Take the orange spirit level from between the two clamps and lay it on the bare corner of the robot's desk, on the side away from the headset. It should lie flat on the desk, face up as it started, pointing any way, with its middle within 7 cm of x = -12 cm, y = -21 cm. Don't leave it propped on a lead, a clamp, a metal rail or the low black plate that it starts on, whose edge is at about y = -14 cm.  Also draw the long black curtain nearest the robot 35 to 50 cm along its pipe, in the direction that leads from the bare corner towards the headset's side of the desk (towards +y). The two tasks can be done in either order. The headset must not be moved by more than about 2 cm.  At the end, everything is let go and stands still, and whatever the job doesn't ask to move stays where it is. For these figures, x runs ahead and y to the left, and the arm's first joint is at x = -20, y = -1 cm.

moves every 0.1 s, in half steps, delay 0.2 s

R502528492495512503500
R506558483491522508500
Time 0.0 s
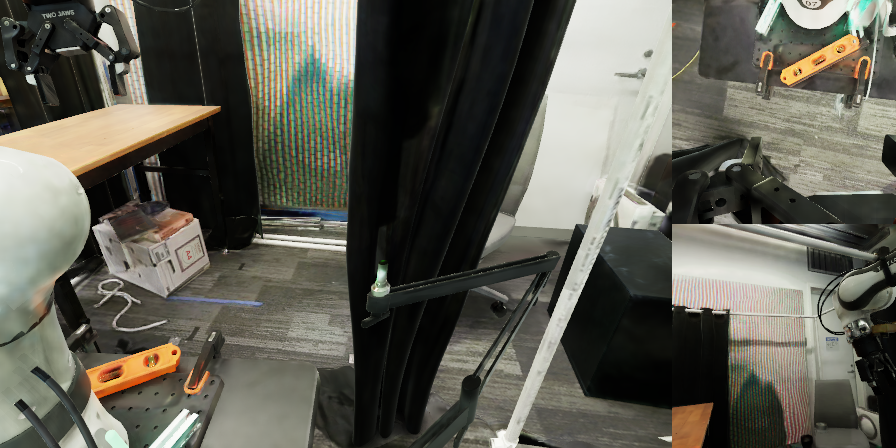C528 R420524374513595473401512493082e418458273

R507570480489528509500
R507582480490534510495
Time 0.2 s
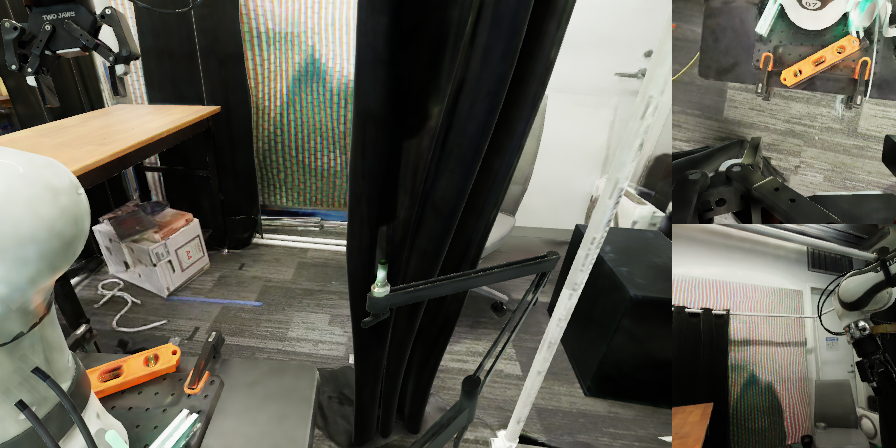C528 R420526373512595471401511495082e418458273

R507588480488538511495
R504580482490536510495
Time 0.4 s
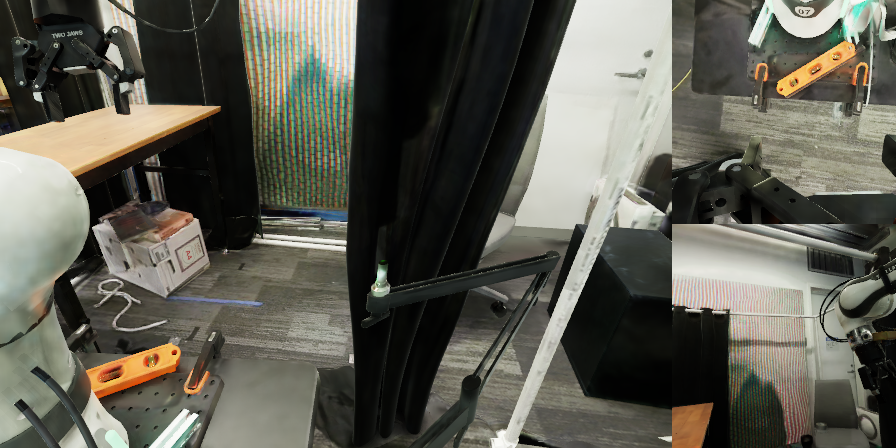C528 R421532371508594466400509502082e417458274

R503584480490536510500
R502586478490538510500
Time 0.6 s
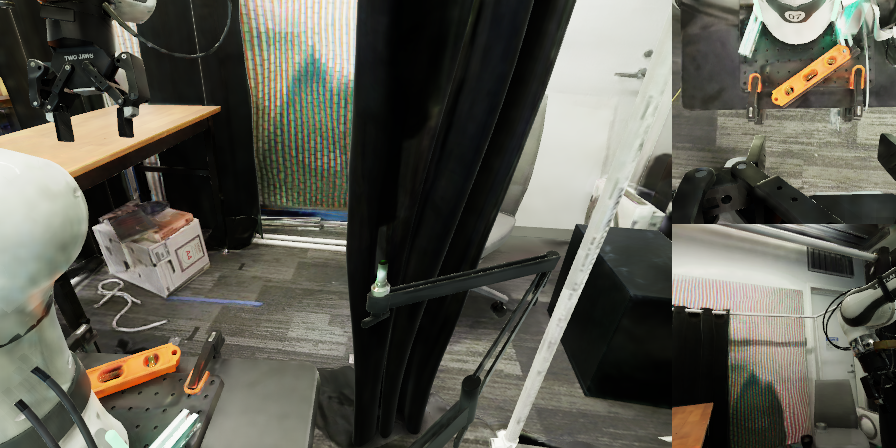C528 R422538369503593463401507510077e417457276

R501578481490536510500
R502582478490538510500
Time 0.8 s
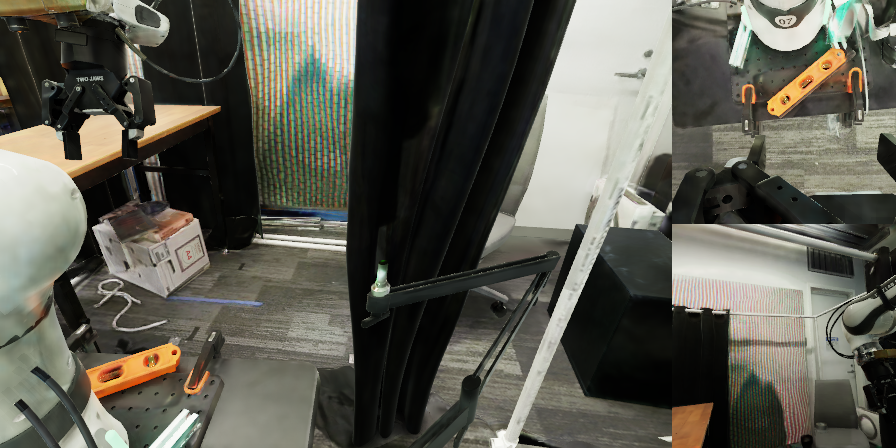C528 R422544367498592460402505518077e417456277

R502584478488540511500
R501578481490536510500
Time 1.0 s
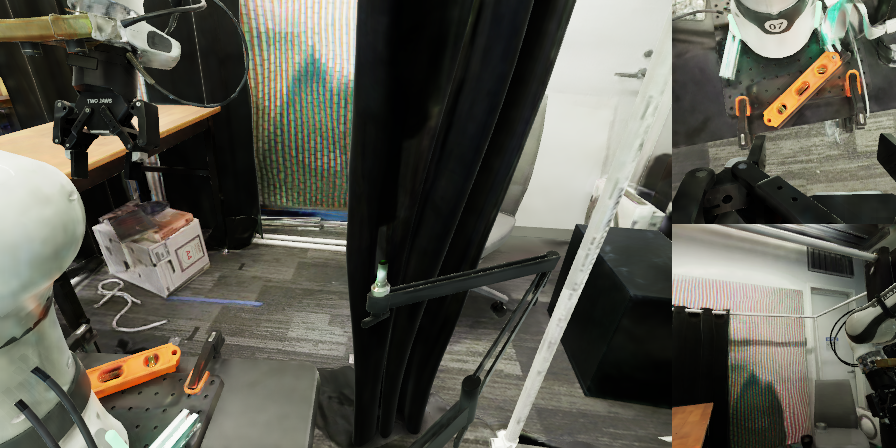C528 R423550366492590457403504526077e417455279

R500582479490538510493
R499584478487540510493
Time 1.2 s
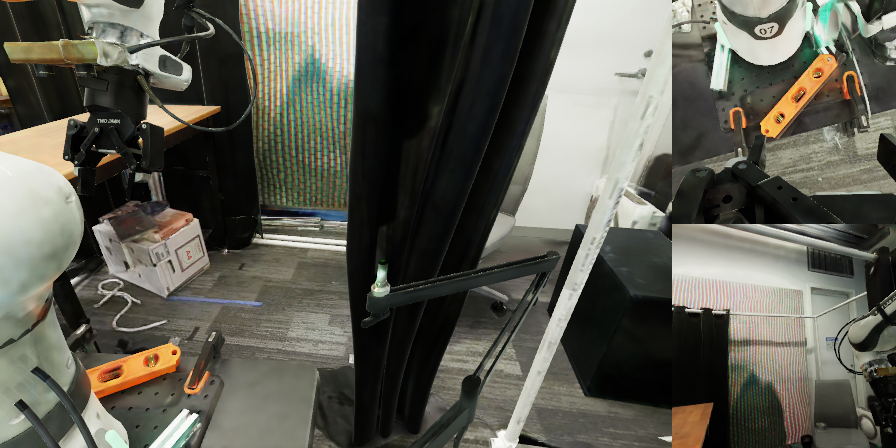C528 R423557364486588455406502534077e417455282

R498576480489536509495
R497580479487538510500
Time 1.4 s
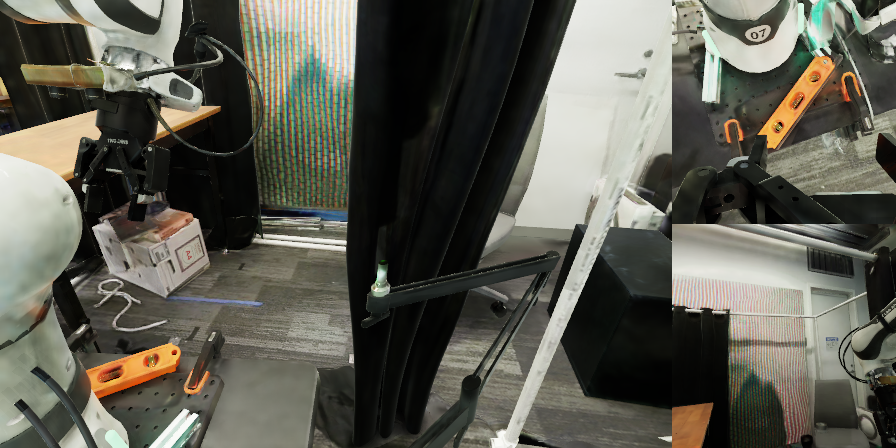C528 R424563362480587454409501542070e417454285

R497584479487540510500
R496578481489538509500
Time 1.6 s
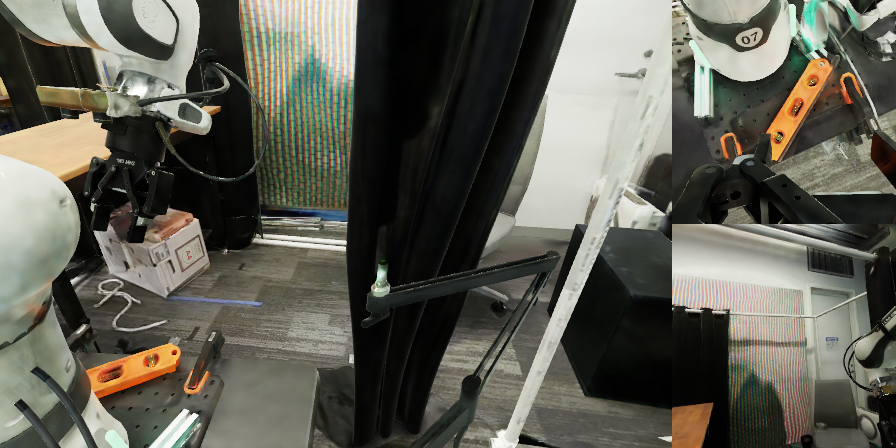C528 R424568360475585453413501549070e417452288

R497582479487538510495
R494584478485540511495
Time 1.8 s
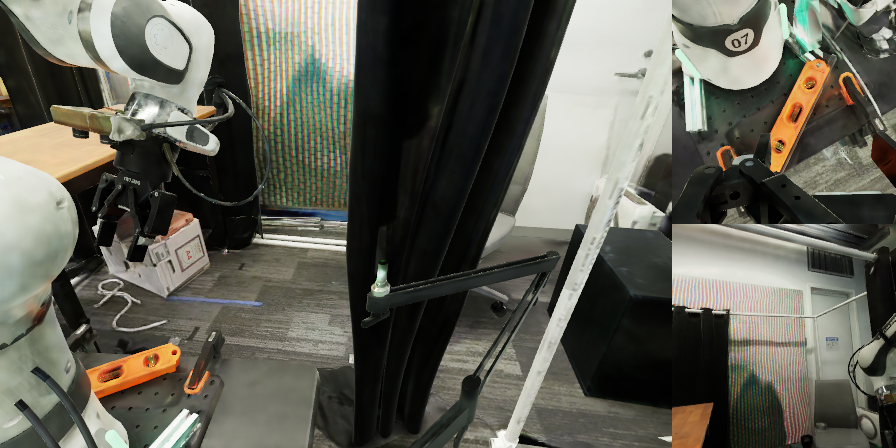C528 R424575358469583453417501556071e418451292

R495576480487536510500
R494580478487538510500
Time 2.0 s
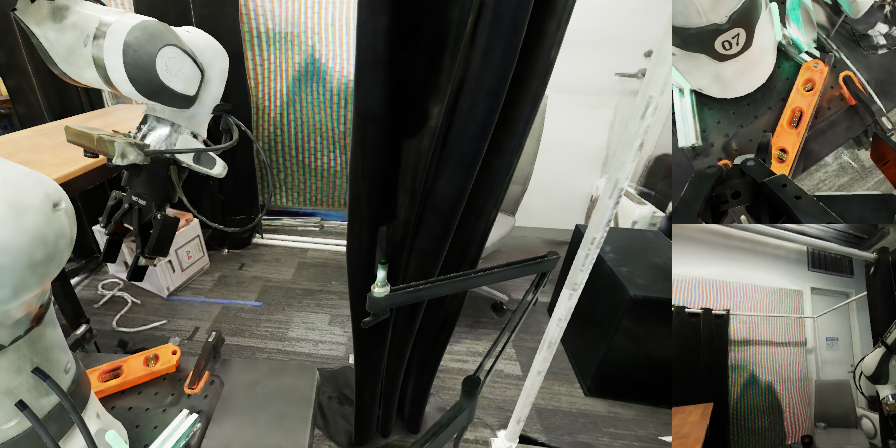C528 R423580356463580454422500563065e420451297

R493580479486538508500
R494576481486536508500
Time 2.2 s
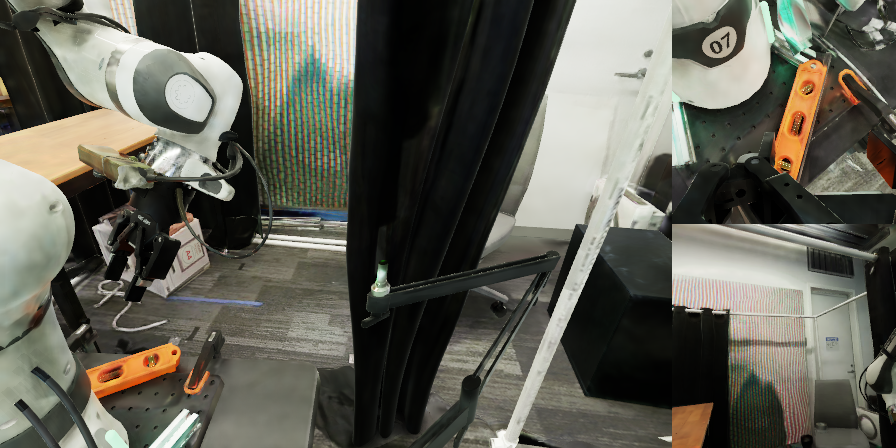C528 R423586354457578454428500569065e422450303

R497554486490526506500
R496546489491522505500
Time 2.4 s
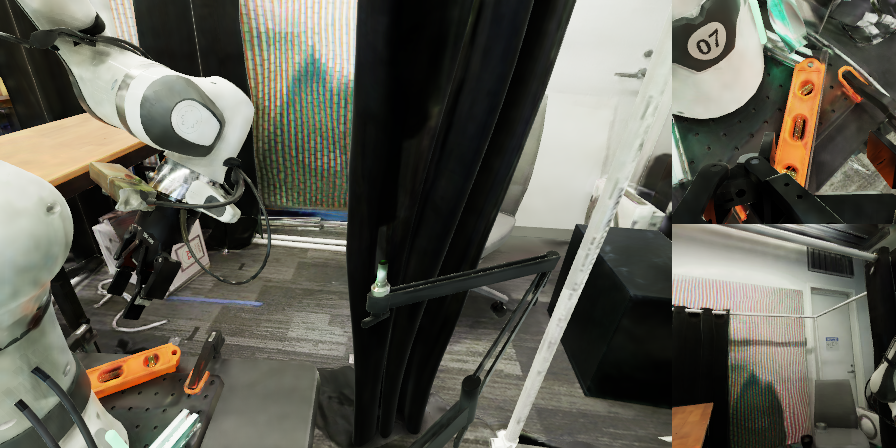C528 R423592352451576456434501575066e424450308

R495538491493520504500
R494536494494518506500
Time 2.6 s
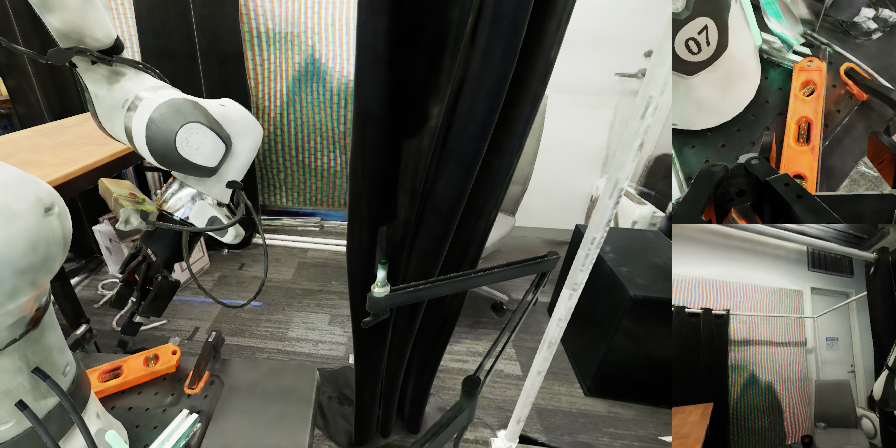C528 R422596351448574456438503578066e426450313

R496532493496518505500
R496530493498514504500
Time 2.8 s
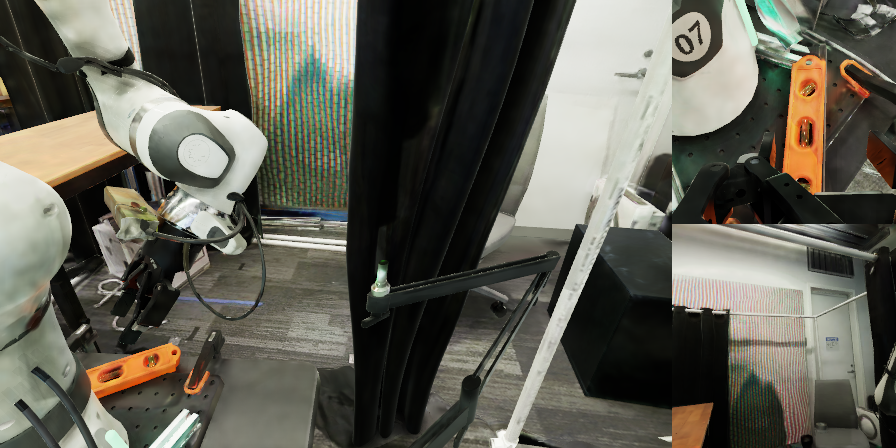C528 R422598350446572457441504581066e428450317

R497526495498512504500
R497522495500512504500
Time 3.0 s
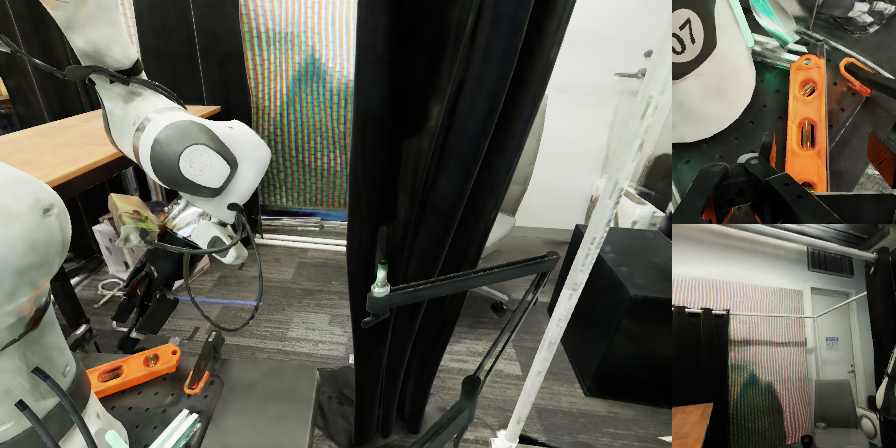C528 R422600350444571458444505583066e429451320

R497522495500512504500
R497520495500512504500
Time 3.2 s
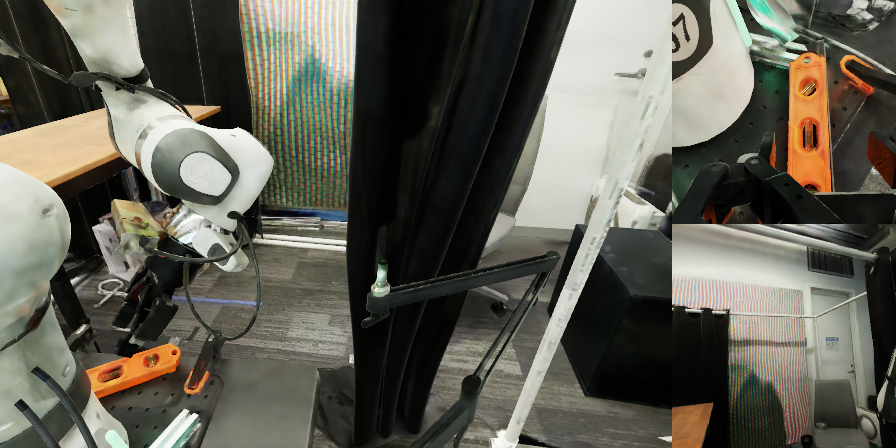C528 R421602349443570458446506584066e430451322

R498516497499508503500
R499510498501506502500
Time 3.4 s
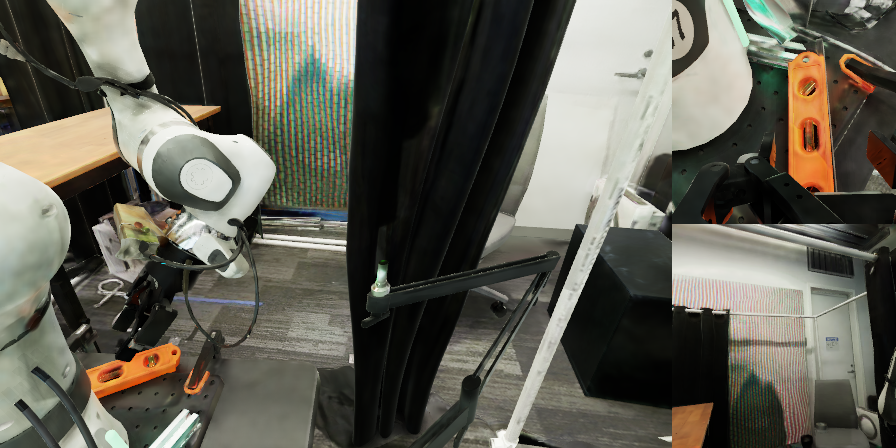C528 R421603349441570459448506585066e431451324

R501506502
R502504503
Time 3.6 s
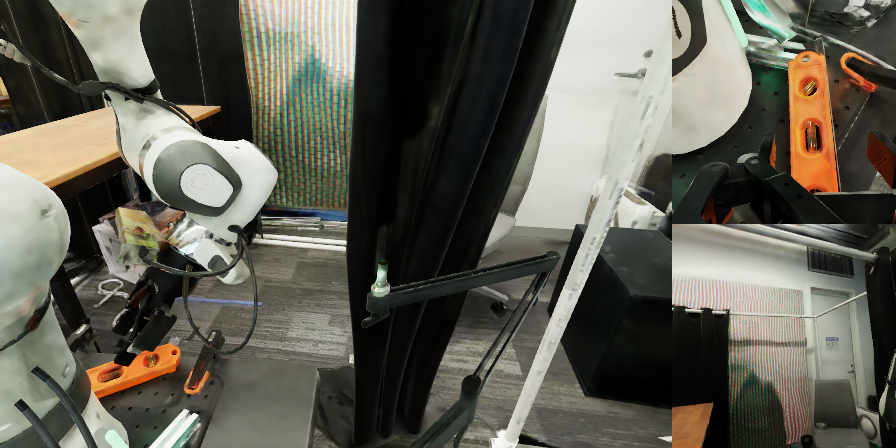C528 R421604348441569459448506585066e431452325

R502502503
R500502504
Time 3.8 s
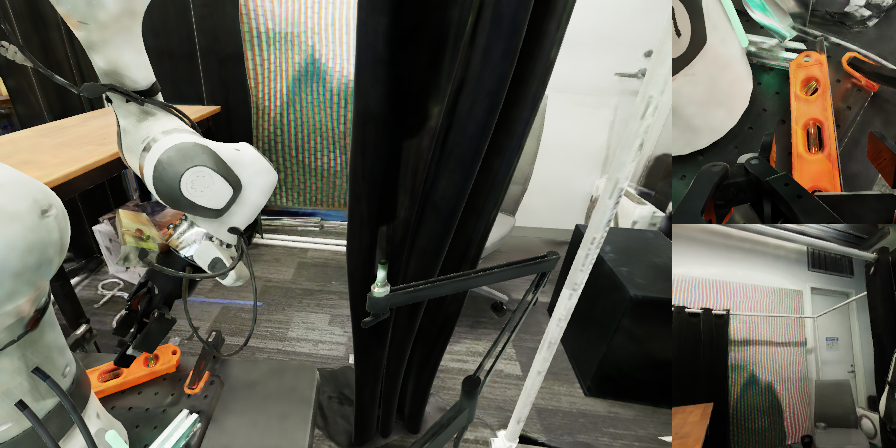C528 R421605348441569459449506586066e431452326

hold
hold
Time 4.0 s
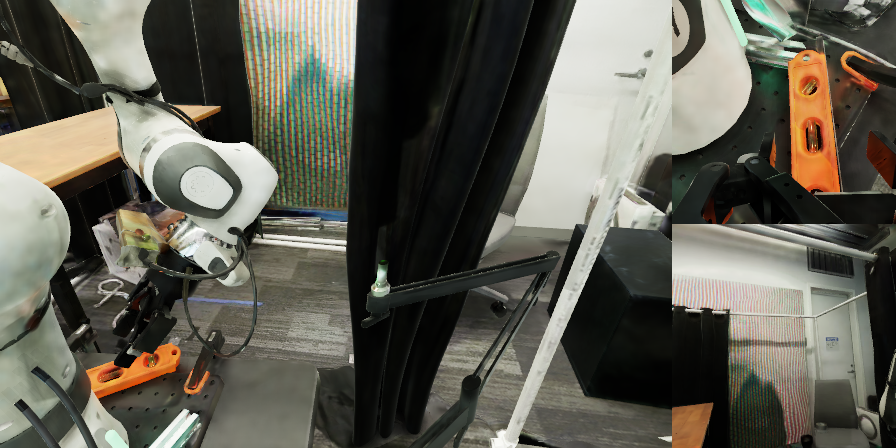C528 R421605348440569460449506586066e431452326

hold
hold
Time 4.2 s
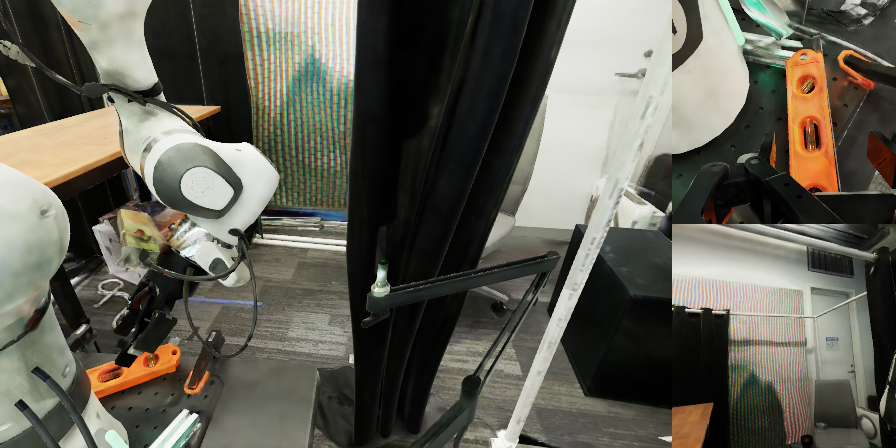C528 R421605349440569461450505586066e432452326

hold
hold
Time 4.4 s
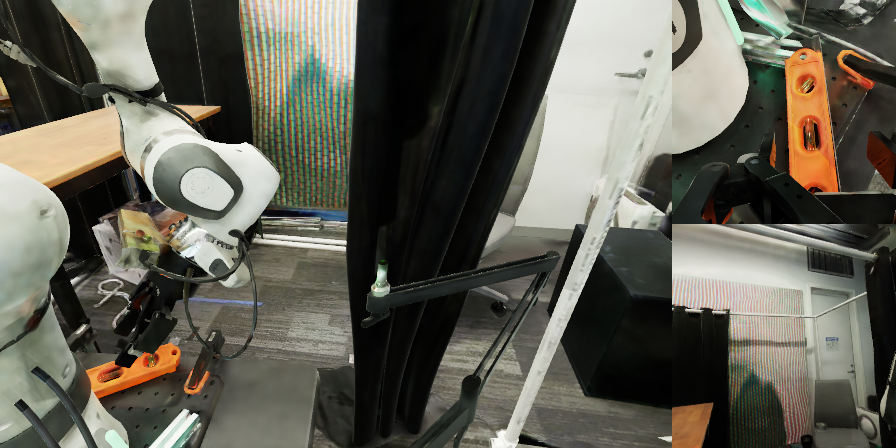C528 R421605348439569461450505586066e432452325

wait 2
R491520492
R479542484
R473550476
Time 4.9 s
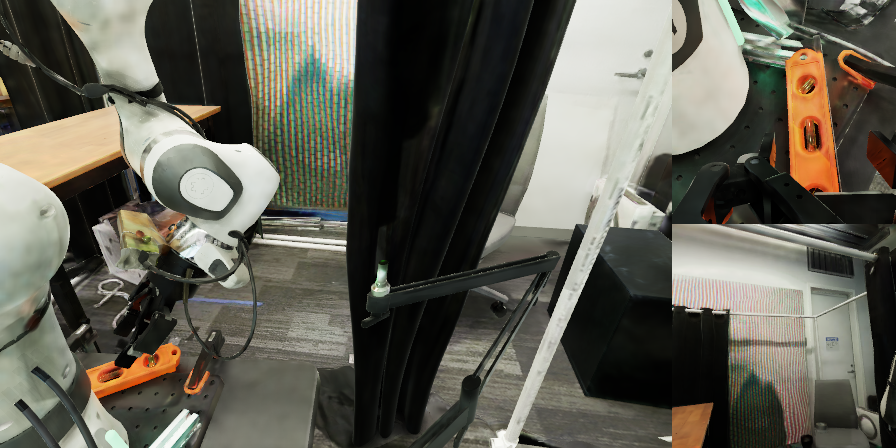C528 R421605348439570462450504587066e432452326

R468552472
R477546479
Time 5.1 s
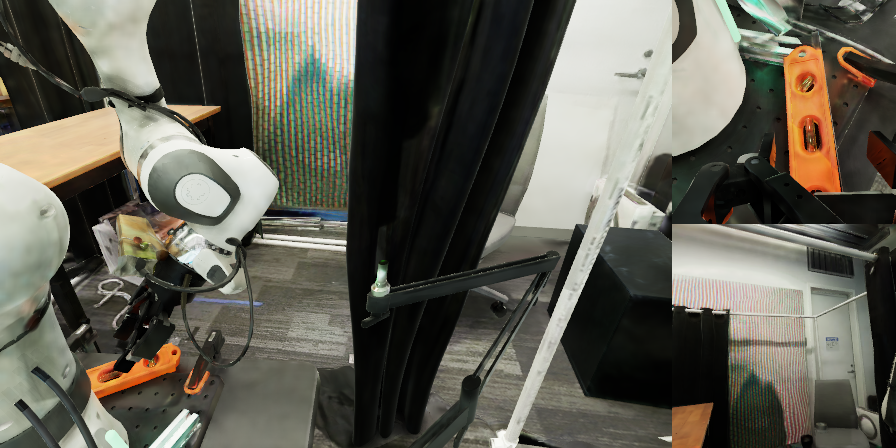C528 R419608347439570463452503587066e432453328

R485538490
R492528498
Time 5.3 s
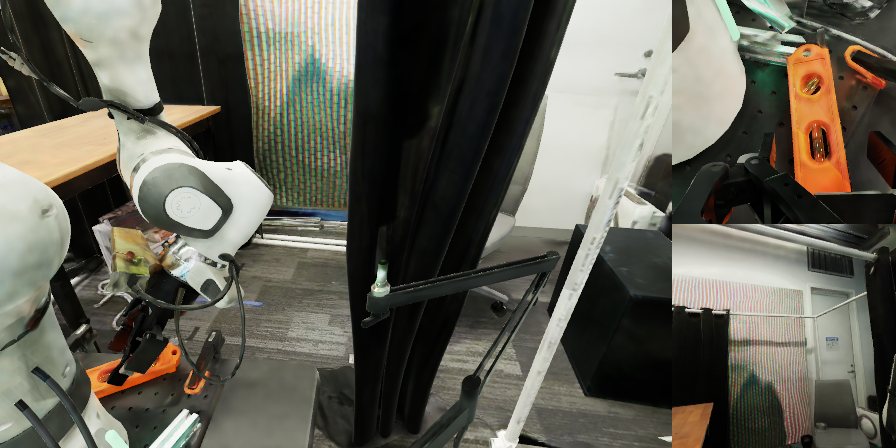C528 R417612345439570463451504587066e433454332

R495520503
R497514506
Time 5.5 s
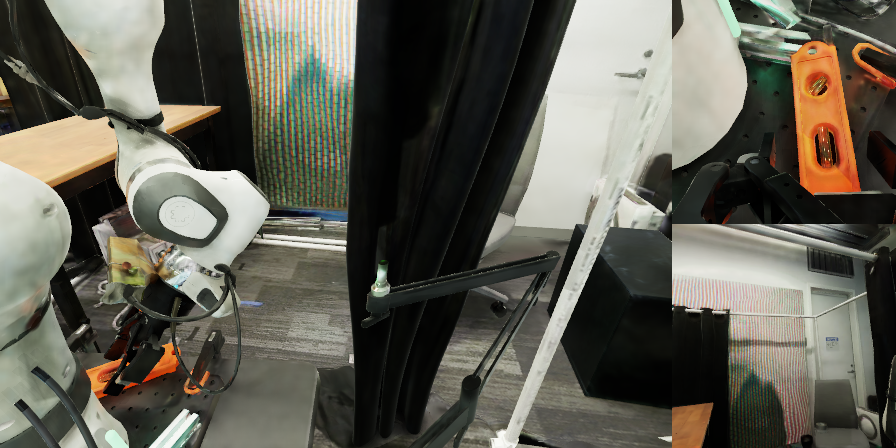C528 R417614344439570462451504587066e434455335

R497510511
R497506511
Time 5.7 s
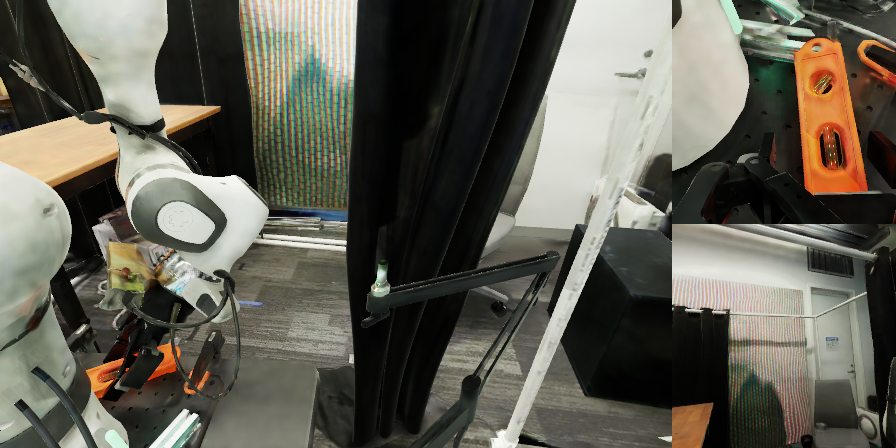C528 R417615343439570462451505587066e434455337

R497504511
R497504511498496501460
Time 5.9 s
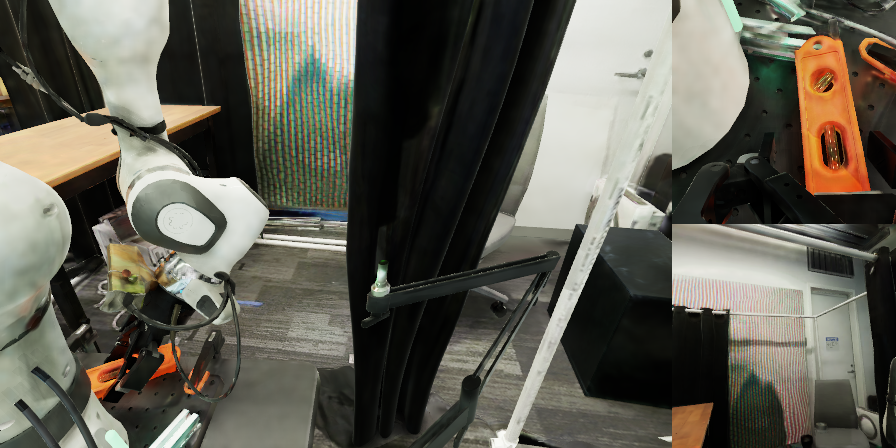C528 R417616343439570462451505587066e435456338

R497504511498496501460
R496502509498498501460
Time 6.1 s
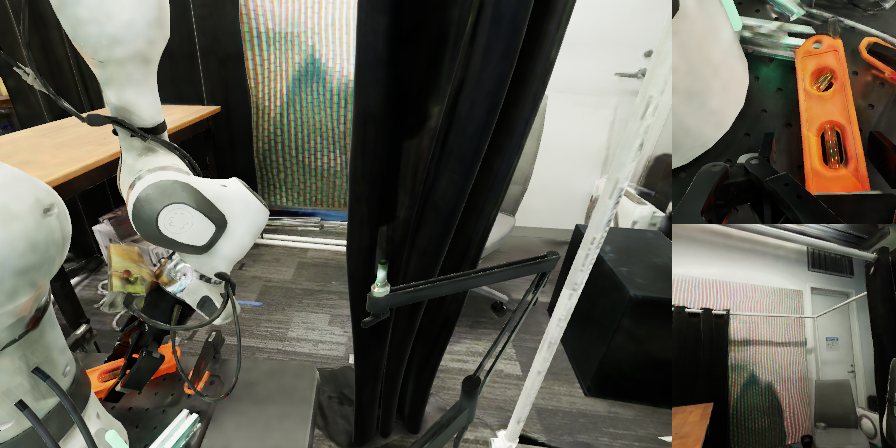C528 R417616343439570462451504587063e435456338

R496502505498498501460
R497500502498500501460
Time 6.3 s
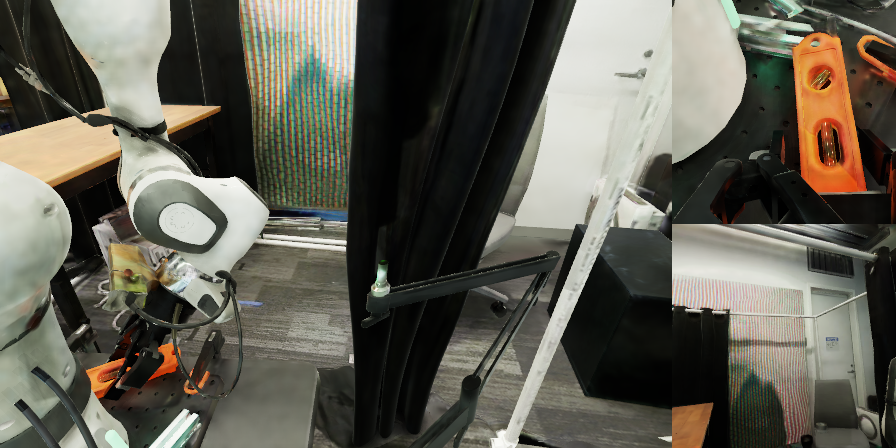C528 R417616344439570461450504586044e435456339

R499500498498500501460
R499500498498500501460
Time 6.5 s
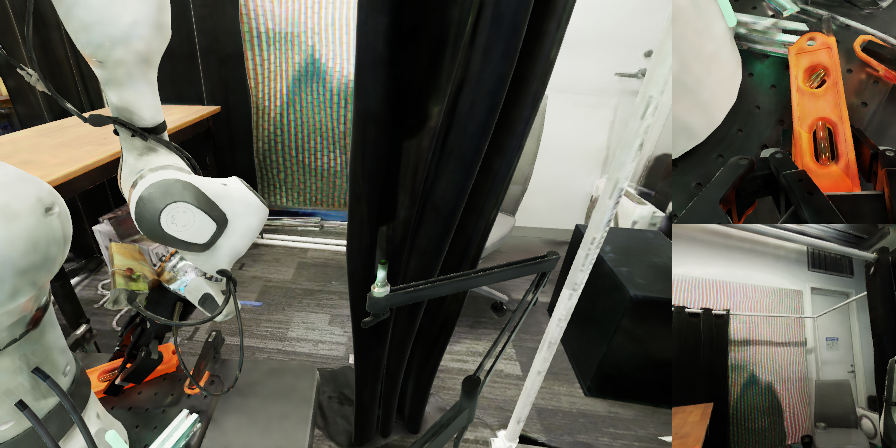C528 R417616345439569461450504586041e434456339

R499500498498500501460
hold
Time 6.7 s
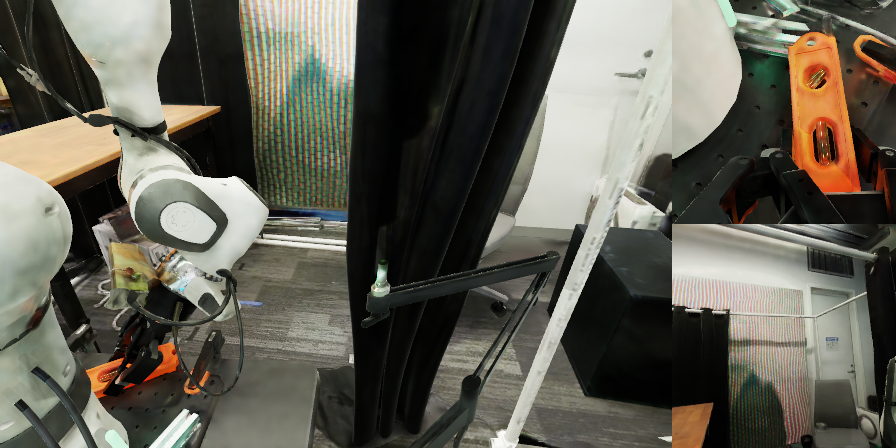C528 R417616345439569461450504586041e434456339

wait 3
R501476506
R502452515
R506430522
R509410527
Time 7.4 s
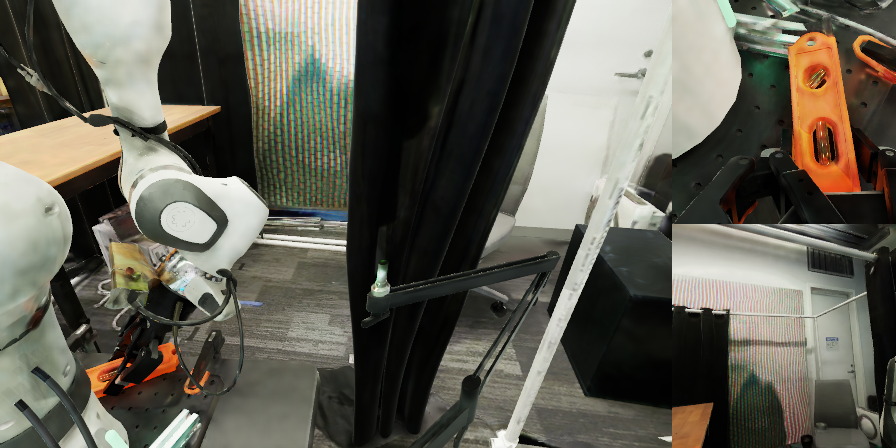C528 R416615345439569461450504586041e434456339

R509424520
R508442509
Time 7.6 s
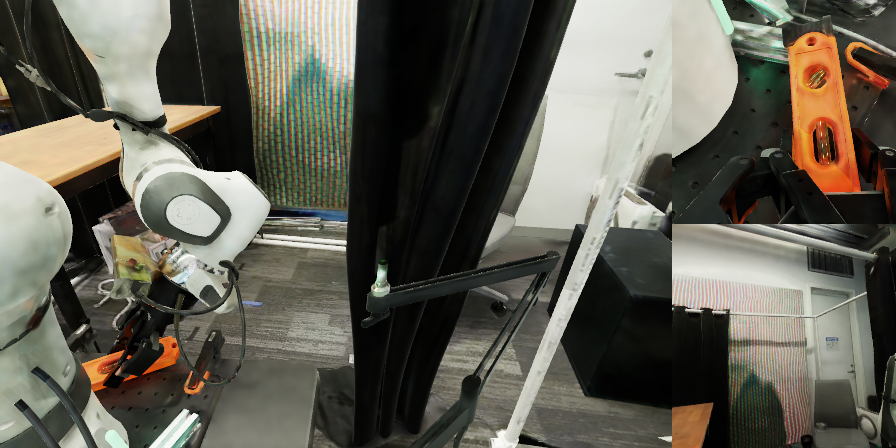C528 R416612348439568460449505586041e433455335

R505462497
R505474488
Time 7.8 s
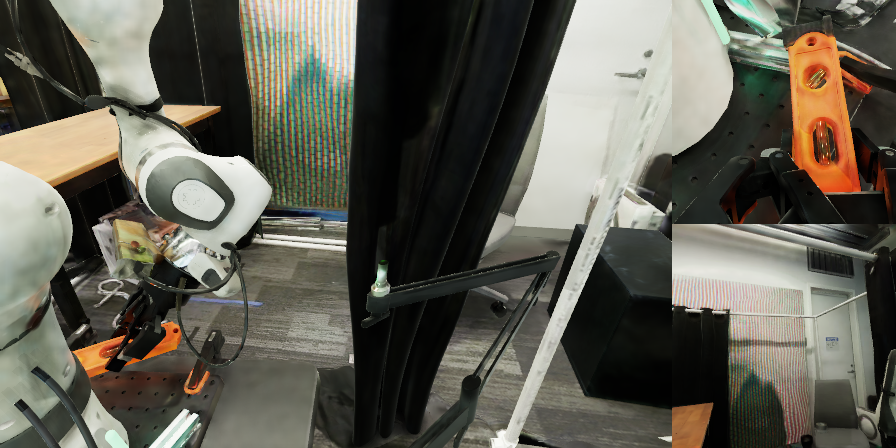C528 R417607350439569461449504586041e432453331

R505480484
R504482482
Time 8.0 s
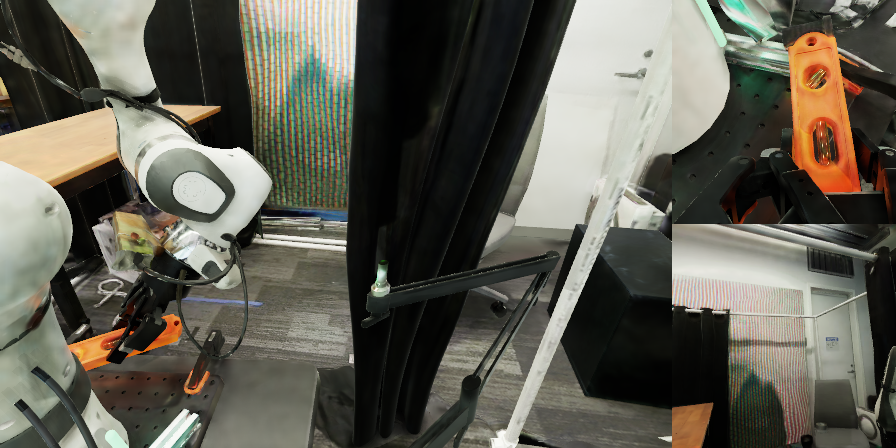C528 R417607351439569461449504586041e431453329

R504484486
R502486495
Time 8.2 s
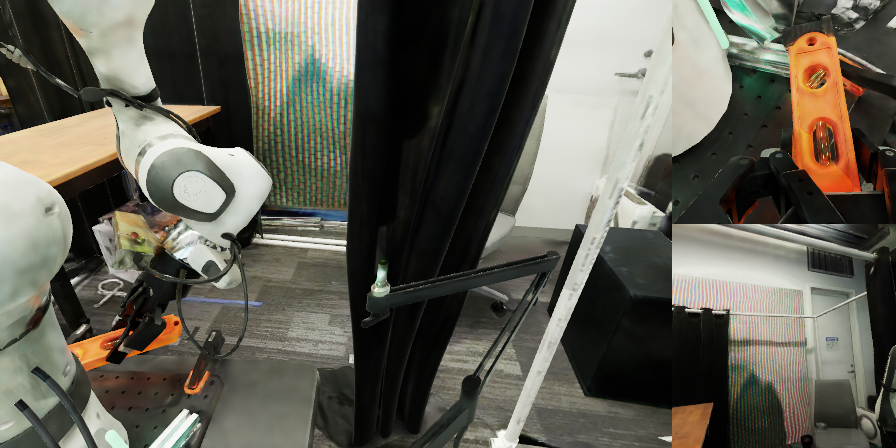C528 R417606350439568460449505586041e431452328

R502490499
R501494502
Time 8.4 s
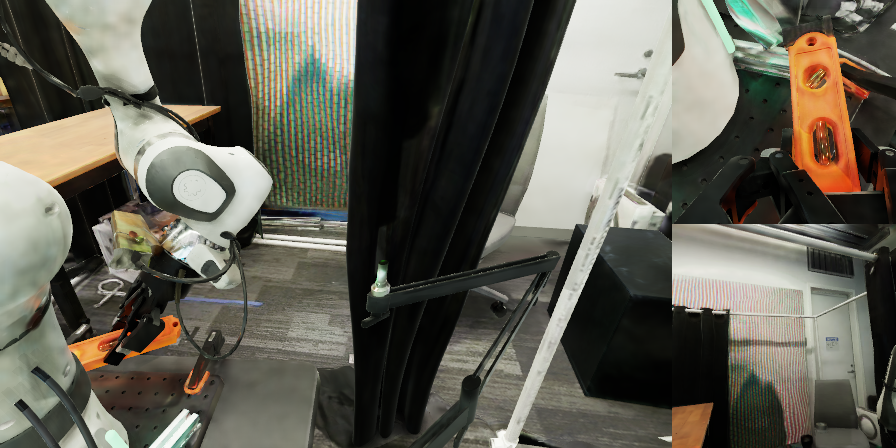C528 R417605349439568460450505586041e431452326

hold
hold
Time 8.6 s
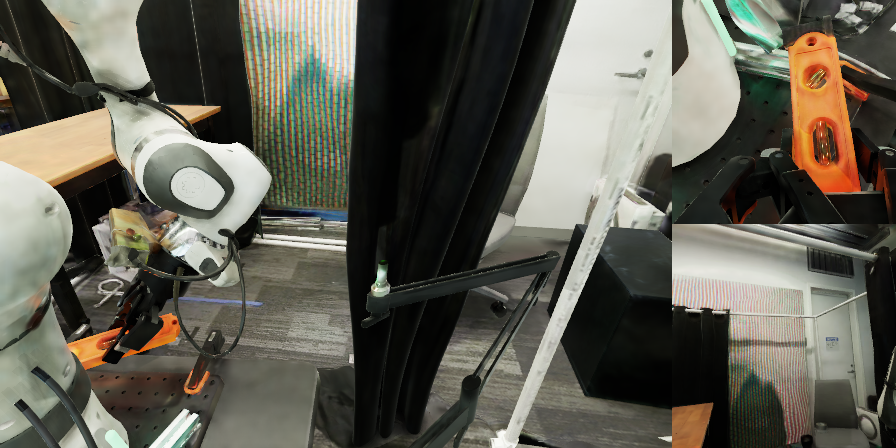C528 R417604349439569461450505586041e430451325

R502504499
R502504499
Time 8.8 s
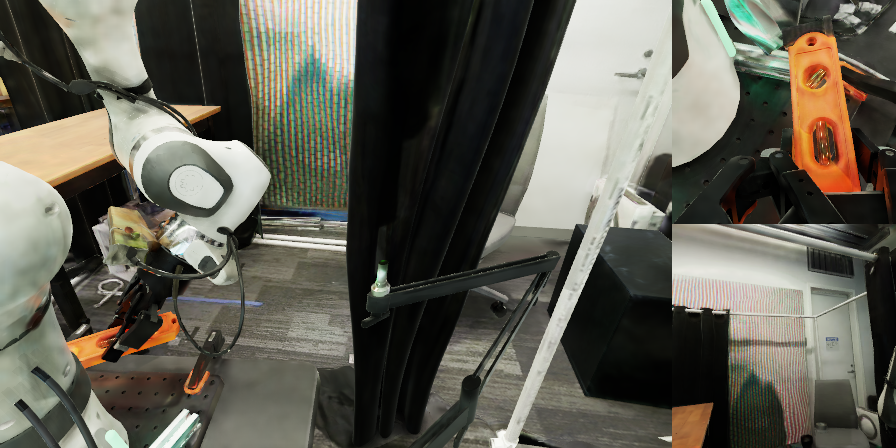C528 R417604349439569461450504586041e430451324

R502504499
R502504499
R502504499
R502504499
R500504500
R531500506500488500490
R560496509500478500490
R583490517500470500490
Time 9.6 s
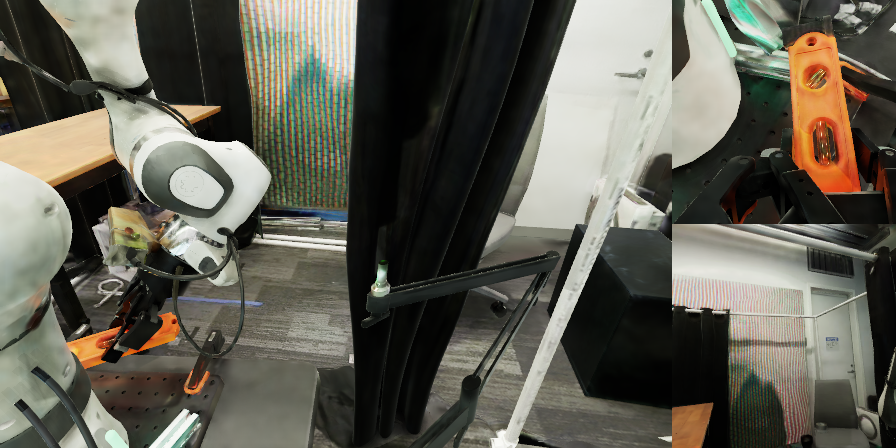C528 R418604348440569460449505586041e430451324

R595488518501468502490
R599490513500466504490
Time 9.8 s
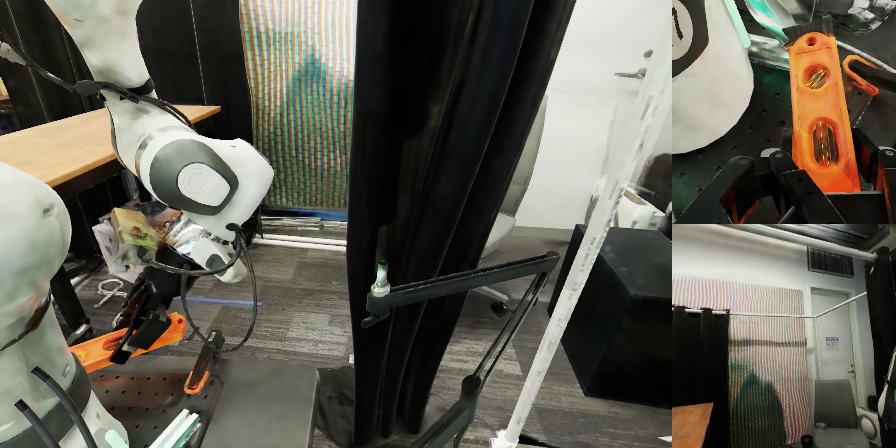C528 R423603348444570456443506582041e431452325

R598492507500464504490
R598496498500464504490
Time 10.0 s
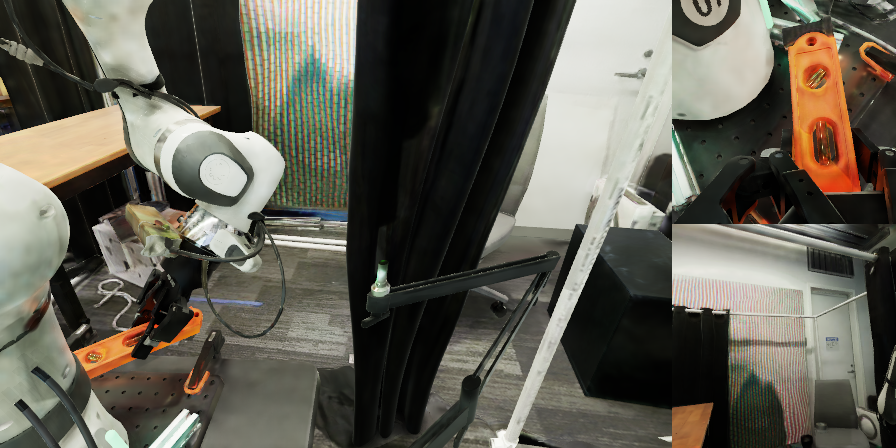C528 R431602349448570451436506577041e433452327

R597498493500462504490
R594498488500462504490
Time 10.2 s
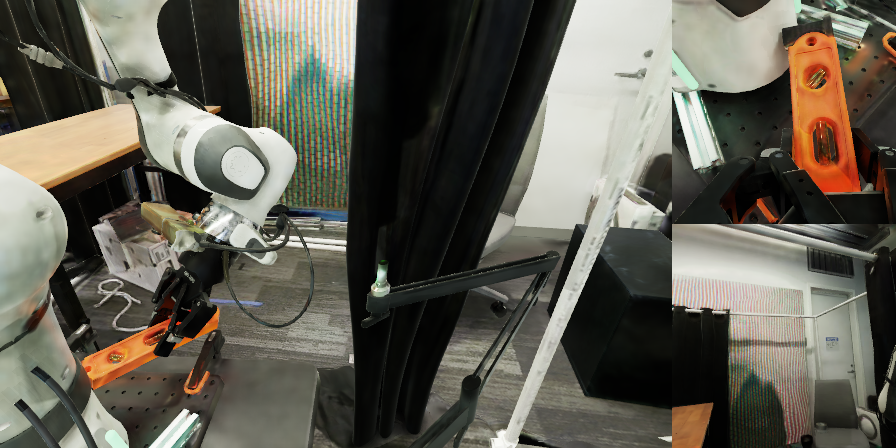C528 R438602348453570447430506571041e434453328

R591500483500462504490
R591502478500462504490
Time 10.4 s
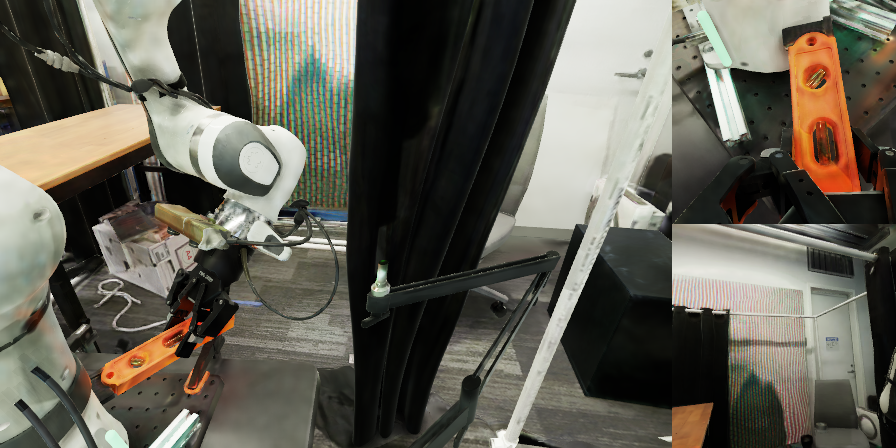C528 R446602346458570443424507564041e436453330

R589504475498462505490
R588508469498462505490
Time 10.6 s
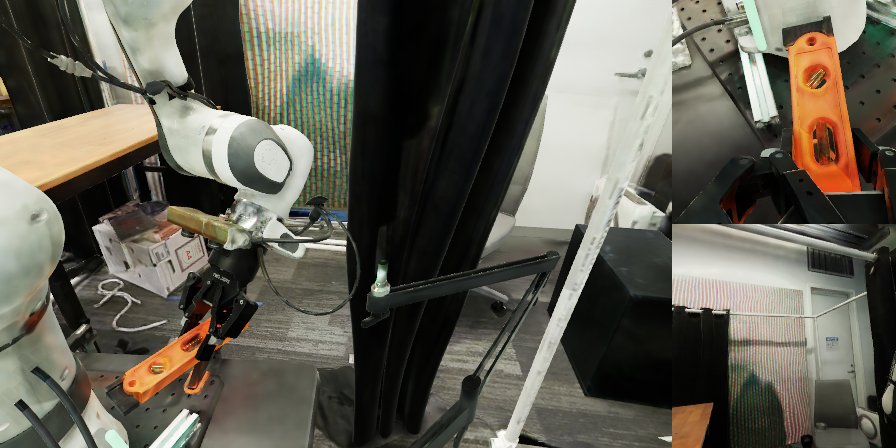C528 R453602344464570439418507557041e437454331

R585514463501462506490
R581518461501464506490
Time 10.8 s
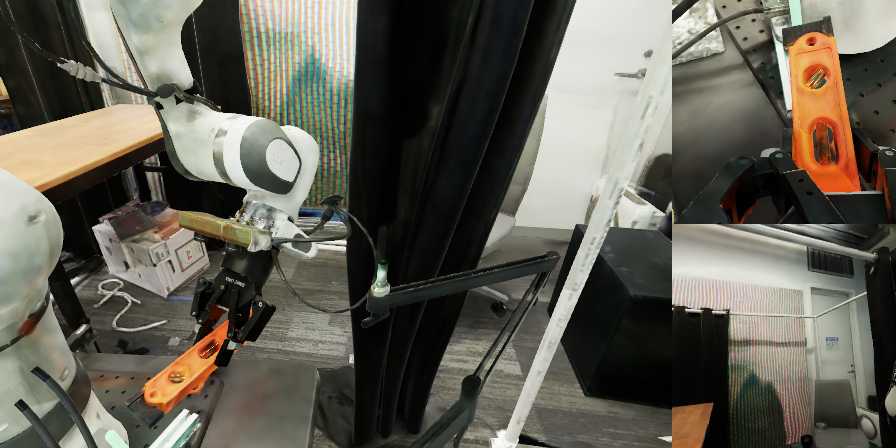C528 R459602341469570435413507549041e438454332

R571536460503466505490
R560546464504472502490
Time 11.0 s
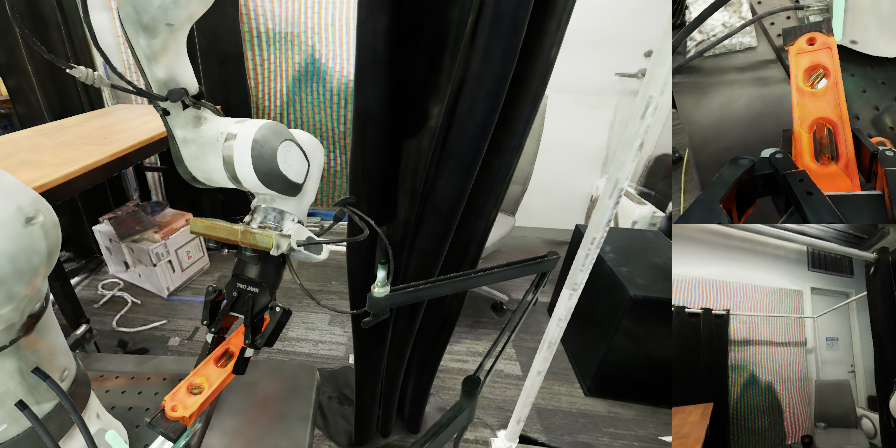C528 R466603337475568432409507541041e440455333

R546552467504476502490
R529546474505482504490
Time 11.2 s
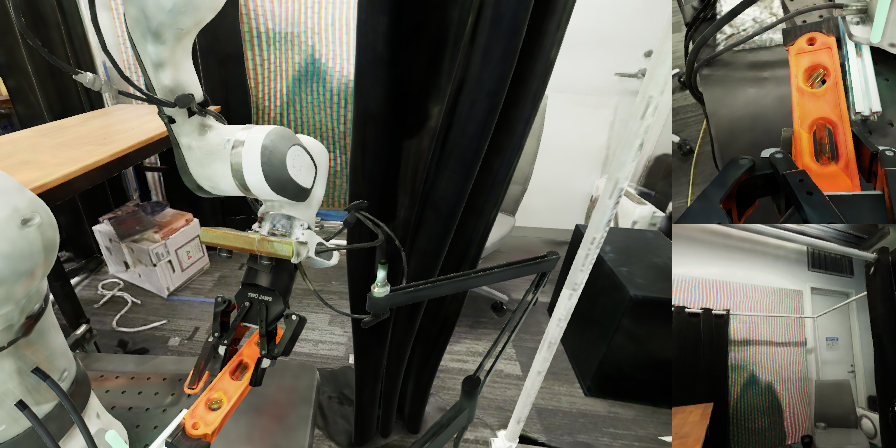C528 R471605333479568430406507534041e441456334

R514546485505486504490
R507544496505490504490
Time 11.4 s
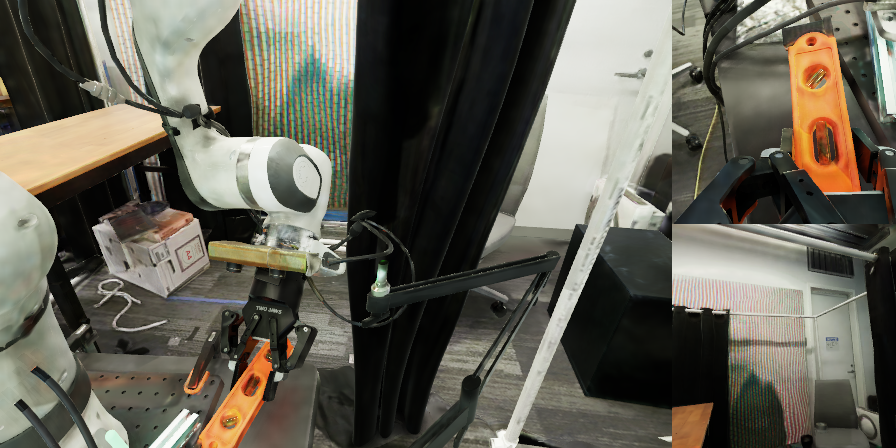C528 R474608330482568429405507530041e443457336

R503542501505494504490
R502538503504494502490
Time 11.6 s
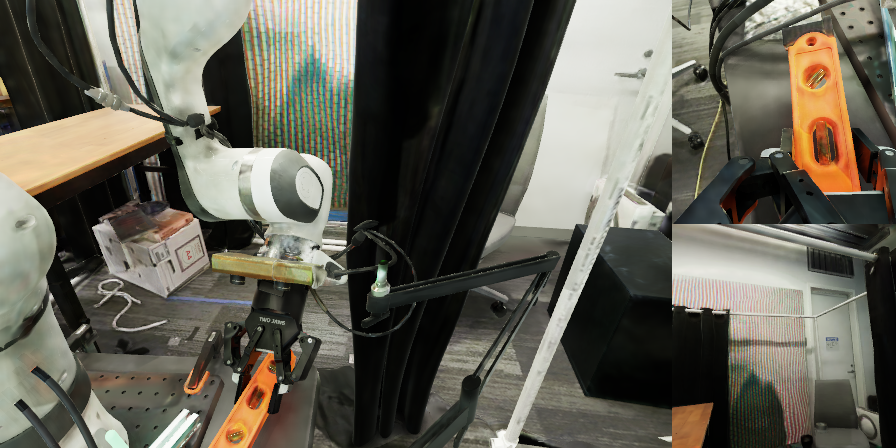C528 R475611329483568429404507529041e445458338

R505534504505496502490
R506528506505496502490
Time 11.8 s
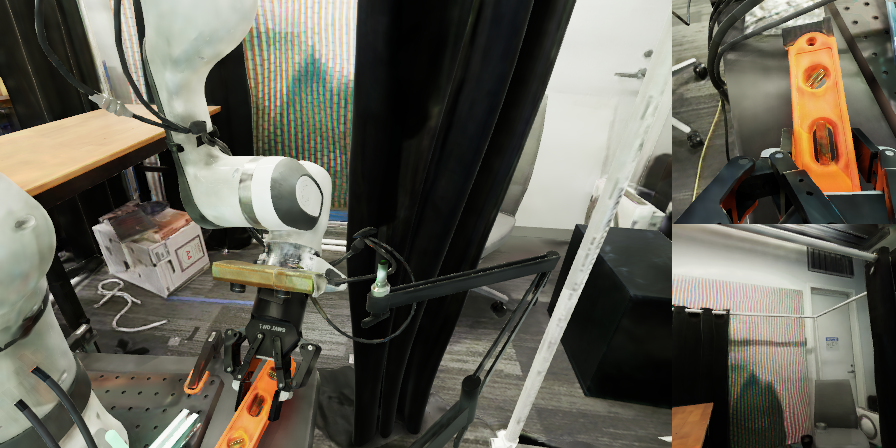C528 R474613328483568428404506528041e446459340

R507526508505496502490
R506526510505496502490
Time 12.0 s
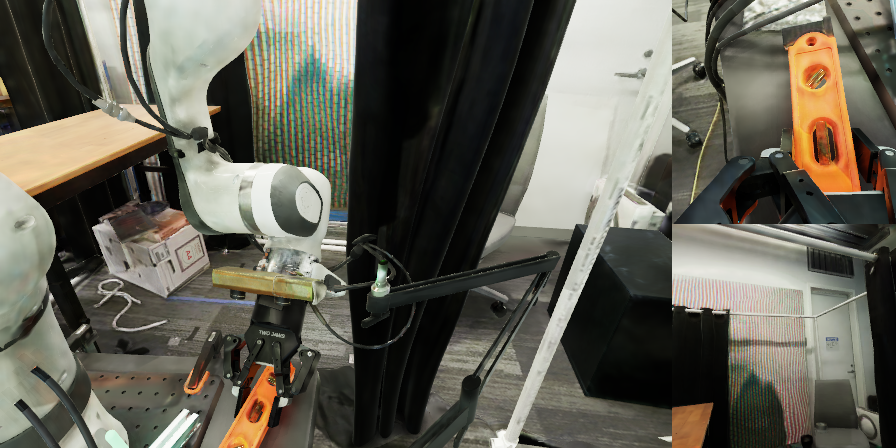C528 R474615327483568429404506528041e447460341

R506524510505496502490
R507520512
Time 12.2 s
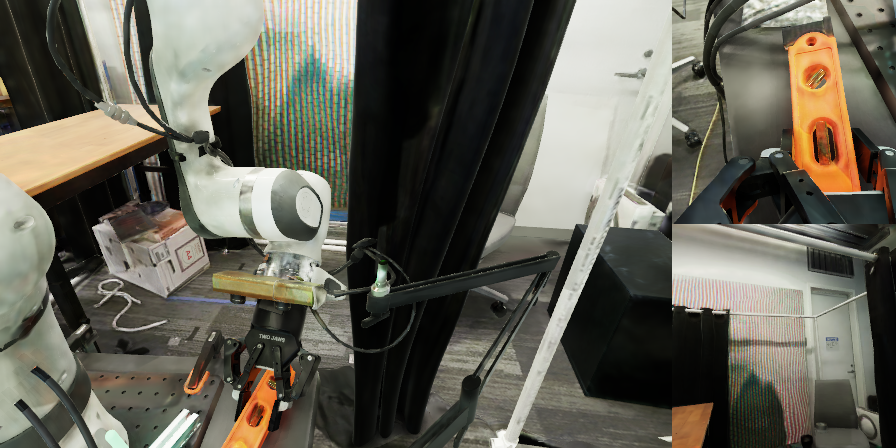C528 R474616327483568429404506528041e447461342

R507516512
R508514514
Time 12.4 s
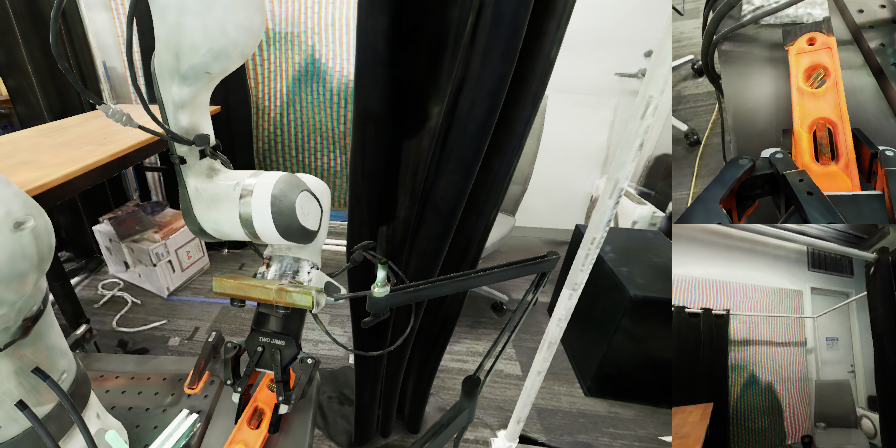C528 R474617327483568429404506528040e448461343

R508512514504496500523
R506510515504496500523
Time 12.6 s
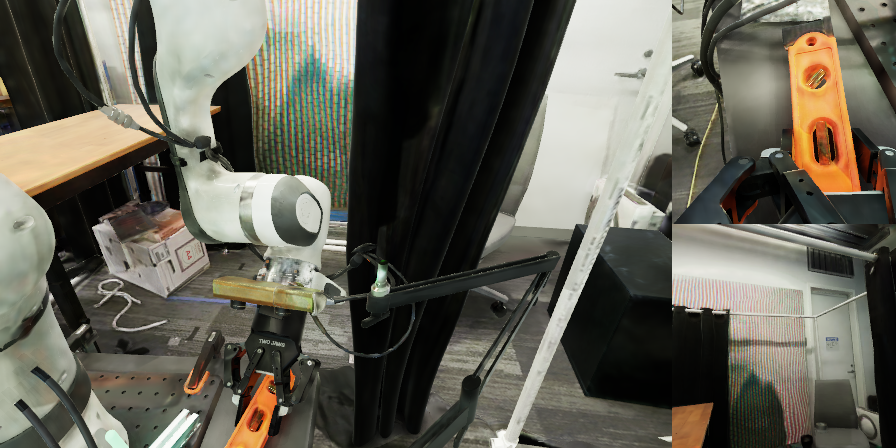C528 R474617327483568429404506528040e448462344

R505510513503498501523
R505510513503498501517
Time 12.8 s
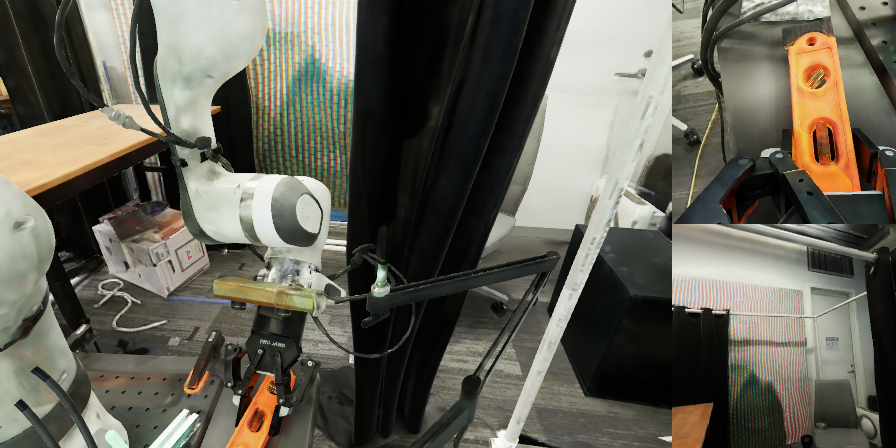C528 R474618327484568429404506528047e448462344

R504508511503498501508
R500508509
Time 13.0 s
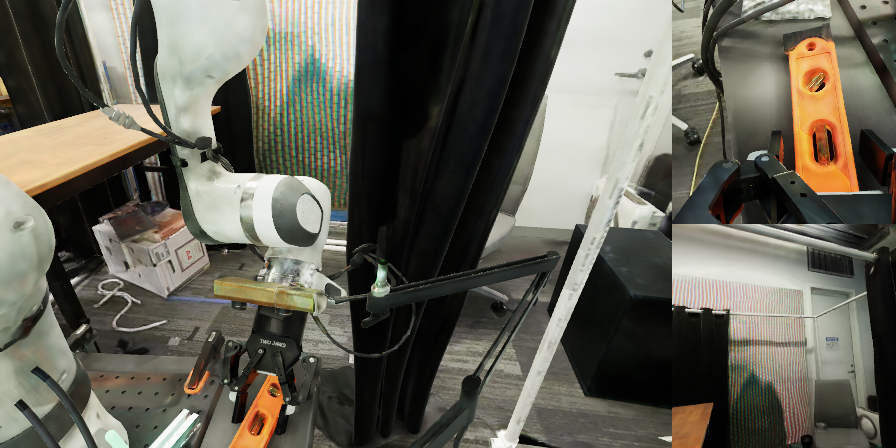C528 R475618328484568429404506528064e448462344

R498504505
R496502505
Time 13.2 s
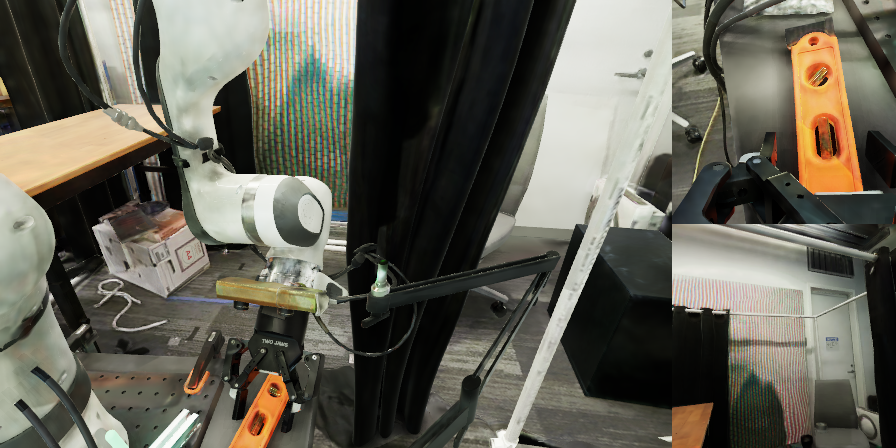C528 R476618328484569429404506527064e449462344

R496500505
R496500505
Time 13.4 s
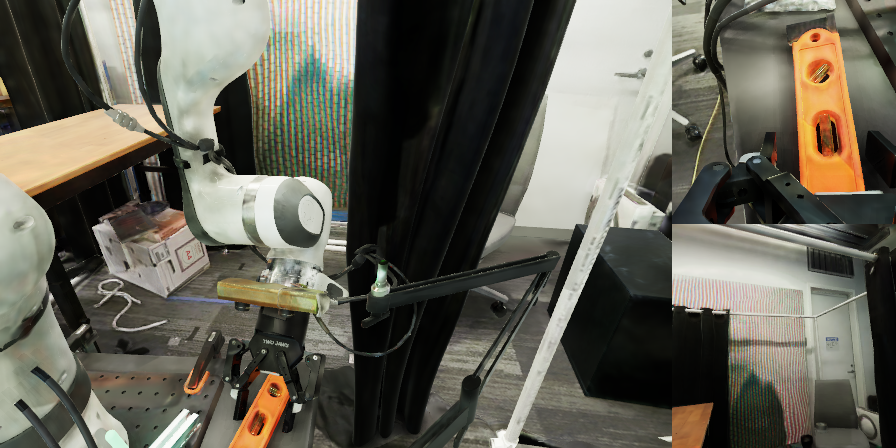C528 R476619328484569429404505527064e449463345

R497500502
hold
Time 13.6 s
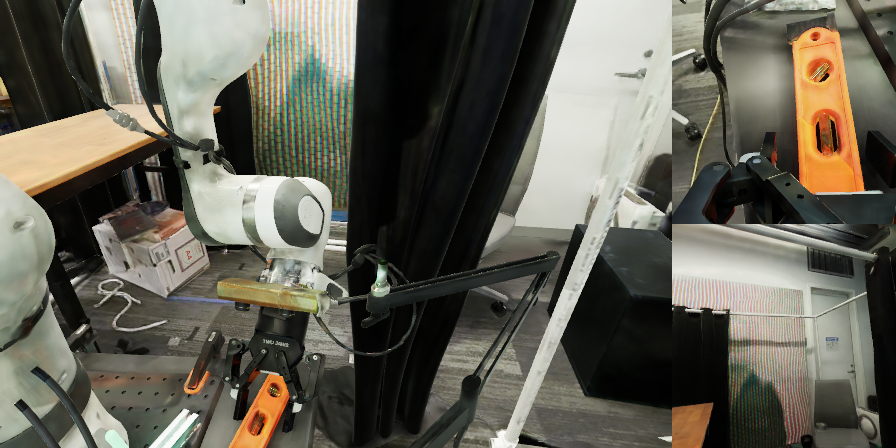C528 R476619329485569429404505526064e449463345

hold
hold
hold
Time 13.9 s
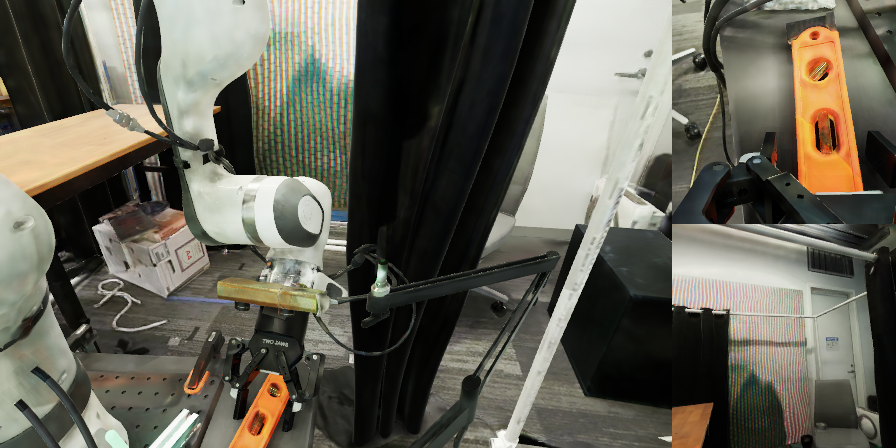C528 R475619329484569429404505527064e449463345

hold
hold
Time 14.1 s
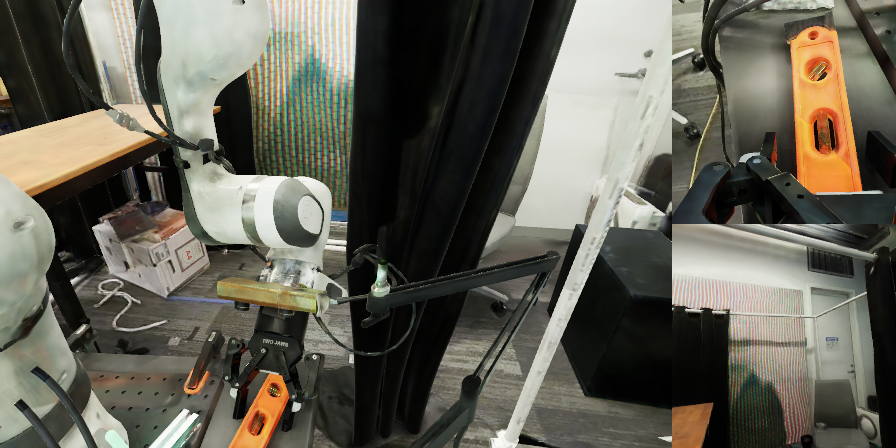C528 R475619329484569430404505527064e449463345

R510456517503500501500
R518414536504500500500
R545388560519500496500
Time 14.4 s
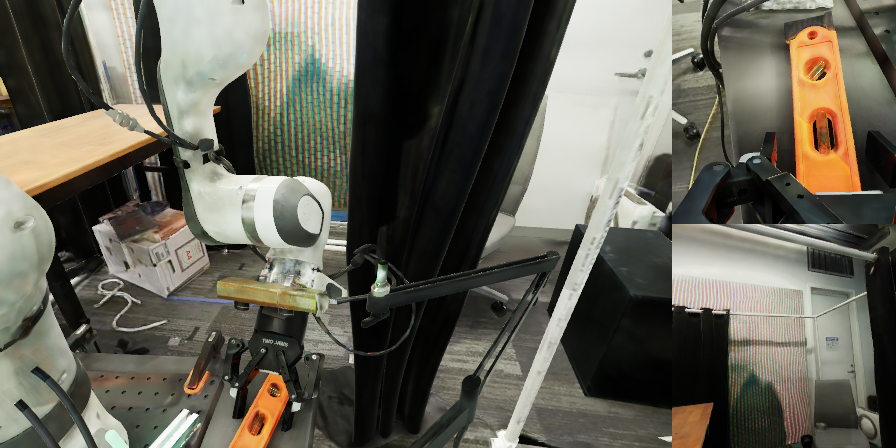C528 R475619329484569430404505527064e448462344

R568376579535500492500
R575392575539500492495
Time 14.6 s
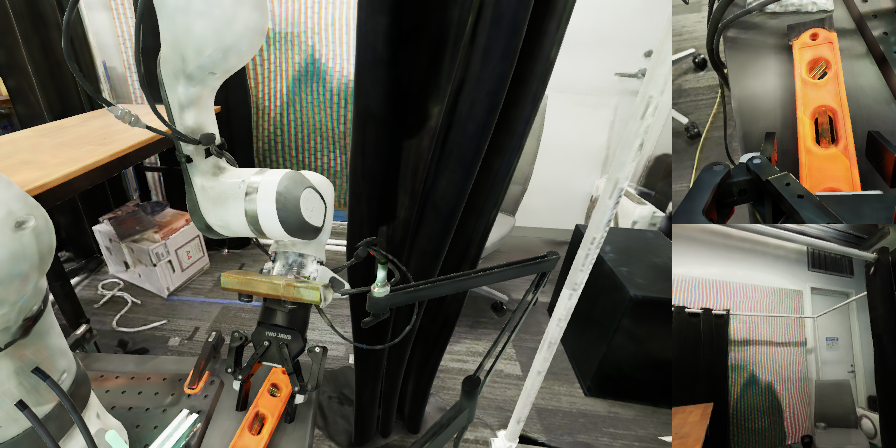C528 R478613333485570430404505526064e446460341

R573410560537500493495
R568430547533502493500
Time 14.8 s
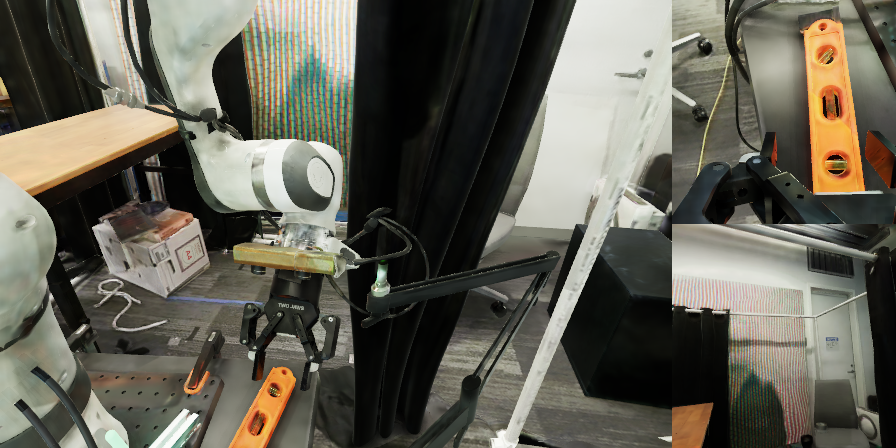C528 R484606341487577438404505526062e443456334

R548454528523502496500
R552464531525502495500
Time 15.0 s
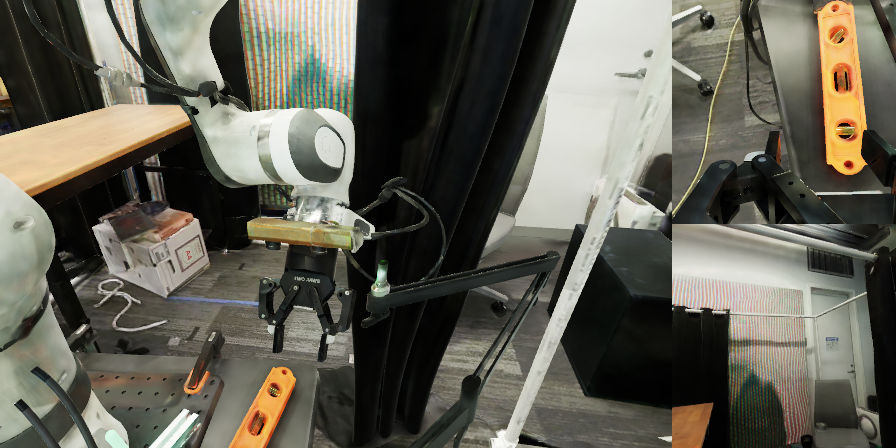C528 R490600345489583445404504526059e441454328

R558468538527500494500
R572466546530500492500
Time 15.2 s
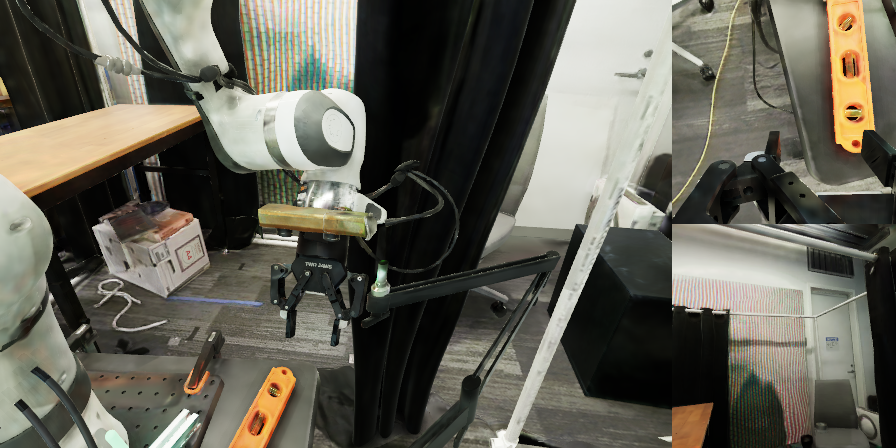C528 R493598348489586450404504527059e440453325

R559470536524500493500
R564468535524500493500
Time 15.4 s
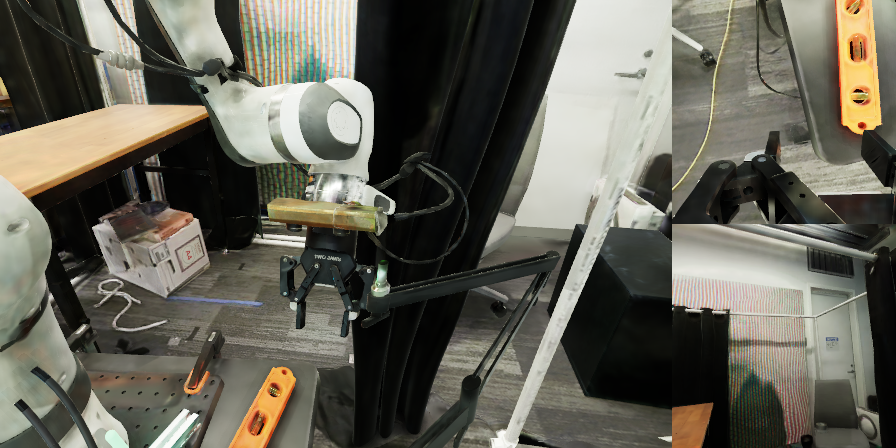C528 R498596352491589456404503527059e440453324

R566468539527500494500
R576466545528500493500
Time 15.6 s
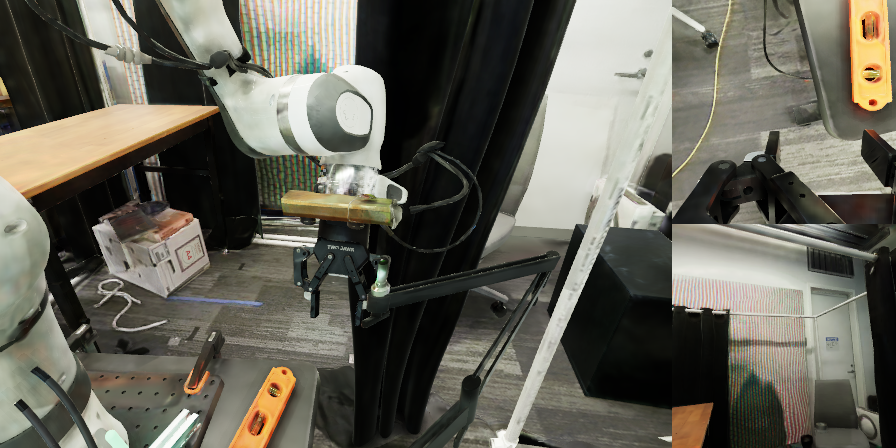C528 R502594355492592461404503527059e440453323

R563470534522500494500
R564470533524500493495
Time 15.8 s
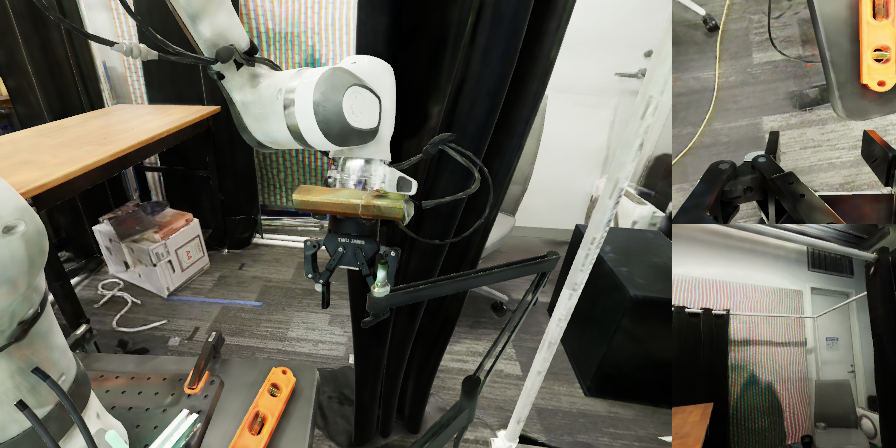C528 R507593359493594467404503527059e440453323

R569472537526500492495
R577470544528500493500
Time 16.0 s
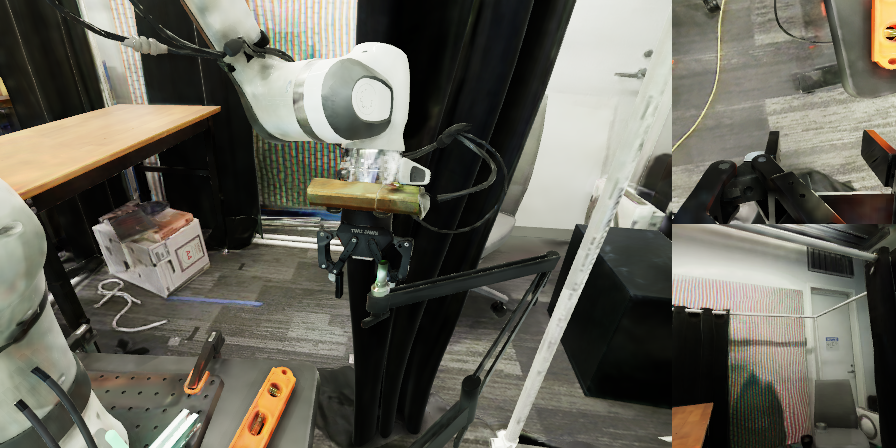C528 R511590362495596473404502527058e440453322

R566476532522500494500
R569476532521500493500
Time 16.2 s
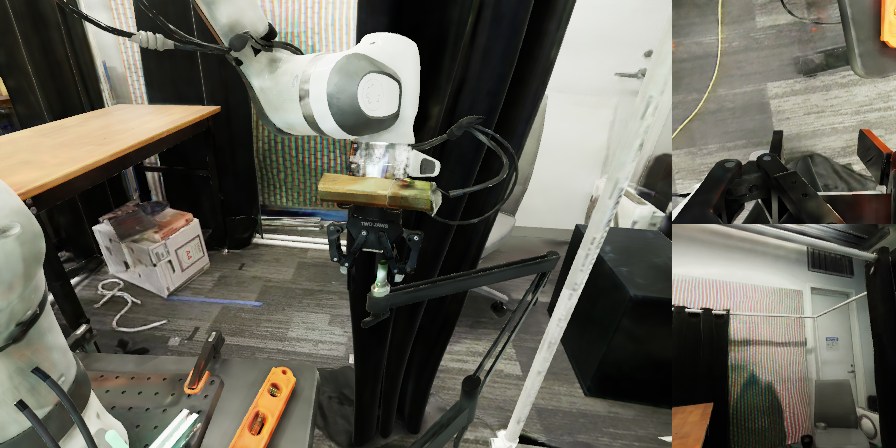C528 R516588366496598480404502527054e441453322

R573478537523500492500
R582476543526498492500
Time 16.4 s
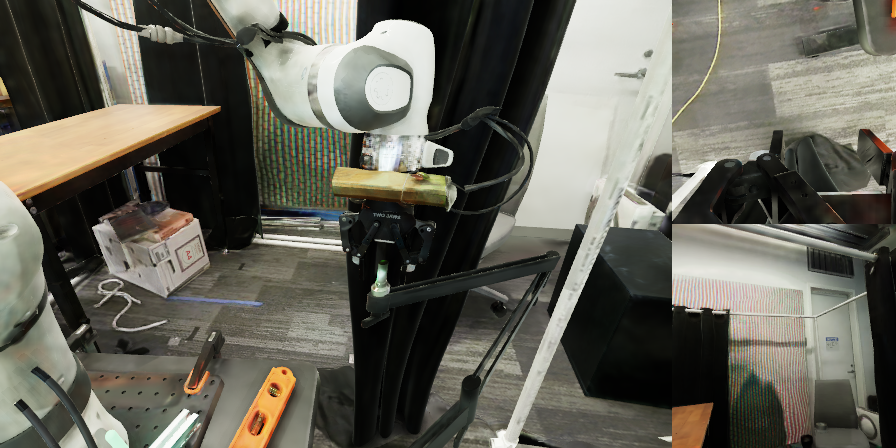C528 R520586369498599486404502527054e441453322

R571482531519498494500
R575480531519500494500
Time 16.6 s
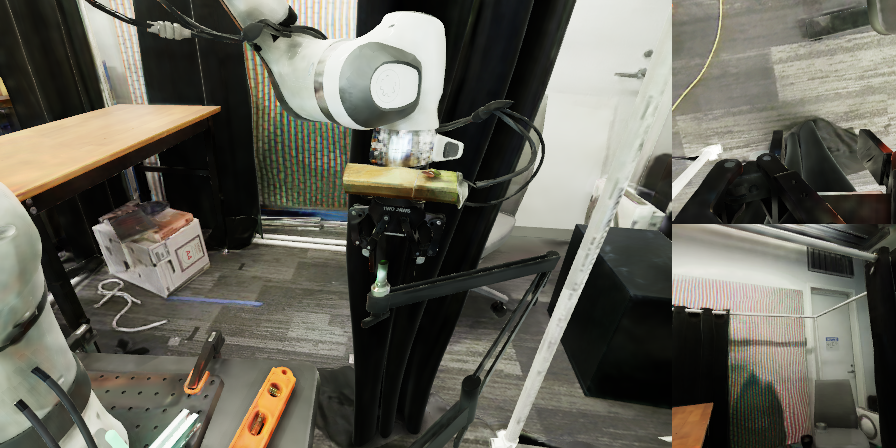C528 R525584373499600493404501527054e442453322

R578480536521500493500
R586476543525500491500
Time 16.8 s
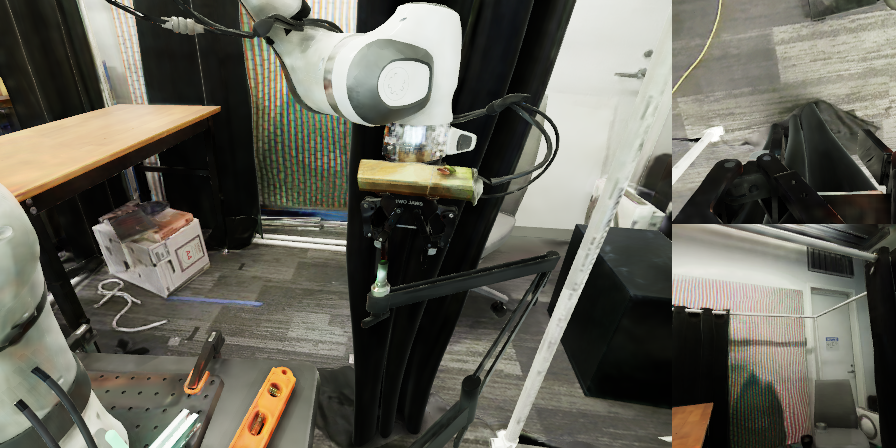C528 R529582376500600498404501527054e443454323

R573480532518498492500
R574480534519498494496
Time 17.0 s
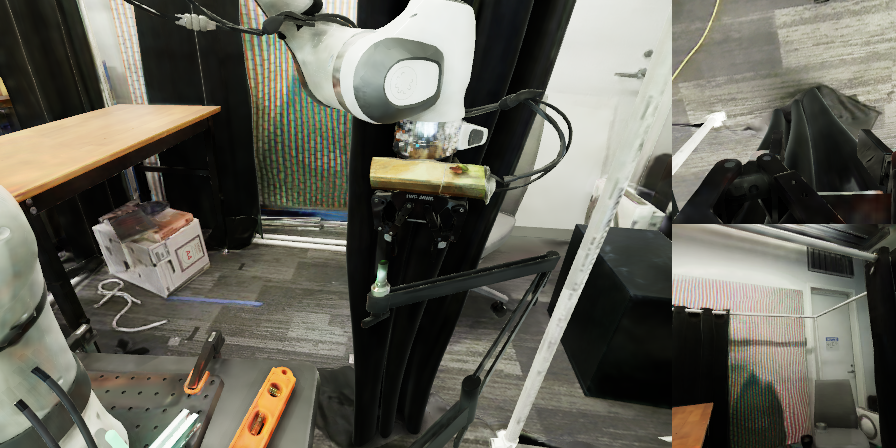C528 R534580379502600505404501527054e444454325

R577478539521498493500
R586472546526498492500
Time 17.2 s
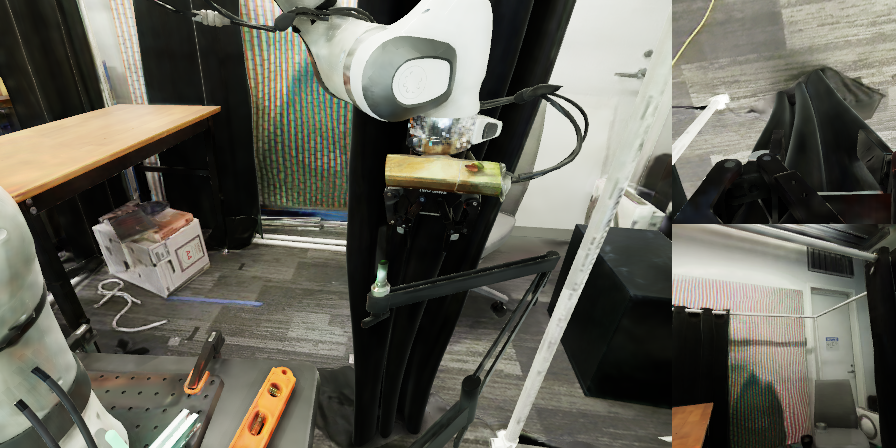C528 R539579382504599511404501527053e446455326

R572478533519500494500
R573478535518500492500
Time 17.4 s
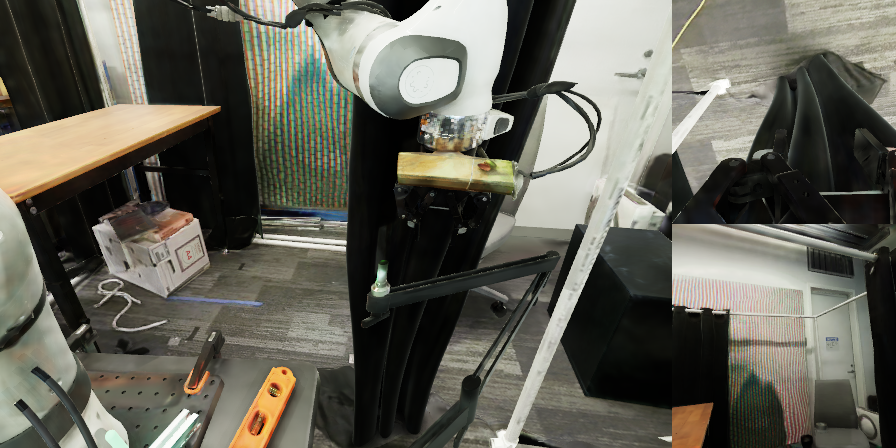C528 R543576386505598518404500527049e447456327

R575476540521500493500
R584470547525498491500
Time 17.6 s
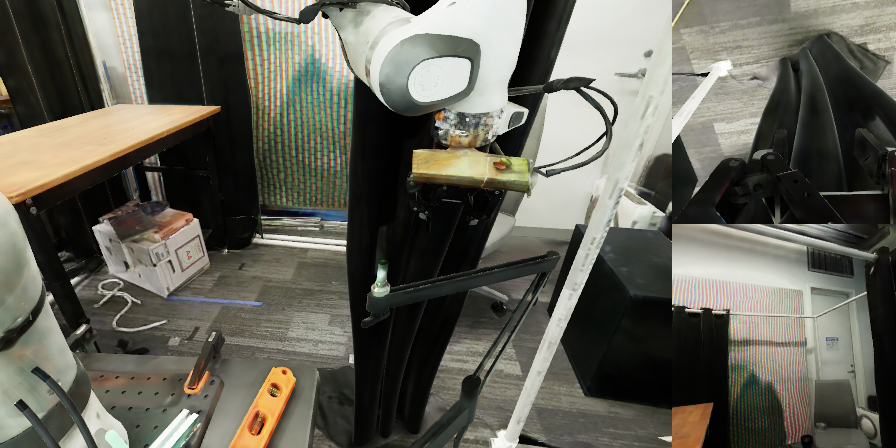C528 R548574388506597523404500527049e449456329

R571476536520498491500
R574474534520498491500
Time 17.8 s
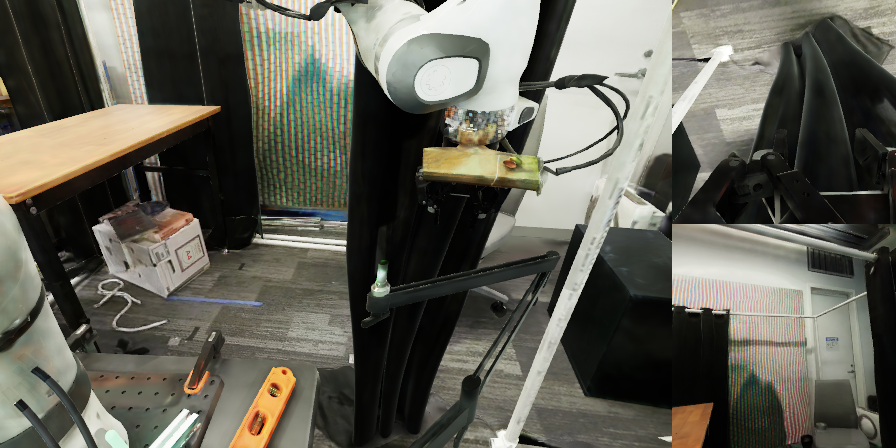C528 R552572392508595529404499527049e451457330

R576472537521500493500
R582468543524500493500
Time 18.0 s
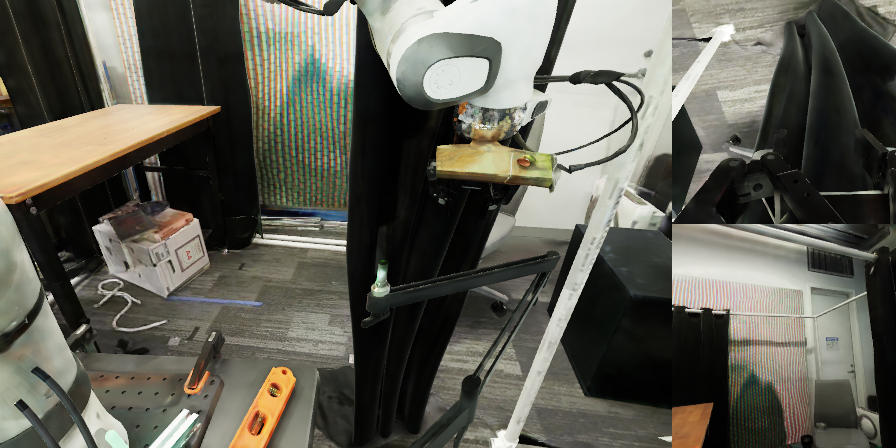C528 R557570395509593535404500526049e453459331

R570474534519500494500
R562476529518498495500
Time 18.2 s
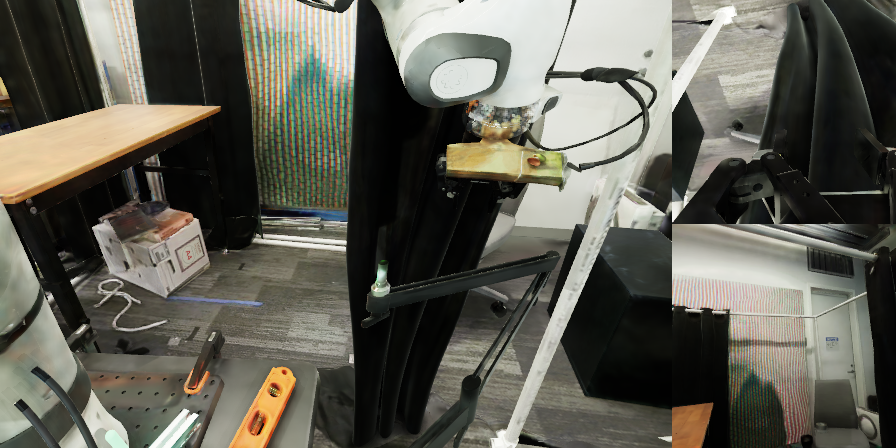C528 R562567398511591541404500527049e455460332

R553478525516498496500
R548478524514498497500
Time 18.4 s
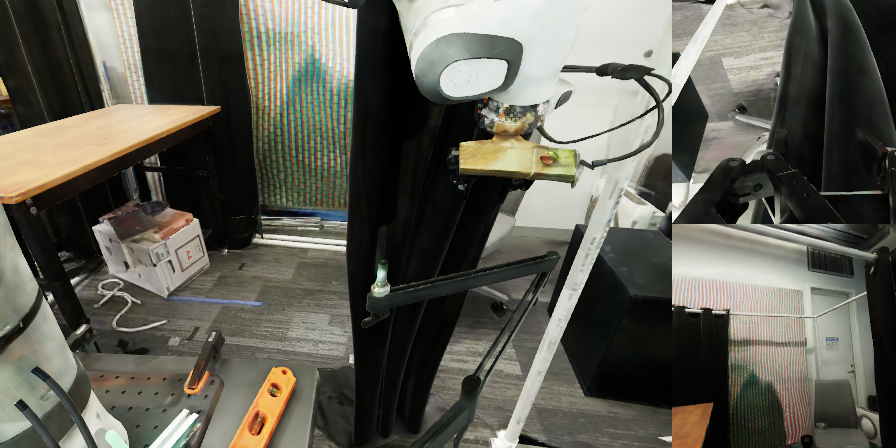C528 R566565401513588545404501527049e457461333

R541480520512498498500
R536484514511498499500
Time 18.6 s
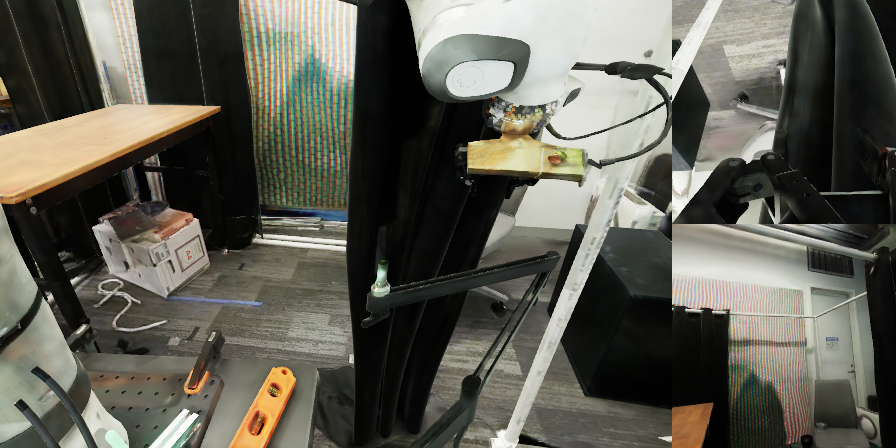C528 R569563403514586548404501527049e458462333

R529488511509498500500
R527490508507498501500
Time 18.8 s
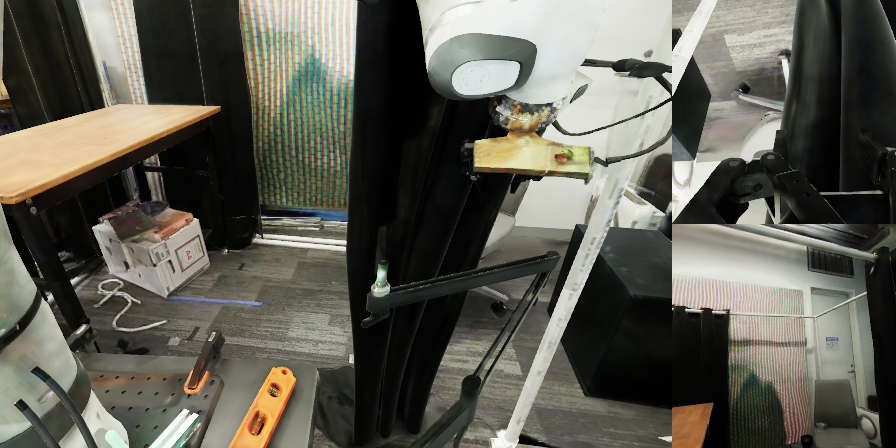C528 R571562405515585551404501527049e459463334

R525490507507498501500
R525490507506498499500
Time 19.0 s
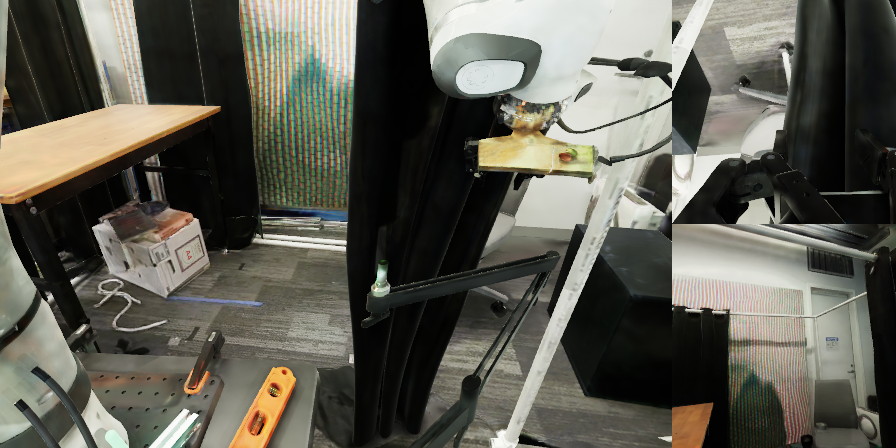C528 R573561406515584553404500527049e460463334

R524490505506498499500
R520494503
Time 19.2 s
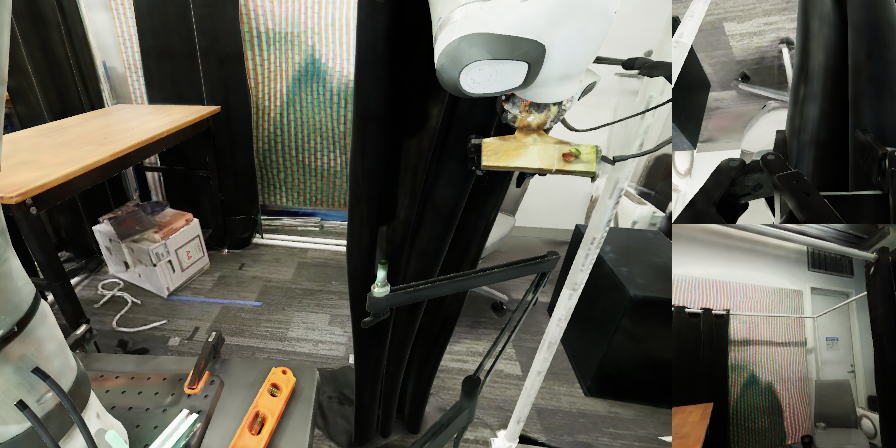C528 R574560407515583554404500527049e461464334

R513496499
R511500496
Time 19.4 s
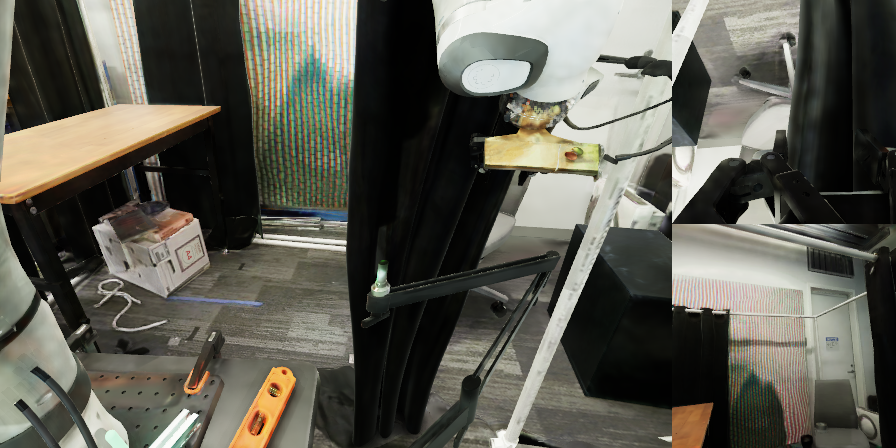C528 R575559408516582555404501527049e461464334

R509500495
R509500495
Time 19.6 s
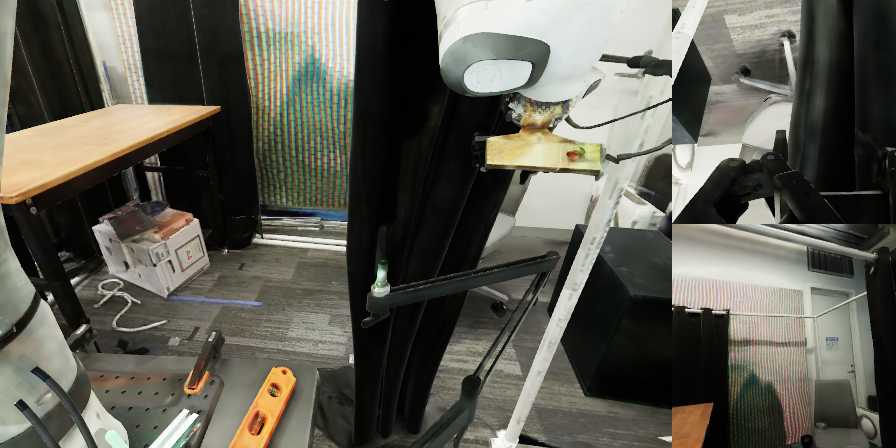C528 R575559408516582555404501527049e462464334

R509500495
R506500494
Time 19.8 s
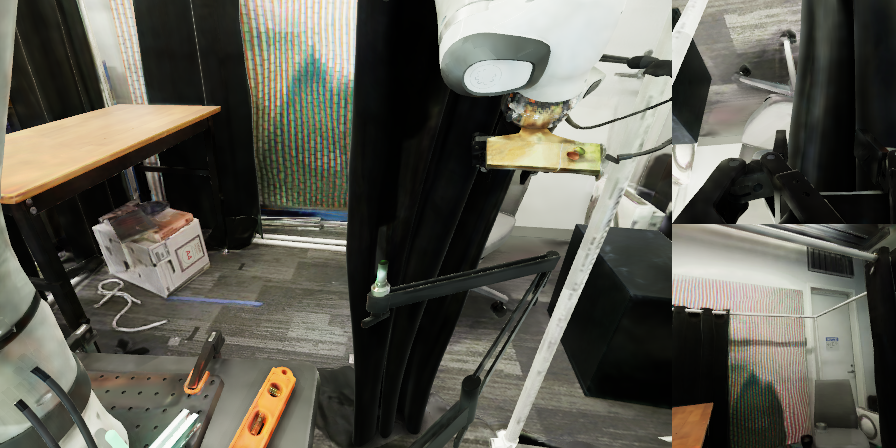C528 R576559408516582555404500527049e462464334

R505500497
hold
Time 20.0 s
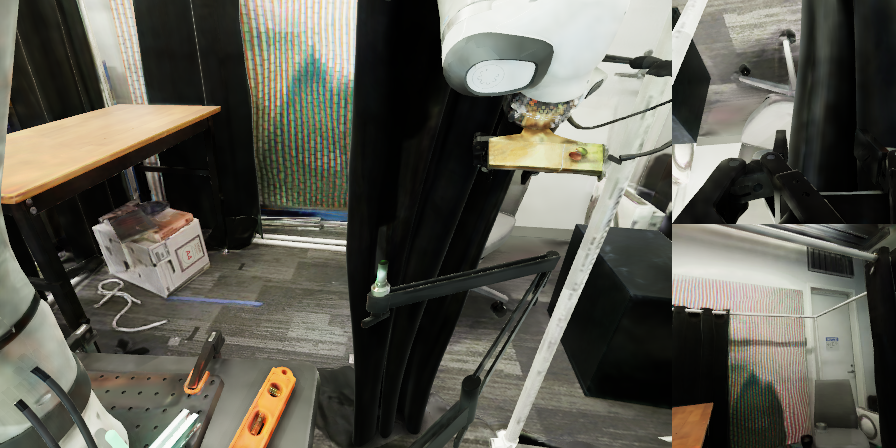C528 R576559407515582556404500526049e462465334

hold
hold
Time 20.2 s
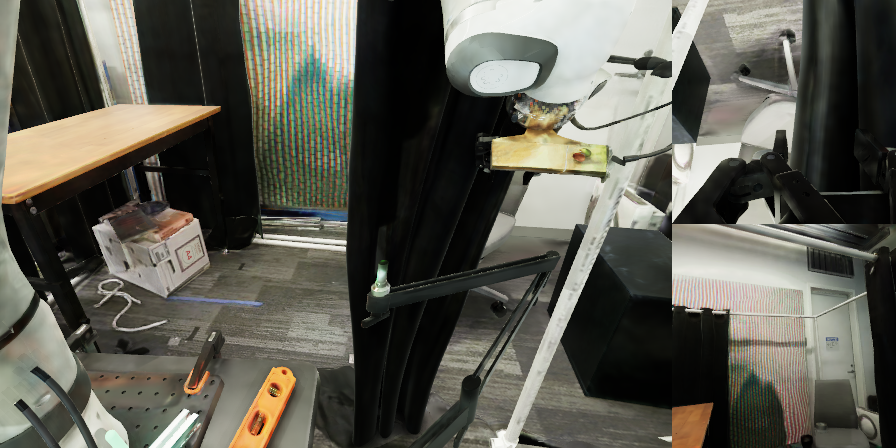C528 R577559407515582556403500526049e463465334

hold
hold
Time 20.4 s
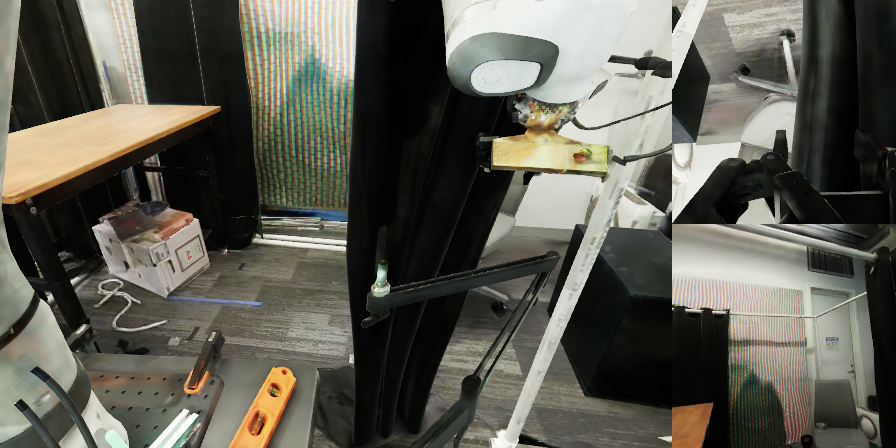C528 R577559407515582556403500526049e463465334

hold
hold
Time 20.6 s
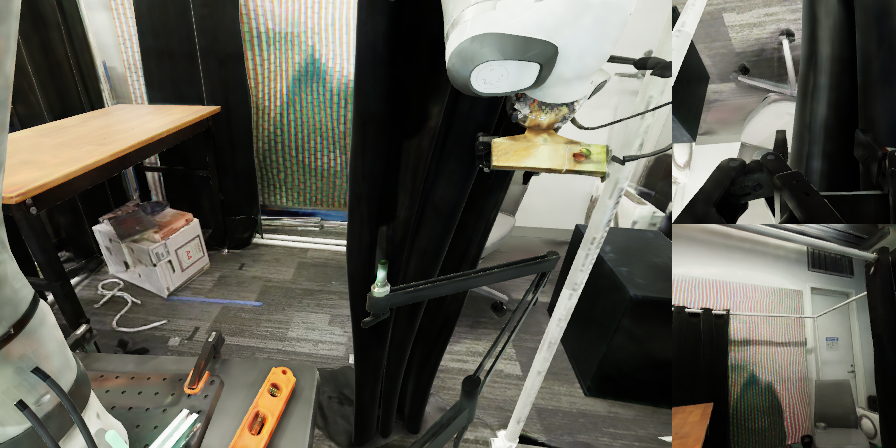C528 R577559408515582556403500526049e463465334

R522492515
R545484532
R548484532
R543486540
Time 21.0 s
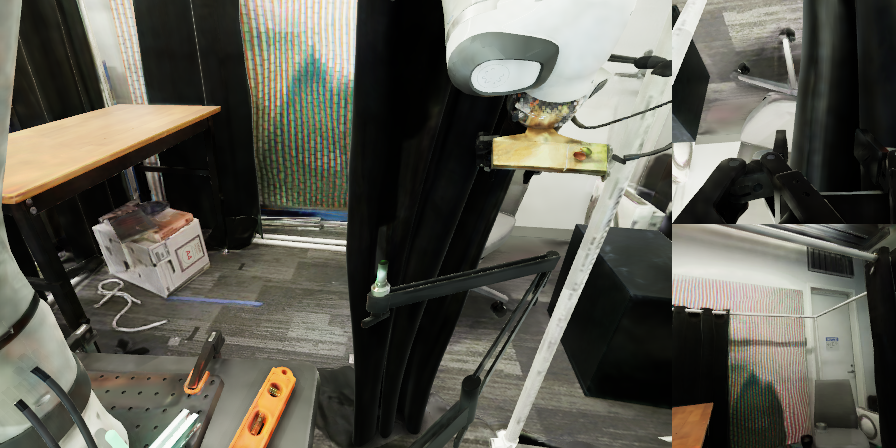C528 R578558409515581556403500525049e464466335

R534488543
R522490538
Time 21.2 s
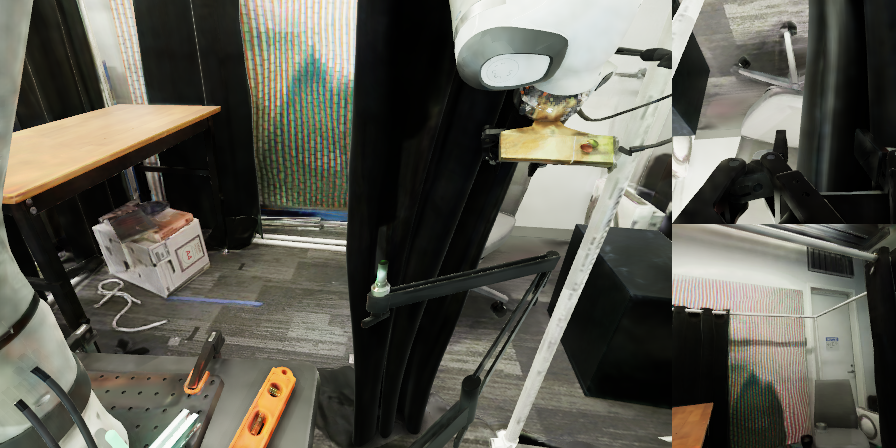C528 R581556412515581557403501525049e466468336

R515492531
R508498518497502502460
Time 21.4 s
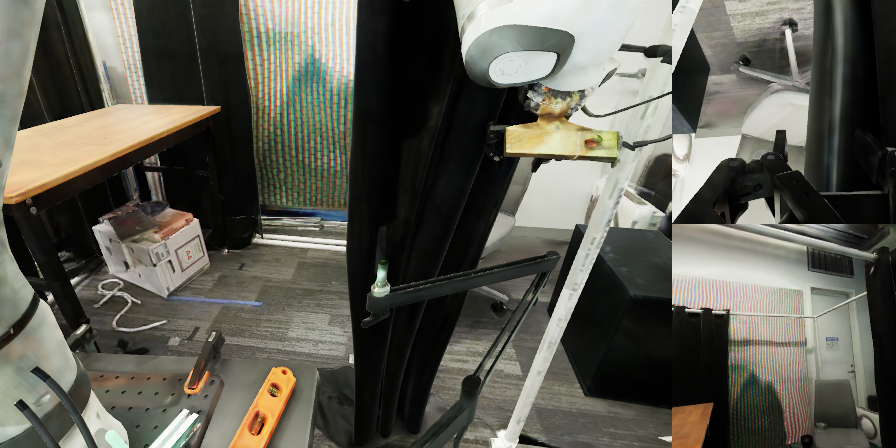C528 R583555415515581557403500525049e467469337

R504500507497502502460
R501502502497502502460
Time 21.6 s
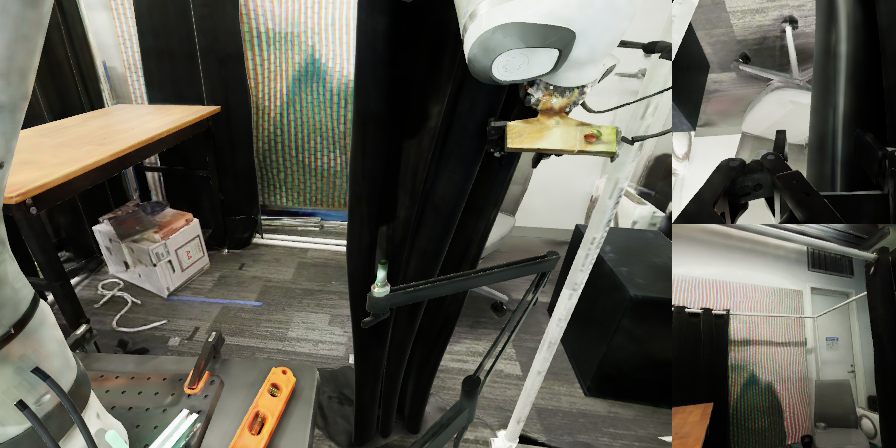C528 R584555417515581557403500525047e468470338

R500502500497502502463
R503502498497504502472
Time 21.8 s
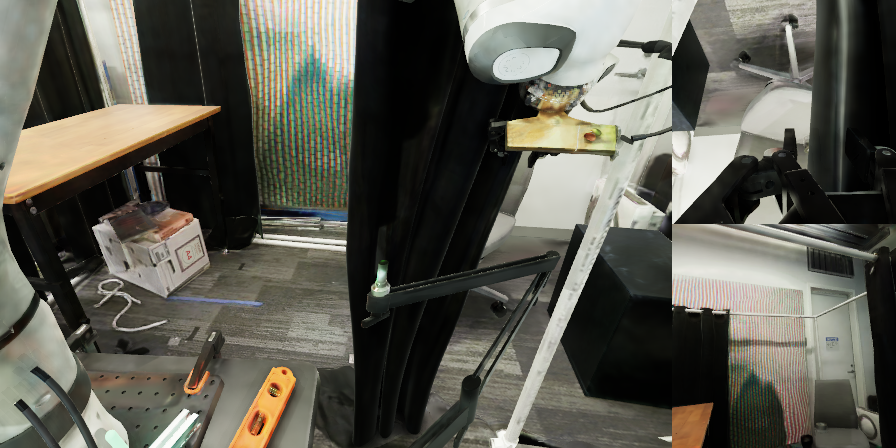C528 R584555417514581557403500524028e468470338

R503502498497504502477
R503502498498502501477
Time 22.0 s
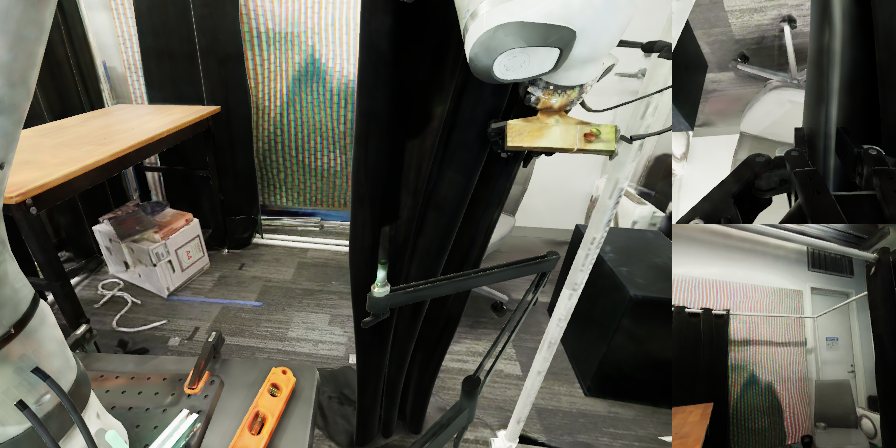C528 R584555417514581557403500525023e468470339

R503502498497502499478
R503502498
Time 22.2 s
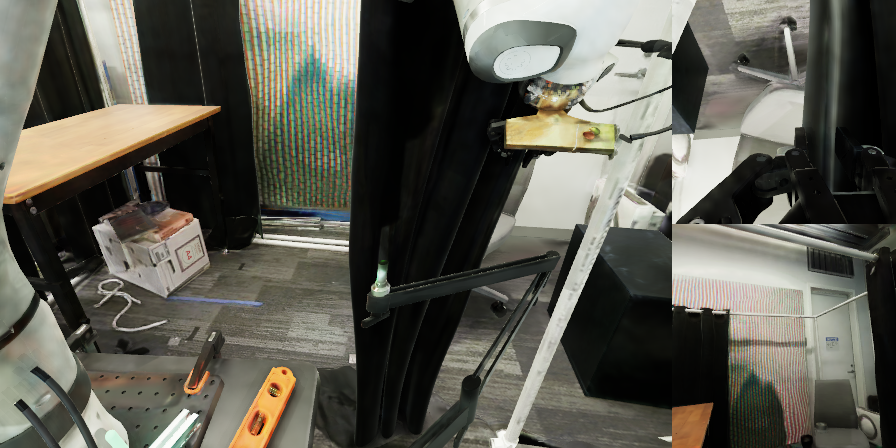C528 R584555417514581556403499525023e468470339

R503502498
R503502498
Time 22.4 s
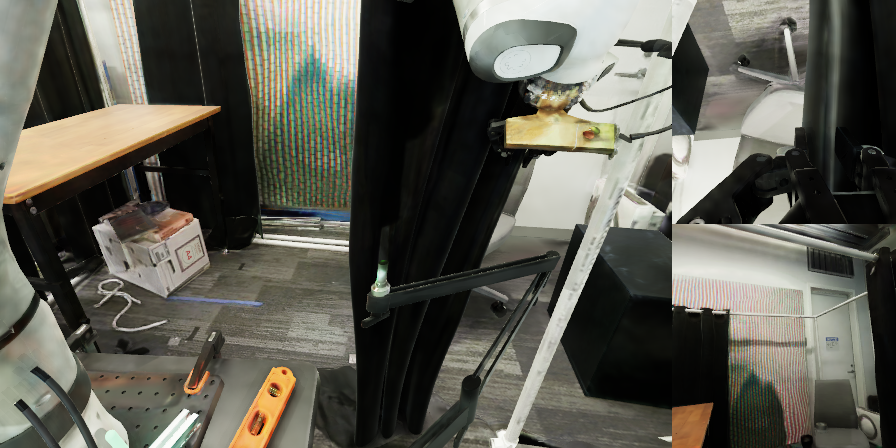C528 R584555417514582556403499526022e468470339

R503502498
R474502503
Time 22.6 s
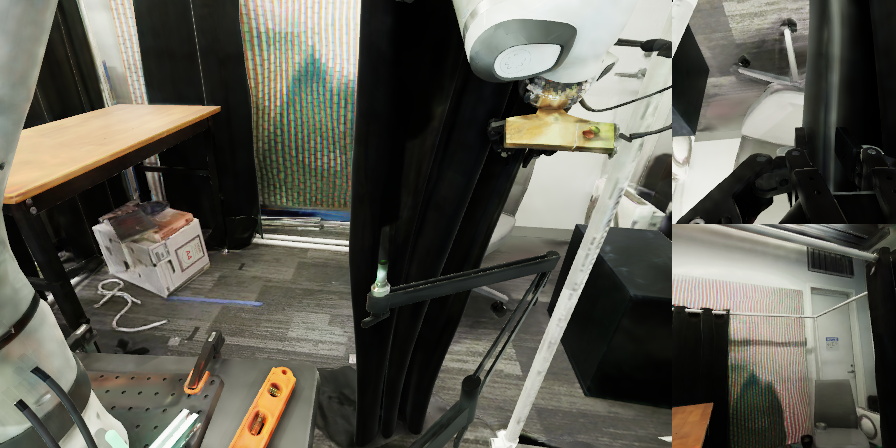C528 R584555417514582556403499526022e468470339

R444502506
R423502509
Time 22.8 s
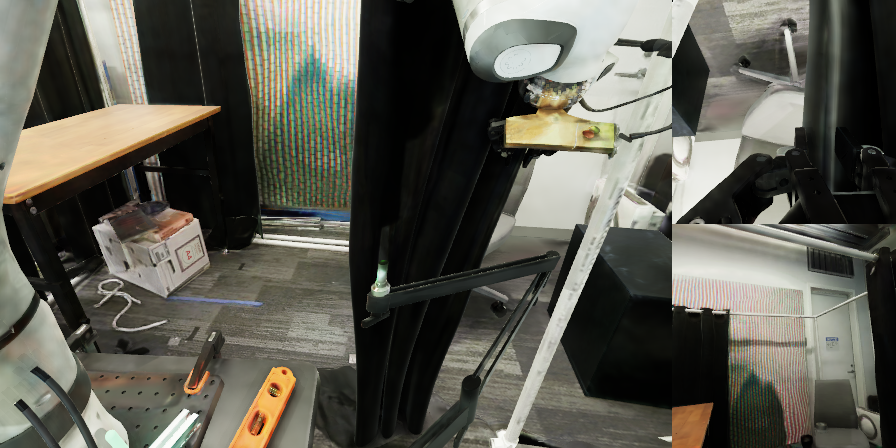C528 R584555417514582556403499526022e468470339

R393502514
R374502516
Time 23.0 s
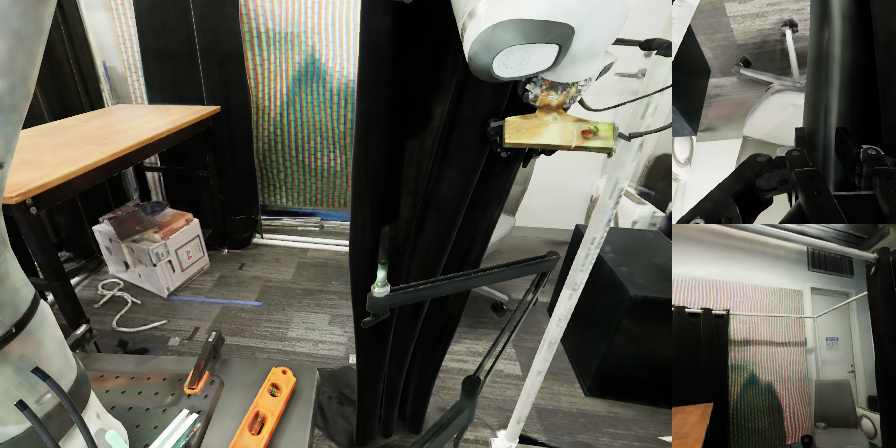C528 R582555418515582555404500526022e466469339

R361502519
R381502517
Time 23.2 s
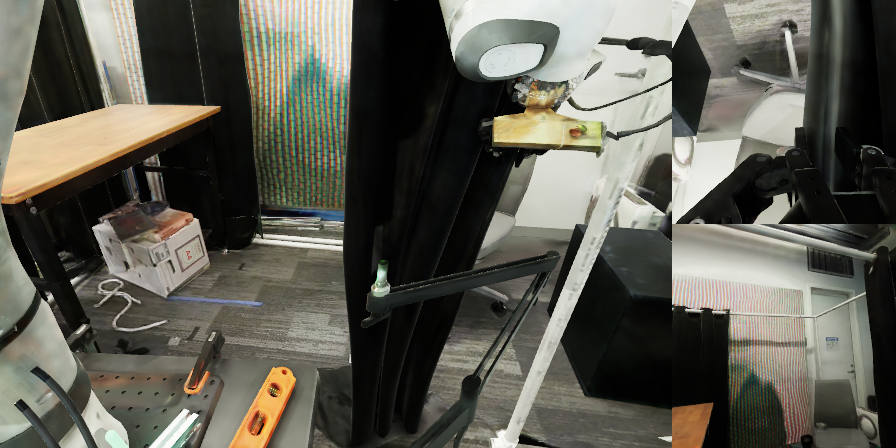C528 R577555418516582555404501527022e463467338

R378502516
R375502518
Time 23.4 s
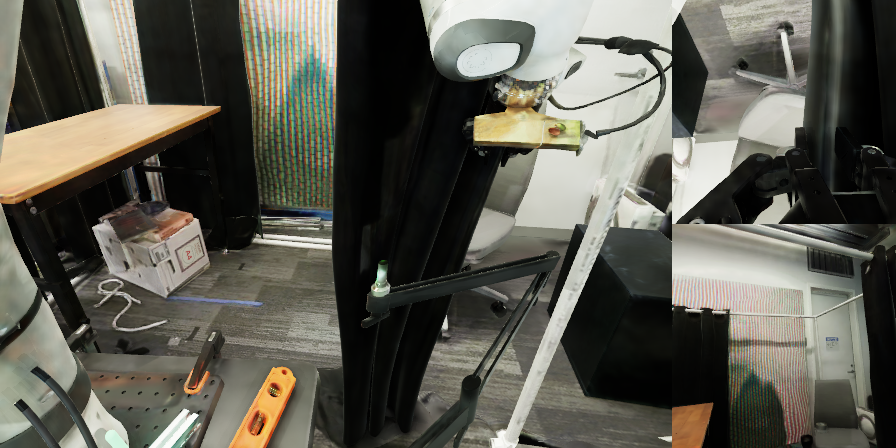C528 R571555419516582555404501527022e459464337

R364502519
R383502516
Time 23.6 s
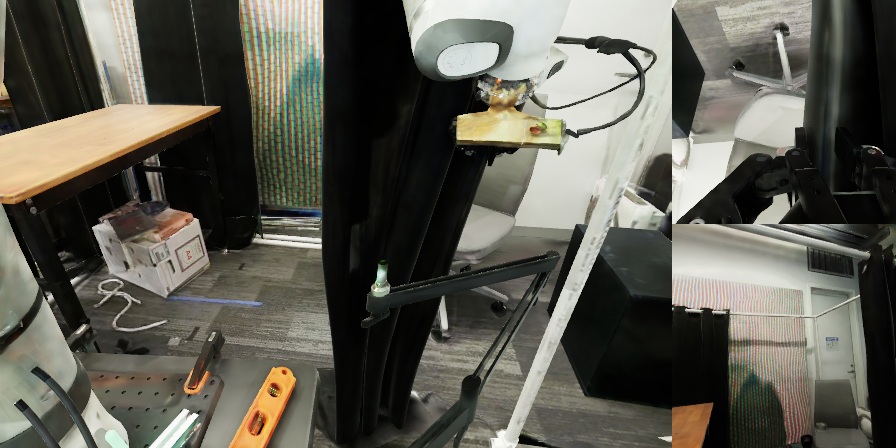C528 R566555420516582555404501527022e456462335

R378502516
R375502518
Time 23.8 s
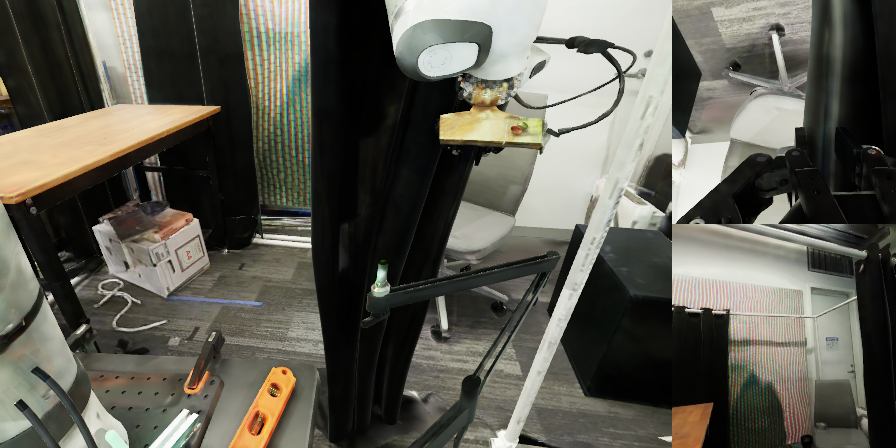C528 R559555421516582555404501527022e453460334

R366502518
R385502517
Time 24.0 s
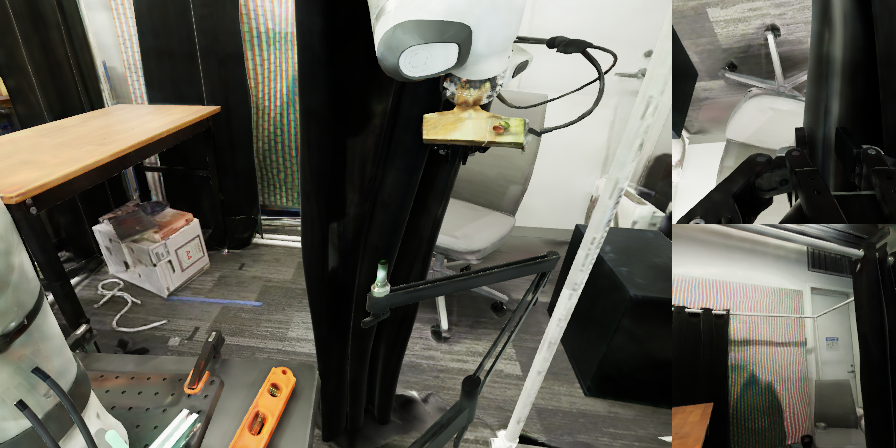C528 R554555421516582555404501527022e450458332

R381500517
R376500517
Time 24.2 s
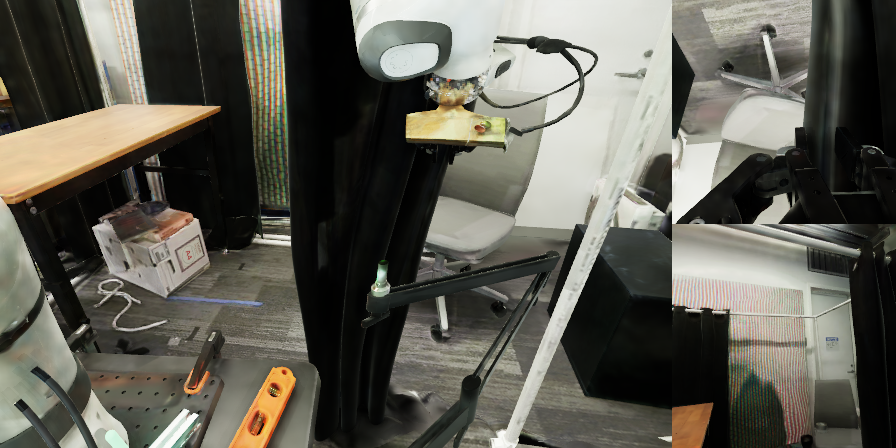C528 R548555422516582555404501527022e447456330

R366500518
R385500517
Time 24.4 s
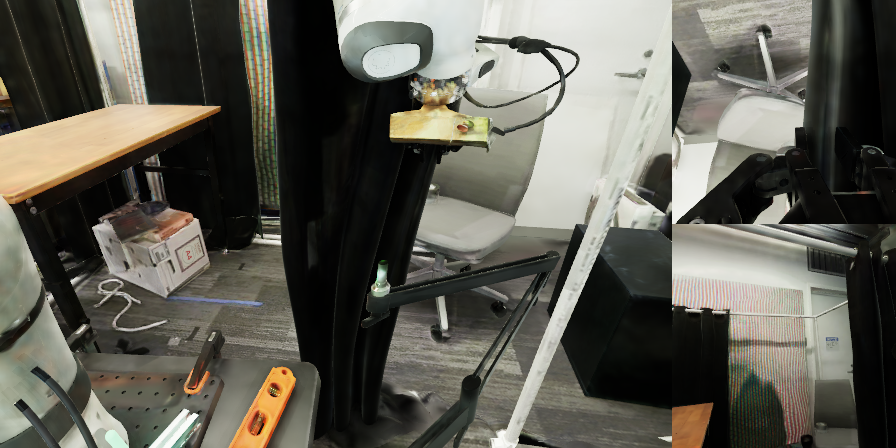C528 R543555423516582555404501527022e444455329

R381500517
R376500517
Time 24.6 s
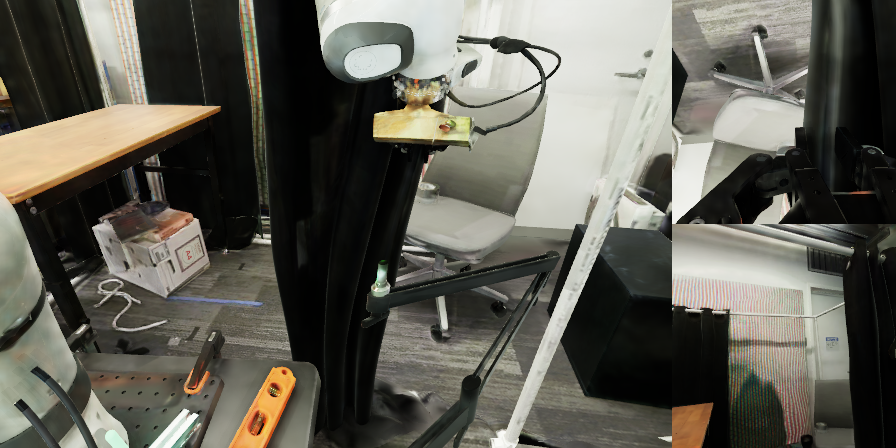C528 R536555424516582555404501527022e441454327

R368500519
R387500516
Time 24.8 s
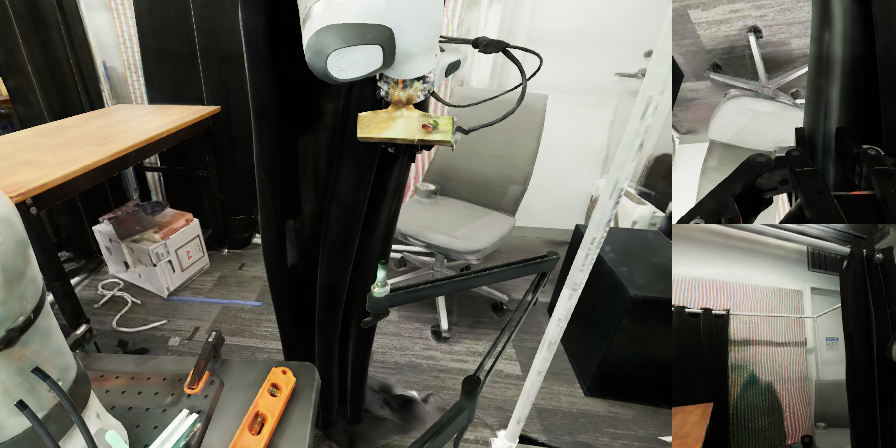C528 R531555425516582555404501527022e438453325

R383500516
R381500517
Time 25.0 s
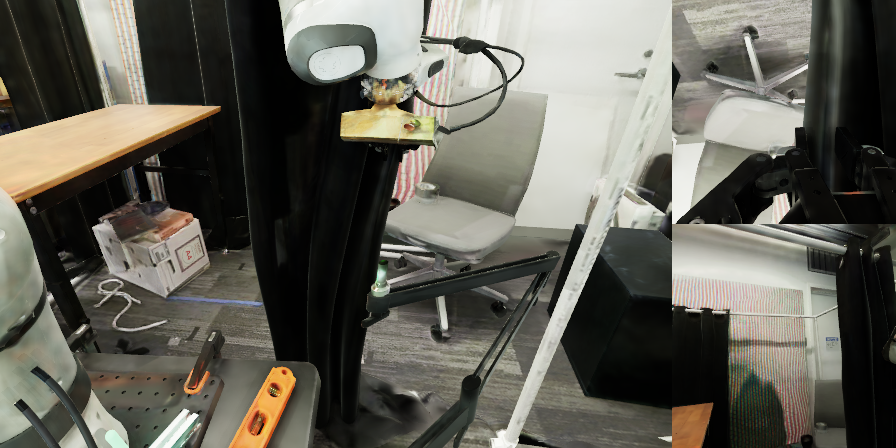C528 R524555426516582555404500527022e436452323

R370500518
R390500516
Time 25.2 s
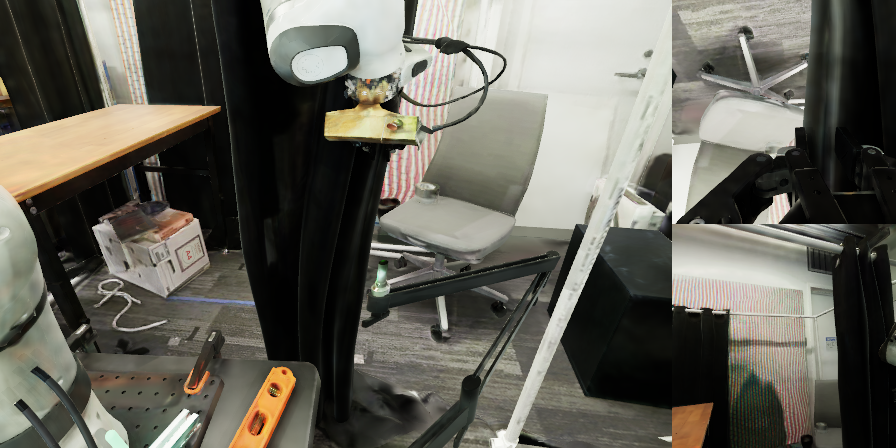C528 R519555426516582555404500527022e434451321

R387500516
R384500518
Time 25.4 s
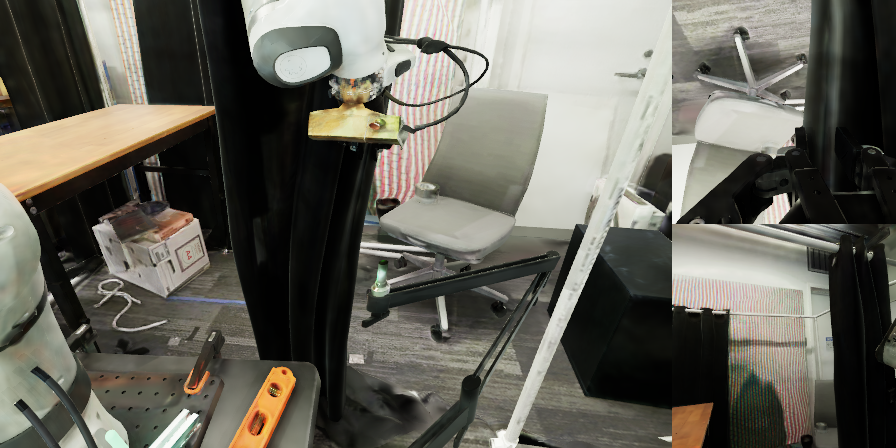C528 R513555427516582555404500527022e431451319

R379500518
R394500516
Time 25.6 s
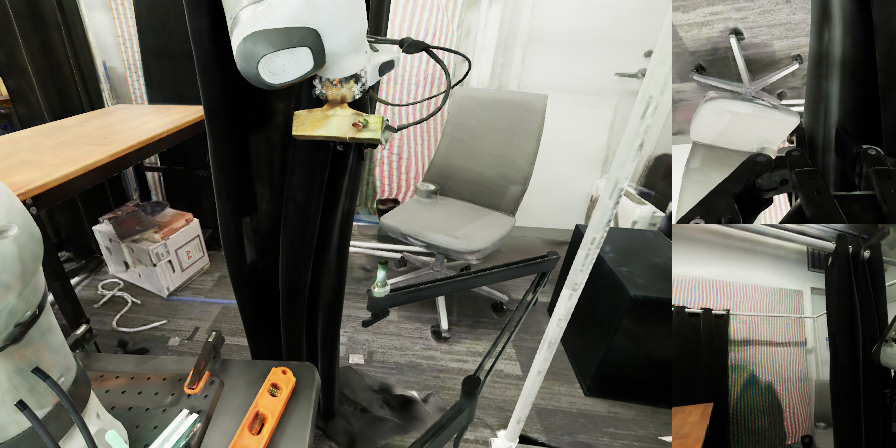C528 R507555428516582555404500527022e429450317

R402500514
R413500512
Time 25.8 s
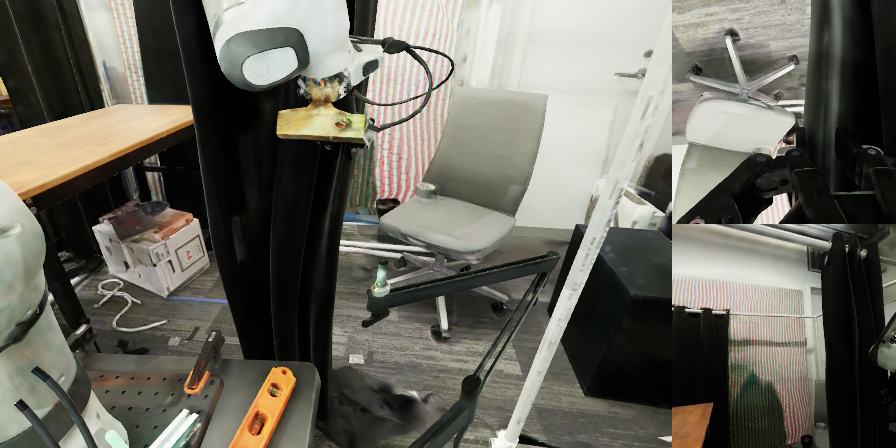C528 R501555429515582555404500527022e427450316

R422500512
R428500511
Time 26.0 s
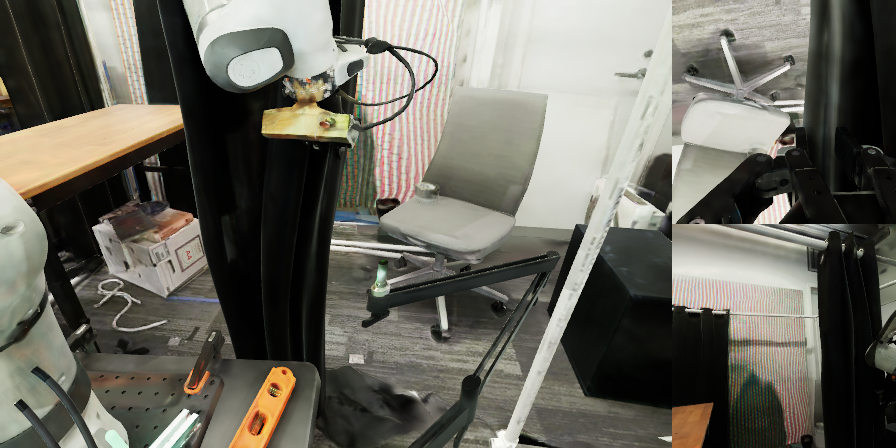C528 R496555429515582555404500527022e425450314

R434500510
R440500508
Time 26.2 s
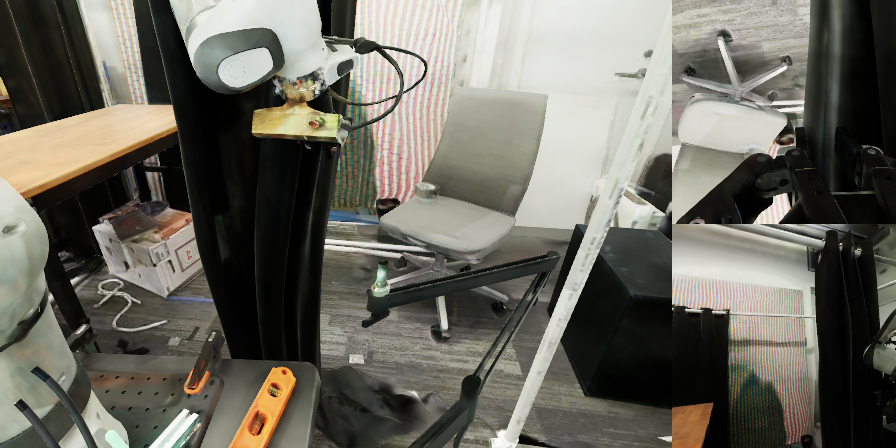C528 R493555430515582555404500527022e424450314

R445500508
R449500508
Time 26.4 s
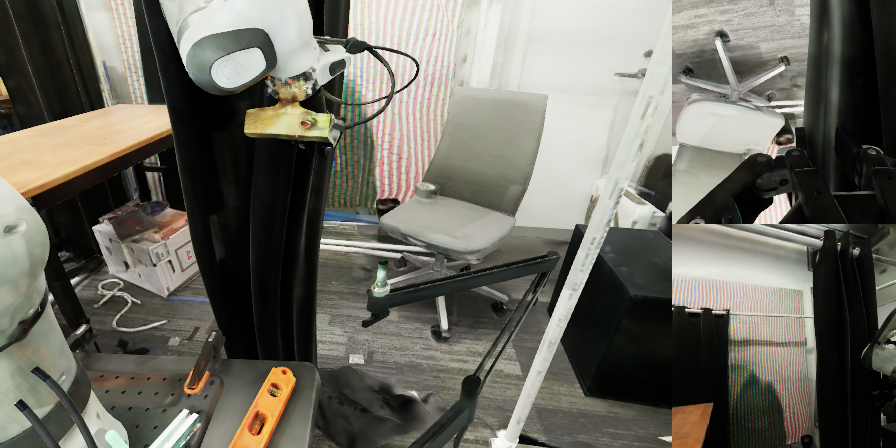C528 R490555430515582555404500527022e424450313

R451500507
R451498507
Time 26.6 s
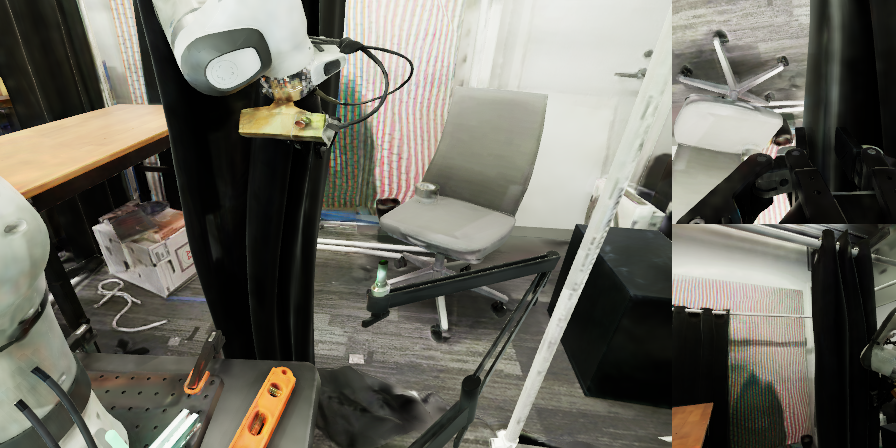C528 R489555431515582555404499527022e423450313

R456498507
R462498506502496499526
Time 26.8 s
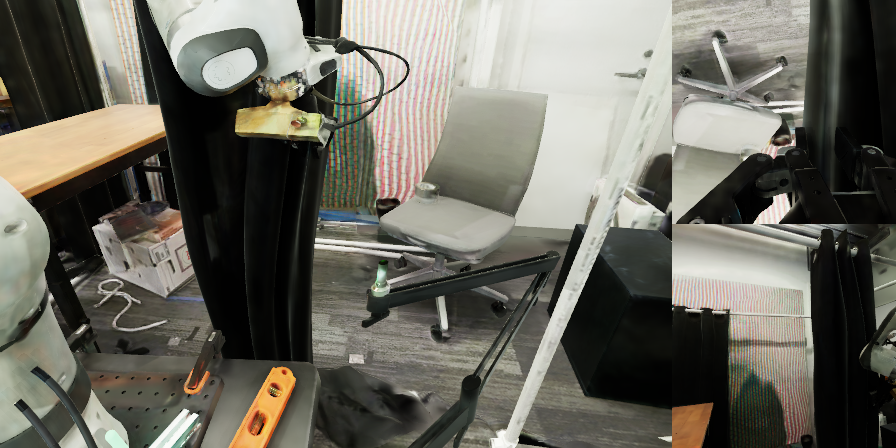C528 R487555431515582555404499527022e422450312

R469498506502496499526
R472498504501496497526
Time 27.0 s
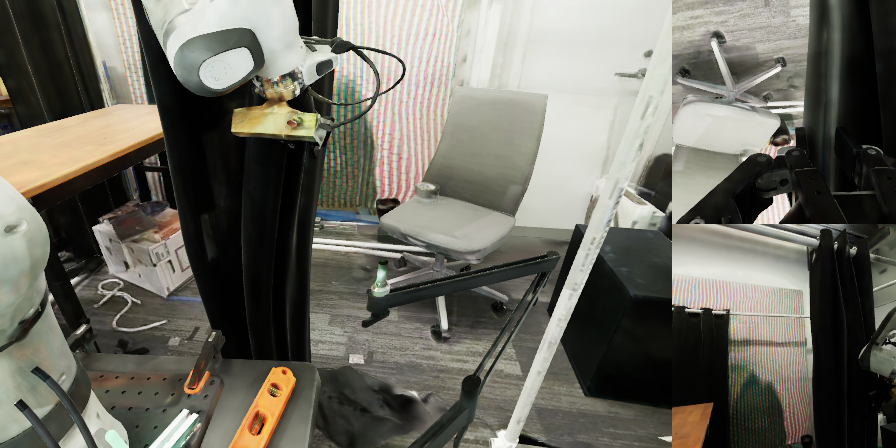C528 R486555431515582555404499527022e422450312

R478500501501498497517
R479498500501498497509
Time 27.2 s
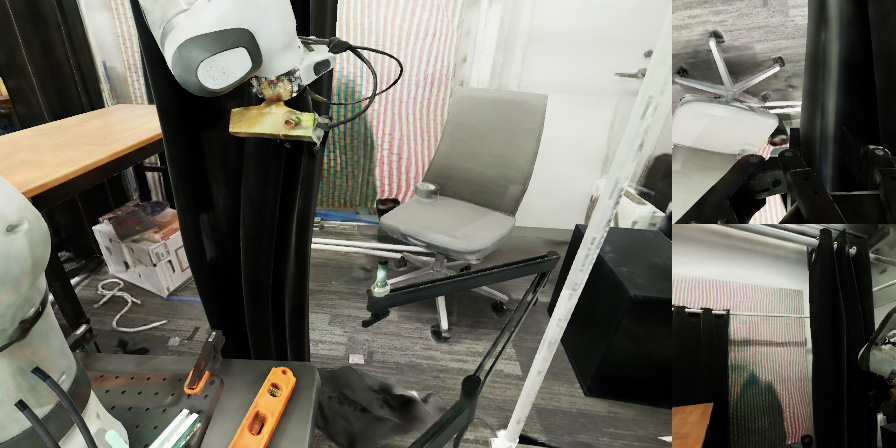C528 R485555431514582555404499526039e422450312

R483498498
R488498495
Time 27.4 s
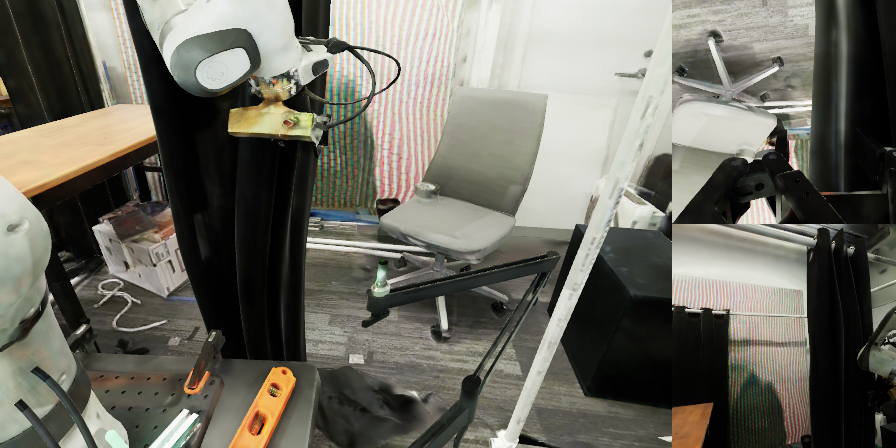C528 R484555432515582555403500526048e422450312

R493498495
R496498493
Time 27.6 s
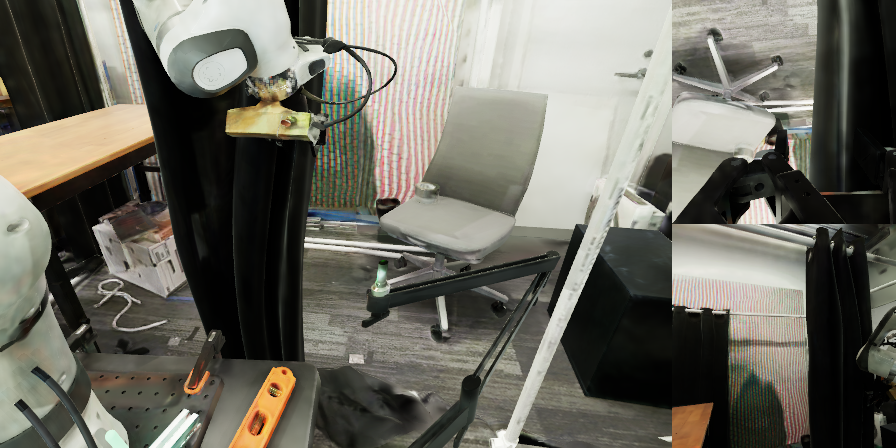C528 R483555432515582556403501525048e422450312

R498498492
R498498492
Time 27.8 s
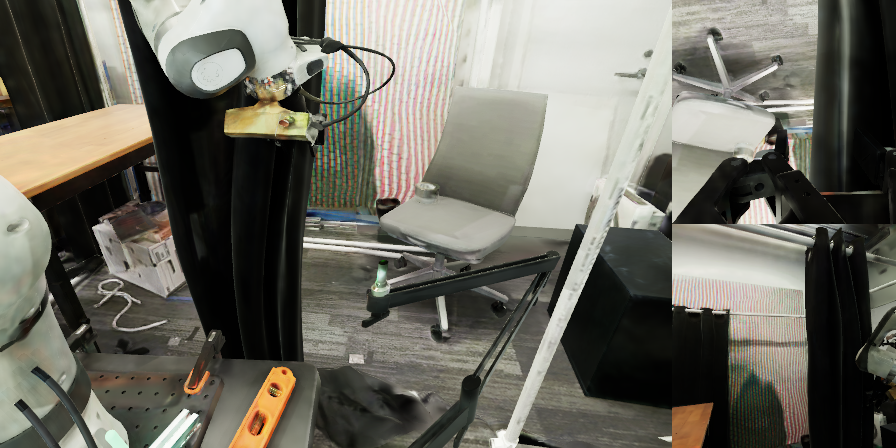C528 R483555432515582556403501525048e422450312

R499498494
R499500494
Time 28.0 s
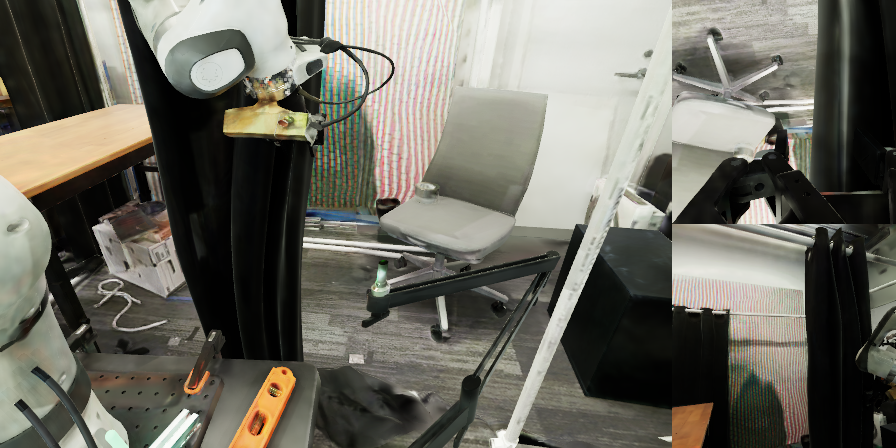C528 R483555432515582556403500525048e421450312

R502502495
R502504496
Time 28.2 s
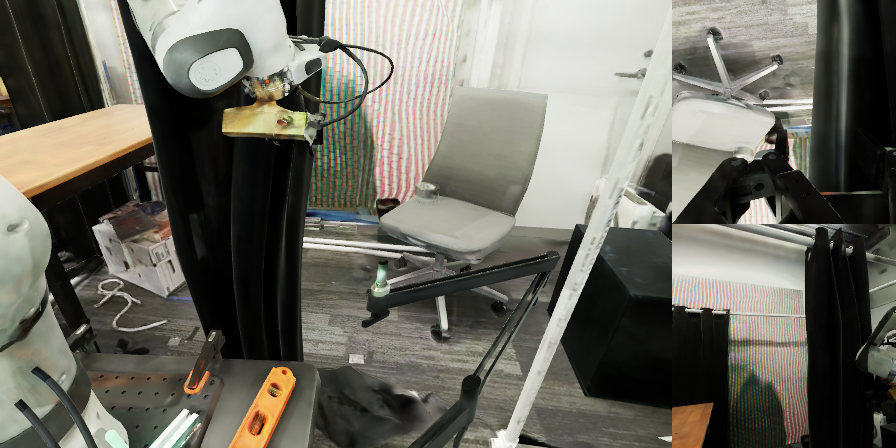C528 R482554432515582556403500525048e421450311

R503504498
R503504498
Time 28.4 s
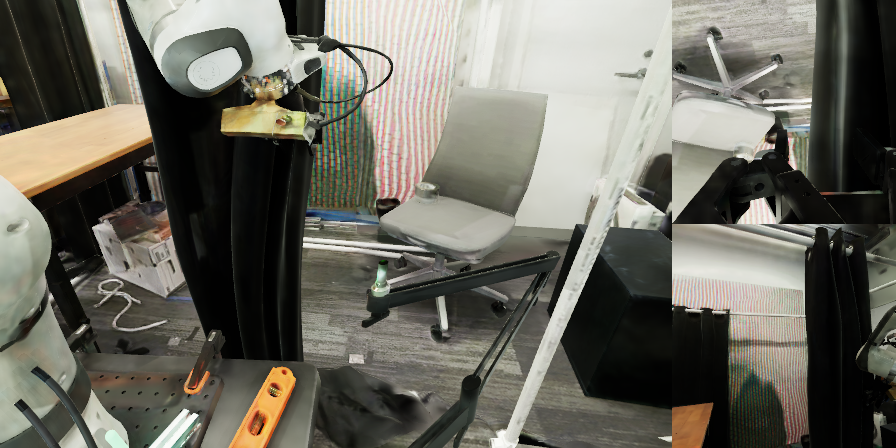C528 R482554432515581556403500526048e421450311

R503502498
R504502500
R504502500
R504502500
R504502500
R504502500
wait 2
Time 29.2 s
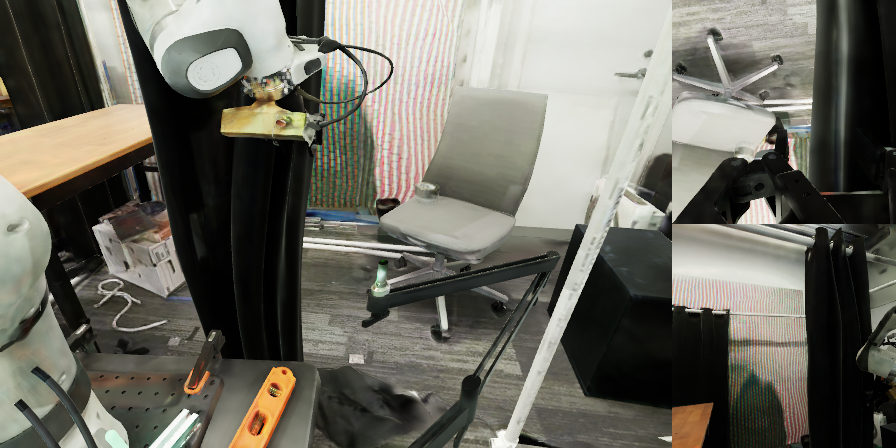C528 R482554431515582556403500526048e421450311

hold
hold
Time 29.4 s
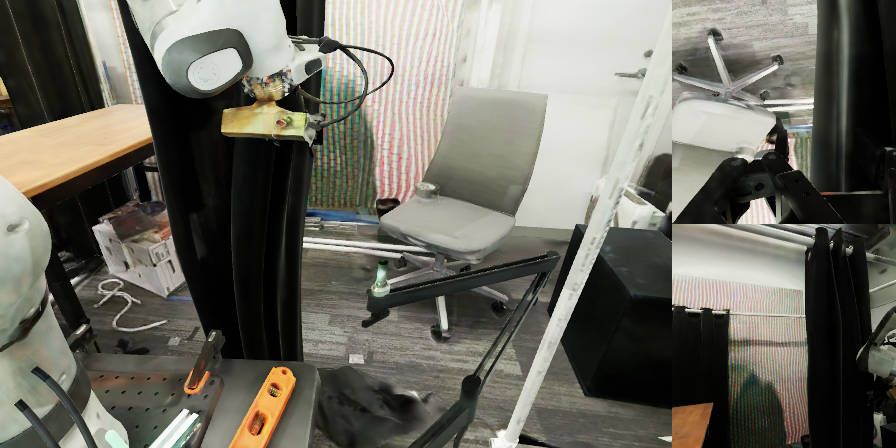C528 R483554431515582556403500526048e421450311

hold
R497478470
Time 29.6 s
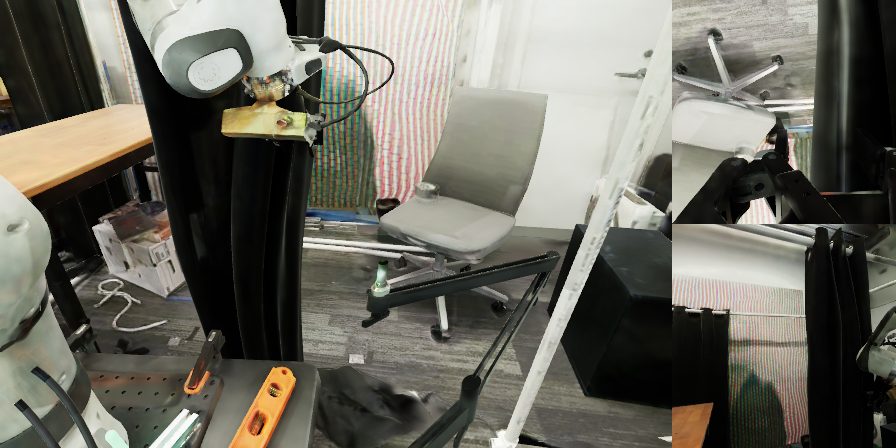C528 R482554431515582556403500526048e421450311

R493456439
R491418411500500500534
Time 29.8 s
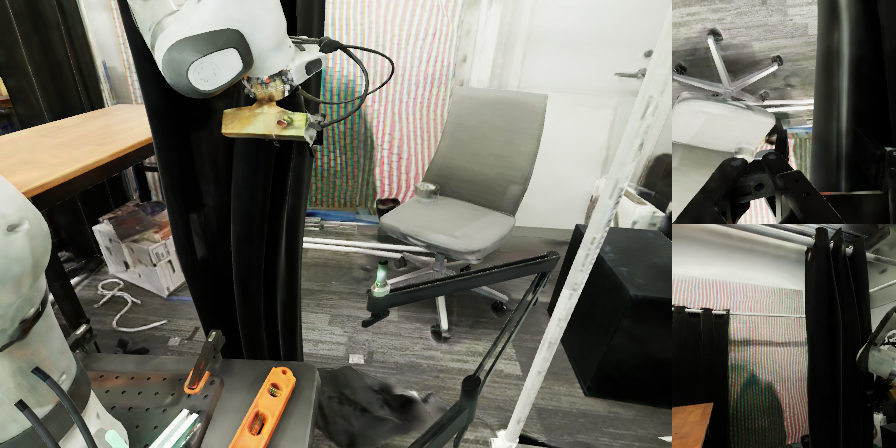C528 R482555431515582556403500526048e420450310

R484386390502502499534
R479404411502502499532
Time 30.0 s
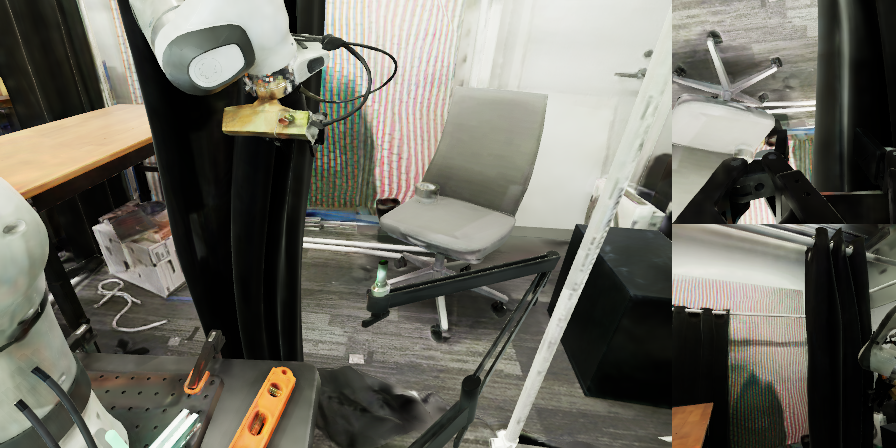C528 R483552427514582555403500525050e417450306

R477436435503504498523
R480476461501504497514
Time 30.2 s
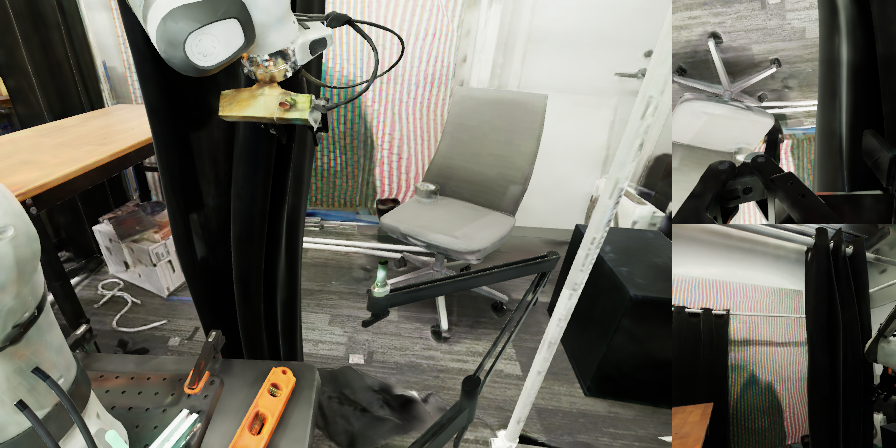C528 R483543421513582556403499524068e412451298

R487500477497504499505
R493508488
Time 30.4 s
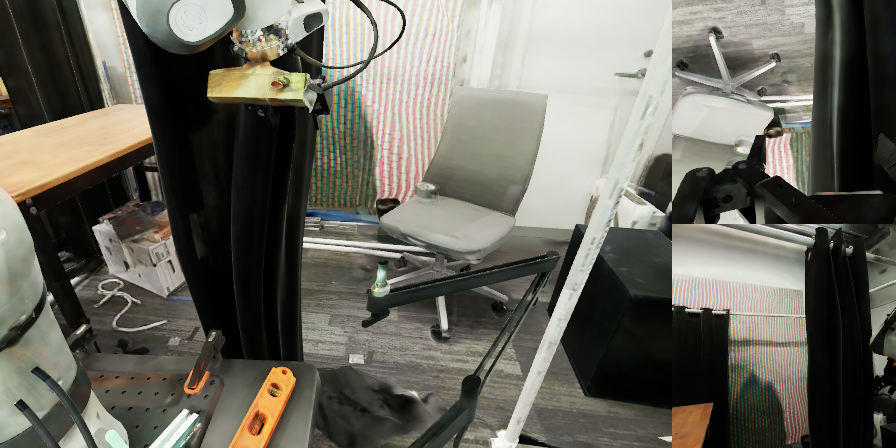C528 R482538418514581557403499524082e407453292

R496504493
R497500495
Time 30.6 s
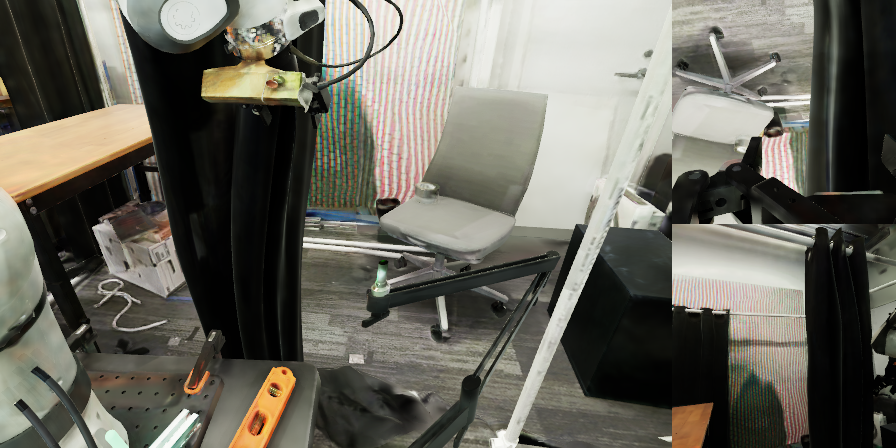C528 R481539417514581557403499524082e406453291

R496498498
R499496498
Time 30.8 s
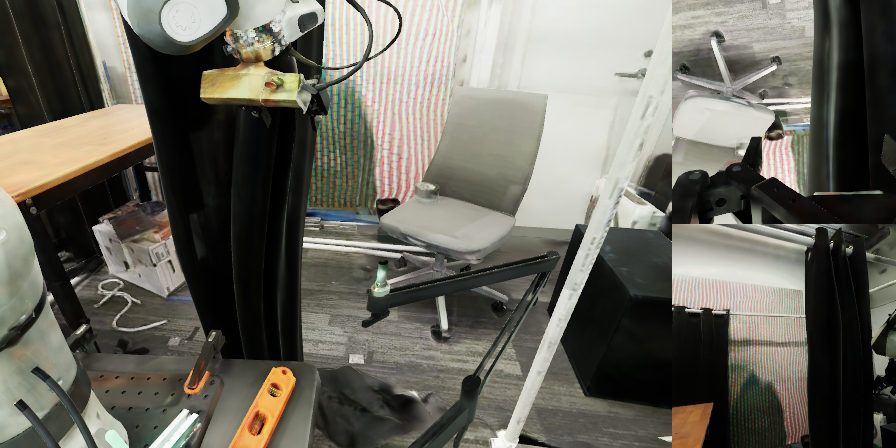C528 R481540416514582556403499525082e406453291

R499496498
hold
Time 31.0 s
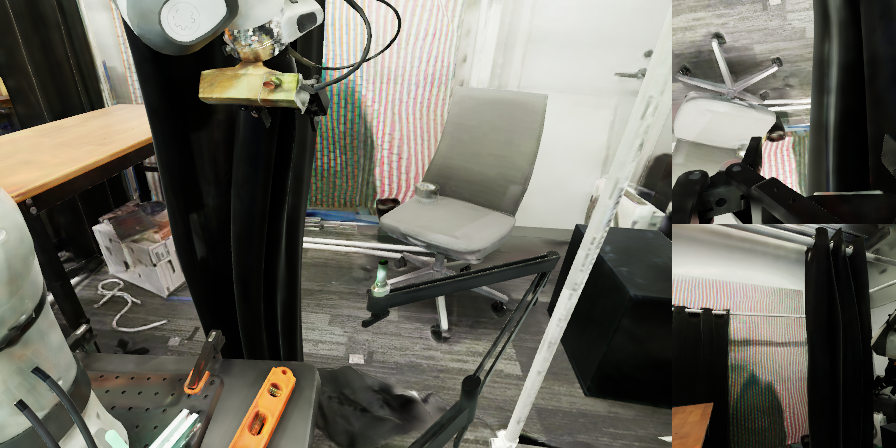C528 R481540416514582556403499525082e406453291

hold
hold
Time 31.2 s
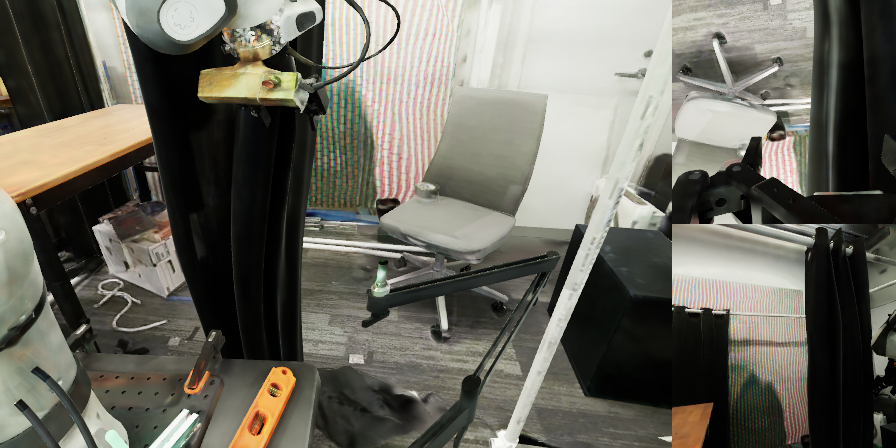C528 R481539416515582556403500526082e406453291

hold
hold
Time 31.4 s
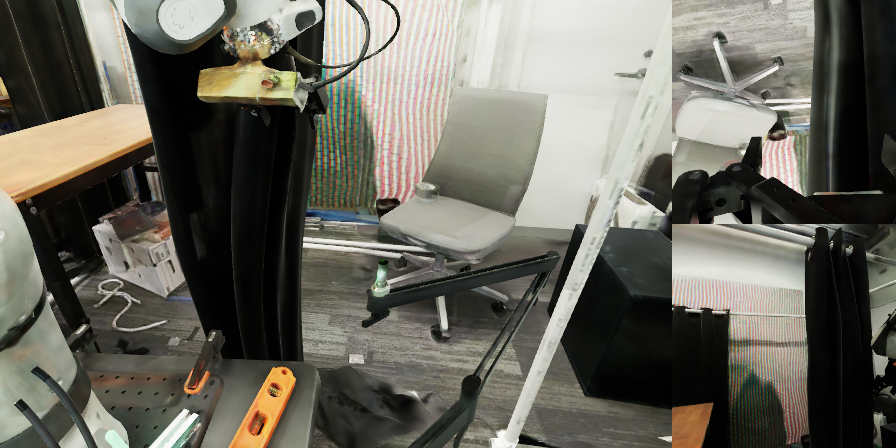C528 R481539416515582556403500526082e406454290

hold
hold
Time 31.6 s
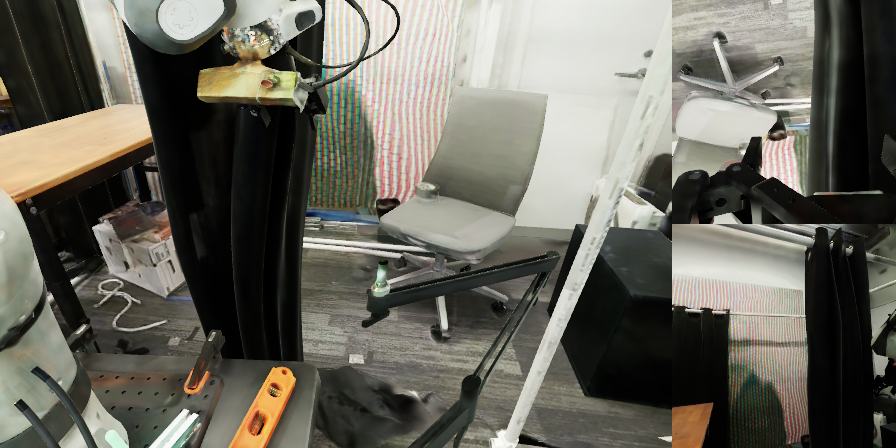C528 R481539416515582556403500526082e406454290

hold
hold
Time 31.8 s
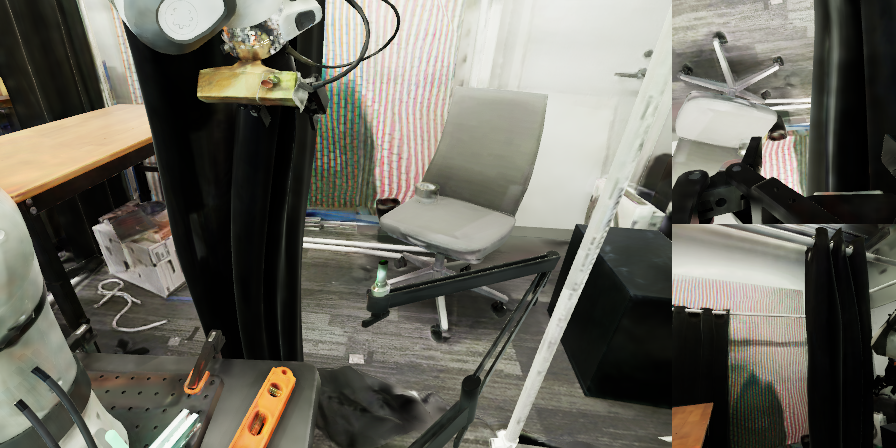C528 R481539416515582556403500526082e406454290

hold
hold
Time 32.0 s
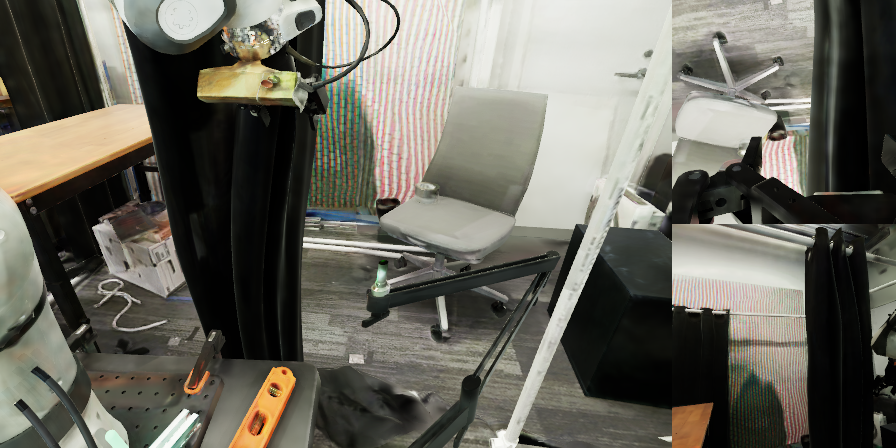C528 R481539416515582556403500526082e406454290

hold
hold
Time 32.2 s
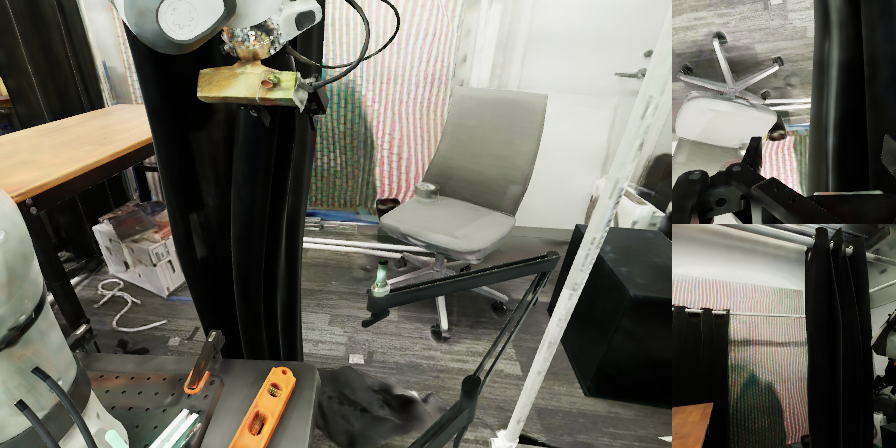C528 R481539416515582556403500526082e406454290

hold
hold
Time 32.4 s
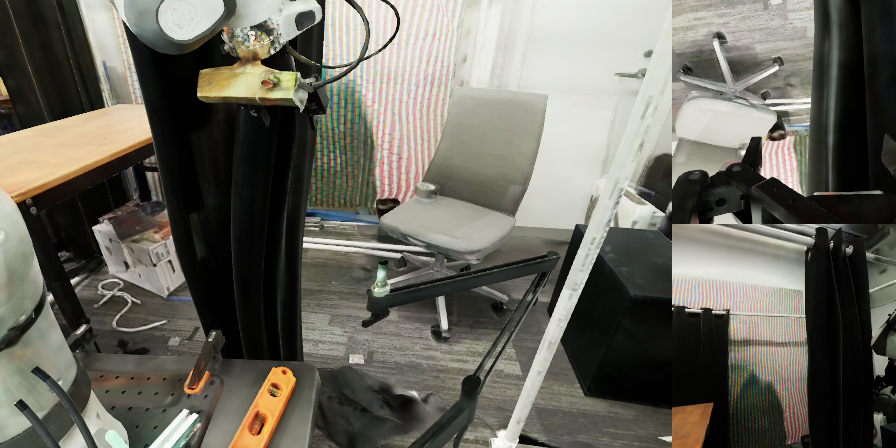C528 R481539416515582556403500526082e406454290

hold
hold
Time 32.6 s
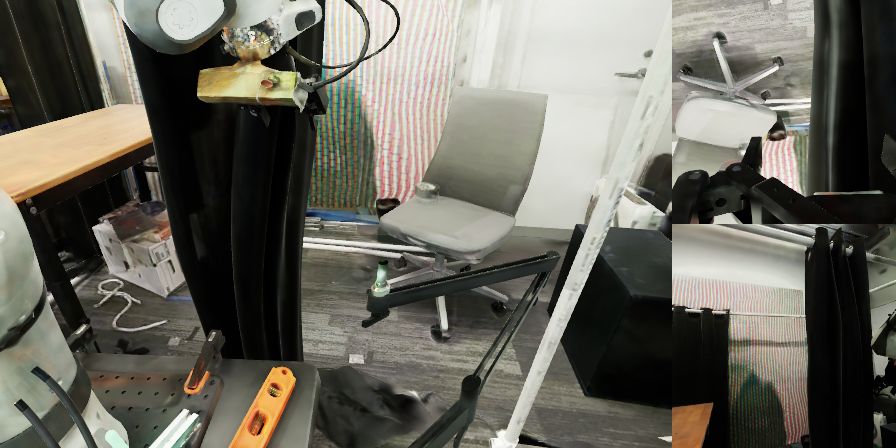C528 R481539416515582556403500526082e406454290

done
